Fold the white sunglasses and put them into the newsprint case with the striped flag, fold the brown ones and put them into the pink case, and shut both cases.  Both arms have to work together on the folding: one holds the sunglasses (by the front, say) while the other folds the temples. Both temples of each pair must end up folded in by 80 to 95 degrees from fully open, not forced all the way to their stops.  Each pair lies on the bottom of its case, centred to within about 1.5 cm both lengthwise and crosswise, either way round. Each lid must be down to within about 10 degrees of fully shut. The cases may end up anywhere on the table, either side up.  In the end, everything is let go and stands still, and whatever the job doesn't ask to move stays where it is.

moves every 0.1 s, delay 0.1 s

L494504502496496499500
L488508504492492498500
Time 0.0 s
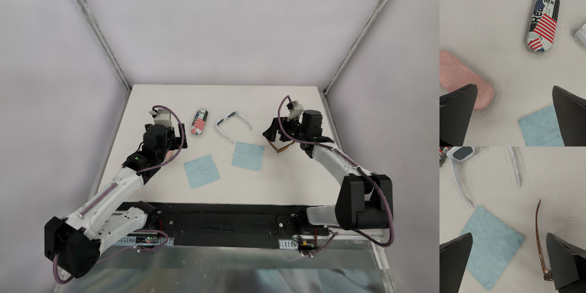C560 R556681376451549572587535536085 L452670364506546589600493497085

L475516509484483495500
L467516513479476492500
L461516516477469489500
L459520514475466487500
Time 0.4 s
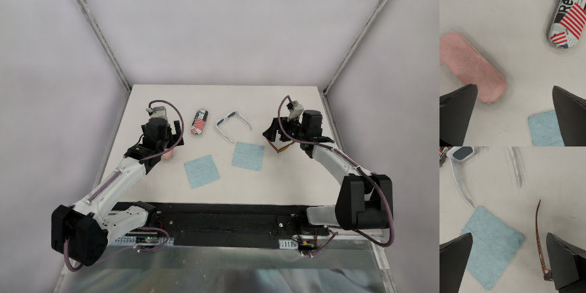C560 R556681376451549572587535536085 L442677368490562578598492519085

L458525510473463487500
L458527508473461487500
L462524505475462488500
L465522503477464489500
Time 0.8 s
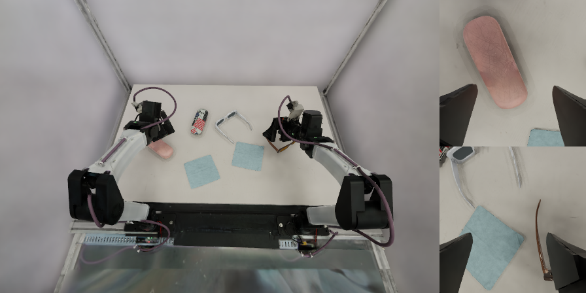C560 R556681376451549572587535536085 L426687374471583547580494560085

L473516499482470491500
L480511498485475492500
L490504494491484495500
L496498495495490496500
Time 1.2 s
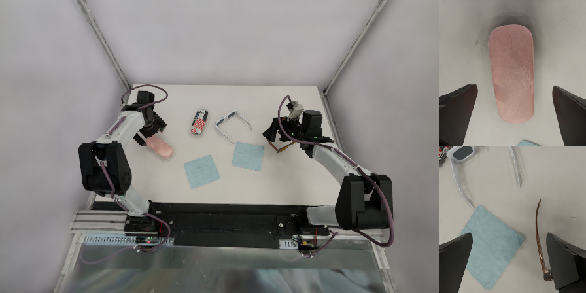C560 R556681376451549572587535536085 L420692376468590529565499576085

L500496494498495498500
L500494497499496498500
L500494499499497499500
L500494499
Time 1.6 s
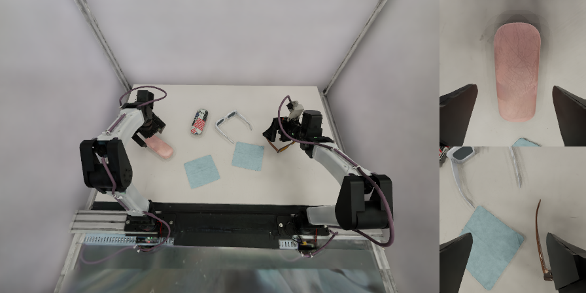C560 R556681376451549572587535536085 L420692374468591526562500578085

L499495500
L499498499
hold
hold
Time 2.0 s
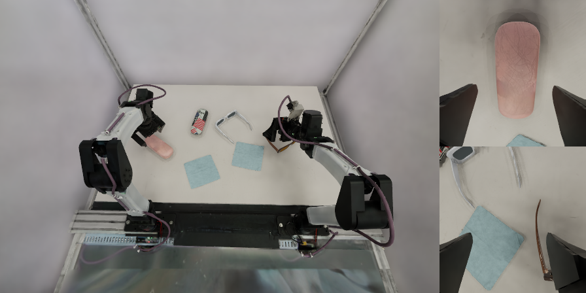C560 R556681376451549572587535536085 L420691374468591525561500579085

hold
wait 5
L503510501
L505517501
L506523501
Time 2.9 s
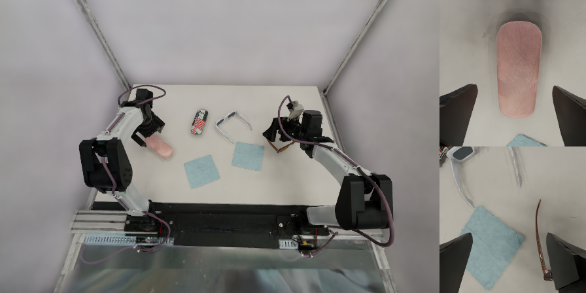C560 R556681376451549572587535536085 L420691375468591525561500579085

L507525498
L505524497
L505520498
L505518499
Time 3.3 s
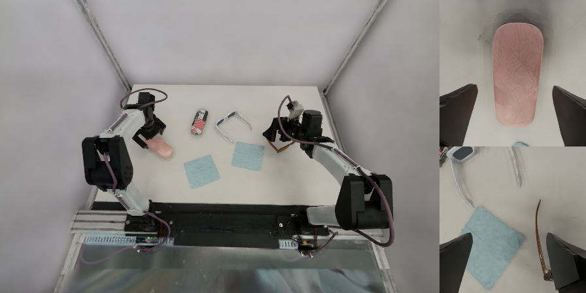C560 R556681376451549572587535536085 L420697374468591524560500580085

L504518498
L504518498
L504518497
L504517497
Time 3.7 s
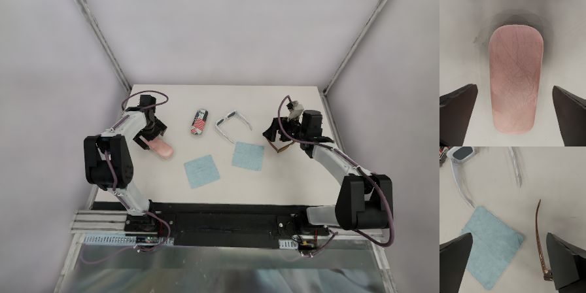C560 R556681376451549572587535536085 L420700375468591525560499580085

L504513496
L504510496
L504508496
L504508495
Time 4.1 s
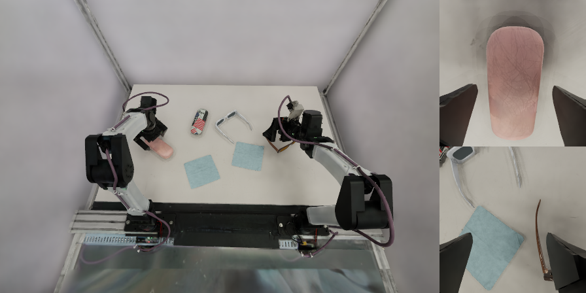C560 R556681376451549572587535536085 L420701375468591525560499580085

L504508495
L503507495
L501503498
L500501500
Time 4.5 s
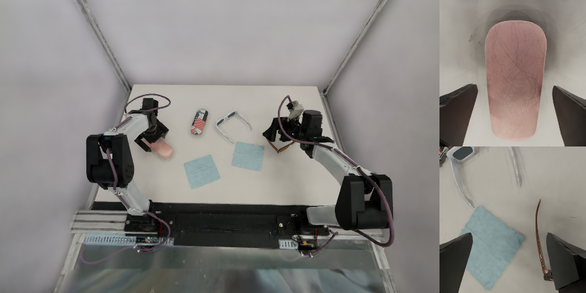C560 R556681376451549572587535536085 L421703374468592525561500579085

hold
hold
hold
hold
L499500499500500500460
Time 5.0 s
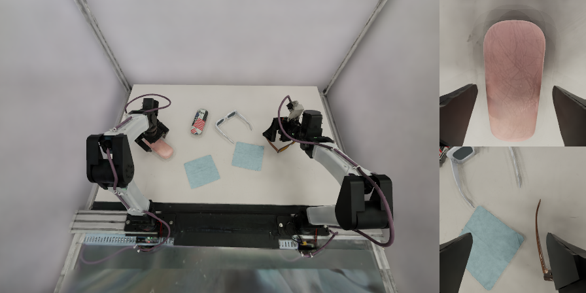C560 R556681376451549572587535536085 L422703374468591525561499579085

L499500499500500500460
L499500499500500500462
L499499499501500500478
L499500499501500500478
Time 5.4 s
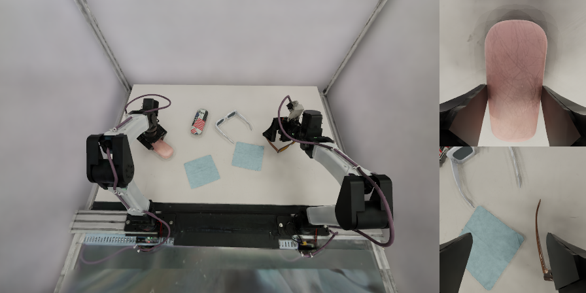C560 R556681376451549572587535536085 L422703374468591525561499579058

L499500499501500500478
R495496499504496499500
R490492498507493497500
R480483496515485495500 L499491499
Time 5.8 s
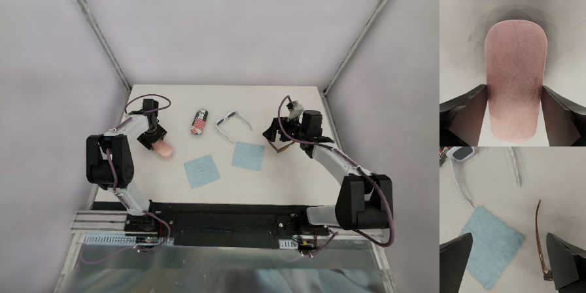C560 R556681376451549572587534537085 L422703374468591526561499579058

R472474494522479493500 L499482498
R463463493531473492500 L499465498
R459455493536469491500 L500447499
R458452493540468491500 L525438508507499493490
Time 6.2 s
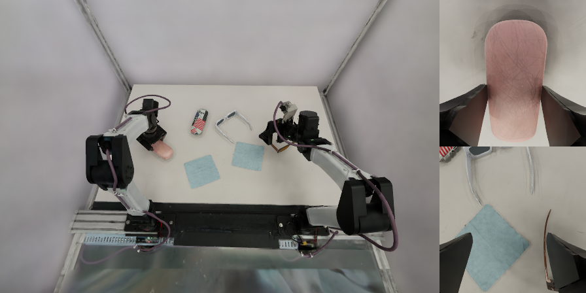C560 R547676374440541569579519558085 L421700372468592522561502579058

R457452493541468491500 L550438515513498485490
R458454491542469492500 L577449515516497476490
R458454490543469492500 L594458516515497469490
R458453489545470493500 L600460519514497464490
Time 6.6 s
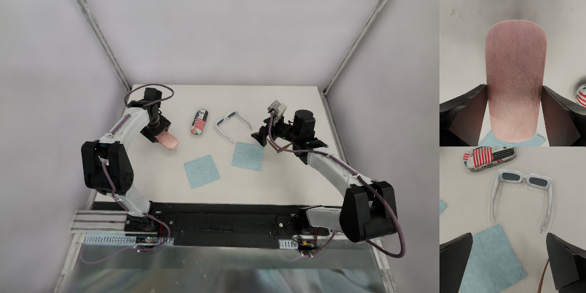C560 R533665372422523558556484581085 L441687377483592534558481579058

R458452488546471494500 L601457523513496462490
R460458492542475496500 L602453526512496460490
R462466496538478497500 L605452529510497458490
R469481504527485498500 L601456529507499460490
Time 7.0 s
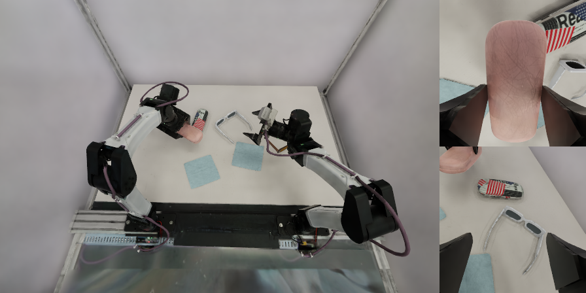C560 R523656370411510545537455582085 L465679381507590542548460578058

R474491511518491499500 L596460527503500461490
R483489510512495501500 L579463523502501467490
R489483508510497502500 L566463519502502471490
R494479505509498502500 L544466515503502479490
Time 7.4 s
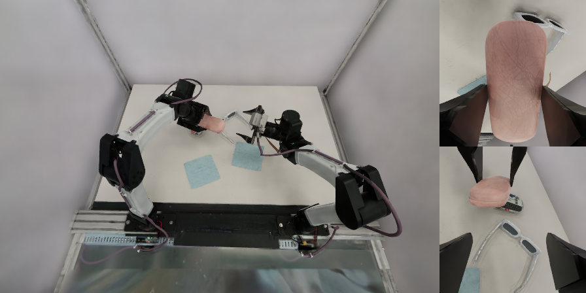C560 R518659371409509540530448580085 L488675386531586542534449579058

R495478504508498502500 L530470511503502485490
R495481503507498502500 L520474509504502489490
R495483503506498502500 L516476507504502491490
R496486502505498502500 L515478507504503492490
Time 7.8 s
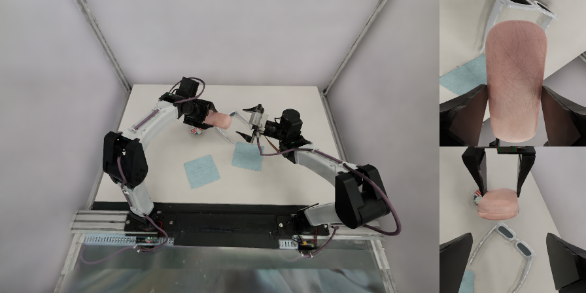C560 R517656372409506540530444577085 L491673387536583542530447580058

R497492500503498501500 L515478506504503493490
R498498499 L513481506504503494490
R499502499 L509487504503502496490
R500502500 L505495501
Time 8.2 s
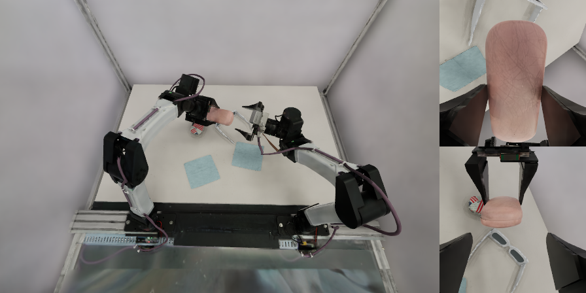C560 R516653372408504539529442576085 L495668389542580544528443577058

hold
hold
hold
hold
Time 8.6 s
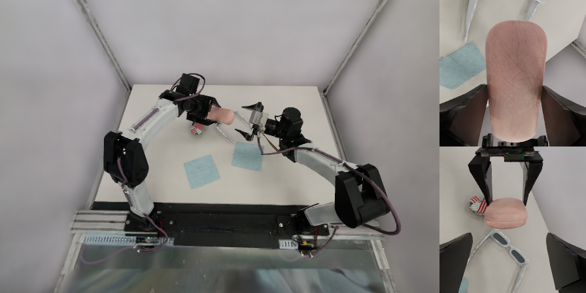C560 R516654372408504538529442576085 L496668389543579544528443577058

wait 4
R491508506500501499500
R483514510500501498500
R483514511
R484512513
R489506514503503500500
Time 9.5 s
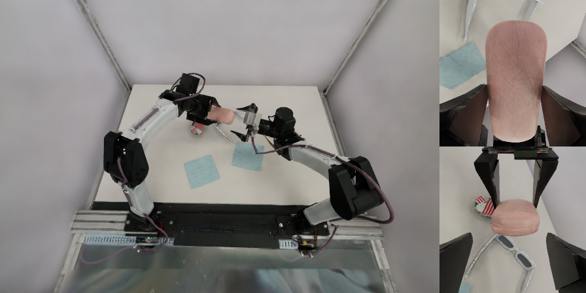C560 R511660374407508536526444579085 L496668389543579544528443577058

R488502516504503500500
R491501512504502500500
R493501511503503500500
R495500509503503501500
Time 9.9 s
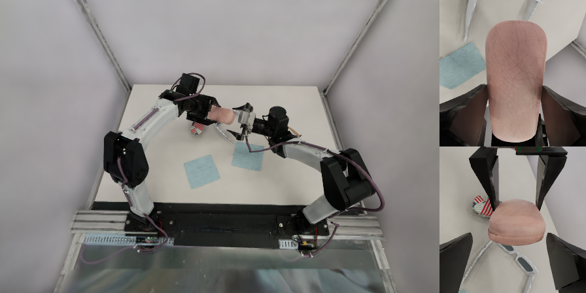C560 R507662377407508536526443578085 L496668389543579544528443577058

R494500509503503501500
R494501509502502501500
R494501509502502501500
R495500510502502501500
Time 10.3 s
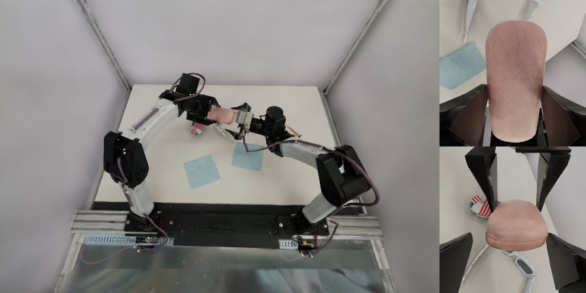C560 R506663379407508537526443578085 L495668389542579544528443577058

R495500508502502501500
R497498506502502501500
R498497504502502501500
R500496503502502501500
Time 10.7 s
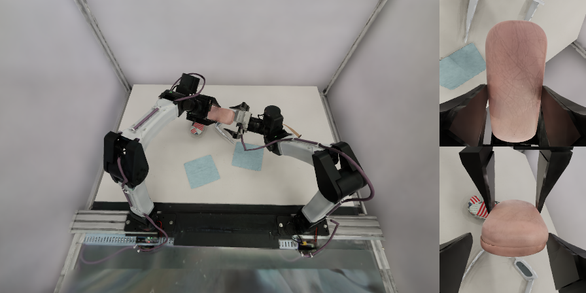C560 R505664380407508537526443578085 L495668389542580544528443577058

R500496503502502501500
R500496503502502501500
R500496503
R500497502
hold
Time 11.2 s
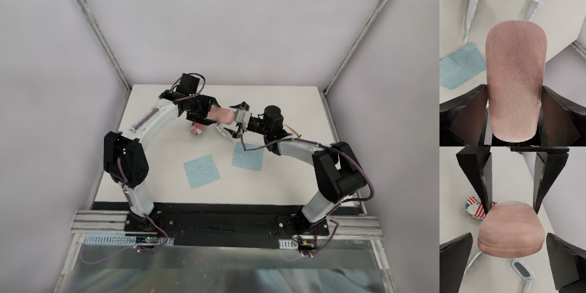C560 R505663381408507538527442577085 L495668389542580544528443577058

hold
hold
hold
R500502499
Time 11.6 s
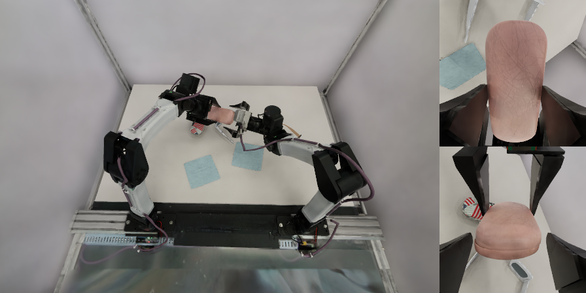C560 R505663381408506539528441576085 L495668389542580544528443577058

R500502499
R500502499
R500502499
R500502499
R500502499
R500502499499500500495
R500502499499500500495
R500502499499500500494
R500502499499500500494
R500502500499500500494
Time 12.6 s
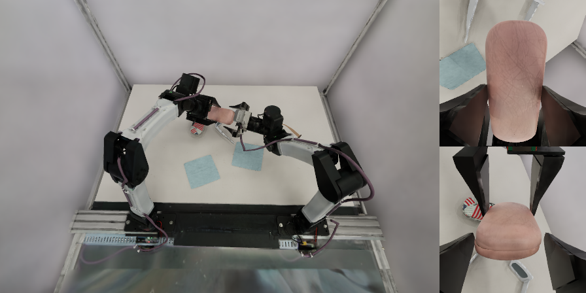C560 R505663381408506539528441576078 L495668389542580544528443577058

R500502500499500500494
R500502500499500500494
R500501500500500500494
R500501500500500500494
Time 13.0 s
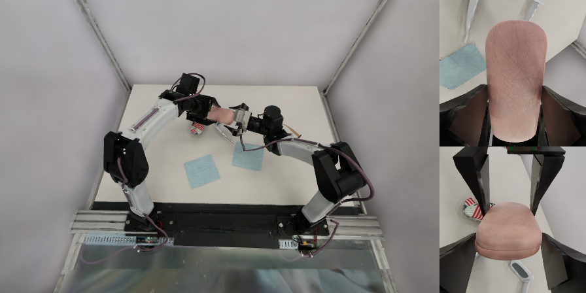C560 R505663381408506539528441576070 L495668389542580544528443577058

R500501500500500500494
R500501500500500500494
R501501500500500500494
R500501499500500500494
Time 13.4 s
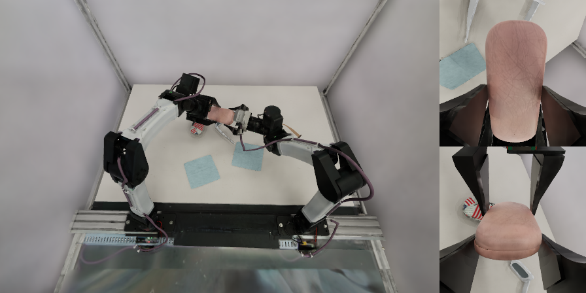C560 R505663381408506539528441576062 L495668389542580543528443577058

R500501499500500500494
R500501499500500500495
R500501499500500500495
R501502499497501502507 L500500500
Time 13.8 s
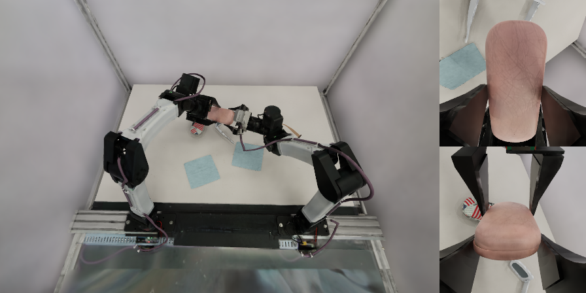C560 R505663381408506539528441576062 L495668389542580543528443577058

R502503499495503504500 L499500500501500499490
R503504499491506508500 L499499500502499498490
R504505500487510511500 L498499500504498496490
R505505501483513515500 L498498501505496495490
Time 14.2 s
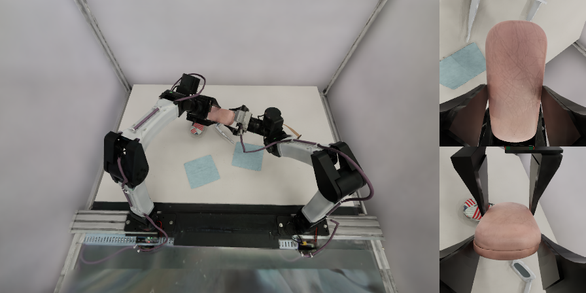C560 R505664381409504542533446578061 L496669388542580543529443577058

R505503502483514517500 L497495501506496494490
R505500502483515519500 L498491501507496494490
R505500502483516520500 L497490502508495494490
R504500501483516520500 L498490501507495494490
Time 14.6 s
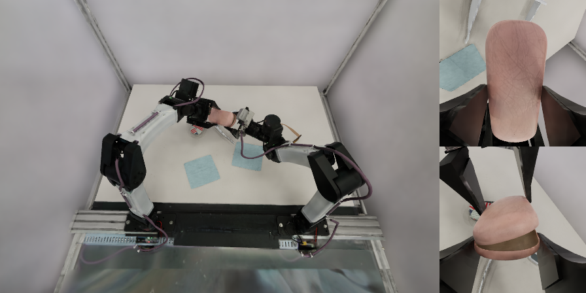C560 R507667380416499554551466579061 L495670387544577547524440576058

R504500502483516520500 L497489502507495494490
R505500502483516520500 L497489503508495493490
R505501501483516520500 L498490504508494493490
R504501500483517520500 L498490503507494493490
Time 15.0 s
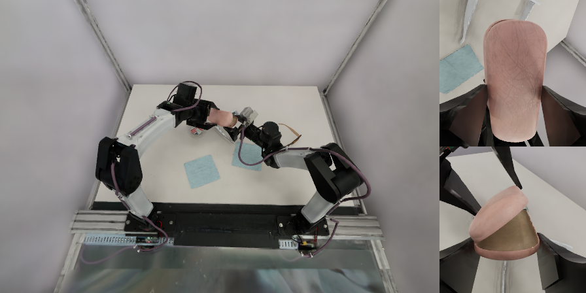C560 R508669380425496566566490574061 L494670387545573552519435574058

R504501500483517520500 L498490503507494493490
R504500500483517520500 L498489504507494493490
R504500499483516520500 L498489503508494492490
R504499499485515518500 L499488503507495493490
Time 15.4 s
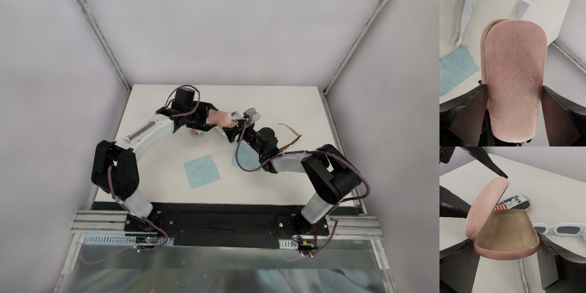C560 R508671379437496578577515562061 L494670387545569556514432572058

R503498498487514517500 L499488503507495493490
R503496499491510512500 L500488503506496494490
R503496500495506507500 L500490502505497495490
R503495500498503503515 L501491502504498496490
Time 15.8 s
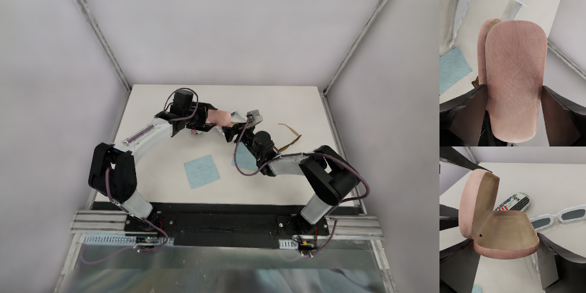C560 R509672379447497585580531551061 L493670387546565560509429570058

R503496499499502501515 L501492501503499497490
R502496498499501500512 L500492500503499498490
R502496499 L499496499
R502495499 L499498498
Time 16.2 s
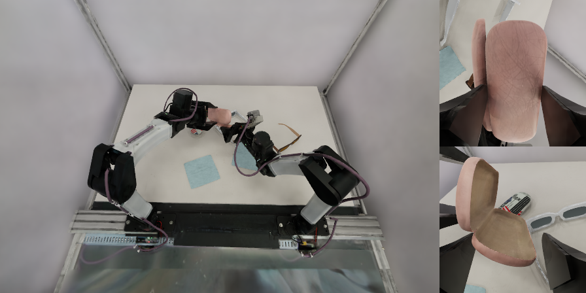C560 R508673379447498585580533550076 L494667388547562562506427568058

R502494500
R511486490 L500503499
R520480481 L500503499
R528475472 L500502500
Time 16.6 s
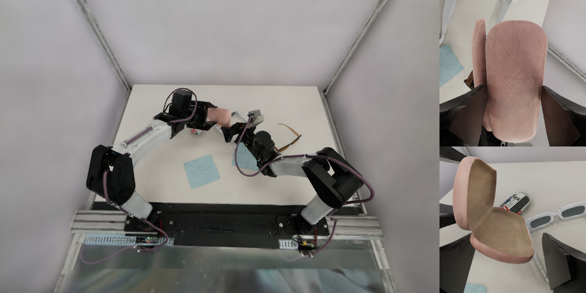C560 R511670376448499585580533550076 L494667387548562563506427568058

R531472471 L500502500
R520486481 L500502500
R511504492497499497500 L500502500
R503518501495499496500
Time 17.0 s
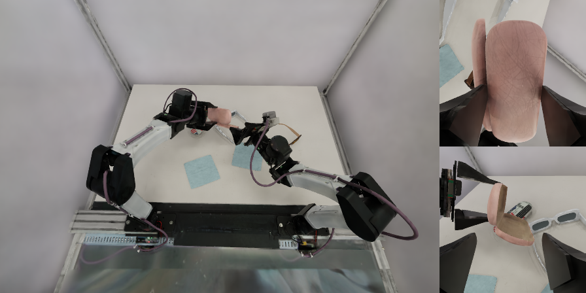C560 R518656368449491585579534551076 L494667387548562563506427568058

R500522503495499495500 L500502500
R500518503496499496500
R499515503497499497500
R499513503497499497500
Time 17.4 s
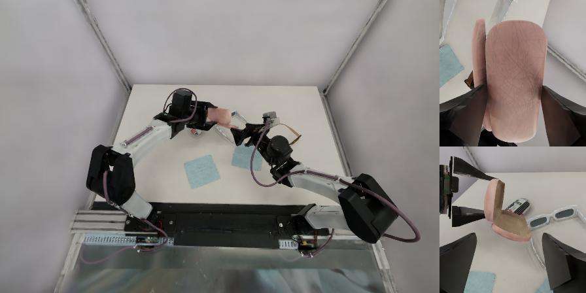C560 R518660368449495586580533550076 L494667387548562563506427568058

R499508501
R499503500
hold
hold
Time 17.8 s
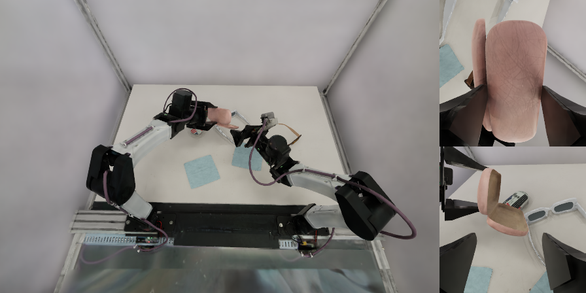C560 R518663369448498585580533550076 L494667387548562563506427568058

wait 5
R500498501
R500498500
R507501501501501495500
R515504502502502490500
R529510505501503479500
R540515506501503470500
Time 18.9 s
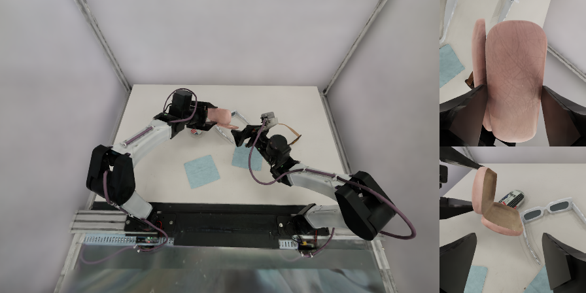C560 R521665370450502586584527548076 L494667387547562562506427568058

R547519511500502462500
R549523516498500457500
R548526525496497453500 L510500494502503501490
R547524532495494452500 L520499488504505501490
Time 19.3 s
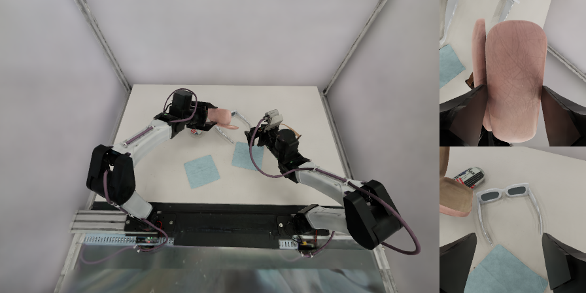C560 R538671375459520589590495543076 L494667387547562562506427568058

R545527542492490452500 L540500475508511503490
R544532546489487452500 L555500466511515503490
R538530548488485457500 L566502459515518504490
R532525547489483463500 L570503457517519504490
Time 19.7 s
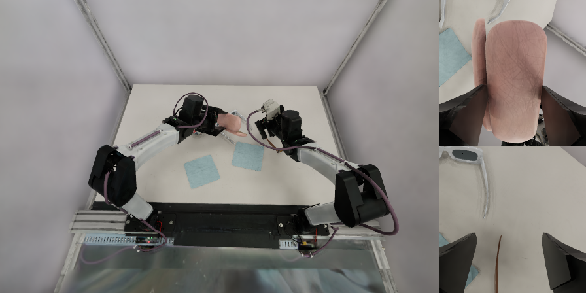C560 R554680391469545584578462550076 L510668376555560558519424562058

R522517538491484471500 L571505459519518503490
R515511530492486478500 L571508461519518502490
R506504515495490486500 L570510462520517501490
R501498506497493492500 L570509463520517500490
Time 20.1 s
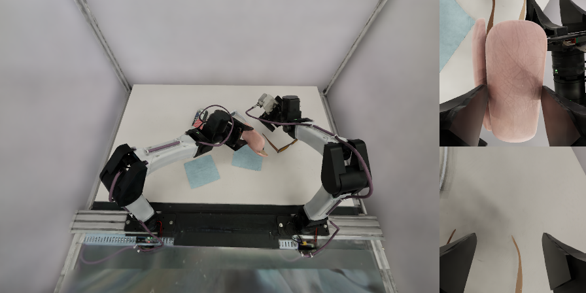C560 R561686403473560576560449562076 L534673360565555552534417545058

R498495500499495497500 L572505464521516498490
R497493500499497499500 L575499465521516496490
R497491502 L578493466522516493490
R497491502 L579490466522516490490
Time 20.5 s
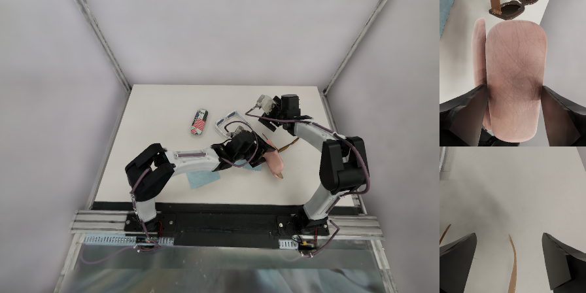C560 R561688402473562573556449565076 L556682344574551544545414525058

R497491503 L571493470520514490490
R498495501 L564498473518513490490
R499498500 L543504486514508492490
L525507497511504492490
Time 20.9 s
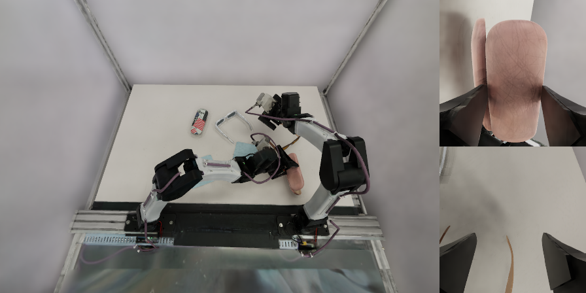C560 R560686403472562573556449565076 L576689332582543537544411506058

L511507506508500493490
R500498501 L507507509506499493490
R500498501 L503508508505498494490
L501511507504499496490
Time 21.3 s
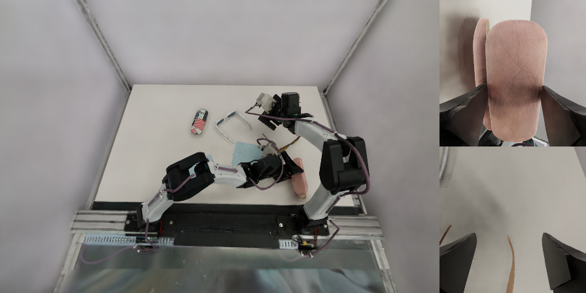C560 R560686403472562573556449565076 L580694332585537537540408501058

L499508506503499498490
L497505505503499499490
L497502504502499499506
L497501504
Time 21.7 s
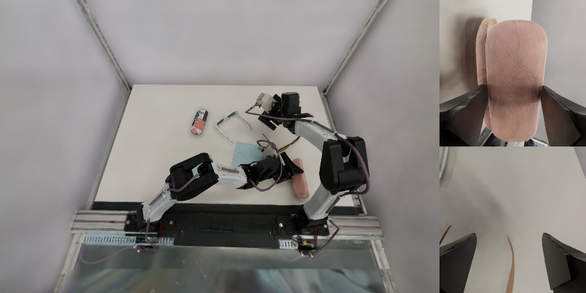C560 R560686403472562573556449565076 L580695332585536538539408501058

L496502504
L496502504
L497502504
L497501504502499500514
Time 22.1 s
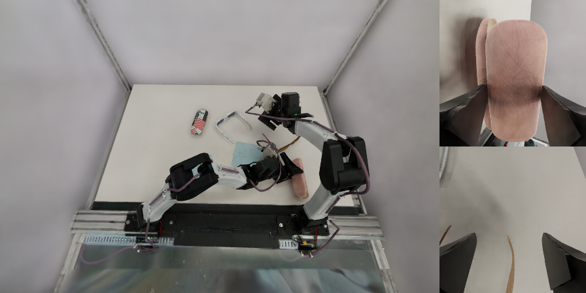C560 R560686403472562573556449565076 L580695332586535538538408500058

L498501504501499500514
L498501504501499500511
L499500503
hold
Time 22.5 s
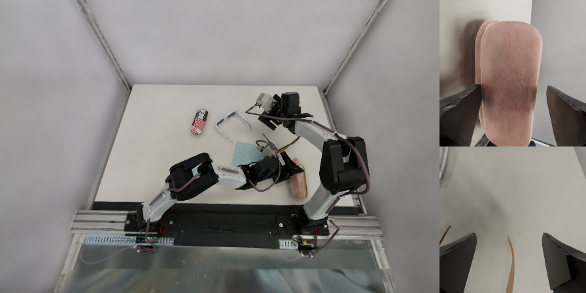C560 R560686403472562573556449565076 L579696333585535539538408499072

hold
L491496495
L481493490
L470487485
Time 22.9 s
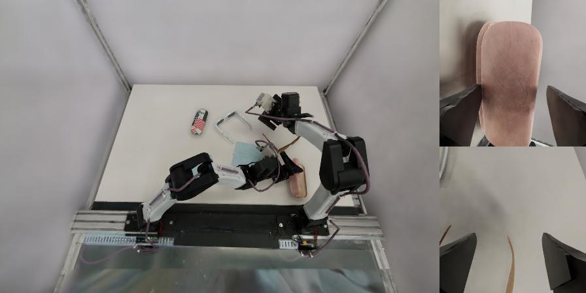C560 R560686403472562573556449565076 L576699332584537539540408500072

L467471483
L464455480501500496500
L462450477502501494500
L474458482501501494500
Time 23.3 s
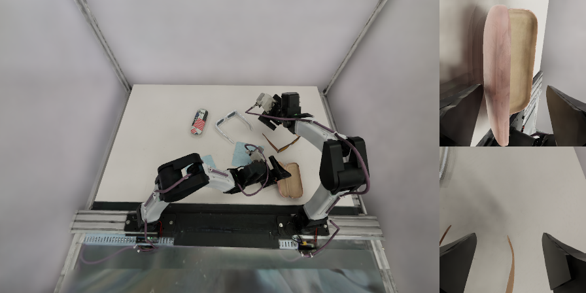C560 R560686403472562573556449565076 L563696328583540540543410501071

L489470488501501495500
L501483492500501497500
L501494492
L501495492
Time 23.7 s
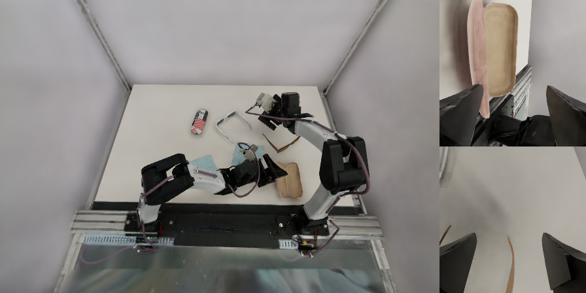C560 R560686403472562573556449565076 L560689327584535541539408500071

L501495492
L501495493
L500495495
L500495498
L500495500
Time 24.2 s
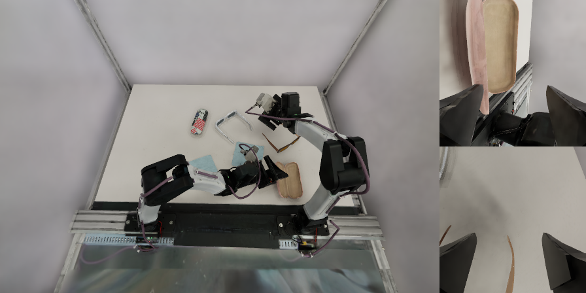C560 R560686403472562573556449565076 L560689325585536540539408500071

L500497500
hold
hold
hold
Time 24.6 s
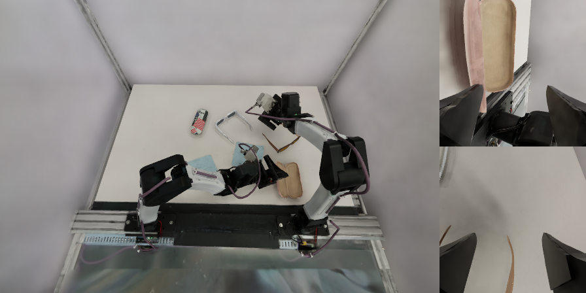C560 R560686403472562573556449565076 L560688325585536540539408500071

hold
R503499493500497495500 L485500496495498503500
R506497486499494489500 L470500491489497507500
R512497472497487478495 L457516488485496510500
R518499458494481469495 L453533487483495512500
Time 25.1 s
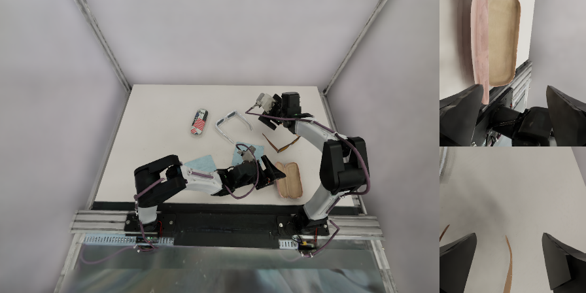C560 R561684402473562573551445566075 L554686323583540539541409507071

R523506445490475461494 L466539491487496511500
R526518436486471456494 L479539494490498510500
R528532430481467453494 L490523498494499506500
R528540428478463452494 L496513500497500503500
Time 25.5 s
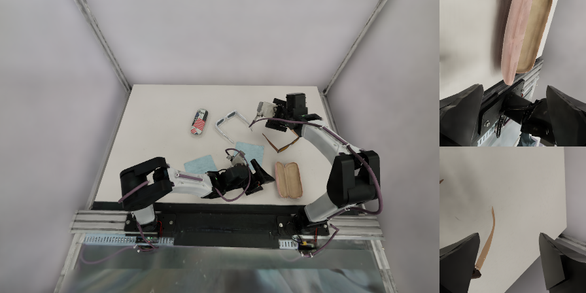C560 R567679391481571567515435574066 L546692320578550538547413517071

R526543430478462456494 L496513500498500503500
R524542434478463459494 L496512500498500503500
R520538443480468467494 L496512501498500503500
R517533452482472473494 L497511500499500503500
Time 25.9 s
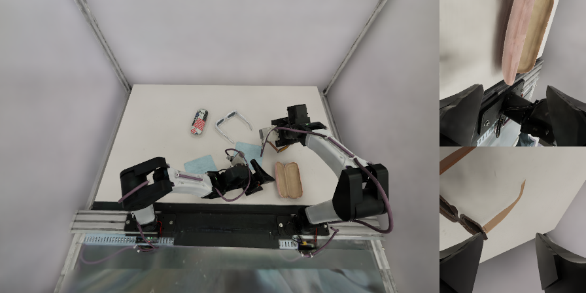C560 R574686375492586551465450579057 L546693320578551537548414518071

R512527464485481481494 L497510500
R508523472488487487494 L498508500
R504520477490492492494 L499506500
R504519478490495494494 L500503500
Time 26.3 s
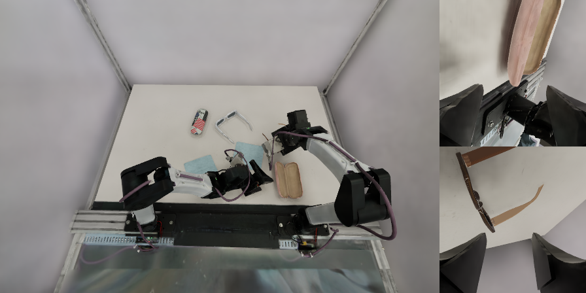C560 R575688372495588547452457576050 L545695320577553537549415518071

R504519478490496495495
R504518479490497496500
R504516481492498496500
R502511487494499498500
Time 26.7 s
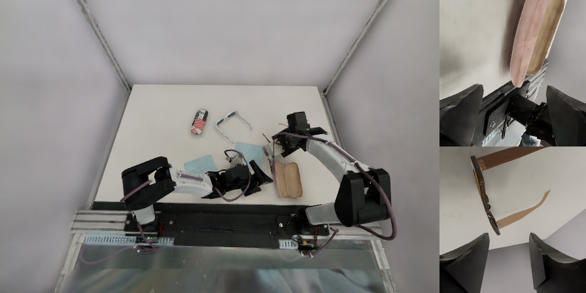C560 R575691368496591541449462578046 L545696320576553537550415519071

R501505493497499499500
hold
hold
hold
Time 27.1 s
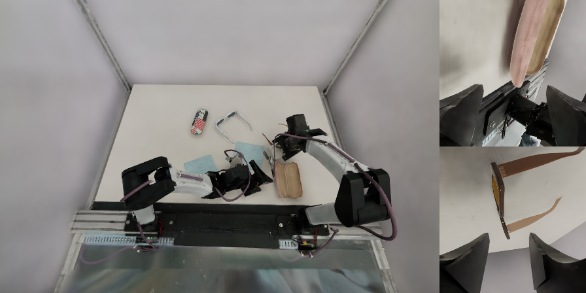C560 R576693366497592538448466578046 L545696320576553537550415519071

R500499502
hold
hold
R499499502
R499499502
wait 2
R500503502494500499500
R500507502486500499500
R500511502479500499500
R499514500475500499500
R500518494474500499500
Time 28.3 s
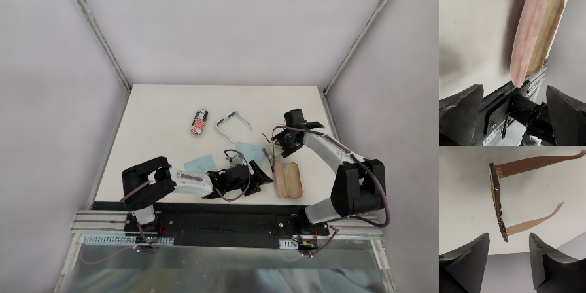C560 R575694369499596527448476582046 L545696320576553537550415518071

R500519489473500500500
R500519488479499501500
R500517488485500501500
R499515488490500502500
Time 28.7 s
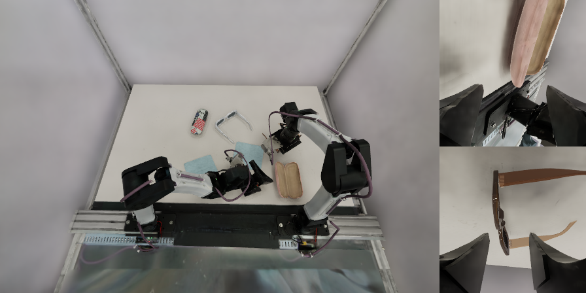C560 R576699369500600510447492585046 L545696320576553537550415518071

R499513491493500502500
R498516493494500502500
R498518493494500502500
R499518493494500502500
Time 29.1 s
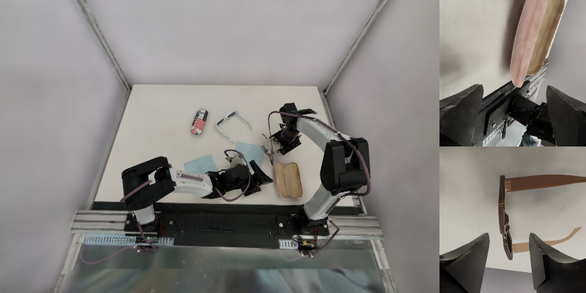C560 R576700368501600508447494585046 L545696320576553537550415518071

R499516492494500502500
R498514493494500502500
R498512494495500502500
R499512494495500502500
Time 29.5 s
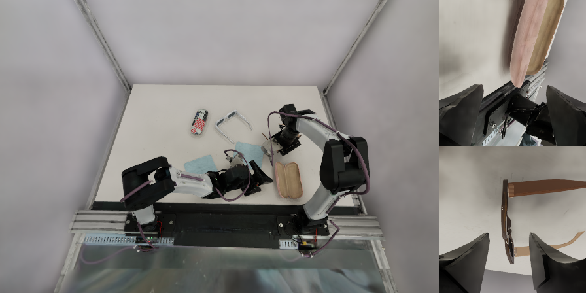C560 R576701368501600507447494585046 L545696320577553537550415518071

R498512494495500502500
R499510494496500502500
R500507495497500501500
R500503497
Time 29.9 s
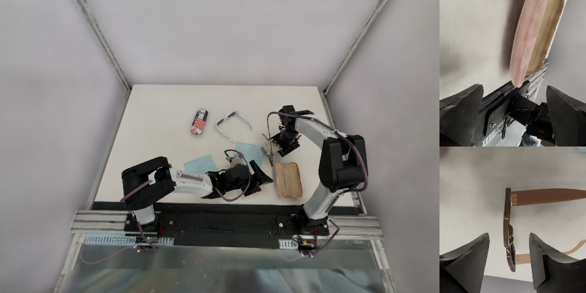C560 R576704366499600503447497585046 L545696320577553537550415518071

hold
hold
hold
R500500500500500500460
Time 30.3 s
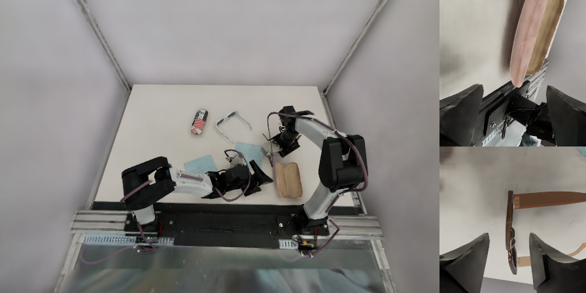C560 R575704366499600503447497585046 L545696320577553537550415518071

R500500500500500500460
R500500500500500500468
hold
hold
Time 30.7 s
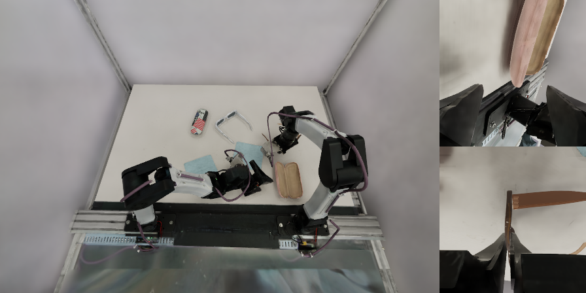C560 R575704366499600503447497585004 L545696320577553537550415518071

hold
L494495509497500501493
L488491517494499503493
L475483534487498507478
L466472545482497508483
R500491500 L460460553476496507469
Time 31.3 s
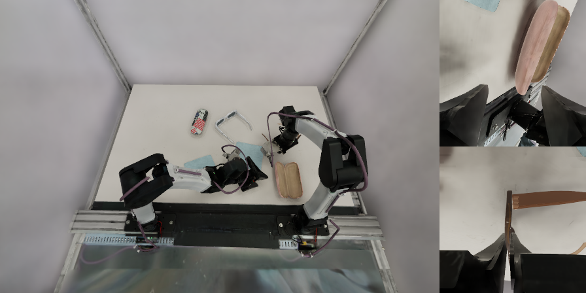C560 R575704366499600503447497585004 L540694330572560535553420527049

R500482500 L453460552471496507480
R490470497501498498497 L448468545465497507467
R479458492502495496497 L445475539460497506480
R457456485507490493497 L446478535456497502477
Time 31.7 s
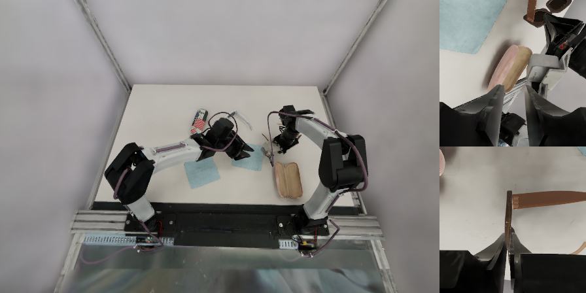C560 R574702365499600501446499584004 L526678356568567529550428548010

R439456477511486490497 L448482533453496499490
R431461471515485489497 L456491524455496497500
R432469468516486488497 L465494516458496495500
R438480468517489489497 L486505498469499495500
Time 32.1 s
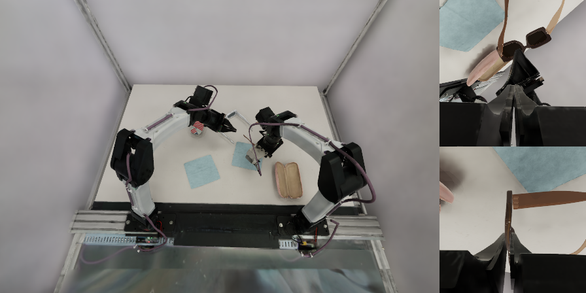C560 R549692358504599512427495568004 L511673375568572514542447574000

R440484470519490491497 L503512488477501496500
R444488475521491495497 L509510482485502497500
R446490481522493498497 L508505484489502498500
R456492490520496500497 L505502486491501498500
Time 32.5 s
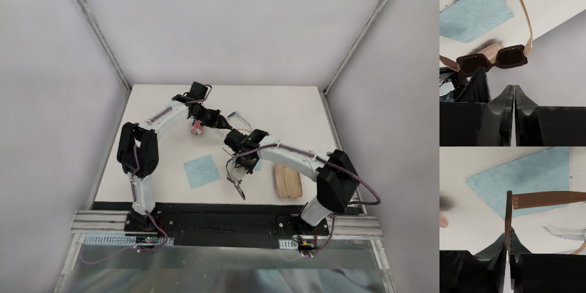C560 R528691345508596525415494552004 L511676375570571505540455580000

R464494496518498501497 L503501488492501499500
R480494504513501501497 L502502488492501499500
R491492508511503502497 L502502489492501499500
R497490509509504502497 L502502489493501500500
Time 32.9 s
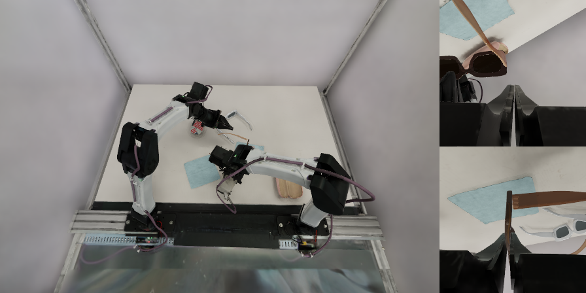C560 R519692342507594534412490547004 L511675374571570503540456581000

R498490508507503502497 L501503491494501500500
R499491507506503502497 L500503494496501501500
R499491507506503501497 L499503497
R498492506505502501497
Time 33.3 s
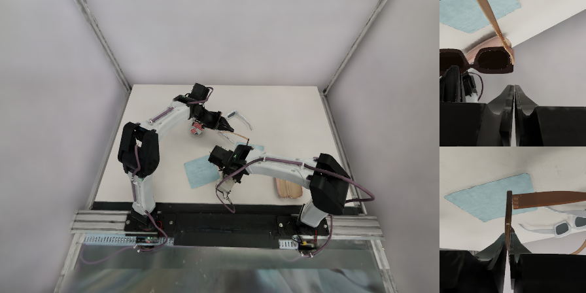C560 R519691343507593537413488548004 L512676372571571498541461583000

R498493504504501501497
R498494503503501502497 L500498502
R498495502 L500498502
R498496501 L500498502
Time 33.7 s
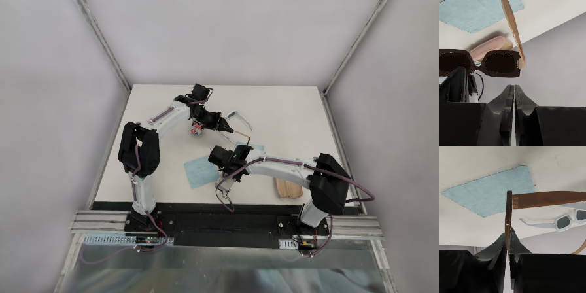C560 R519691344508592539414486549004 L512676371570571498541462583000

R499497500 L500498502
R499497500 L500498502
R499497500 L500498502
R499497500 L500498502
R499497499 L500498502
R499498499 L500498502
R499498500 L500498502
L500499502
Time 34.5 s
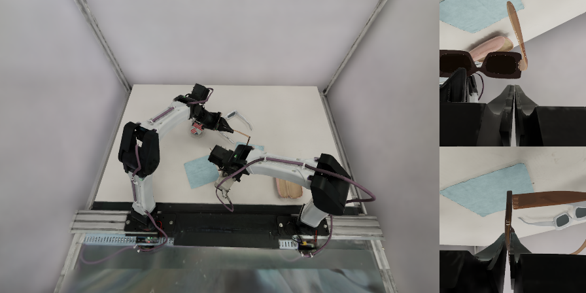C560 R519690344507591540414485549004 L512676371571571498541462583000

hold
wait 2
L507498506
L515495511500500499500
L524498517499501498500
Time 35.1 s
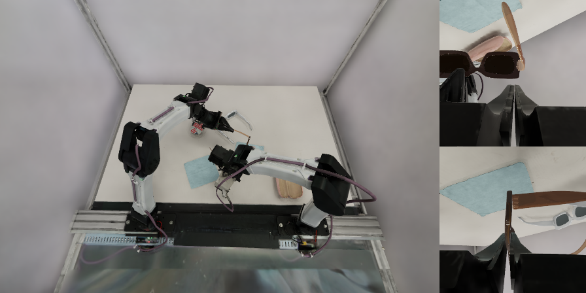C560 R519690344507591540414485549004 L513675374571570499541460582000

L529504518497501499500
L522520513495501500500
L514531507494500500500
L497532489495499500500
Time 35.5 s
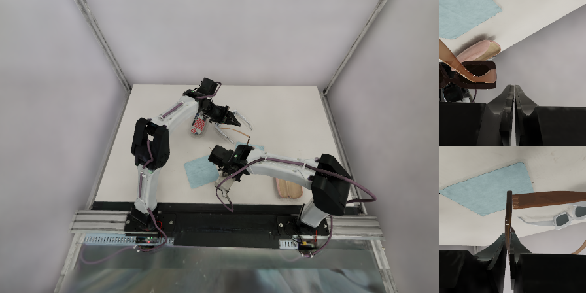C560 R519690344507591540414485549004 L520678380571570498542460581000

L488526477497499499500
L486518474
L492499474501499497500
L500485479505499495500
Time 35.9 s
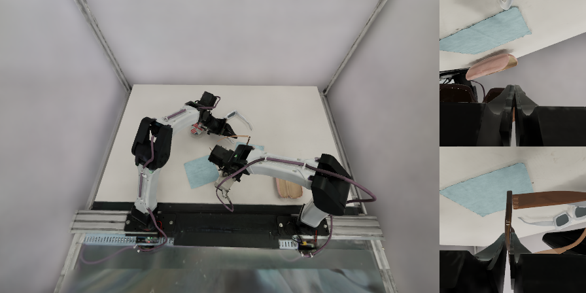C560 R519690344507591540414485549004 L516691372569572494543466584000

L502486478505499495500
L503489481503500497500
L505492483502500497500
L506493484
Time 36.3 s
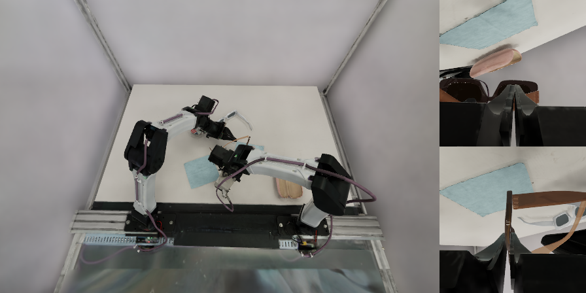C560 R519690344507591540414485549004 L517689368571570495543463582000

L505493484
L505491484
L504491488
L504491489
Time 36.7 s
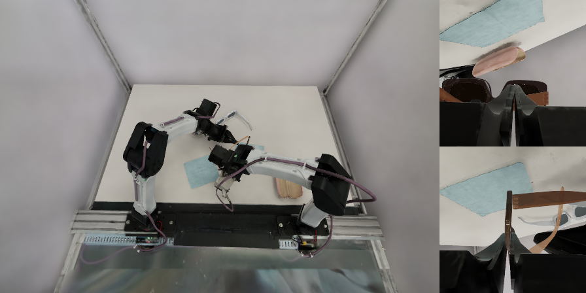C560 R519690344507591540414485549004 L518690364571570495543463582000

L504491489
L505492489
L504492490
L502492493
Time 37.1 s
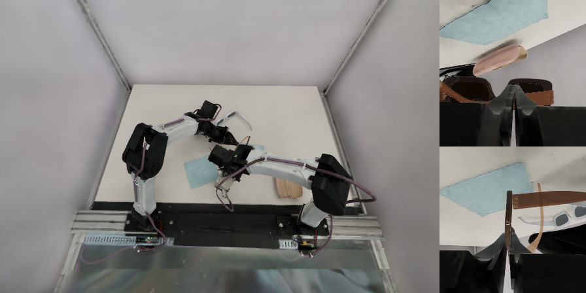C560 R519690344507591540414485549004 L519689362571570494543463582000

L500492495
L499492496
L499492496
L500492497
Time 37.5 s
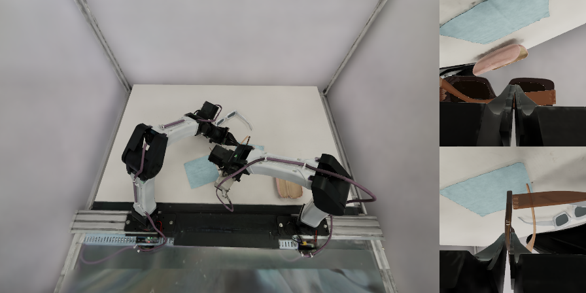C560 R519690344507591540414485549004 L519688361572569496542462583000

L501494498
hold
L500504499
L499505500
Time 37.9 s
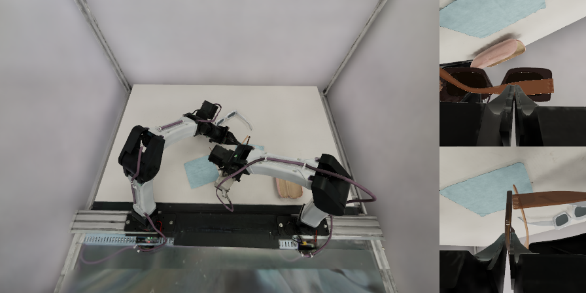C560 R519690344506591540414485549004 L520686361573569497541461582000

L499504500
L499503500
L499504500
L499503500
L499503500
L500503500
L500503500
L493498501
L487494502
L477492495
L468491486
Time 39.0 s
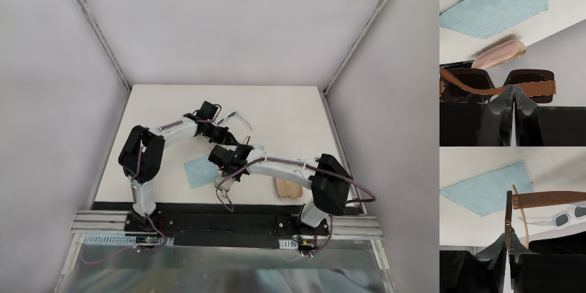C560 R519690344506591540414485549004 L518687361572570496541462583000

L464493475
L466495467
L473497467501502498500
L477502468502502498500
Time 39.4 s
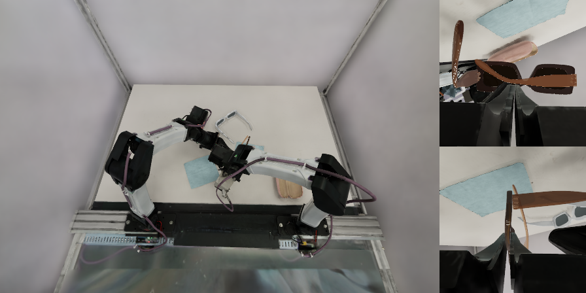C560 R519690344506591540414485549004 L507689351570572496541465584000

L478505471502502497500
L478507472503502496500
L485513482503502496500
L492518492504502495500
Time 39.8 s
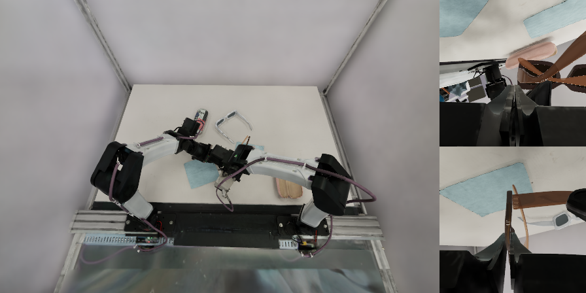C560 R519690344506591540414485549004 L499694341569573495542467585000

L502516509504502495500
L508514520503502495500
L516502531503502496500
L522487537503502495500
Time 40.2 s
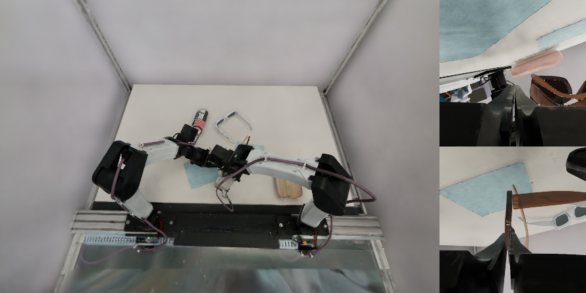C560 R519690344506591540414485549004 L500701344568573495542467585000

L522477534505502494500
L522476524503502495500
L520484511499502497500
L521487507497502498500
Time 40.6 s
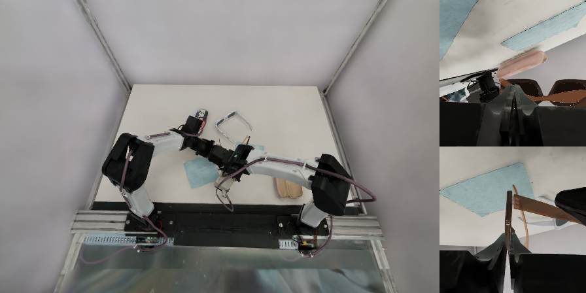C560 R519690344506591540414485549004 L505696352571571499541460582000

L518489504498501498500
L516489502
L514491502
L514490503
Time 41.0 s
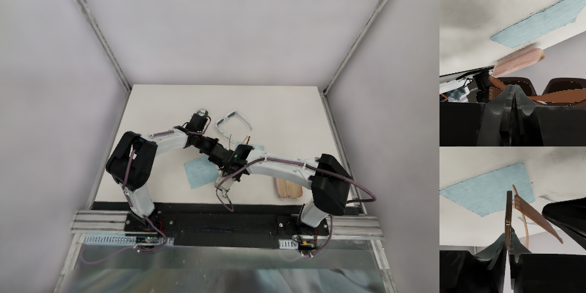C560 R519690344506591540414485549004 L509695352571570497541462583000

L515489504
L512490505
L512491504
L512493504
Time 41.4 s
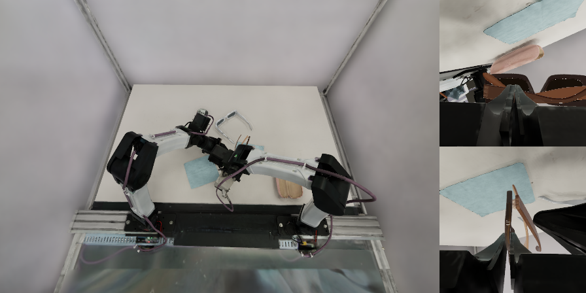C560 R519690344506591540414485549004 L512693351572570497541461582000

L512494503
L510495504
L508495505
L506495506
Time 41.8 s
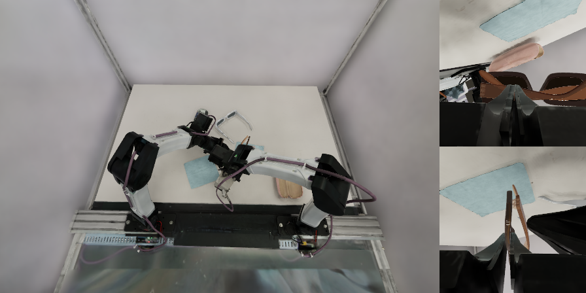C560 R519690344506591540414485549004 L514692351571570497541462583000

L506496506
L505496506
L505496506
L504496504
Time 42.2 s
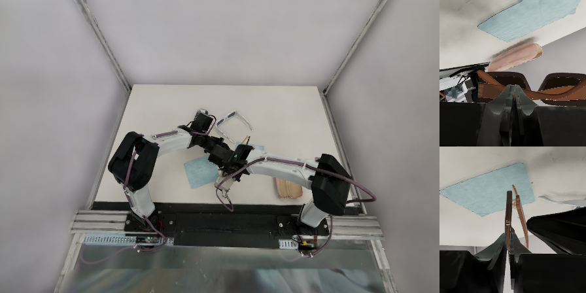C560 R519690344506591540414485549004 L515692352572570497541461583000

L503498502
hold
hold
hold
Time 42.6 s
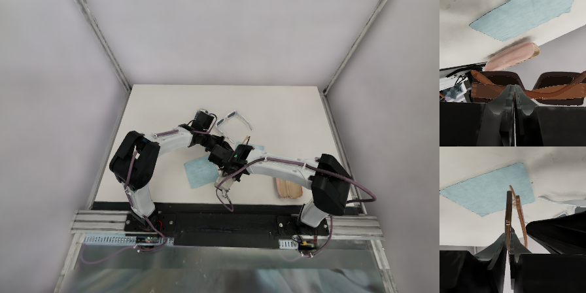C560 R519690344506591540414485549004 L515691352572569497541461583000

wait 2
L485494504
L470488510
R504499499500505501497 L461494517
R507498499500511502497 L458499522
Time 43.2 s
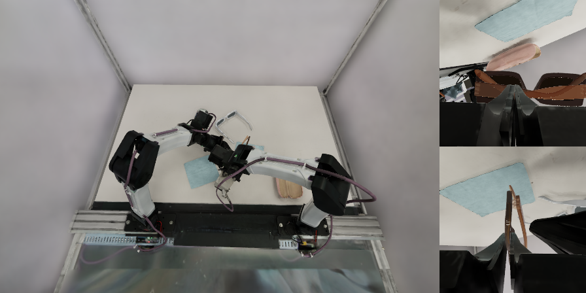C560 R519690344506591540414485549004 L510691355571571497540464584000

R515496498499522504497 L472500513501503498500
R521494496499532506497 L486500502501505498500
R527492496500542508497 L496500495500506498500
R533491495500548509497 L499497493500505498500
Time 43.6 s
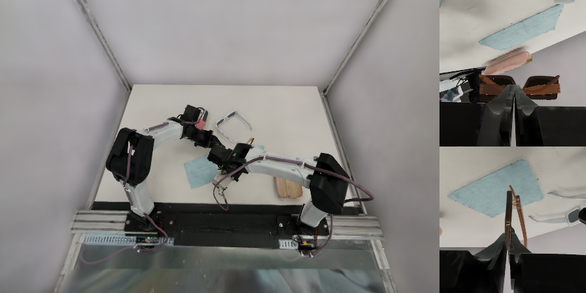C560 R521689344509592538428480566004 L503692360570571499539463584000

R537493494501552509497 L499496495500504498500
R538494492501553508497 L499497496500503497500
R538495490502554508497 L499497497500502498500
R536495490503554507497 L500498498
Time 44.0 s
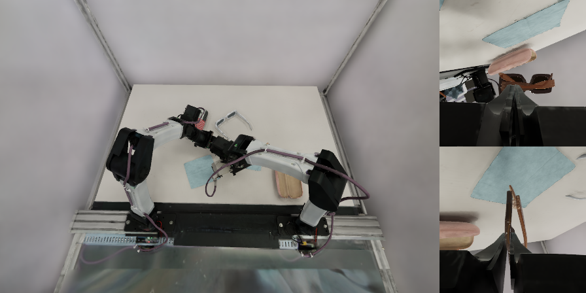C560 R530688344518593533468473591004 L503691359571570496541462583000

R535496489504554507497
R534496489504554506497
R534498489505553506497
R533498489505553505497
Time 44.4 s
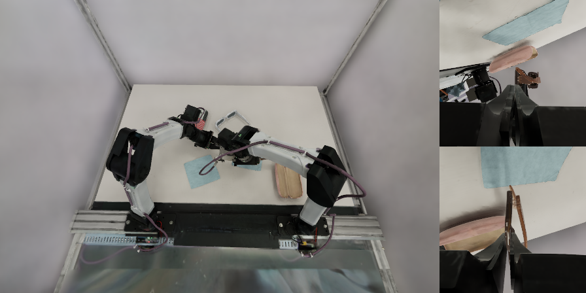C560 R540687344526593527517468593004 L503691358572570496542462583000

R533499488506553505497
R532499488507553504497
R531500488508553503497
R530500487508553502497
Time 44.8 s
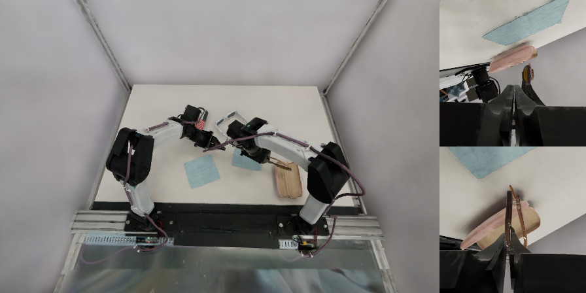C560 R550688343532593519561464571004 L503691358572570496542462583000

R531502486508553501497
R531503485508553500497
R531504484507550499497
R529505483506547498497
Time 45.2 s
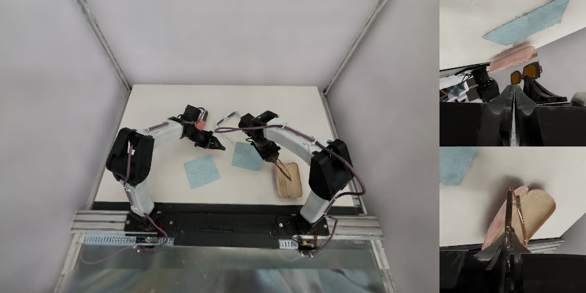C560 R558689343537592511587462530004 L503691358572570496542462583000

R524504483504539498497
R520502484504532498497
R513500485501521498497
R509498485500513498497
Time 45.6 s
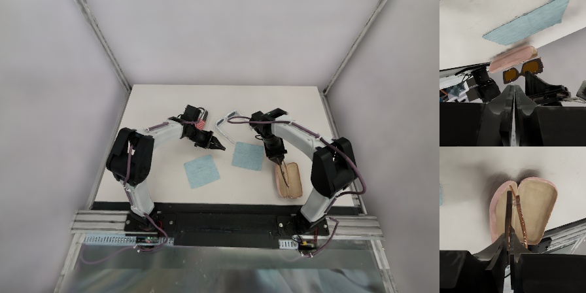C560 R563691341540592504592460499004 L503691358572570496542462583000

R507496487499507498497
R507496487498505498497
R507496487497504498497
R507496487497503498497
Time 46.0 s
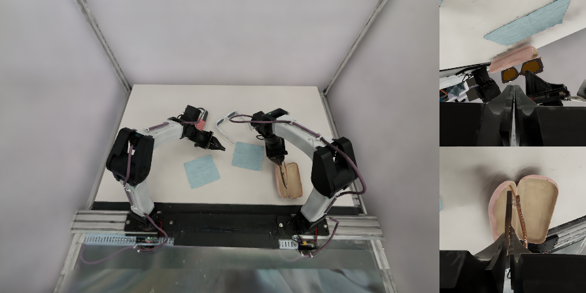C560 R563691340540592502591460494004 L503691358571570496542463583000

R506496488497503498497
R505495492
R503495496
R501497498
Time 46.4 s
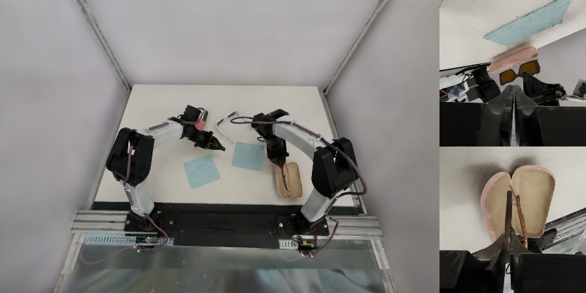C560 R565691338542591499591458493004 L503691358571570496542463583000

hold
hold
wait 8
R501510498
R503517494
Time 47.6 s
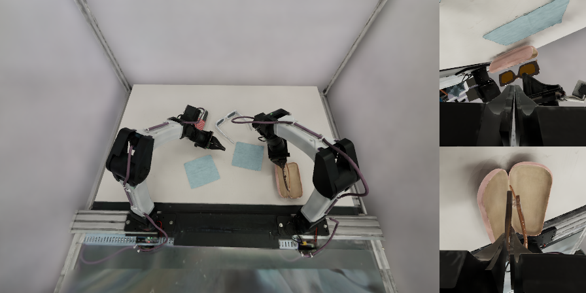C560 R565690337542591499591458493004 L503691358572570496541462583000

R503518494501500500497
R502517498
R500513504505501502497
R500513505505501502497
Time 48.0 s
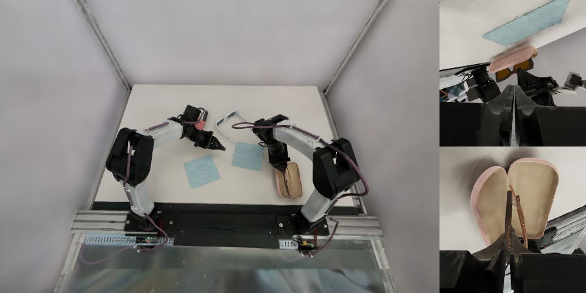C560 R567696334543590497590457494004 L503691358572570496541462583000

R499510505504501501497
R500509505504501501497
R501509505504501501497
R502511504
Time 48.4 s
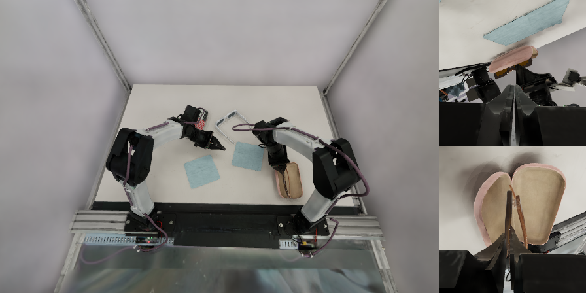C560 R567699334543590498590457493004 L503691358571570496541462583000

R503511504
R503509506
R503507506
R502504506
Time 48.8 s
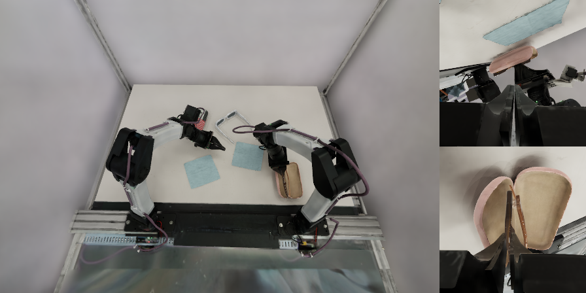C560 R568701334542591498590458492004 L503691358571570496541462583000

R501503505
R501503505
R501503505
R501503505
R501502504
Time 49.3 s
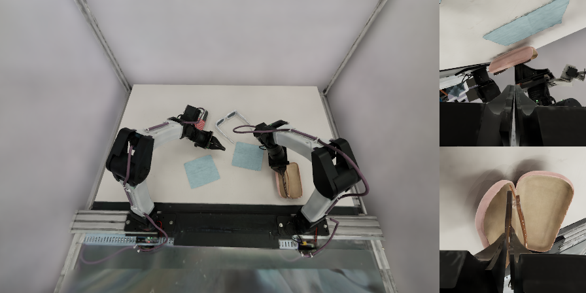C560 R568701334542591499590458492004 L503691358571570496541462583000

R501501503
R501501503
R501501502
R501501502
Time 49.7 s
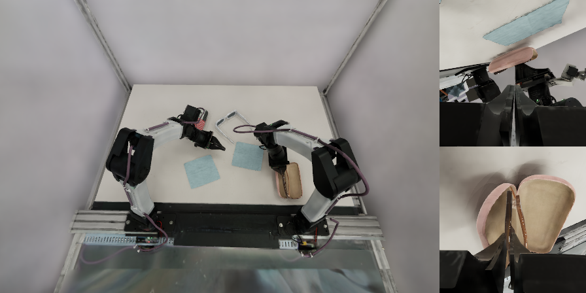C560 R568702335542591499591458492004 L503691358571570496541462583000

hold
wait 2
R501500501500500500514
R500500500500500500512
R500499500500500500510
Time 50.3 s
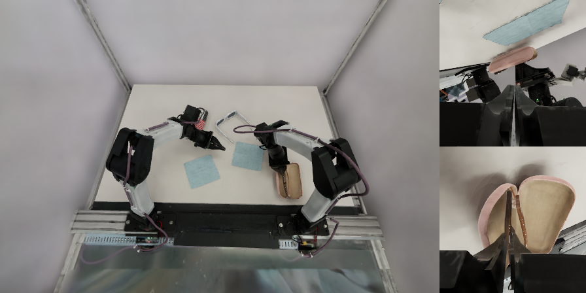C560 R568702336541591501591459491015 L503691358571570496541462583000

R501498498
R501498497
R501498497
R500494498
R499491497
R495481497 L510501494503505500500
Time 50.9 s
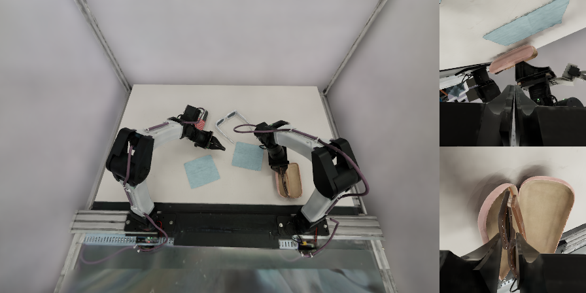C560 R568702335542591500591459491015 L503691358571570496541462583000

R491471499 L521502488506509499500
R495457499500508501500 L543503476513517499500
R501448496500517503500 L561505466518525498500
R515450488498530505495 L575507460523531497500
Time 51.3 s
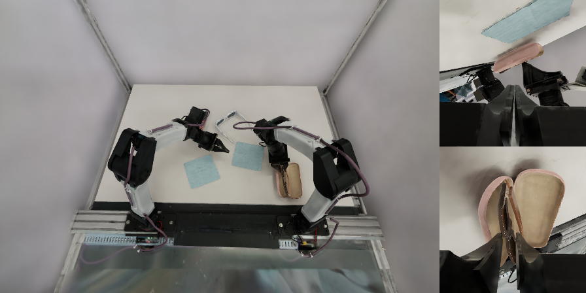C560 R567694337542591499590458488015 L512691351571570492551456574000

R526456481495540507495 L583508461526533495500
R531469477494546508494 L586508465528533493500
R528478477493547509500 L587508465529533491500
R523488479495547510500 L572512473525527492500
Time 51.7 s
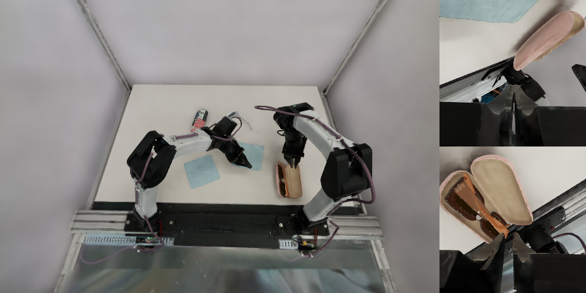C560 R579684333533592481579461452007 L538693335570569482569441541000

R521494483497547511500 L557518481521522492500
R520503485498547511500 L532523494514513495500
R520511485498547511500 L516526505510506497500
R519525484497547511494 L508518510507502498500
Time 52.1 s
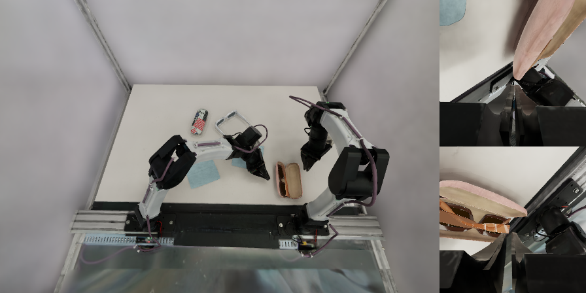C560 R590685328514593467550465421006 L550699327569569478572433519000

R519535490499547510494 L507511509505502497500
R513541497501538508500 L505508507504502498500
R508543504502529507500 L504509505503501499500
R500538509503517505500 L504509505
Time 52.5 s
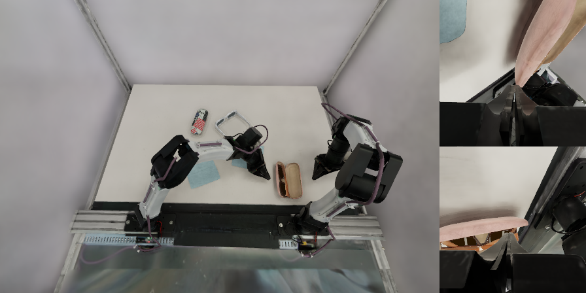C560 R598695321493593463515464408000 L551699328571568479571431517000

R496532511503509504500 L504509505
R495520511503505503500 L503509504
R495512509502504503500 L503505504
R495507507501504504500 L503499503
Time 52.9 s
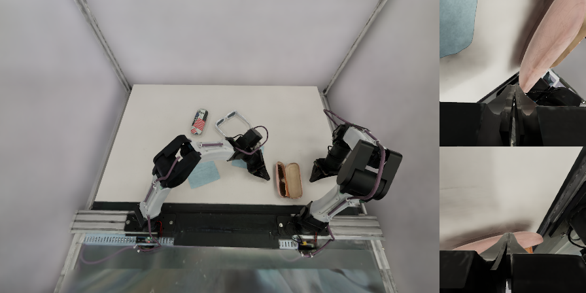C560 R598702323491594466511467406000 L551703329570569479572432516000

R494505504500503504500 L503495503
R493504502499503505500 L503494503
R493504502499503505500 L502495502
R494503501499503504500 L500497501
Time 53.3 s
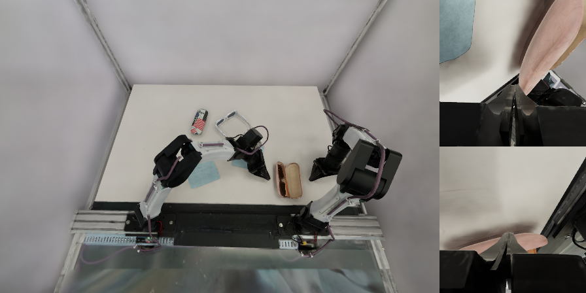C560 R597703324489593466510467406000 L552702329571568480571431515000

R496502501499502503500
R498500500
hold
hold
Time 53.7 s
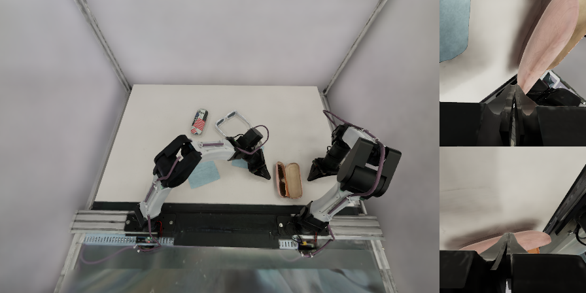C560 R596703324486593466509467406000 L552702330571568480571431515000

hold
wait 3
R489508501 L511506500
R478517503500500500500 L522513501
R470511499499500501500 L522515501
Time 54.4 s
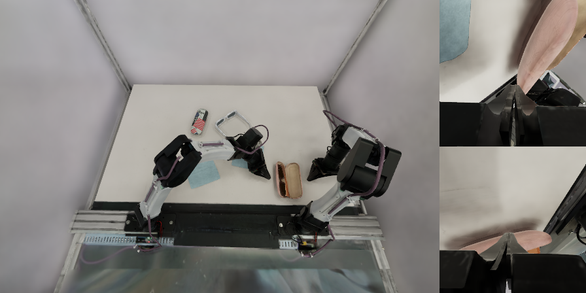C560 R595704324486593465508466406000 L554701331571567481570430514000

R467500498 L515519499
R472488506 L505517494
R475481511505502499500 L503512494
R471477511505502499500 L502511495
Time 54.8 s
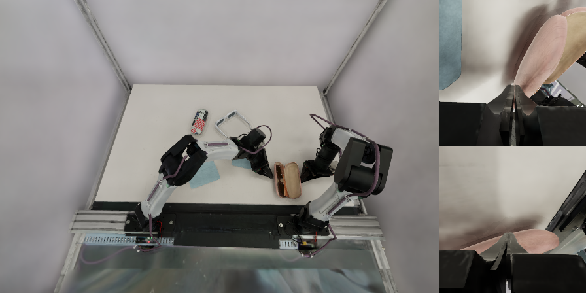C560 R586705324487592463510464407000 L557705332571568481570430514000

R467474510504502500500 L501512495
R462476509503502501500 L500513495
R459480507502503502500 L499513495
R458487511504503502500 L495514495
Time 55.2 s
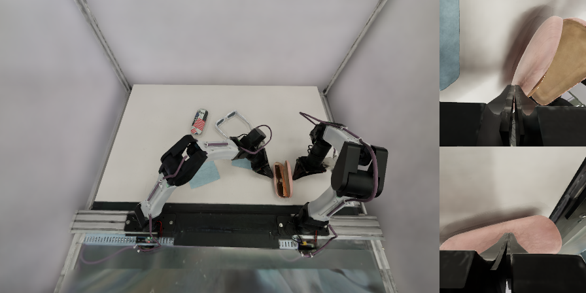C560 R577701325488593464511465407000 L557705332572567482570430514000

R458492516506503502500 L491514495
R465498515505503501500 L485513494498501502500
R470502513504504501500 L482508495
R478506509503503501500 L482500498
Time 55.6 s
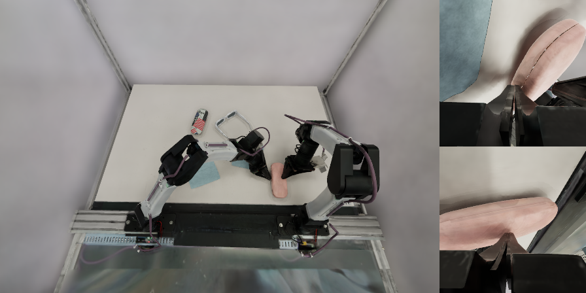C560 R566701326487592464511465407000 L553709331570569481572432515000

R484509505502503500500 L481492499
R490511505 L485485499500501497500
R495512505 L489484496500502497500
R498512505 L494486494500503497500
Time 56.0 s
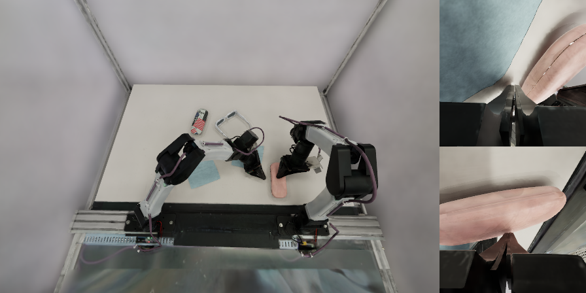C560 R562701326485592464508465407000 L549709333569570482572433517000

R499512505503499498500 L497490493500503497500
R499512505503499498500 L497493492499503498500
R500512505503499498500 L497493492499503498500
R500512505503498498500 L498492492499503498500
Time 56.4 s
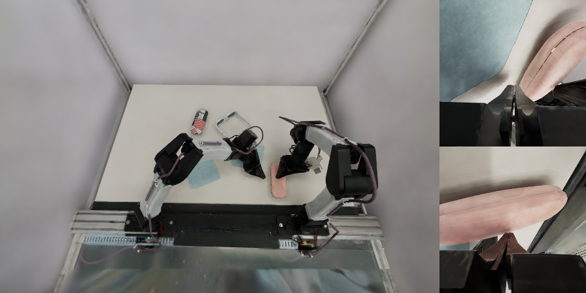C560 R562701326484592464508465407000 L548708333570570483572432516000

R500512505503498498500 L498492492499503498500
R501511505503498497500 L498493493499502498500
R501511505503498497500 L499494495
R501511505503498497500 L500497497
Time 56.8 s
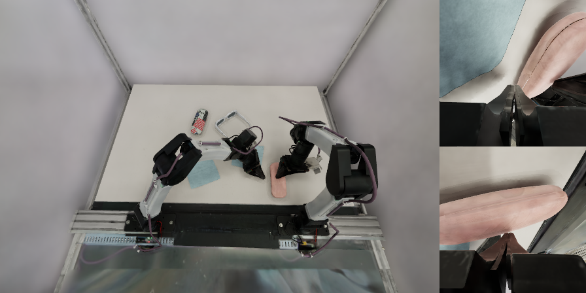C560 R562701326484592464508465407000 L548706331570568481571431515000

R502511505502499497500
R502511504502499497500
R502511504502499497500
R503511504502499497500
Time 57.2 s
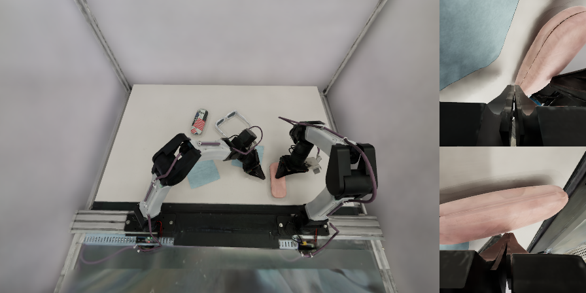C560 R561701326483592464508465407000 L548706331571568480571431515000

R503511504502499497500
R503497504502499497500 L500491500
R503483504502498497500 L500481500
R503470505503498497500 L496466505502500501514
R503457505503498497500 L492452510504499501506
R502461501502499498500 L475456531512498503516
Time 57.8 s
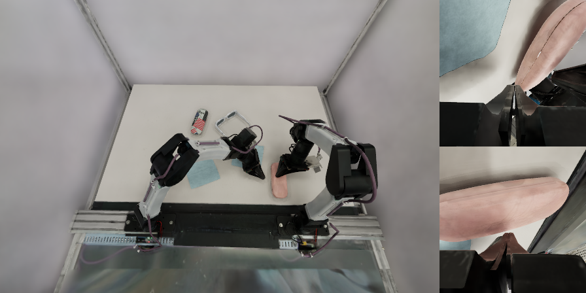C560 R562697329485593465508466406000 L547700331570568480571431514009

R501471496 L457468552519496506508
R501481492 L440488570524494511525
R500486494 L432502578527493515516
R500487497 L431507576528496519526
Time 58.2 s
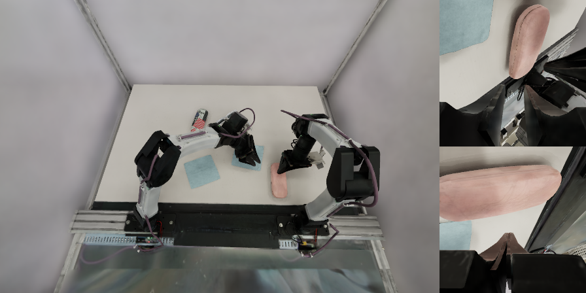C560 R562693328485592465508465406000 L531691351568573499573432503034

R500487498 L432505573528498521516
R500488499 L432500573528500522526
R500491500 L430499575527500524516
R500496499 L427500575524500527524
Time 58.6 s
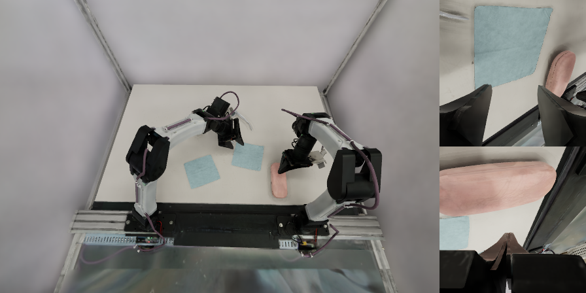C560 R562690328486593466508467406000 L515691370557580518582443491062

L426503574521501529514
L426510573517501532519
L424519569512501534510
L425522562508501535507
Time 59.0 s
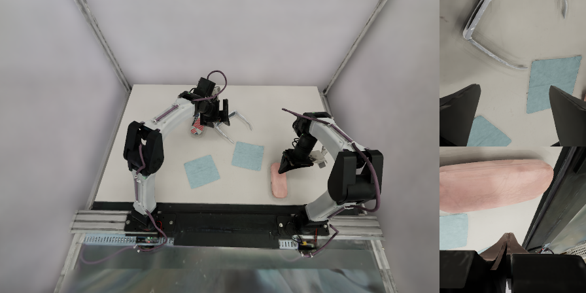C560 R562690328486593466508467406000 L496686395540583538592465480084

L428520556505501533500
L439516543503501529500
L449514532501501525500
L464515515498500519500
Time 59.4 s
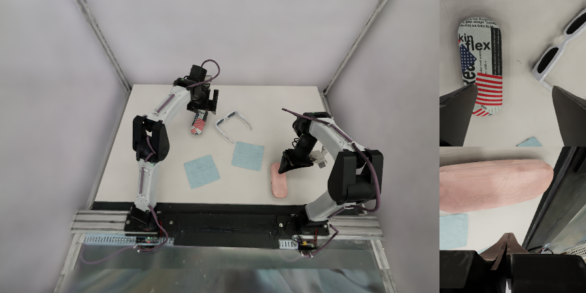C560 R562690328486593466508467406000 L480687412522587545596488476085

L476515505497500514500
L484515499496499510500
L487514499497498508500
L489513501497498506500
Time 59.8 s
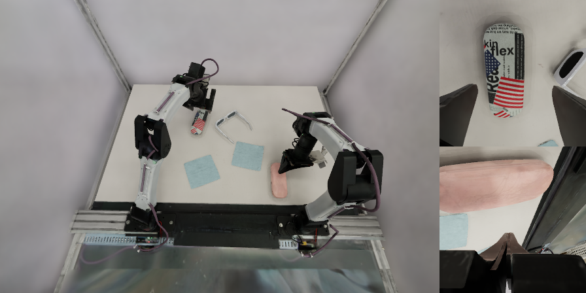C560 R562690328486593466508467406000 L477688413517588544596495474085

L490512502497497506500
L492511502498498505500
L493509501498498503500
L495504499
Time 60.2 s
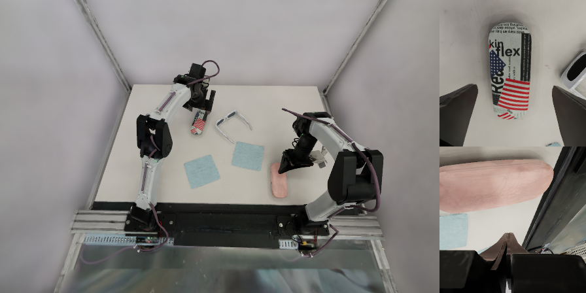C560 R562690328486593466508467406000 L475691413512590543597499475085

L497501499
hold
hold
hold
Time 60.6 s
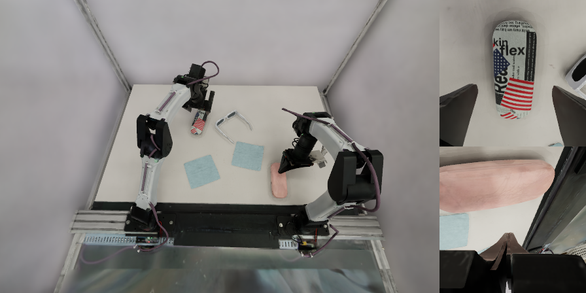C560 R562690328486593466508467406000 L474691413511590543597500476085

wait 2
L500510498499499500500
L499518497498499500500
L499521498498499500500
L500515501
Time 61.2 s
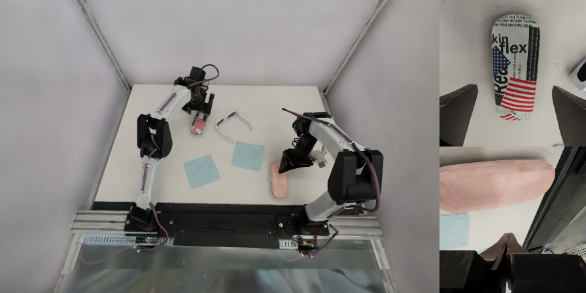C560 R562690328486593466508467406000 L473696411509592538597500476085

L502509505
L502508506502499499500
L503506506
L503506506
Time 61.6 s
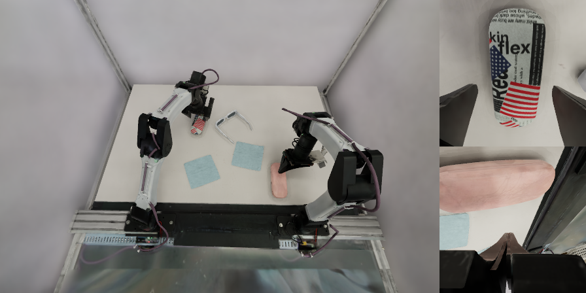C560 R562690328486593466508467406000 L473699411509592538597500476085

L502509505
L502512503
L502511503
L502507504
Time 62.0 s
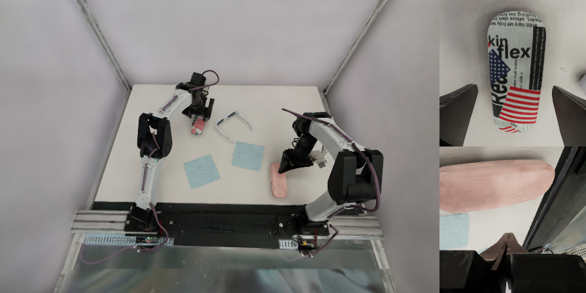C560 R562690328486593466508467406000 L473702411509592539597500476085

L502504504
L502502504
L502503503
L501503503
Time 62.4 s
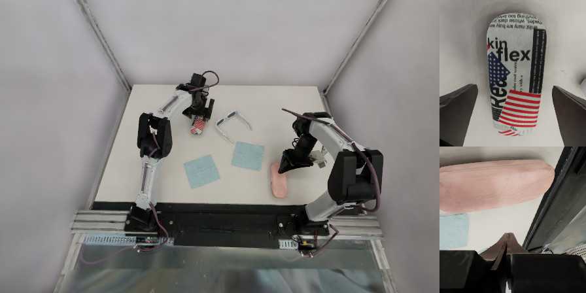C560 R562690328486593466508467406000 L473702411510591539597500476085

L501503503
L501503502
L501503501
L501503500
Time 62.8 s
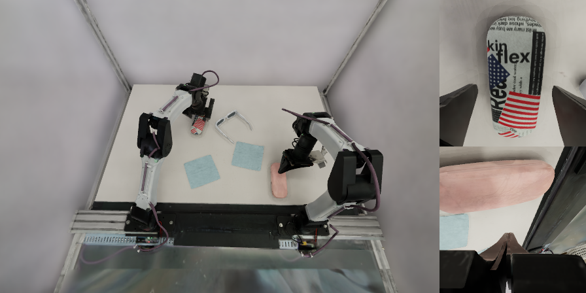C560 R562690328486593466508467406000 L473702412510591540597500476085

L500503500
L500502500
hold
hold
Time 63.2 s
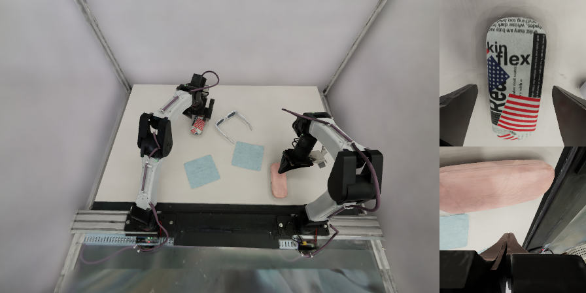C560 R562690328486593466508467406000 L473703412510591540597500477085

hold
hold
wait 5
L500498500500500500460
L500498500500500500460
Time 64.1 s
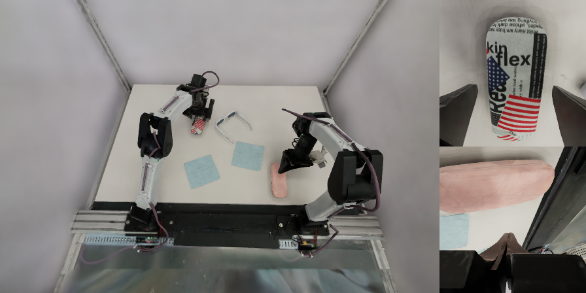C560 R562690328486593466508467406000 L473703412510591540597500477066

L500498500500500500462
L500498500500500500478
L500498500500500500478
L500498500500500500478
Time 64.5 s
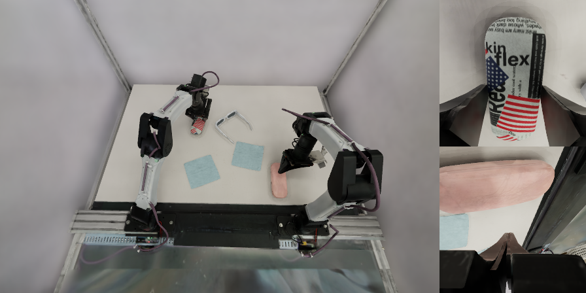C560 R562690328486593466508467406000 L473703412510591540597500477058

R496498503503495501514
R492497506507491502506
R485493512513482505509 L501491501
R479490519520476507500 L501483502
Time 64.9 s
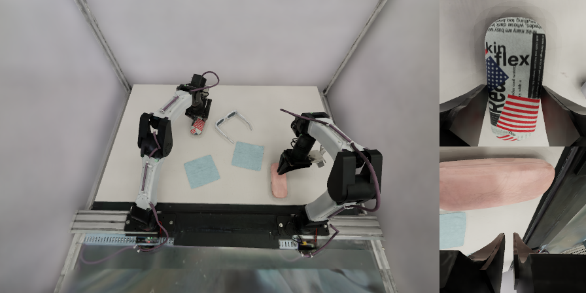C560 R560690327487593467516469406005 L473703411509592539597500477058

R474485526526470509513 L501468501
R470481533531466511509 L500457500
R469476537535464512514 L500461494497494493490
R468475538536463512508 L500470488493487487490
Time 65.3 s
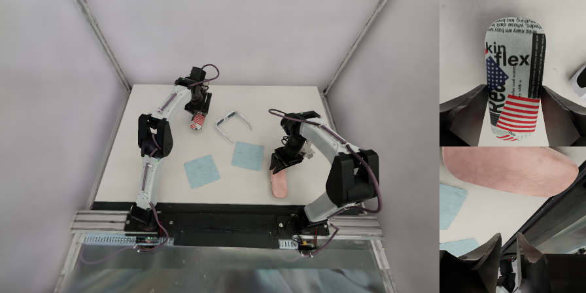C560 R552689333488598484551492414023 L474689414511590543598498480058

R468474538536462511513 L500487480486479479490
R466474539537461510508 L501493477483474472490
R465472540538461509514 L506490479483471467490
R465471541539461509509 L510487478483469464490
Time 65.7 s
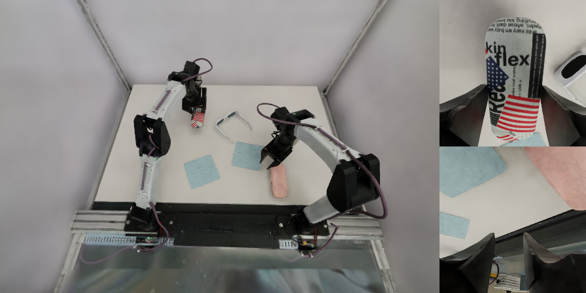C560 R544686337483599500576513436035 L472691410517593533598480503058

R465468543540461508514 L515478480484469463490
R465466544542461507509 L519470484485469462490
R463465545543461506514 L520466487485469463490
R462463545544462506509 L520468486483469463490
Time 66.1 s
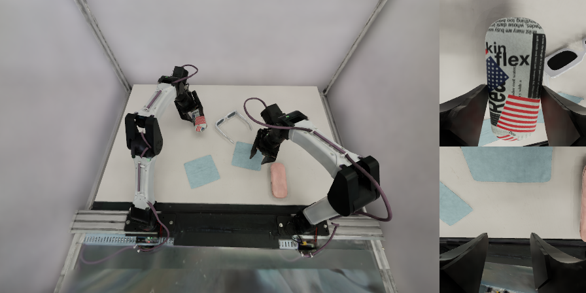C560 R533684344473594520593530481054 L472691404536590524578457545058

R462461546545463506514 L518471485482472465490
R462459547546464506509 L517472485482474466490
R461457547548464505514 L516472489486479471490
R461457545549465504508 L515471491489484475490
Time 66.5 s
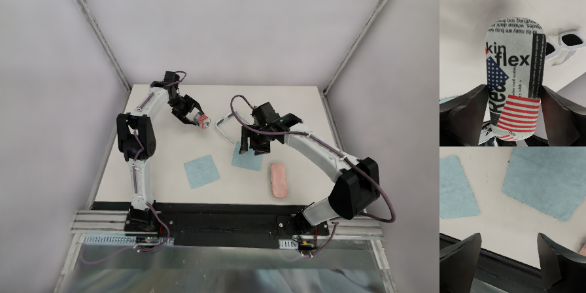C560 R525680352462586534592533520067 L474690400549585519553453570058

R461458543549466503511 L514472495495491481490
R461458541549467503506 L512474495499496486490
R461456542550468503509 L510476495502499490490
R460453542552469503506 L508478494502501492490
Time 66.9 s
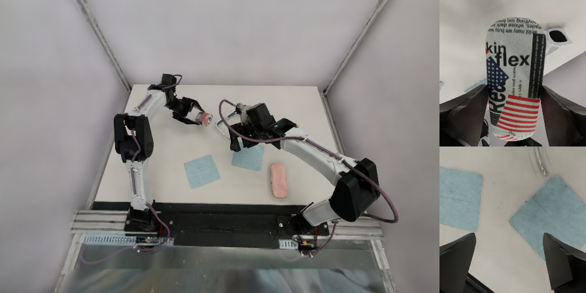C560 R516677359450573546579517559079 L476688400555581519541453578058

R458451541553470504506 L507479493503502493490
R457450540554471504500 L506480493503502493490
R455448538555472504500 L506482494503502494490
R454449537555473504500 L504486496502502495490
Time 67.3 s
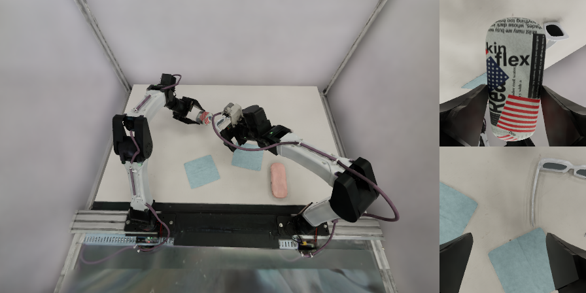C560 R507672367437554555559487580085 L477684399558579521540450577058

R456455536550476505500 L502494499501501497490
R459459534546479505500 L500502499
R466466532535485507500 L499505499
R472472529526490508500 L499505500
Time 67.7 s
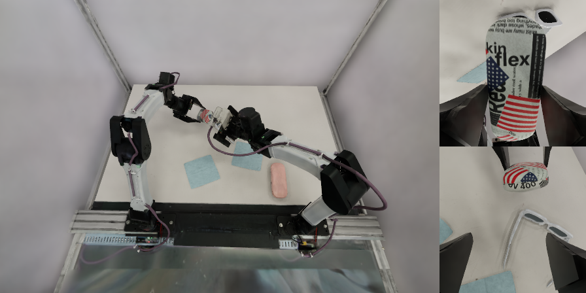C560 R497671376426538556541458581085 L478682399561576521539448576058

R480471521519493509500 L499504500
R485467514515496509500 L499503501
R488461510513497509500 L500503501
R490460509512497510500 L500503501
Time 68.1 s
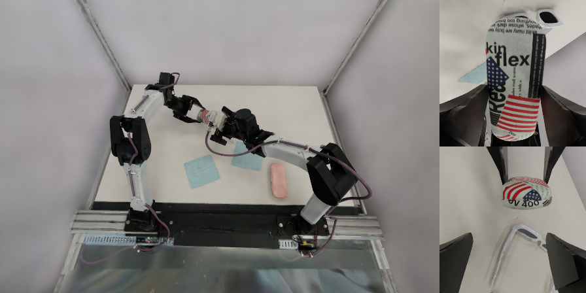C560 R494673379424534555537453580085 L478682399561576521539448576058

R491462509511498509500 L500503500
R491462508511498509500 L500503500
R492465507510498508500 L500503500
R493469506508499507500 L500503501
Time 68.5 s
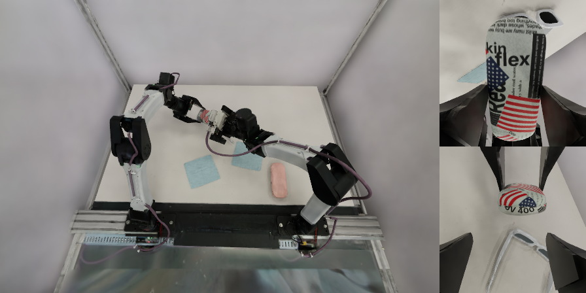C560 R492669379422529555537450579085 L478682399561576521539448576058

R495474505506499506500 L500503500
R498482504504500504500 L500503500
R500490501502500502500 L499503501
R502496500 L500503500
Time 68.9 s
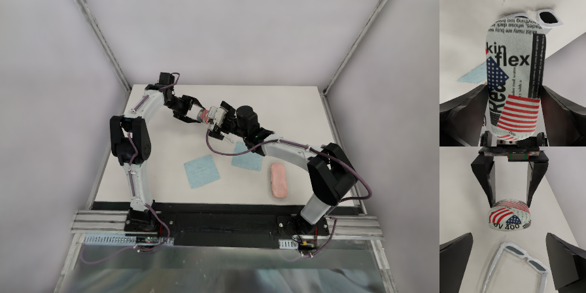C560 R490664381420523556538448577085 L478682399561576521539448576058

R503498500 L500503500
R502498500 L500503500
R503498500 L500503500
R502499500 L499503500
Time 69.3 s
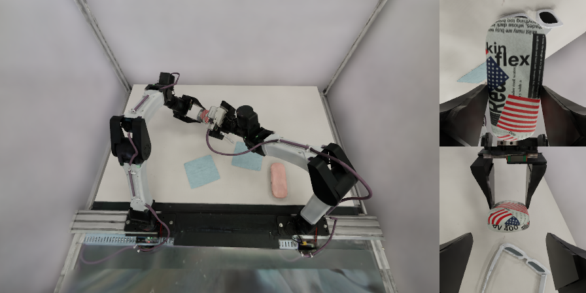C560 R490664381420523556538448576085 L478682399561576521539448576058

R502501500 L499502500
R501503500 L500502500
R501504500 L500502500
R501504500 L499502500
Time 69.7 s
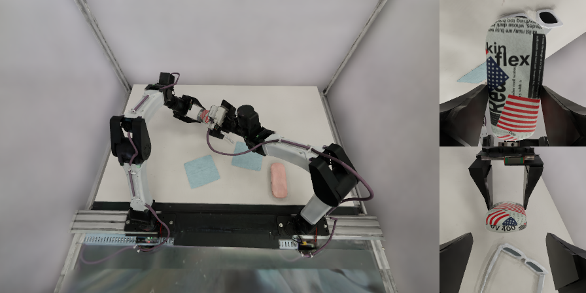C560 R491663381420522556539448576085 L478682399561576521539448576058

R501504500 L499502500
R495513506 L500502500
R491521512
R487527516
R487529516
R489527515
R491520514
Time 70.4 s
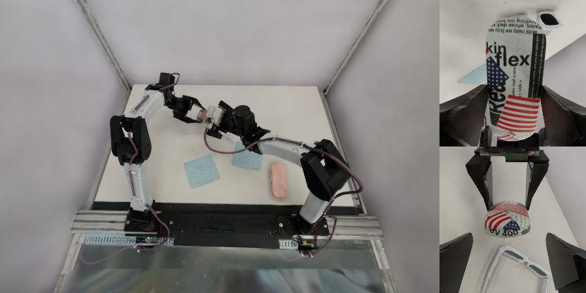C560 R488669384421525556538449577085 L478683399561577521539448576058

R490513514
R491513513
R492515511
R492516510
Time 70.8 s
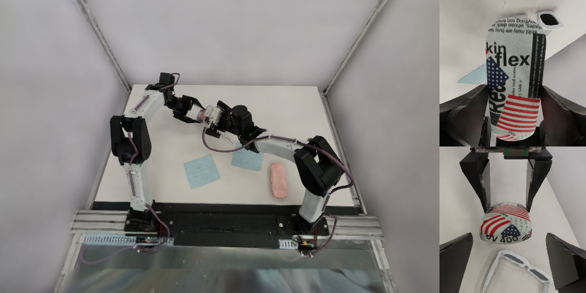C560 R487671387421523556539448576085 L478683399561577521539448576058

R493516510
R493517509
R494515508
R495514506
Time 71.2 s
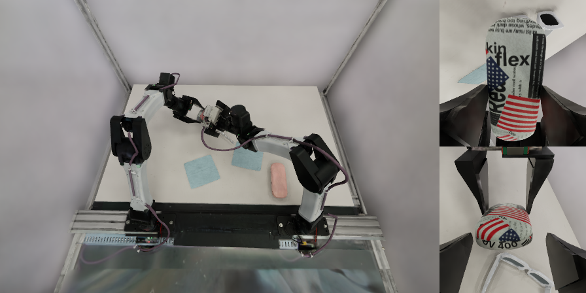C560 R486673389421523556539448576085 L478683399561577521539448576058

R495511504
R495510504
R496510503
R496511503
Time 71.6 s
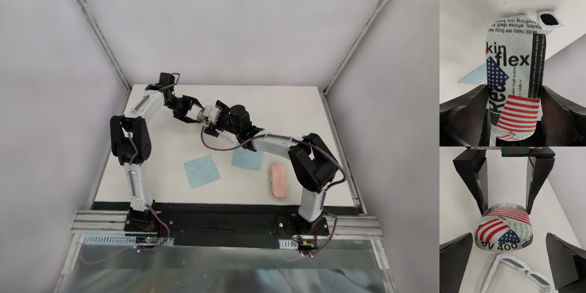C560 R485673390420522556539448576085 L478683399561577521539448576058

R497512502
R498508501
R499502500
R499498500
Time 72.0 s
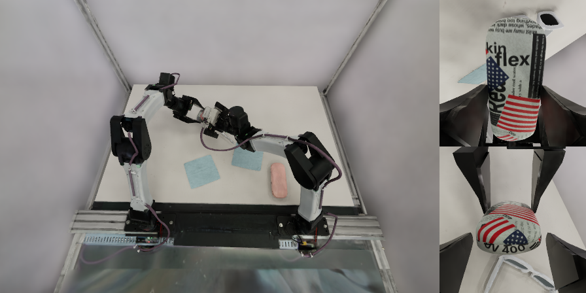C560 R485676390421524556539448577085 L478683399561577521539448576058

R499497500
hold
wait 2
R500499499500501499495
R500500499500501499495
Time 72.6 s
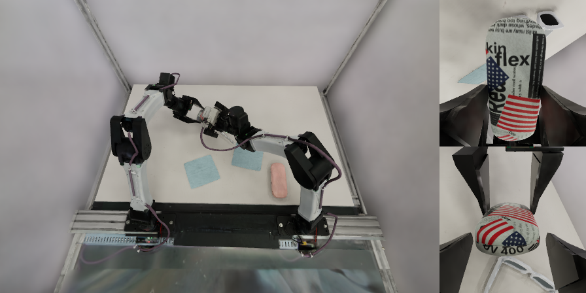C560 R485675390420523556539448576084 L478683399561577521539448576058

R500500499500501499494
R501500500499501499494
R501500500499501499495
R501500500499501499494
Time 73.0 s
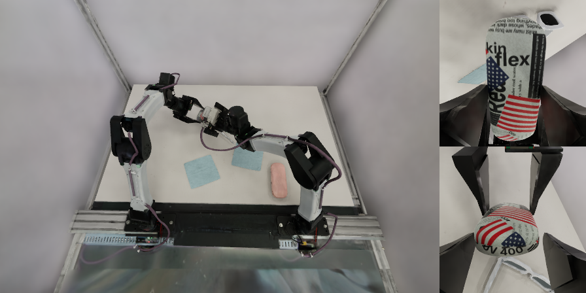C560 R484675390420523556539448576075 L478683399561577521539448576058

R501502499499501499494
R502503499499500499494
R502502500499500499494
R502501500500500500494
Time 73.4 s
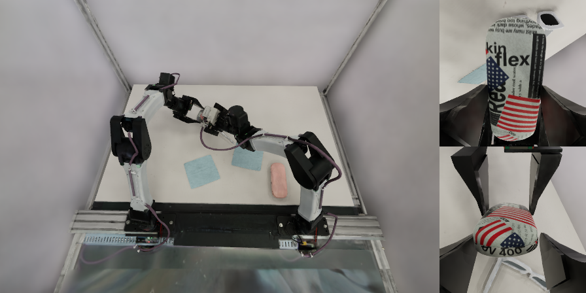C560 R485675390421524556539448576068 L478683399561577521539448576058

R500500499500500500494
R500499499500500500494
R500499499500500500494
R501499500500500500494
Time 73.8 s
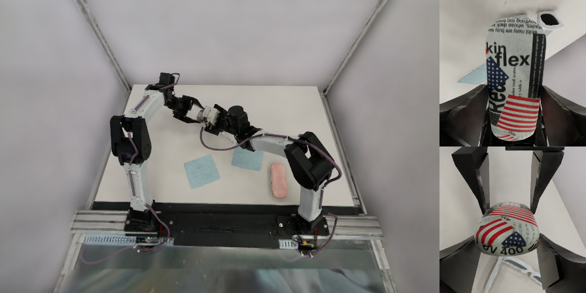C560 R485676390421524556539449577060 L478683399561577521539449577058

R500499500501500500494
R500499499500500500495
R500499499500500500495
R501500500499502503507 L499499500501499499490
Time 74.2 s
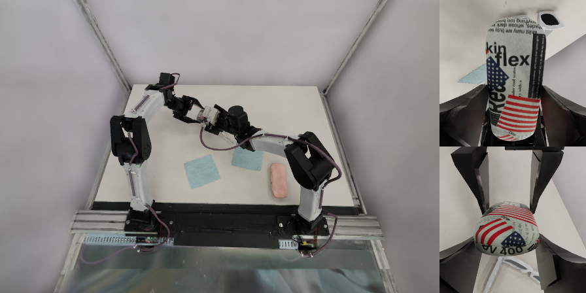C560 R485676390421524556539449577059 L478683399561577521539449577058

R502500499498504505500 L499499500501498498490
R503501499495508509500 L498499500503496495490
R504501499494512512500 L497498500504494494490
R504498500493516517500 L495493501507492492490
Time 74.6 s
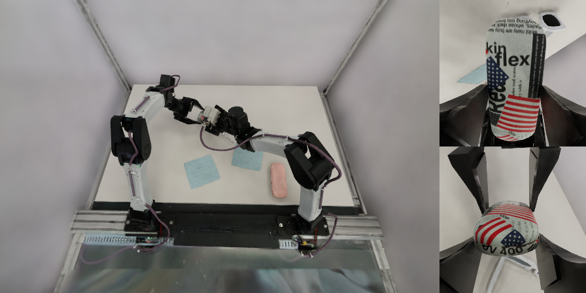C560 R486679389423526558543454578059 L478686397562576521535449579058

R504493502494519520500 L494486504509491491490
R505491503494520522500 L495483506511490490490
R506490504494521523500 L496482507511490490490
R506491503494522523500 L497483507511489489490
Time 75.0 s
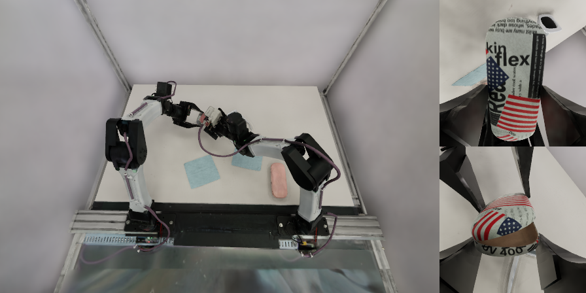C560 R486681388429522567560468573059 L476686396565570530525444579058

R506492503494522524500 L497484507510489489490
R505492502494522524500 L496484507510489489490
R505492502494522524500 L496484507510489489490
R504493502494522524500 L496485507510489489490
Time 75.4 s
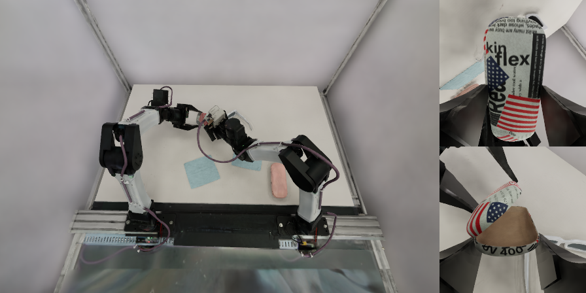C560 R488682387442519579579487561059 L475685396568561541510437577058

R503495501494522524500 L496486506510489489490
R502496501494520523500 L496487506510490490490
R501496501495518522500 L496488506509491491490
R500495501498513518500 L497487506508493494490
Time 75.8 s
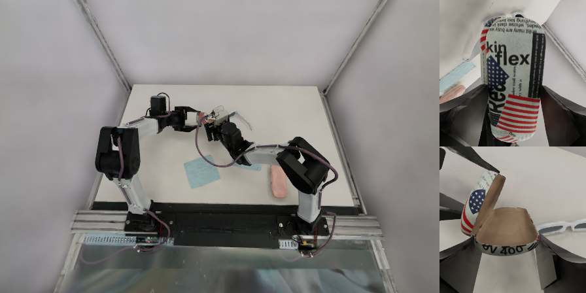C560 R489682387453518586588502547059 L475685396569553549498434575058

R500494502500509514500 L497487506507496497490
R499494502502505511518 L497488505506497499490
R498495502502503508518 L496489505506498500490
R498497501502502506513 L496490504506498500490
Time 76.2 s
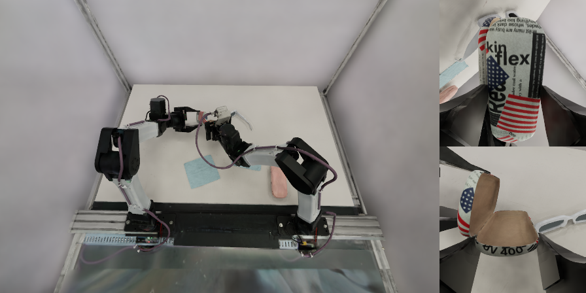C560 R489680387457515589590509542075 L475685397569551551494433574058

R499502500501502504500 L497490503506498500490
R500504500501502503500 L498491502504499500490
R501507501 L499493502
R508498490 L500497501
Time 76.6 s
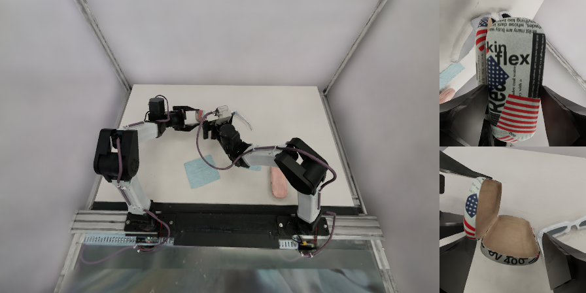C560 R488678387458510590590513541076 L474682397568548555493430571058

R515489479
R519475469
R520456465
R513457475
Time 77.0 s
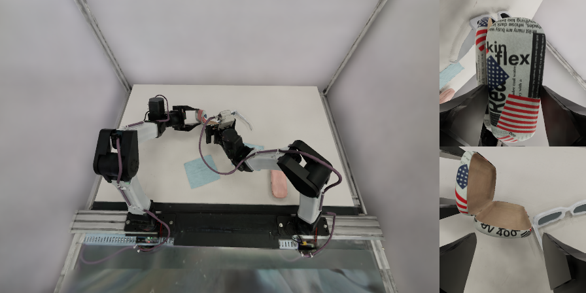C560 R493673379459510591591513540076 L474682397568548555493430571058

R509475485
R506499494497499496500
R504513495495499493500
R503512495495499494500
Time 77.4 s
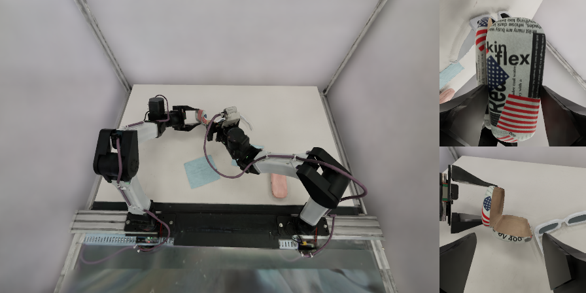C560 R494667378459507591591515540076 L474682397568549555493430571058

R503509496496498495500
R503506496497499496500
R502502497499499498500
R500498497
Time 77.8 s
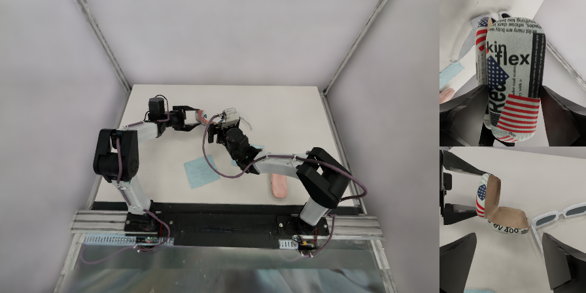C560 R495672377460513590591512539076 L474682397568549555493430571058

R499494499
R499493500
R499494500
R499496500
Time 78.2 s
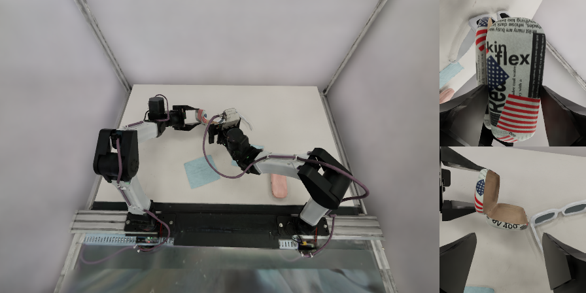C560 R495670377459513591591512539076 L474682398568549555493430571058

R499498500
hold
R499498501
R499498501
R499498501
R499498501
hold
R499498501
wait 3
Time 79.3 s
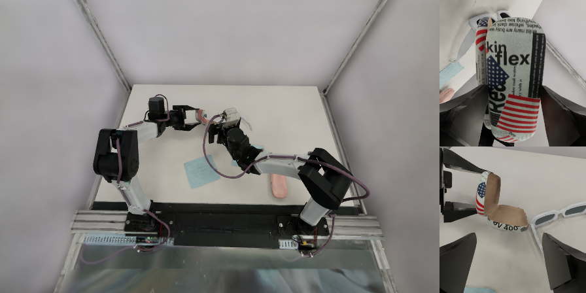C560 R495670377459512591591512539076 L474682398568549555493430571058

hold
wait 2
L498501499503500502490
L496501499506500504490
R509511502492501502500 L492501497512499508490
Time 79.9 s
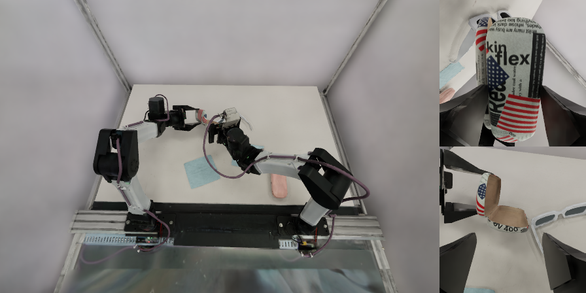C560 R495670377459512591591512539076 L474682397568548555494429570058

R517522504484502504500 L488501495517498511490
R524532504477503506500 L484502493521497515490
R531537504473505508500 L481500494524496517490
R522528500479504506500 L480498497527495519490
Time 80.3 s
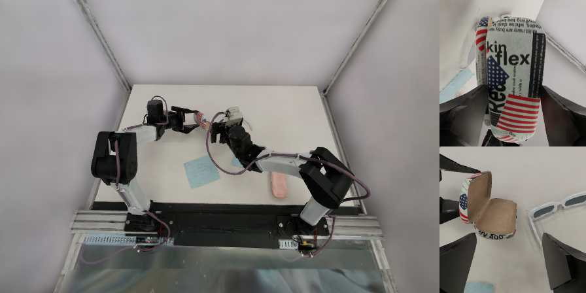C560 R500676379460522589591521535076 L472683395565547560503420559058

R512520495485502504500 L479498497528494520490
R504513492490500502500 L479498498528493521490
R503508494494500502500 L478498498528493521490
R502505494495500501500 L478499500526492520490
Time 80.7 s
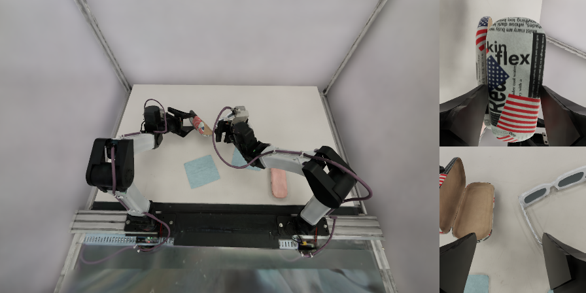C560 R502680379460530587591527532076 L467684392556542571517410540058

R503503495496501501500 L479501500525492519490
R503503496497501500500 L483511502519493514490
R503502498 L487520503513494510490
R502502499 L491525505509494506490
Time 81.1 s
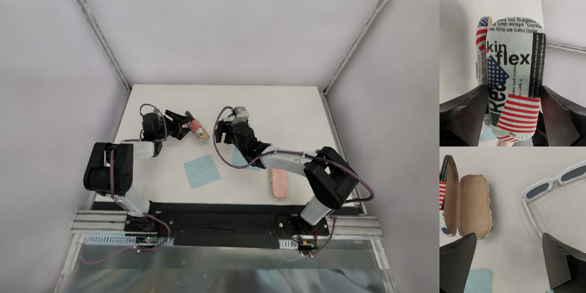C560 R503680378460531586590530531076 L464686391549536579528407524058

R502503499 L492532504505495504490
R501502500 L493530502503495502490
L494522501504496502490
L494510502505495501490
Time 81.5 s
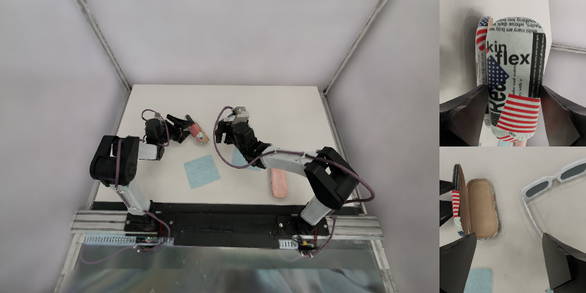C560 R503680378460532586590530531076 L463695392548536580530407523058

L494506501504495501490
L494506499502495501507
L494508498500495501500
L494510498499496501500
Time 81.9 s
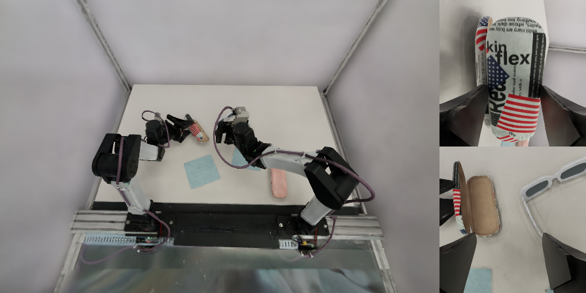C560 R503681378460532586590529531076 L463694393548532582530407520058

L495509498499496501500
L497507499
L498505499499498501514
L499502500499499501514
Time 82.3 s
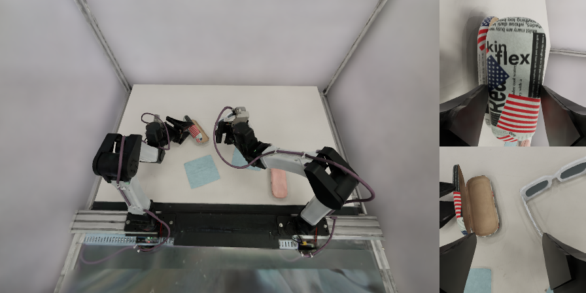C560 R503681378460532586590529531076 L462696392545533583530407521060

L501501500499500500511
L502500499
L502500499
hold
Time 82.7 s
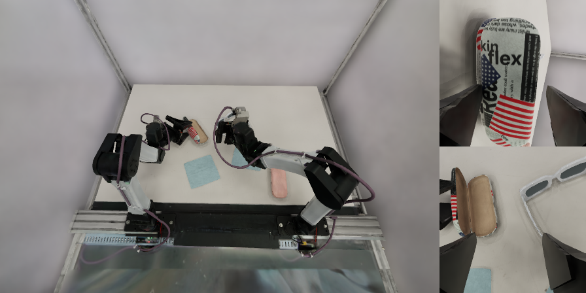C560 R503681378460532586590529531076 L461696393544533584530407521071

L499499495
L496497492
L492494484
L489488477
L484482468
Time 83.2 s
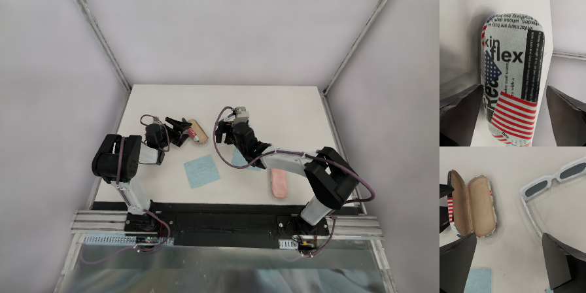C560 R503681378460532586591529531076 L459697389543535583530408524071

L482479461
L487476465501506504500
L493474471501509508500
L515470499502516519494
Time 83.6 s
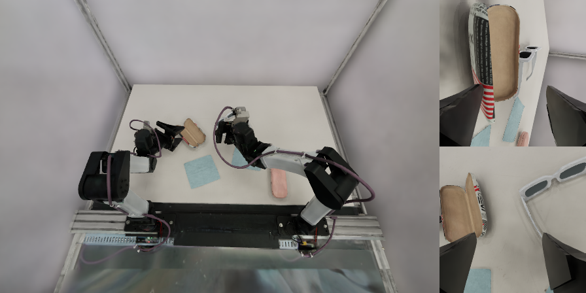C560 R503681378460532586591529531076 L453688380541532585532407520071

L532471522502522529494
L545475541503526536490
L550485542503527540494
L545506535501526542491
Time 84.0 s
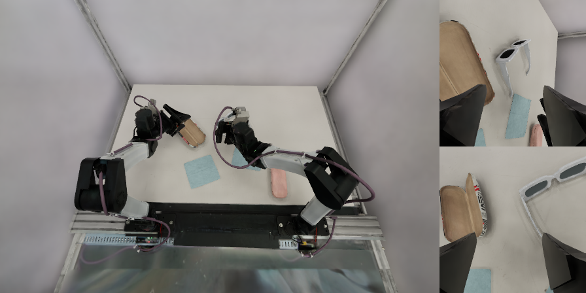C560 R503680378460532586591529531076 L466673393551536578558419499061

L541517530501525543495
L541520527503527543492
L541518525505528542495
L542519521507530541493
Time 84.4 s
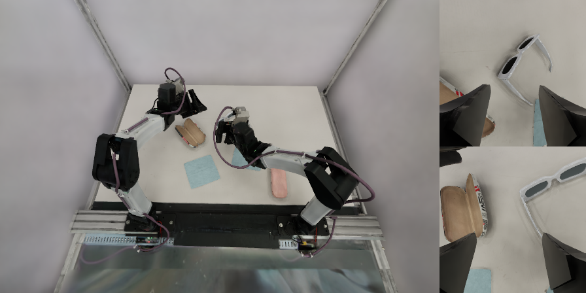C560 R503680378460532586590529531076 L482674405553552567582447476051

L541521518508531540500
L540527514508532539495
L540531512508533538500
L536535507508532535500
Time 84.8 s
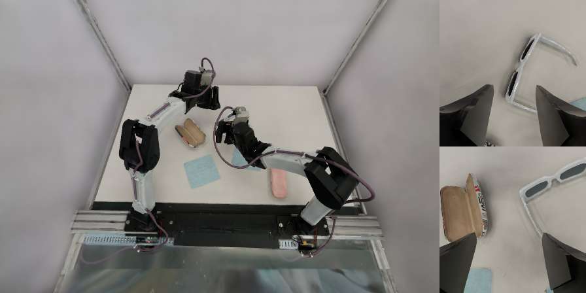C560 R503680378460532586590529531076 L498679413552563557582481446046

L533536504507531533500
L523531500506526527500
L517524500505521522500
L505514497502514515500
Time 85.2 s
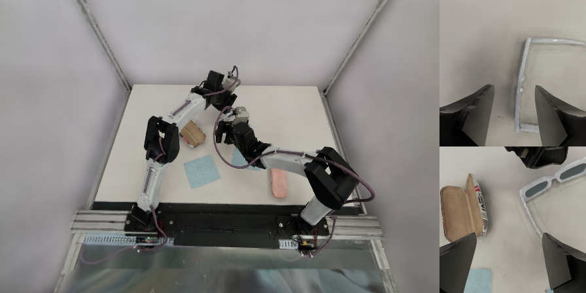C560 R503680378460532586590529531076 L510691416548574547564507424046

L500504498501508509500
L497499497500504505500
L498497498500502503500
L499497498
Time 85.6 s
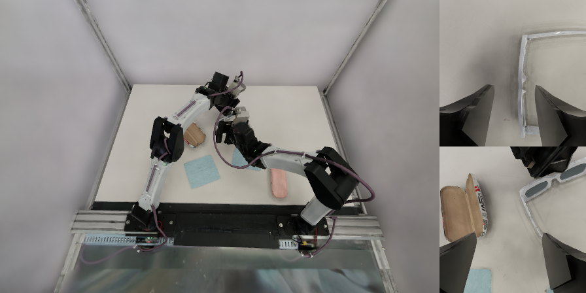C560 R503680378460532586591529531076 L509692416546576546560511421046

L500497498
L501498499
hold
hold
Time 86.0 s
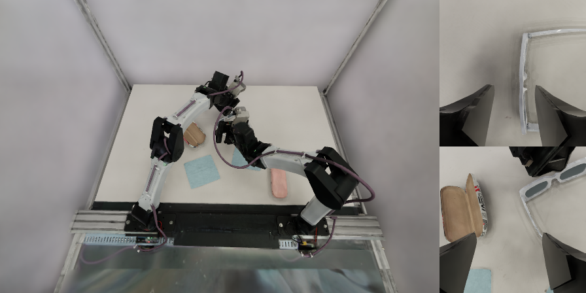C560 R503680378460532586591529531076 L509690416546576546559512420046

L501502499
L501502499
L501502499
L501502499
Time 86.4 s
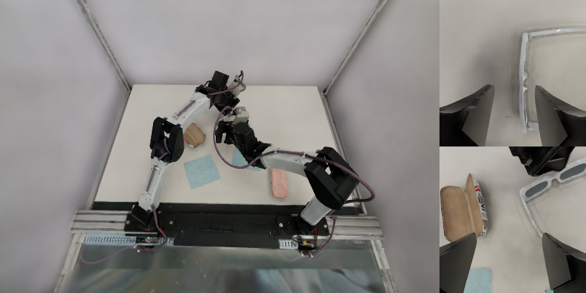C560 R503680378460532586591529531076 L509691415546576546559512420046

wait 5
L504507501
L507513503500501500500
L509517504
L509516504
L508509505
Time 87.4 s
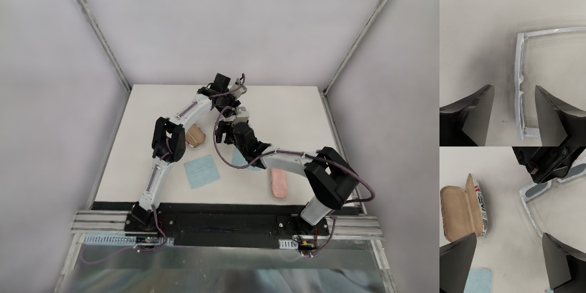C560 R503680378460532586591529531076 L511697415545578543558511419046

L507502507503501499500
L506500508504501498500
L506502508503500499500
L506503508503500499500
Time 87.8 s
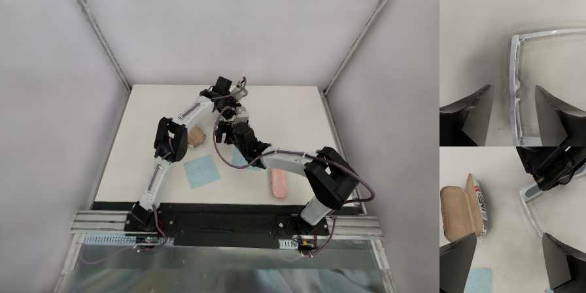C560 R503680378460532586591529531076 L512699415545578543558511419046

L506504507
L505501507503501499500
L505495507503501498500
L504492507504500498500
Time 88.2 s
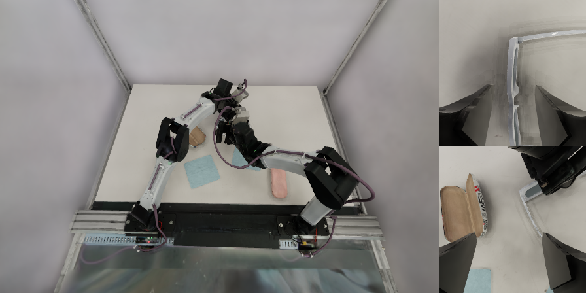C560 R503680378460532586591529531076 L512702416545579543558511419046

L504491507504500498500
L504491506503500498500
L503492505503500498500
L503493504
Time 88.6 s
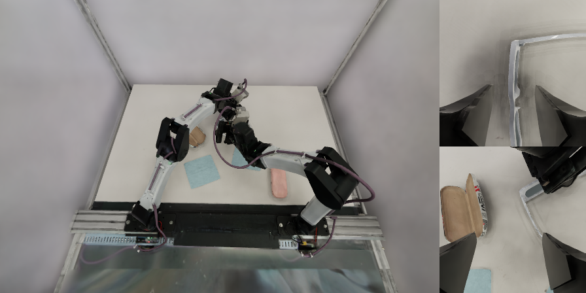C560 R503680378460532586591529531076 L513701416545578544558512419046

L502495503
L501496501
L500497500
L500498500
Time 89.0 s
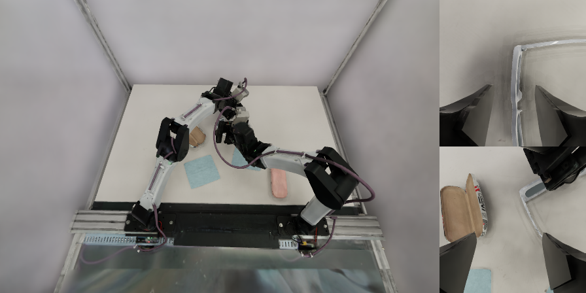C560 R503680378460532586591529531076 L513701417546576545558513420046

L500498499
L500498499
L499498499
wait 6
L500499499500501500460
L500499499500501500460
L500497500500500500468
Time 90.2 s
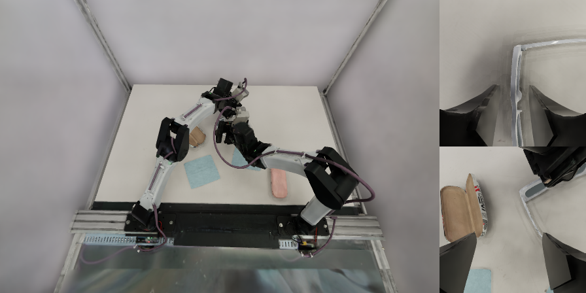C560 R503680378460532586591529531076 L513701417546576545558512419006

L500497500500500500494
L500498500500500500495
L500499500500500500495
R507500498495502503494
R513499496491504506494
R526499492481507512483 L499492499
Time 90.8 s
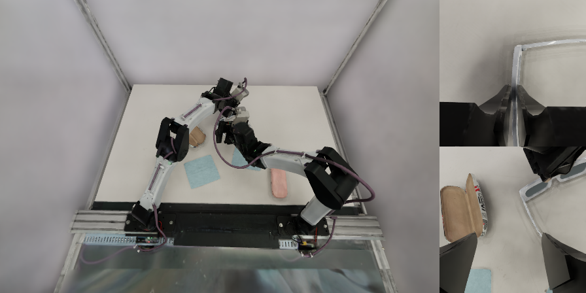C560 R504682378462535585591532528069 L513700417546576545558512419006

R537495488473510517486 L499484499
R544491484467514523477 L502467496500499500495
R544491480463516527485 L505452494501497499495
R540495477460517529477 L514441486503491496496
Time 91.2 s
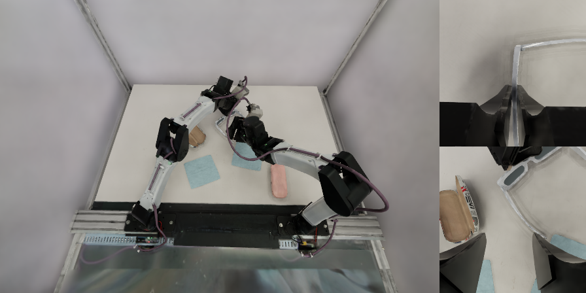C560 R517680377466547581586550507044 L514694417547576546558513420004

R537496476459518530486 L521439476504486493497
R534492476460520531479 L527443468505481490497
R532487476461522532487 L530445466506478486497
R530485476463523533482 L530459472507476483496
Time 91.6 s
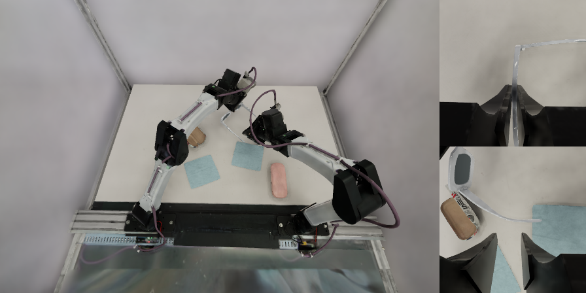C560 R533682372469568566565566463017 L524675405546569555568512428004

R529483476464524534490 L529471480507475481496
R528483476465525534490 L526485485507474479496
R527482476465525534500 L526493487507474477496
R525480477467526534494 L525499489507476476496
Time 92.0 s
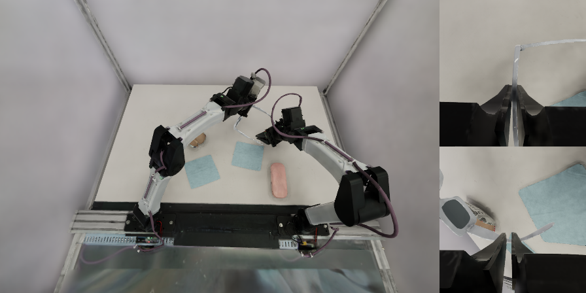C560 R544682368465577554535564432001 L531673397544562565580505440004

R524479478467526535500 L526499492508478475496
R519482481471524532500 L522496498508481476496
R513485485474521529500 L518494502508484479496
R501494493483513522500 L511488506507488483496
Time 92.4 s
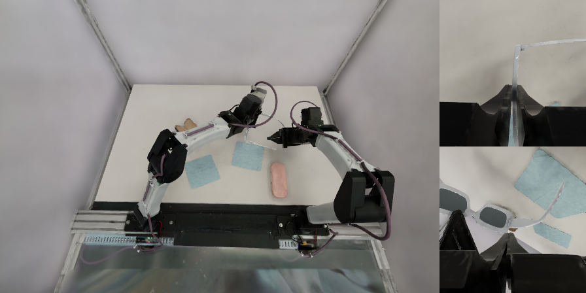C560 R554681365458579544498548412000 L538679391543554573588495452004

R492503499488507515500 L505484509506491487496
R490505500492503510500 L502483509505493491496
R491505499494502508500 L500485508504494493496
R494500497496501506500 L500488506503495494496
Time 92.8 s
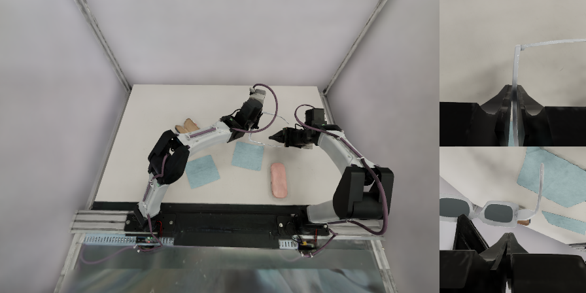C560 R554683366454579541489541409000 L539677392543548576589490456004

R494498496497500506500 L500490505503496495496
R494497495497500505500 L500492504502497496496
R494497495496500505500 L499495502501498498496
R495498495496500504500
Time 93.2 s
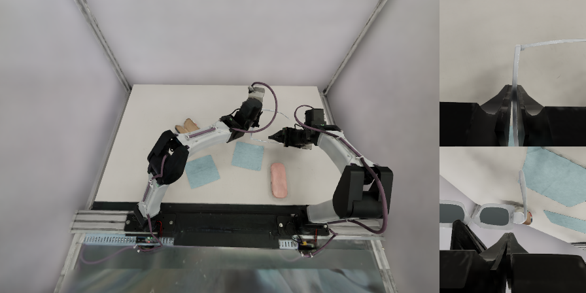C560 R553682366452577541487541409000 L539675393542545579590487459004

R496499495497500503500
R498500496497500502500 L499502500
R499501496 L500502500
R500502497 L500502500
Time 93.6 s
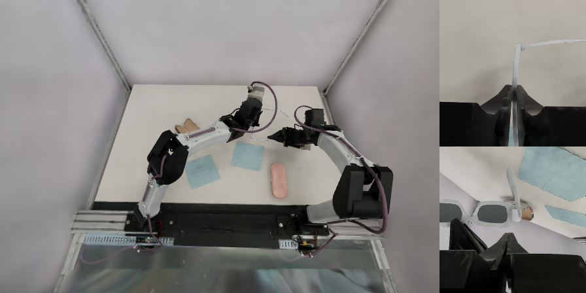C560 R552682365450577540486539409000 L539674393542544579590487459004

R500501498 L500502500
L500502500
L500502499
hold
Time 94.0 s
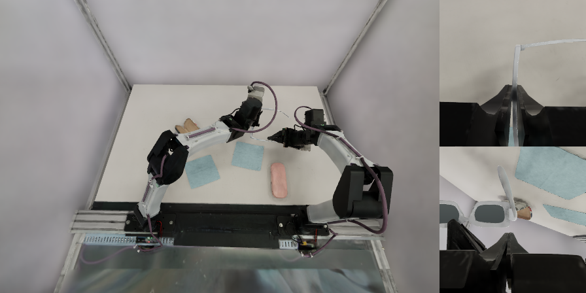C560 R552682364450577539486537408000 L539674393542544579590487459004

L500502500
L500502500
R494504495
R488508489
R482517484
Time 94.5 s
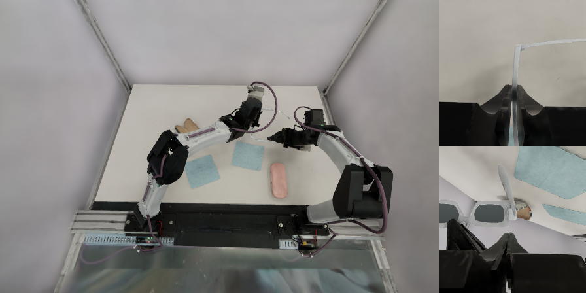C560 R551684363449578537487535407000 L539675393542545579591487460004

R481520485
R492521502505502498500
R504522520507503498500
R514507539508503498500
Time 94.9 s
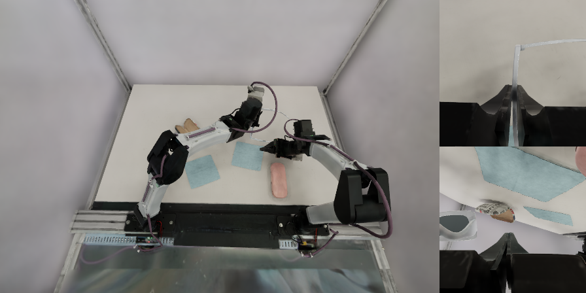C560 R544692357448579533489532406000 L539675393542545579591487460004

R519497547507503498500
R518486543507502498500
R509475543509500498500
R502478534506499498500
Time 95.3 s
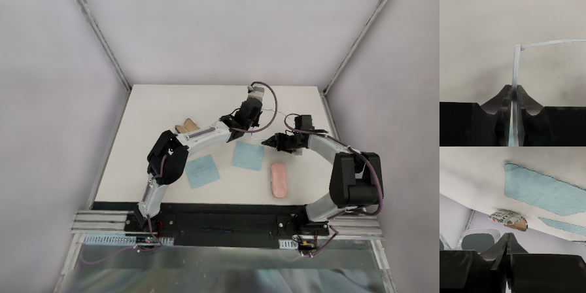C560 R549691370449578537486535407000 L539674393542545579590487459004

R498484528503499499500
R499489521503499499500
R497489517503499499500 L500502499
R495489515503499499500 L500502500
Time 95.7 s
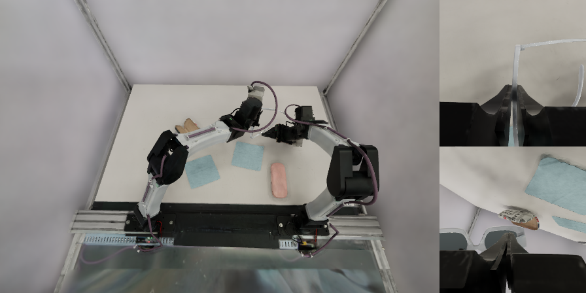C560 R548690375449578537486534407000 L539674393542545579590487459004

R493488516503499499500 L500502500
R493488515503500499500 L500502500
R495489513503501499500 L500502500
R496490512503501499500
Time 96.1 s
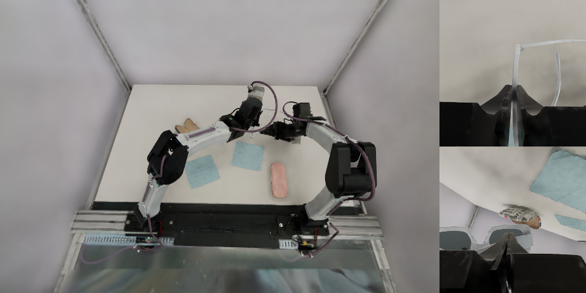C560 R546688377449578536487535407000 L539674393542545579590487459004

R495490513503501499500 L500502500
R494490514503501498500
R496492513503501498500 L500502500
R499493511503501498500
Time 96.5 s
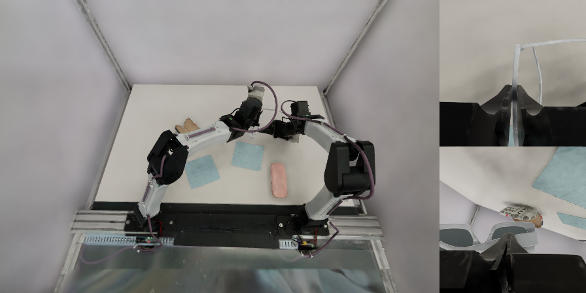C560 R544687378448578536488535407000 L539674393542545579590487459004

R502494509503502498500
R502494509503502498500 L500502500
R502494509503502498500
R502494509503501498500
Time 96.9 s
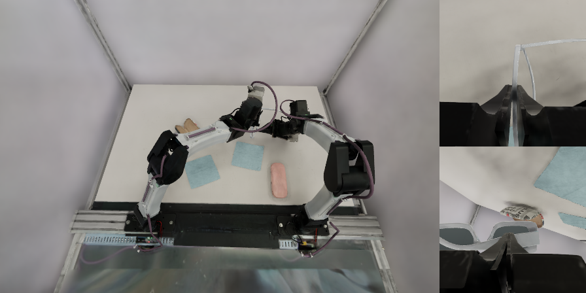C560 R544687379449578536487535407000 L539674393542545579590487459004

R502494508503501499500
R501496506
R501499502
hold
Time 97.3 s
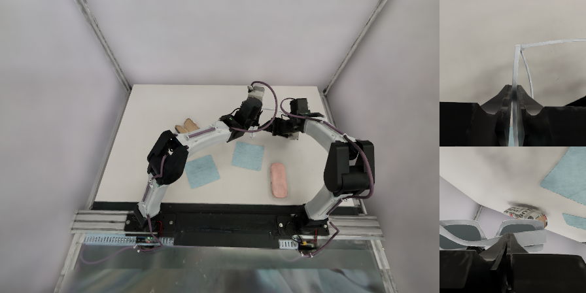C560 R544686380450578538487537408000 L539674393542545579590487459004

hold
R505495497
R510490494
R517480499
R522471504
R526460520
R525460530
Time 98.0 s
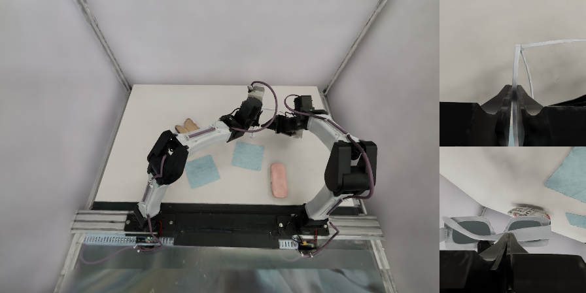C560 R550678384452577542484539409000 L539674393542545579590487459004

R520472531498496501500
R516485527495496501500
R513491519493496502500
R510502515494496502500
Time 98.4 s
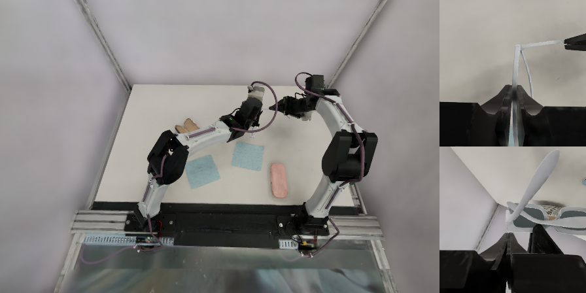C560 R557670399453577543485541410000 L539674393542545579590487459004

R510511513495496502500
R507524501496496502500
R505529491496497502500
R497526475498497503500
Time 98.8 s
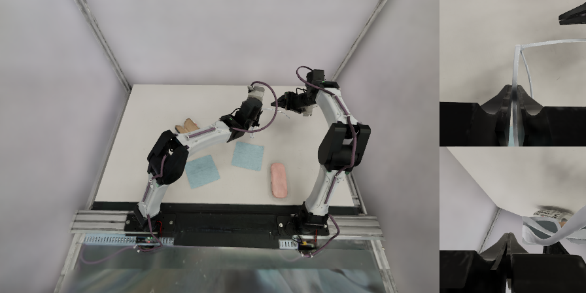C560 R559675403453579539486537408000 L539674393542545579590487459004

R491522467500497503500
R490507470503497502500
R485489479507498502500
R482481487509498502500
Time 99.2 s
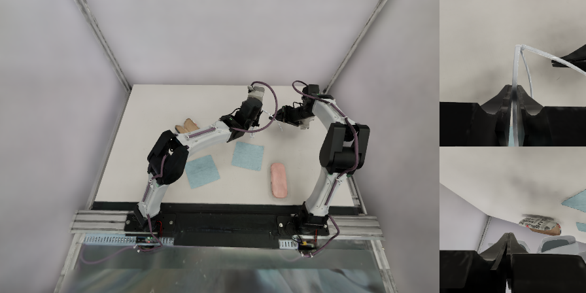C560 R558684394452580535486533407000 L539674393542545579590487459004

R478487486507498502500
R483492487504499502500
R486493490503500502500
R489492492503500501500
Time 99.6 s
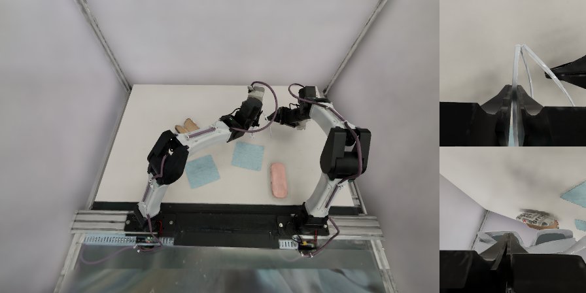C560 R553684392451579536487535407000 L539674393542545579590487459004

R488491492503500501500
R487490492503500501500
R490490492503500501500
R491490493503500501500
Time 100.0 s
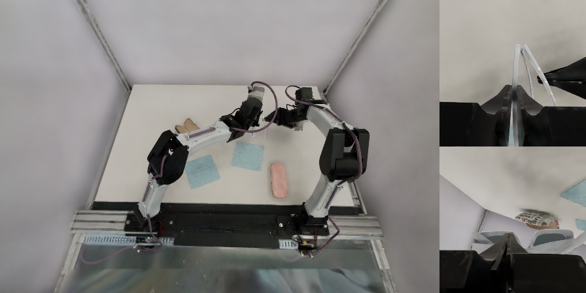C560 R550685391451579537487535407000 L539674393542545579590487459004

R491490493503500501500
R490490493503500501500
R492490493503499501500
R495489494503499501500
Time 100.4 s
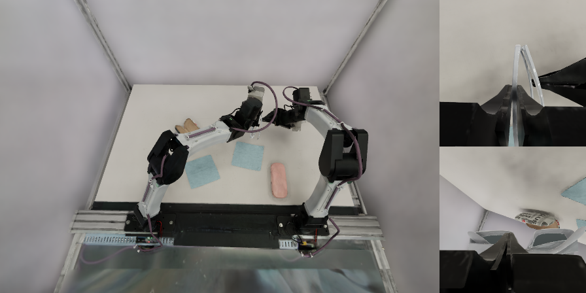C560 R548685391451579537487535407000 L539674393542545579590487459004

R497489494503500501500
R498489494503500502500
R498489494503500501500
R498490494503499501500
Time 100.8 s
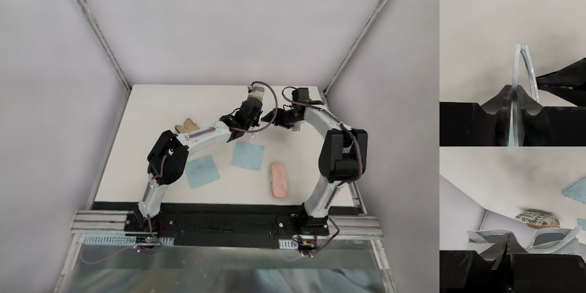C560 R548684391451579537486535408000 L539674393542545579590487459004

R498490494
R498493497
R498498497
R498503498
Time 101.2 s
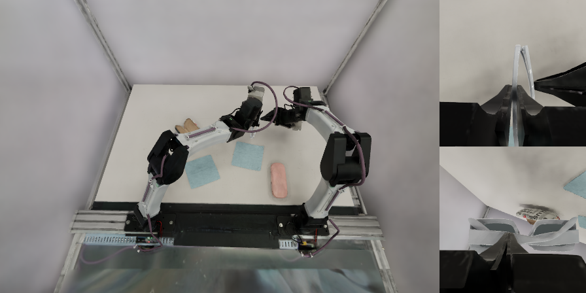C560 R548681390451578540486539409000 L539674393542545579590487459004

R499504498
R499503499
R499502500
R499502500
hold
R500502500
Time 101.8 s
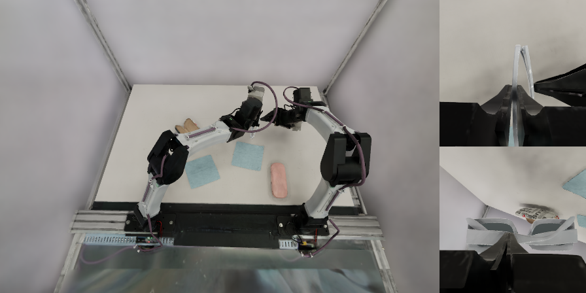C560 R547681390450577539487538408000 L539674393542545579590487459004

R500502500
R500502500
R500502501
R500502501
R500502501
R507499497
R513496494
R521491488 L488500499499497499497
R528487482499499499500 L476500498497494499497
R504491487504494497500 L454500496494488497497
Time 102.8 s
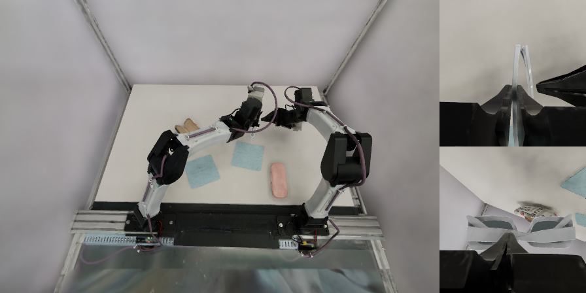C560 R550681389449577539487537408000 L538678392541547578591488460004

R475494492509489495500 L435487497493482494497
R443502500513484494500 L416476500494476491497
R425508507517481493500 L406473502494471490497
R425512516519483493500 L403482499493469490497
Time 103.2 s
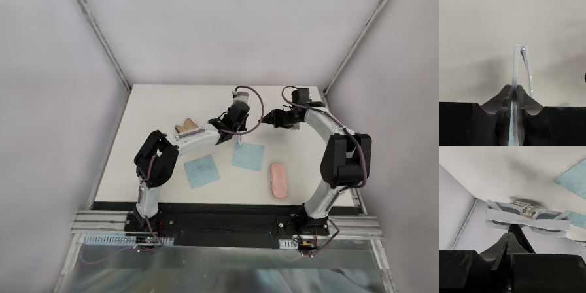C560 R537680386445575537502545411000 L517679391529553580596482477004

R430519525520485493500 L403495496491469491497
R432519530521487493500 L403506493490469492497
R429511535525487495500 L403510492490469492497
R426503537527487497500 L404511491491469492497
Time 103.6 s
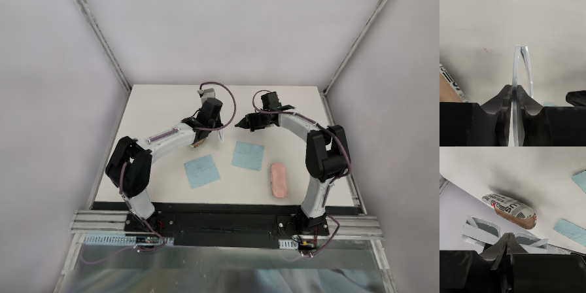C560 R512690388441574534522555419000 L488680390510559580596474507004

R424501537527486498500 L405511491492470492497
R430501535526488499500 L412512491493472492497
R435502533524489500500 L420514490493474493497
R450500528520492500500 L439512490494480493497
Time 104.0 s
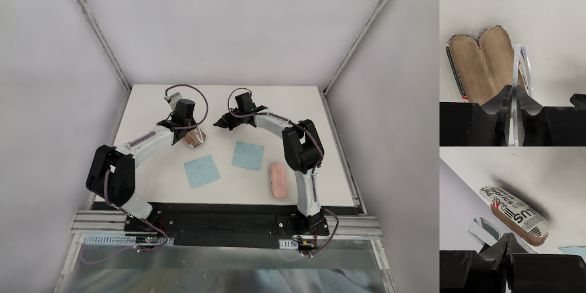C560 R488694394435567536535569436000 L459684390490564576588469537004

R461497526518494501500 L454511490495484494497
R479493522514498500500 L475505491497491495497
R491490518511501500500 L489501492498495497497
R498489517509503500500 L497497493499498498497
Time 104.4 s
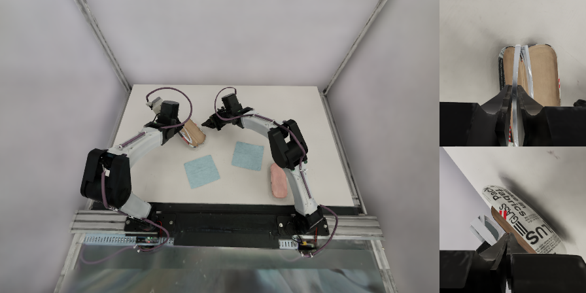C560 R478696396431563537539574445000 L448688388484567572581467549004

R500489516508503500500 L498496494
R500489516507503500500 L498496494
R501490515507503500500 L498496494
R500491513506502500500 L498497494
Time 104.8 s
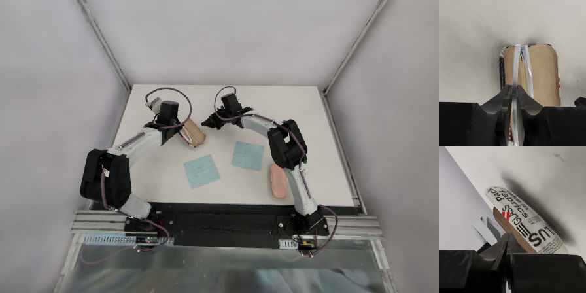C560 R478695398432562539538576447000 L448687388484567573581466549004

R500495509504502500500 L498499496
R500498505 L498502497
L499503498
R500503500 L499503499
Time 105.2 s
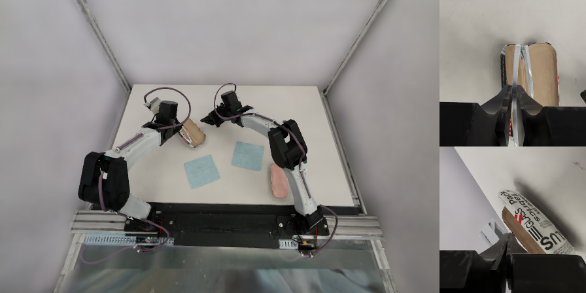C560 R477693400432560543537578450000 L448687387484567572580466550004

R500502499
hold
hold
hold
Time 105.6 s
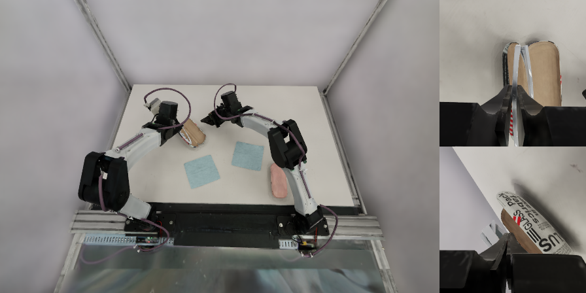C560 R477694400432560543538578450000 L448687387484568572580467550004

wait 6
L507507506499497501497
L513513510498494502497
L515515512497493503497
L514512512499494503497
L508506510502495502497
L503503509503496501497
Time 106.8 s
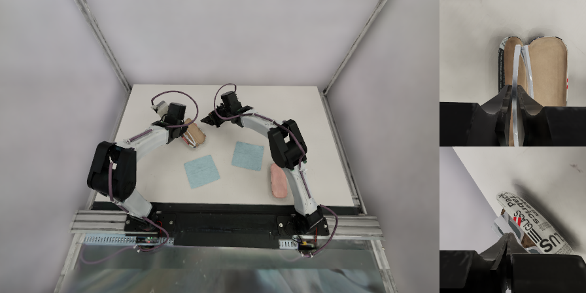C560 R477694400432560543538578450000 L451695388480571567579471555004

L502502509504497501497
L503504508503498501497
L503506506502498501497
L503509504
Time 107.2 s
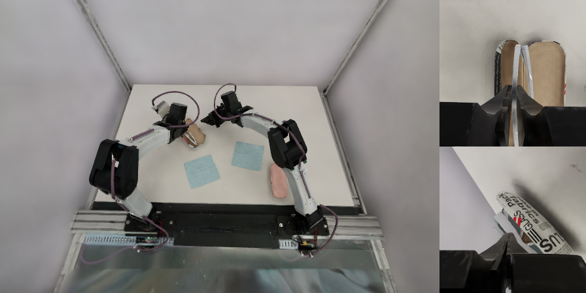C560 R477694400432560543538578450000 L452695390479570569578469555004

L503511502
L503513501
L503510501
L502506501
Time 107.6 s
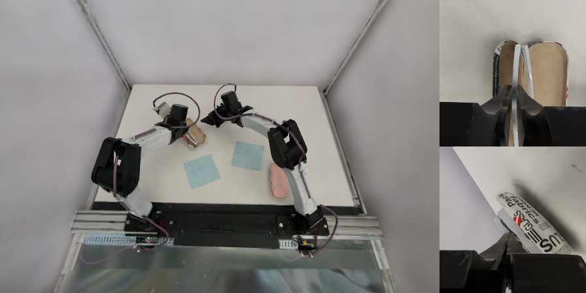C560 R477694400432560543538578450000 L452698390479570568577469555004

L502503501
L502502501
L501502500
L501503500
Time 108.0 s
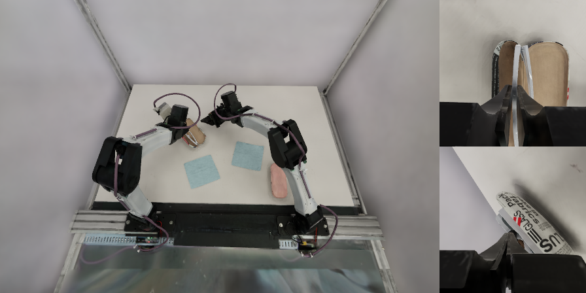C560 R477694400432560543538578450000 L452698391479569569577469555004

L501503500
L500503500
hold
hold
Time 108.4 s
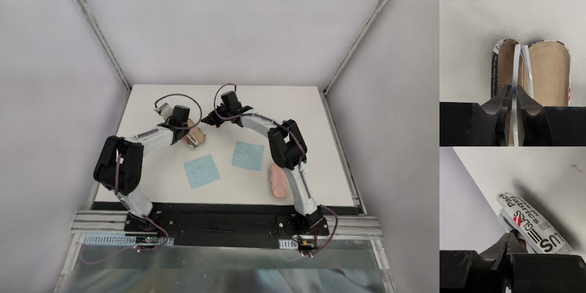C560 R477694400432560543538578450000 L452699390477569569577470556004

hold
hold
hold
L501499500500500500514
L501499500500500500512
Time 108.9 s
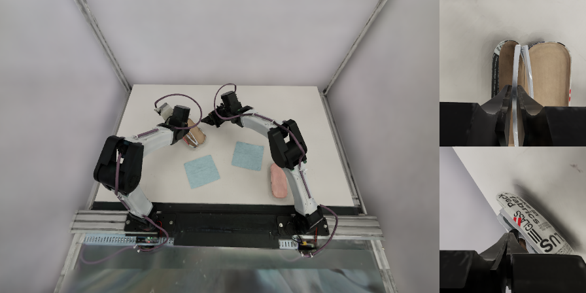C560 R477694400432560543538578450000 L452699391477569569577470556005

L501499500500500500510
hold
hold
hold
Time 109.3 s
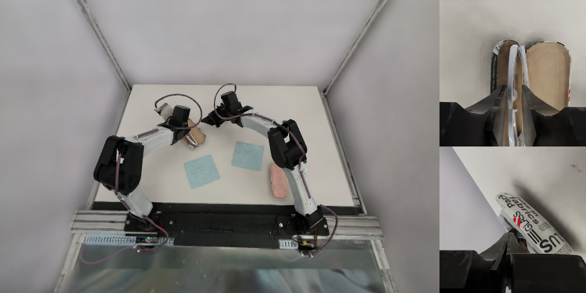C560 R478694400432560542538578450000 L452699390477569568577470556015

L499495499
L498491499
R502480503 L496480497
R505460506 L494468496
R505483509 L490459488500504495494
R506512512 L486453482500507490494
R508544507 L483471471499513484486
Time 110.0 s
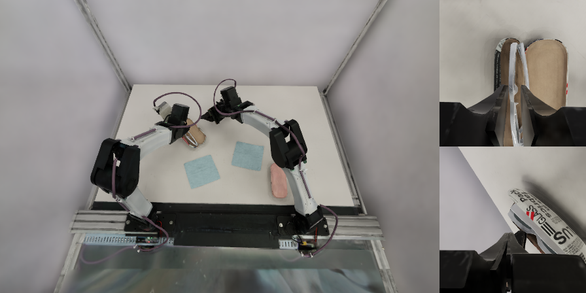C560 R477688402433560543537578450000 L451691388479569569577468555009

R506559505 L482497462497518480490
R503551503 L489529461494519483500
R501534503 L500542470496519485500
R500513503502498501500 L511532488500517489500
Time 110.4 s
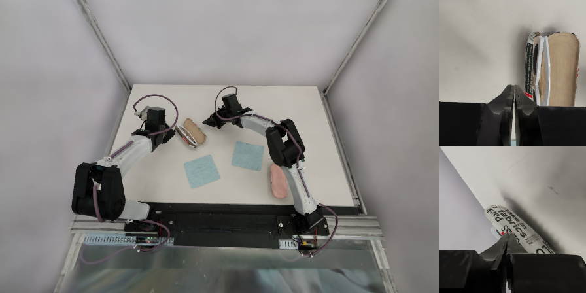C560 R479703402434563541538575447000 L441695377494575566574459553000

R499502504504498502500 L514519499504514492500
R500503503503498502500 L512504507506510495500
R500503503503498501500 L507498508505507497500
R501505501 L504496505504505497500
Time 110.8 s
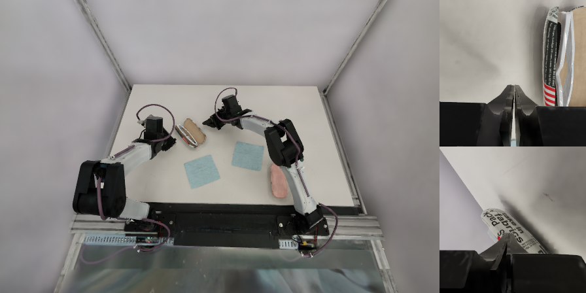C560 R479701403433560543537578449000 L444701376504574567576454546000

R502507500 L503497503502504498500
R502508499 L503499502502504498500
R501508498 L502499501501504498500
R500507498 L502500500501503499500
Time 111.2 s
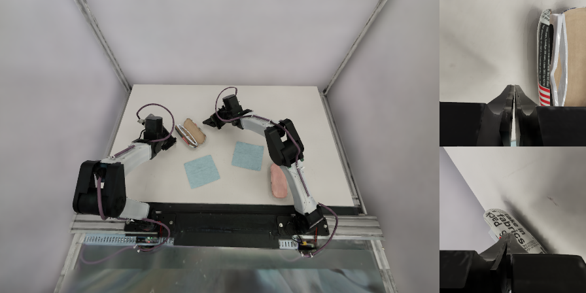C560 R479702403432560543538578451000 L445700377506573568576453544000

R500503498
L501502499
hold
hold
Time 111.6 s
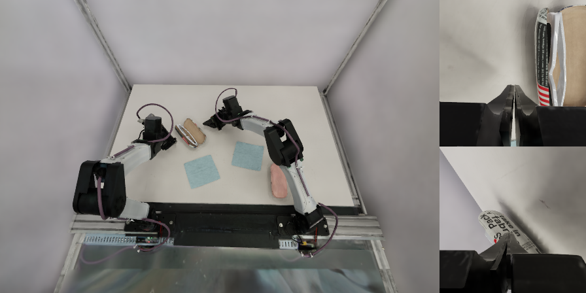C560 R479703403433560543538578450000 L445700377508573568577452542000

hold
hold
R490514492499501500500 L508507506
R481529485498501499500 L516514512
R475511483500501501500 L515515512
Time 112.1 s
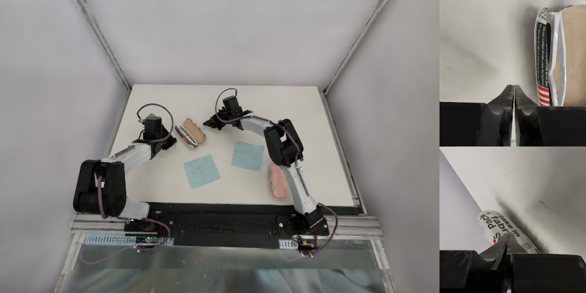C560 R479705402433560543538578450000 L446703377508573567577453542000

R472486485503502503500 L512508510
R473469485503502503500 L503497510504497499500
R478459487502504502500 L499495510505497499500
R478450488502504502500 L498498506503497499500
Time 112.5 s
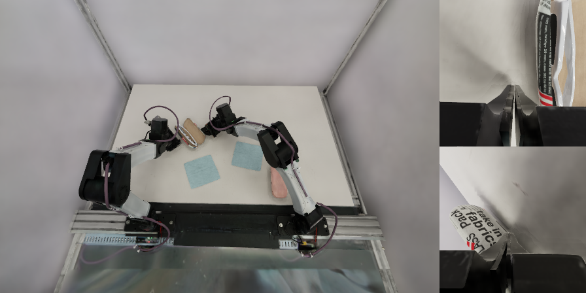C560 R471710395432562539540576449000 L449706378510574567578453541000

R474442487503504502500 L497501503502497500500
R470443484503504503500 L497502500
R466447482504503504500 L497500500
R463457479503502504500 L495497501502498499500
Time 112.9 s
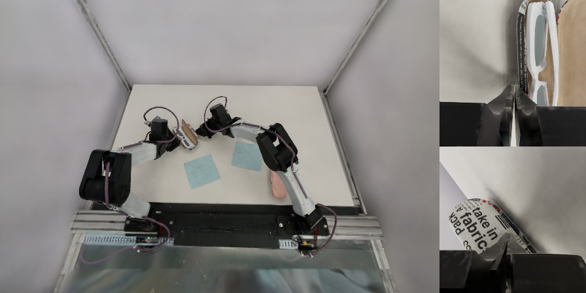C560 R465704390435563541540575448000 L448708377508574566578454542000

R461467476502501504500 L494495500502498499500
R462481480502501504500 L491493497503499499500
R465495487503502505500 L489491494503499499500
R475502489502502503500 L489488492503500499500
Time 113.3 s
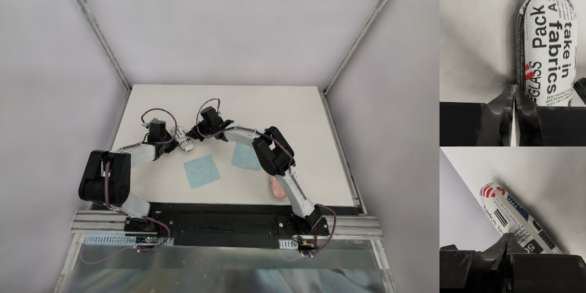C560 R456701384432561541539577450000 L445709376507575566577454544000

R484507492501502502500 L488486492503501499500
R494509497 L491485494503501499500
R500508501499503499500 L493488493
R501508502498503498500 L497493493
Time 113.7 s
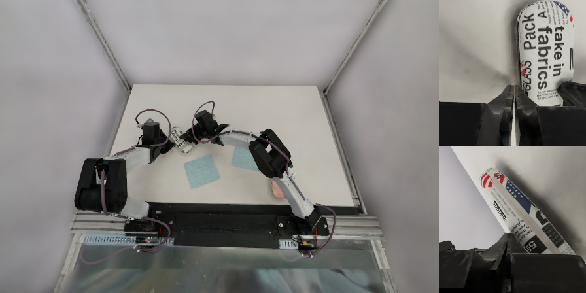C560 R452701382430558541538579452000 L441705375507572569576452543000

R501508502498503498500 L499497494
R501507501499503498500 L500498495
R501508501498503498500 L500498495
R501507501499503498500 L500498496
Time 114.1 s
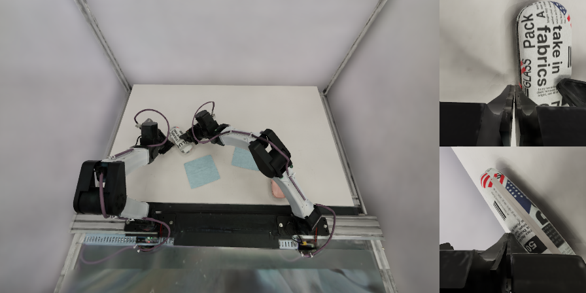C560 R452701382430558541537579451000 L441705374508572569577452542000

R501507501499503498500 L500498496
R501507501 L500498497
R501507500 L500498498
R501506498
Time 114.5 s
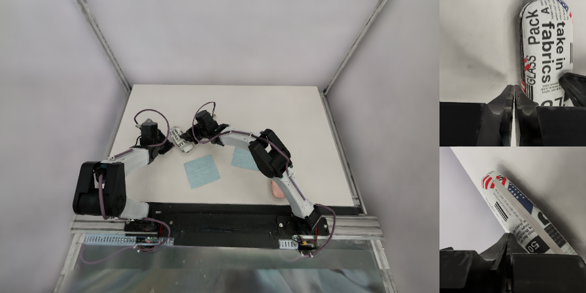C560 R452701383431558543536579450000 L441705374508572568577452542000

R500506497
R500506497
R500505497
R500505497
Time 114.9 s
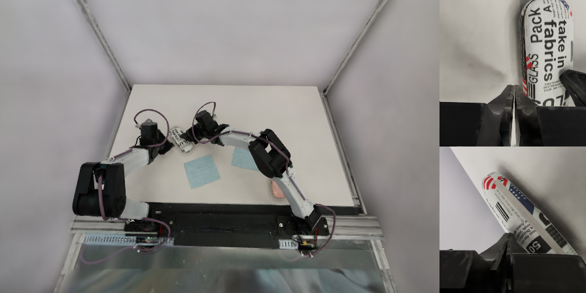C560 R452701383432558544536579450000 L441705373508573568577452542000

R500505497
R500505497
R501505497
R501505497
R502505497
R502505497
R502485497 L500479500
R502464497 L500459500
R511448496499499499536 L494448490500500500540
R520433495500499500536 L488444484502500500540
R527436496502499502540 L485465474499500500540
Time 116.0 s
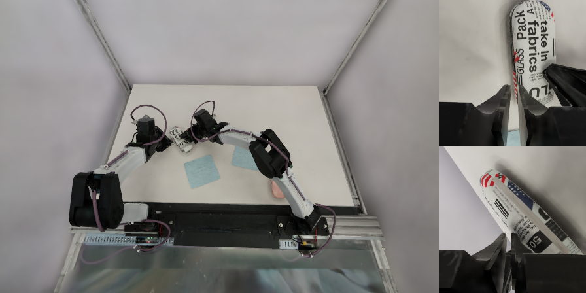C560 R453698381434563541539576448034 L440691372508570571576450541038

R529448496502499503540 L487486471495501501540
R524452501505500506540 L492497476494502501540
R520451507507500509532 L495501480495502500528
R514454506507499509512 L496500484497502500507
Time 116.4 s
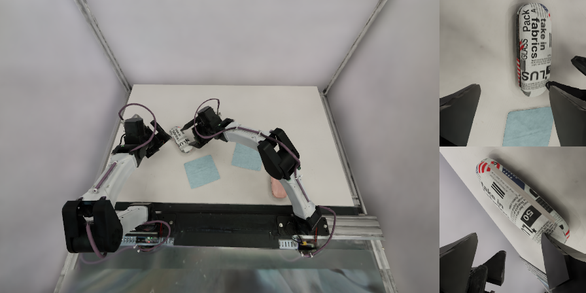C560 R461696378438568538543571444080 L435687365507572570576451543082

R510454506508499509505 L496499487
R508451508509499510500 L497501488497502500500
R507445509509499512500 L497502488497501500500
R507439511510499513500 L498502488497501500500
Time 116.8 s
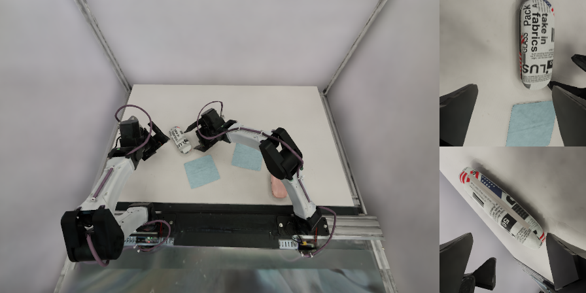C560 R465701376441572536547567442085 L434685362507572570576451542084

R505434513511500514500 L498502490
R501433513512500514500 L499503493
R498435513512499514500 L500504495
R496437513512499514500 L501505496
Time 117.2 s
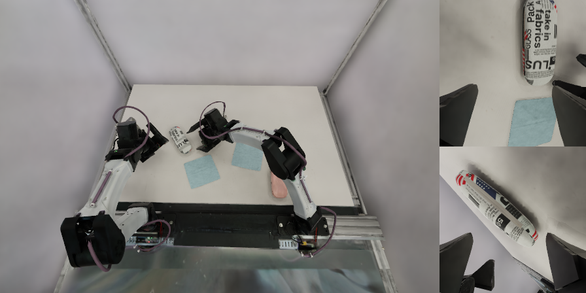C560 R467700376441572536546567442085 L433685360507572569577452542084

R496438513512499514500 L501504497
R496438513512499514500 L501503498
R496438513512500514500 L501503498
R495440514512500513500 L501503498
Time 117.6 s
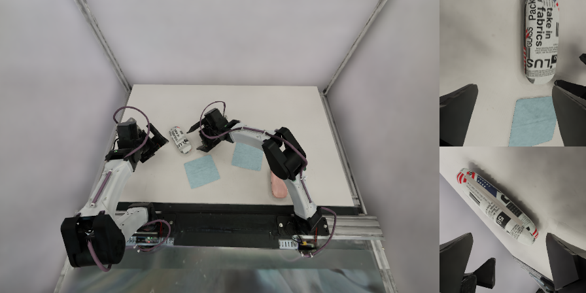C560 R468698376439571536545568443085 L433685360507572569577452542084

R494447512511500512500 L500503499
R494461508508500509500 L500502500
R494479504505499505500
R496494502
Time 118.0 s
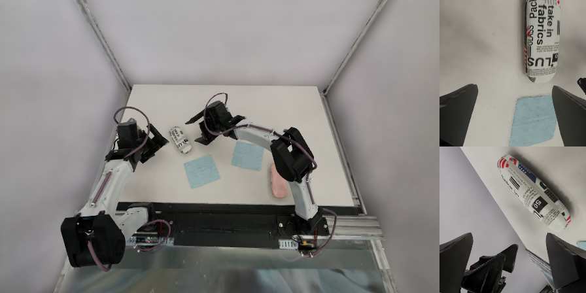C560 R466684379432560542538578450085 L433685359508573568577452542084

R498503501
R499503501
R499503501
R499503501
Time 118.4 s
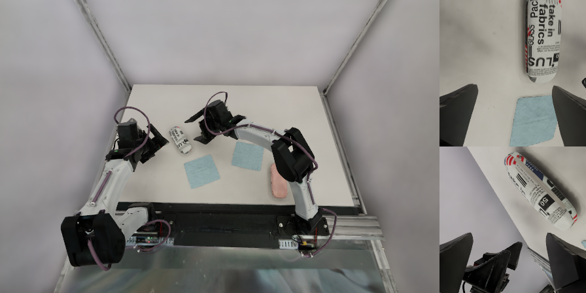C560 R466684379432560542538578450085 L433686359508573568577452543084

R499503501
R499503501
R499503501
R499503501
R499504500
R500506500
R500507499
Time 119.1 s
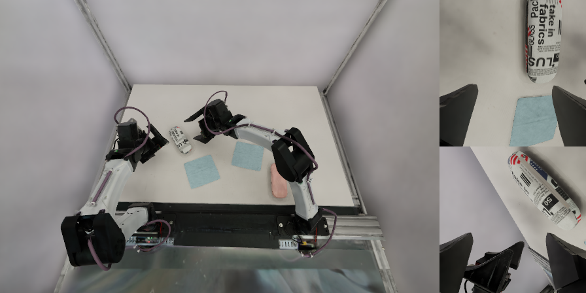C560 R466683380432559543537579451085 L433686359508573568577452543084

R501507499
R501506499
R501504499
R501502499
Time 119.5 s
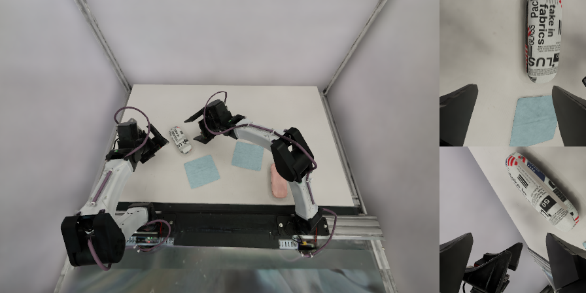C560 R466684380432560542538578450085 L433686359508573568577452543084

R501502499
R501502499
R501502499
R501502499
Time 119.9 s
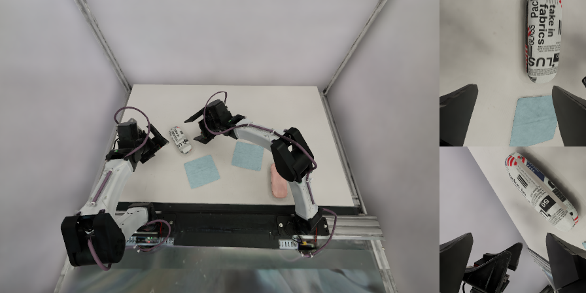C560 R466684380432560542538578450085 L433686359508573568577452543084

hold
hold
hold
hold
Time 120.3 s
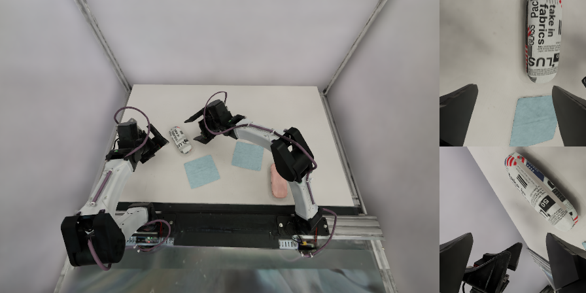C560 R466684380432560542538578450085 L433686359508573568577452543084

hold
hold
hold
hold
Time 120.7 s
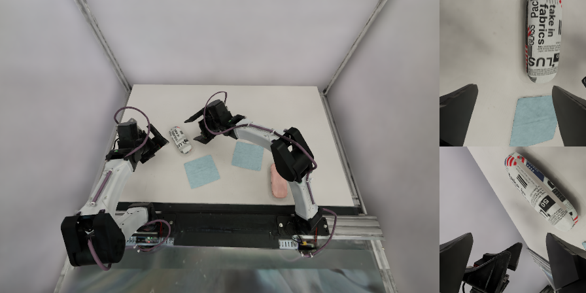C560 R466684380432560542538578450085 L433686359508573568577452543084

done
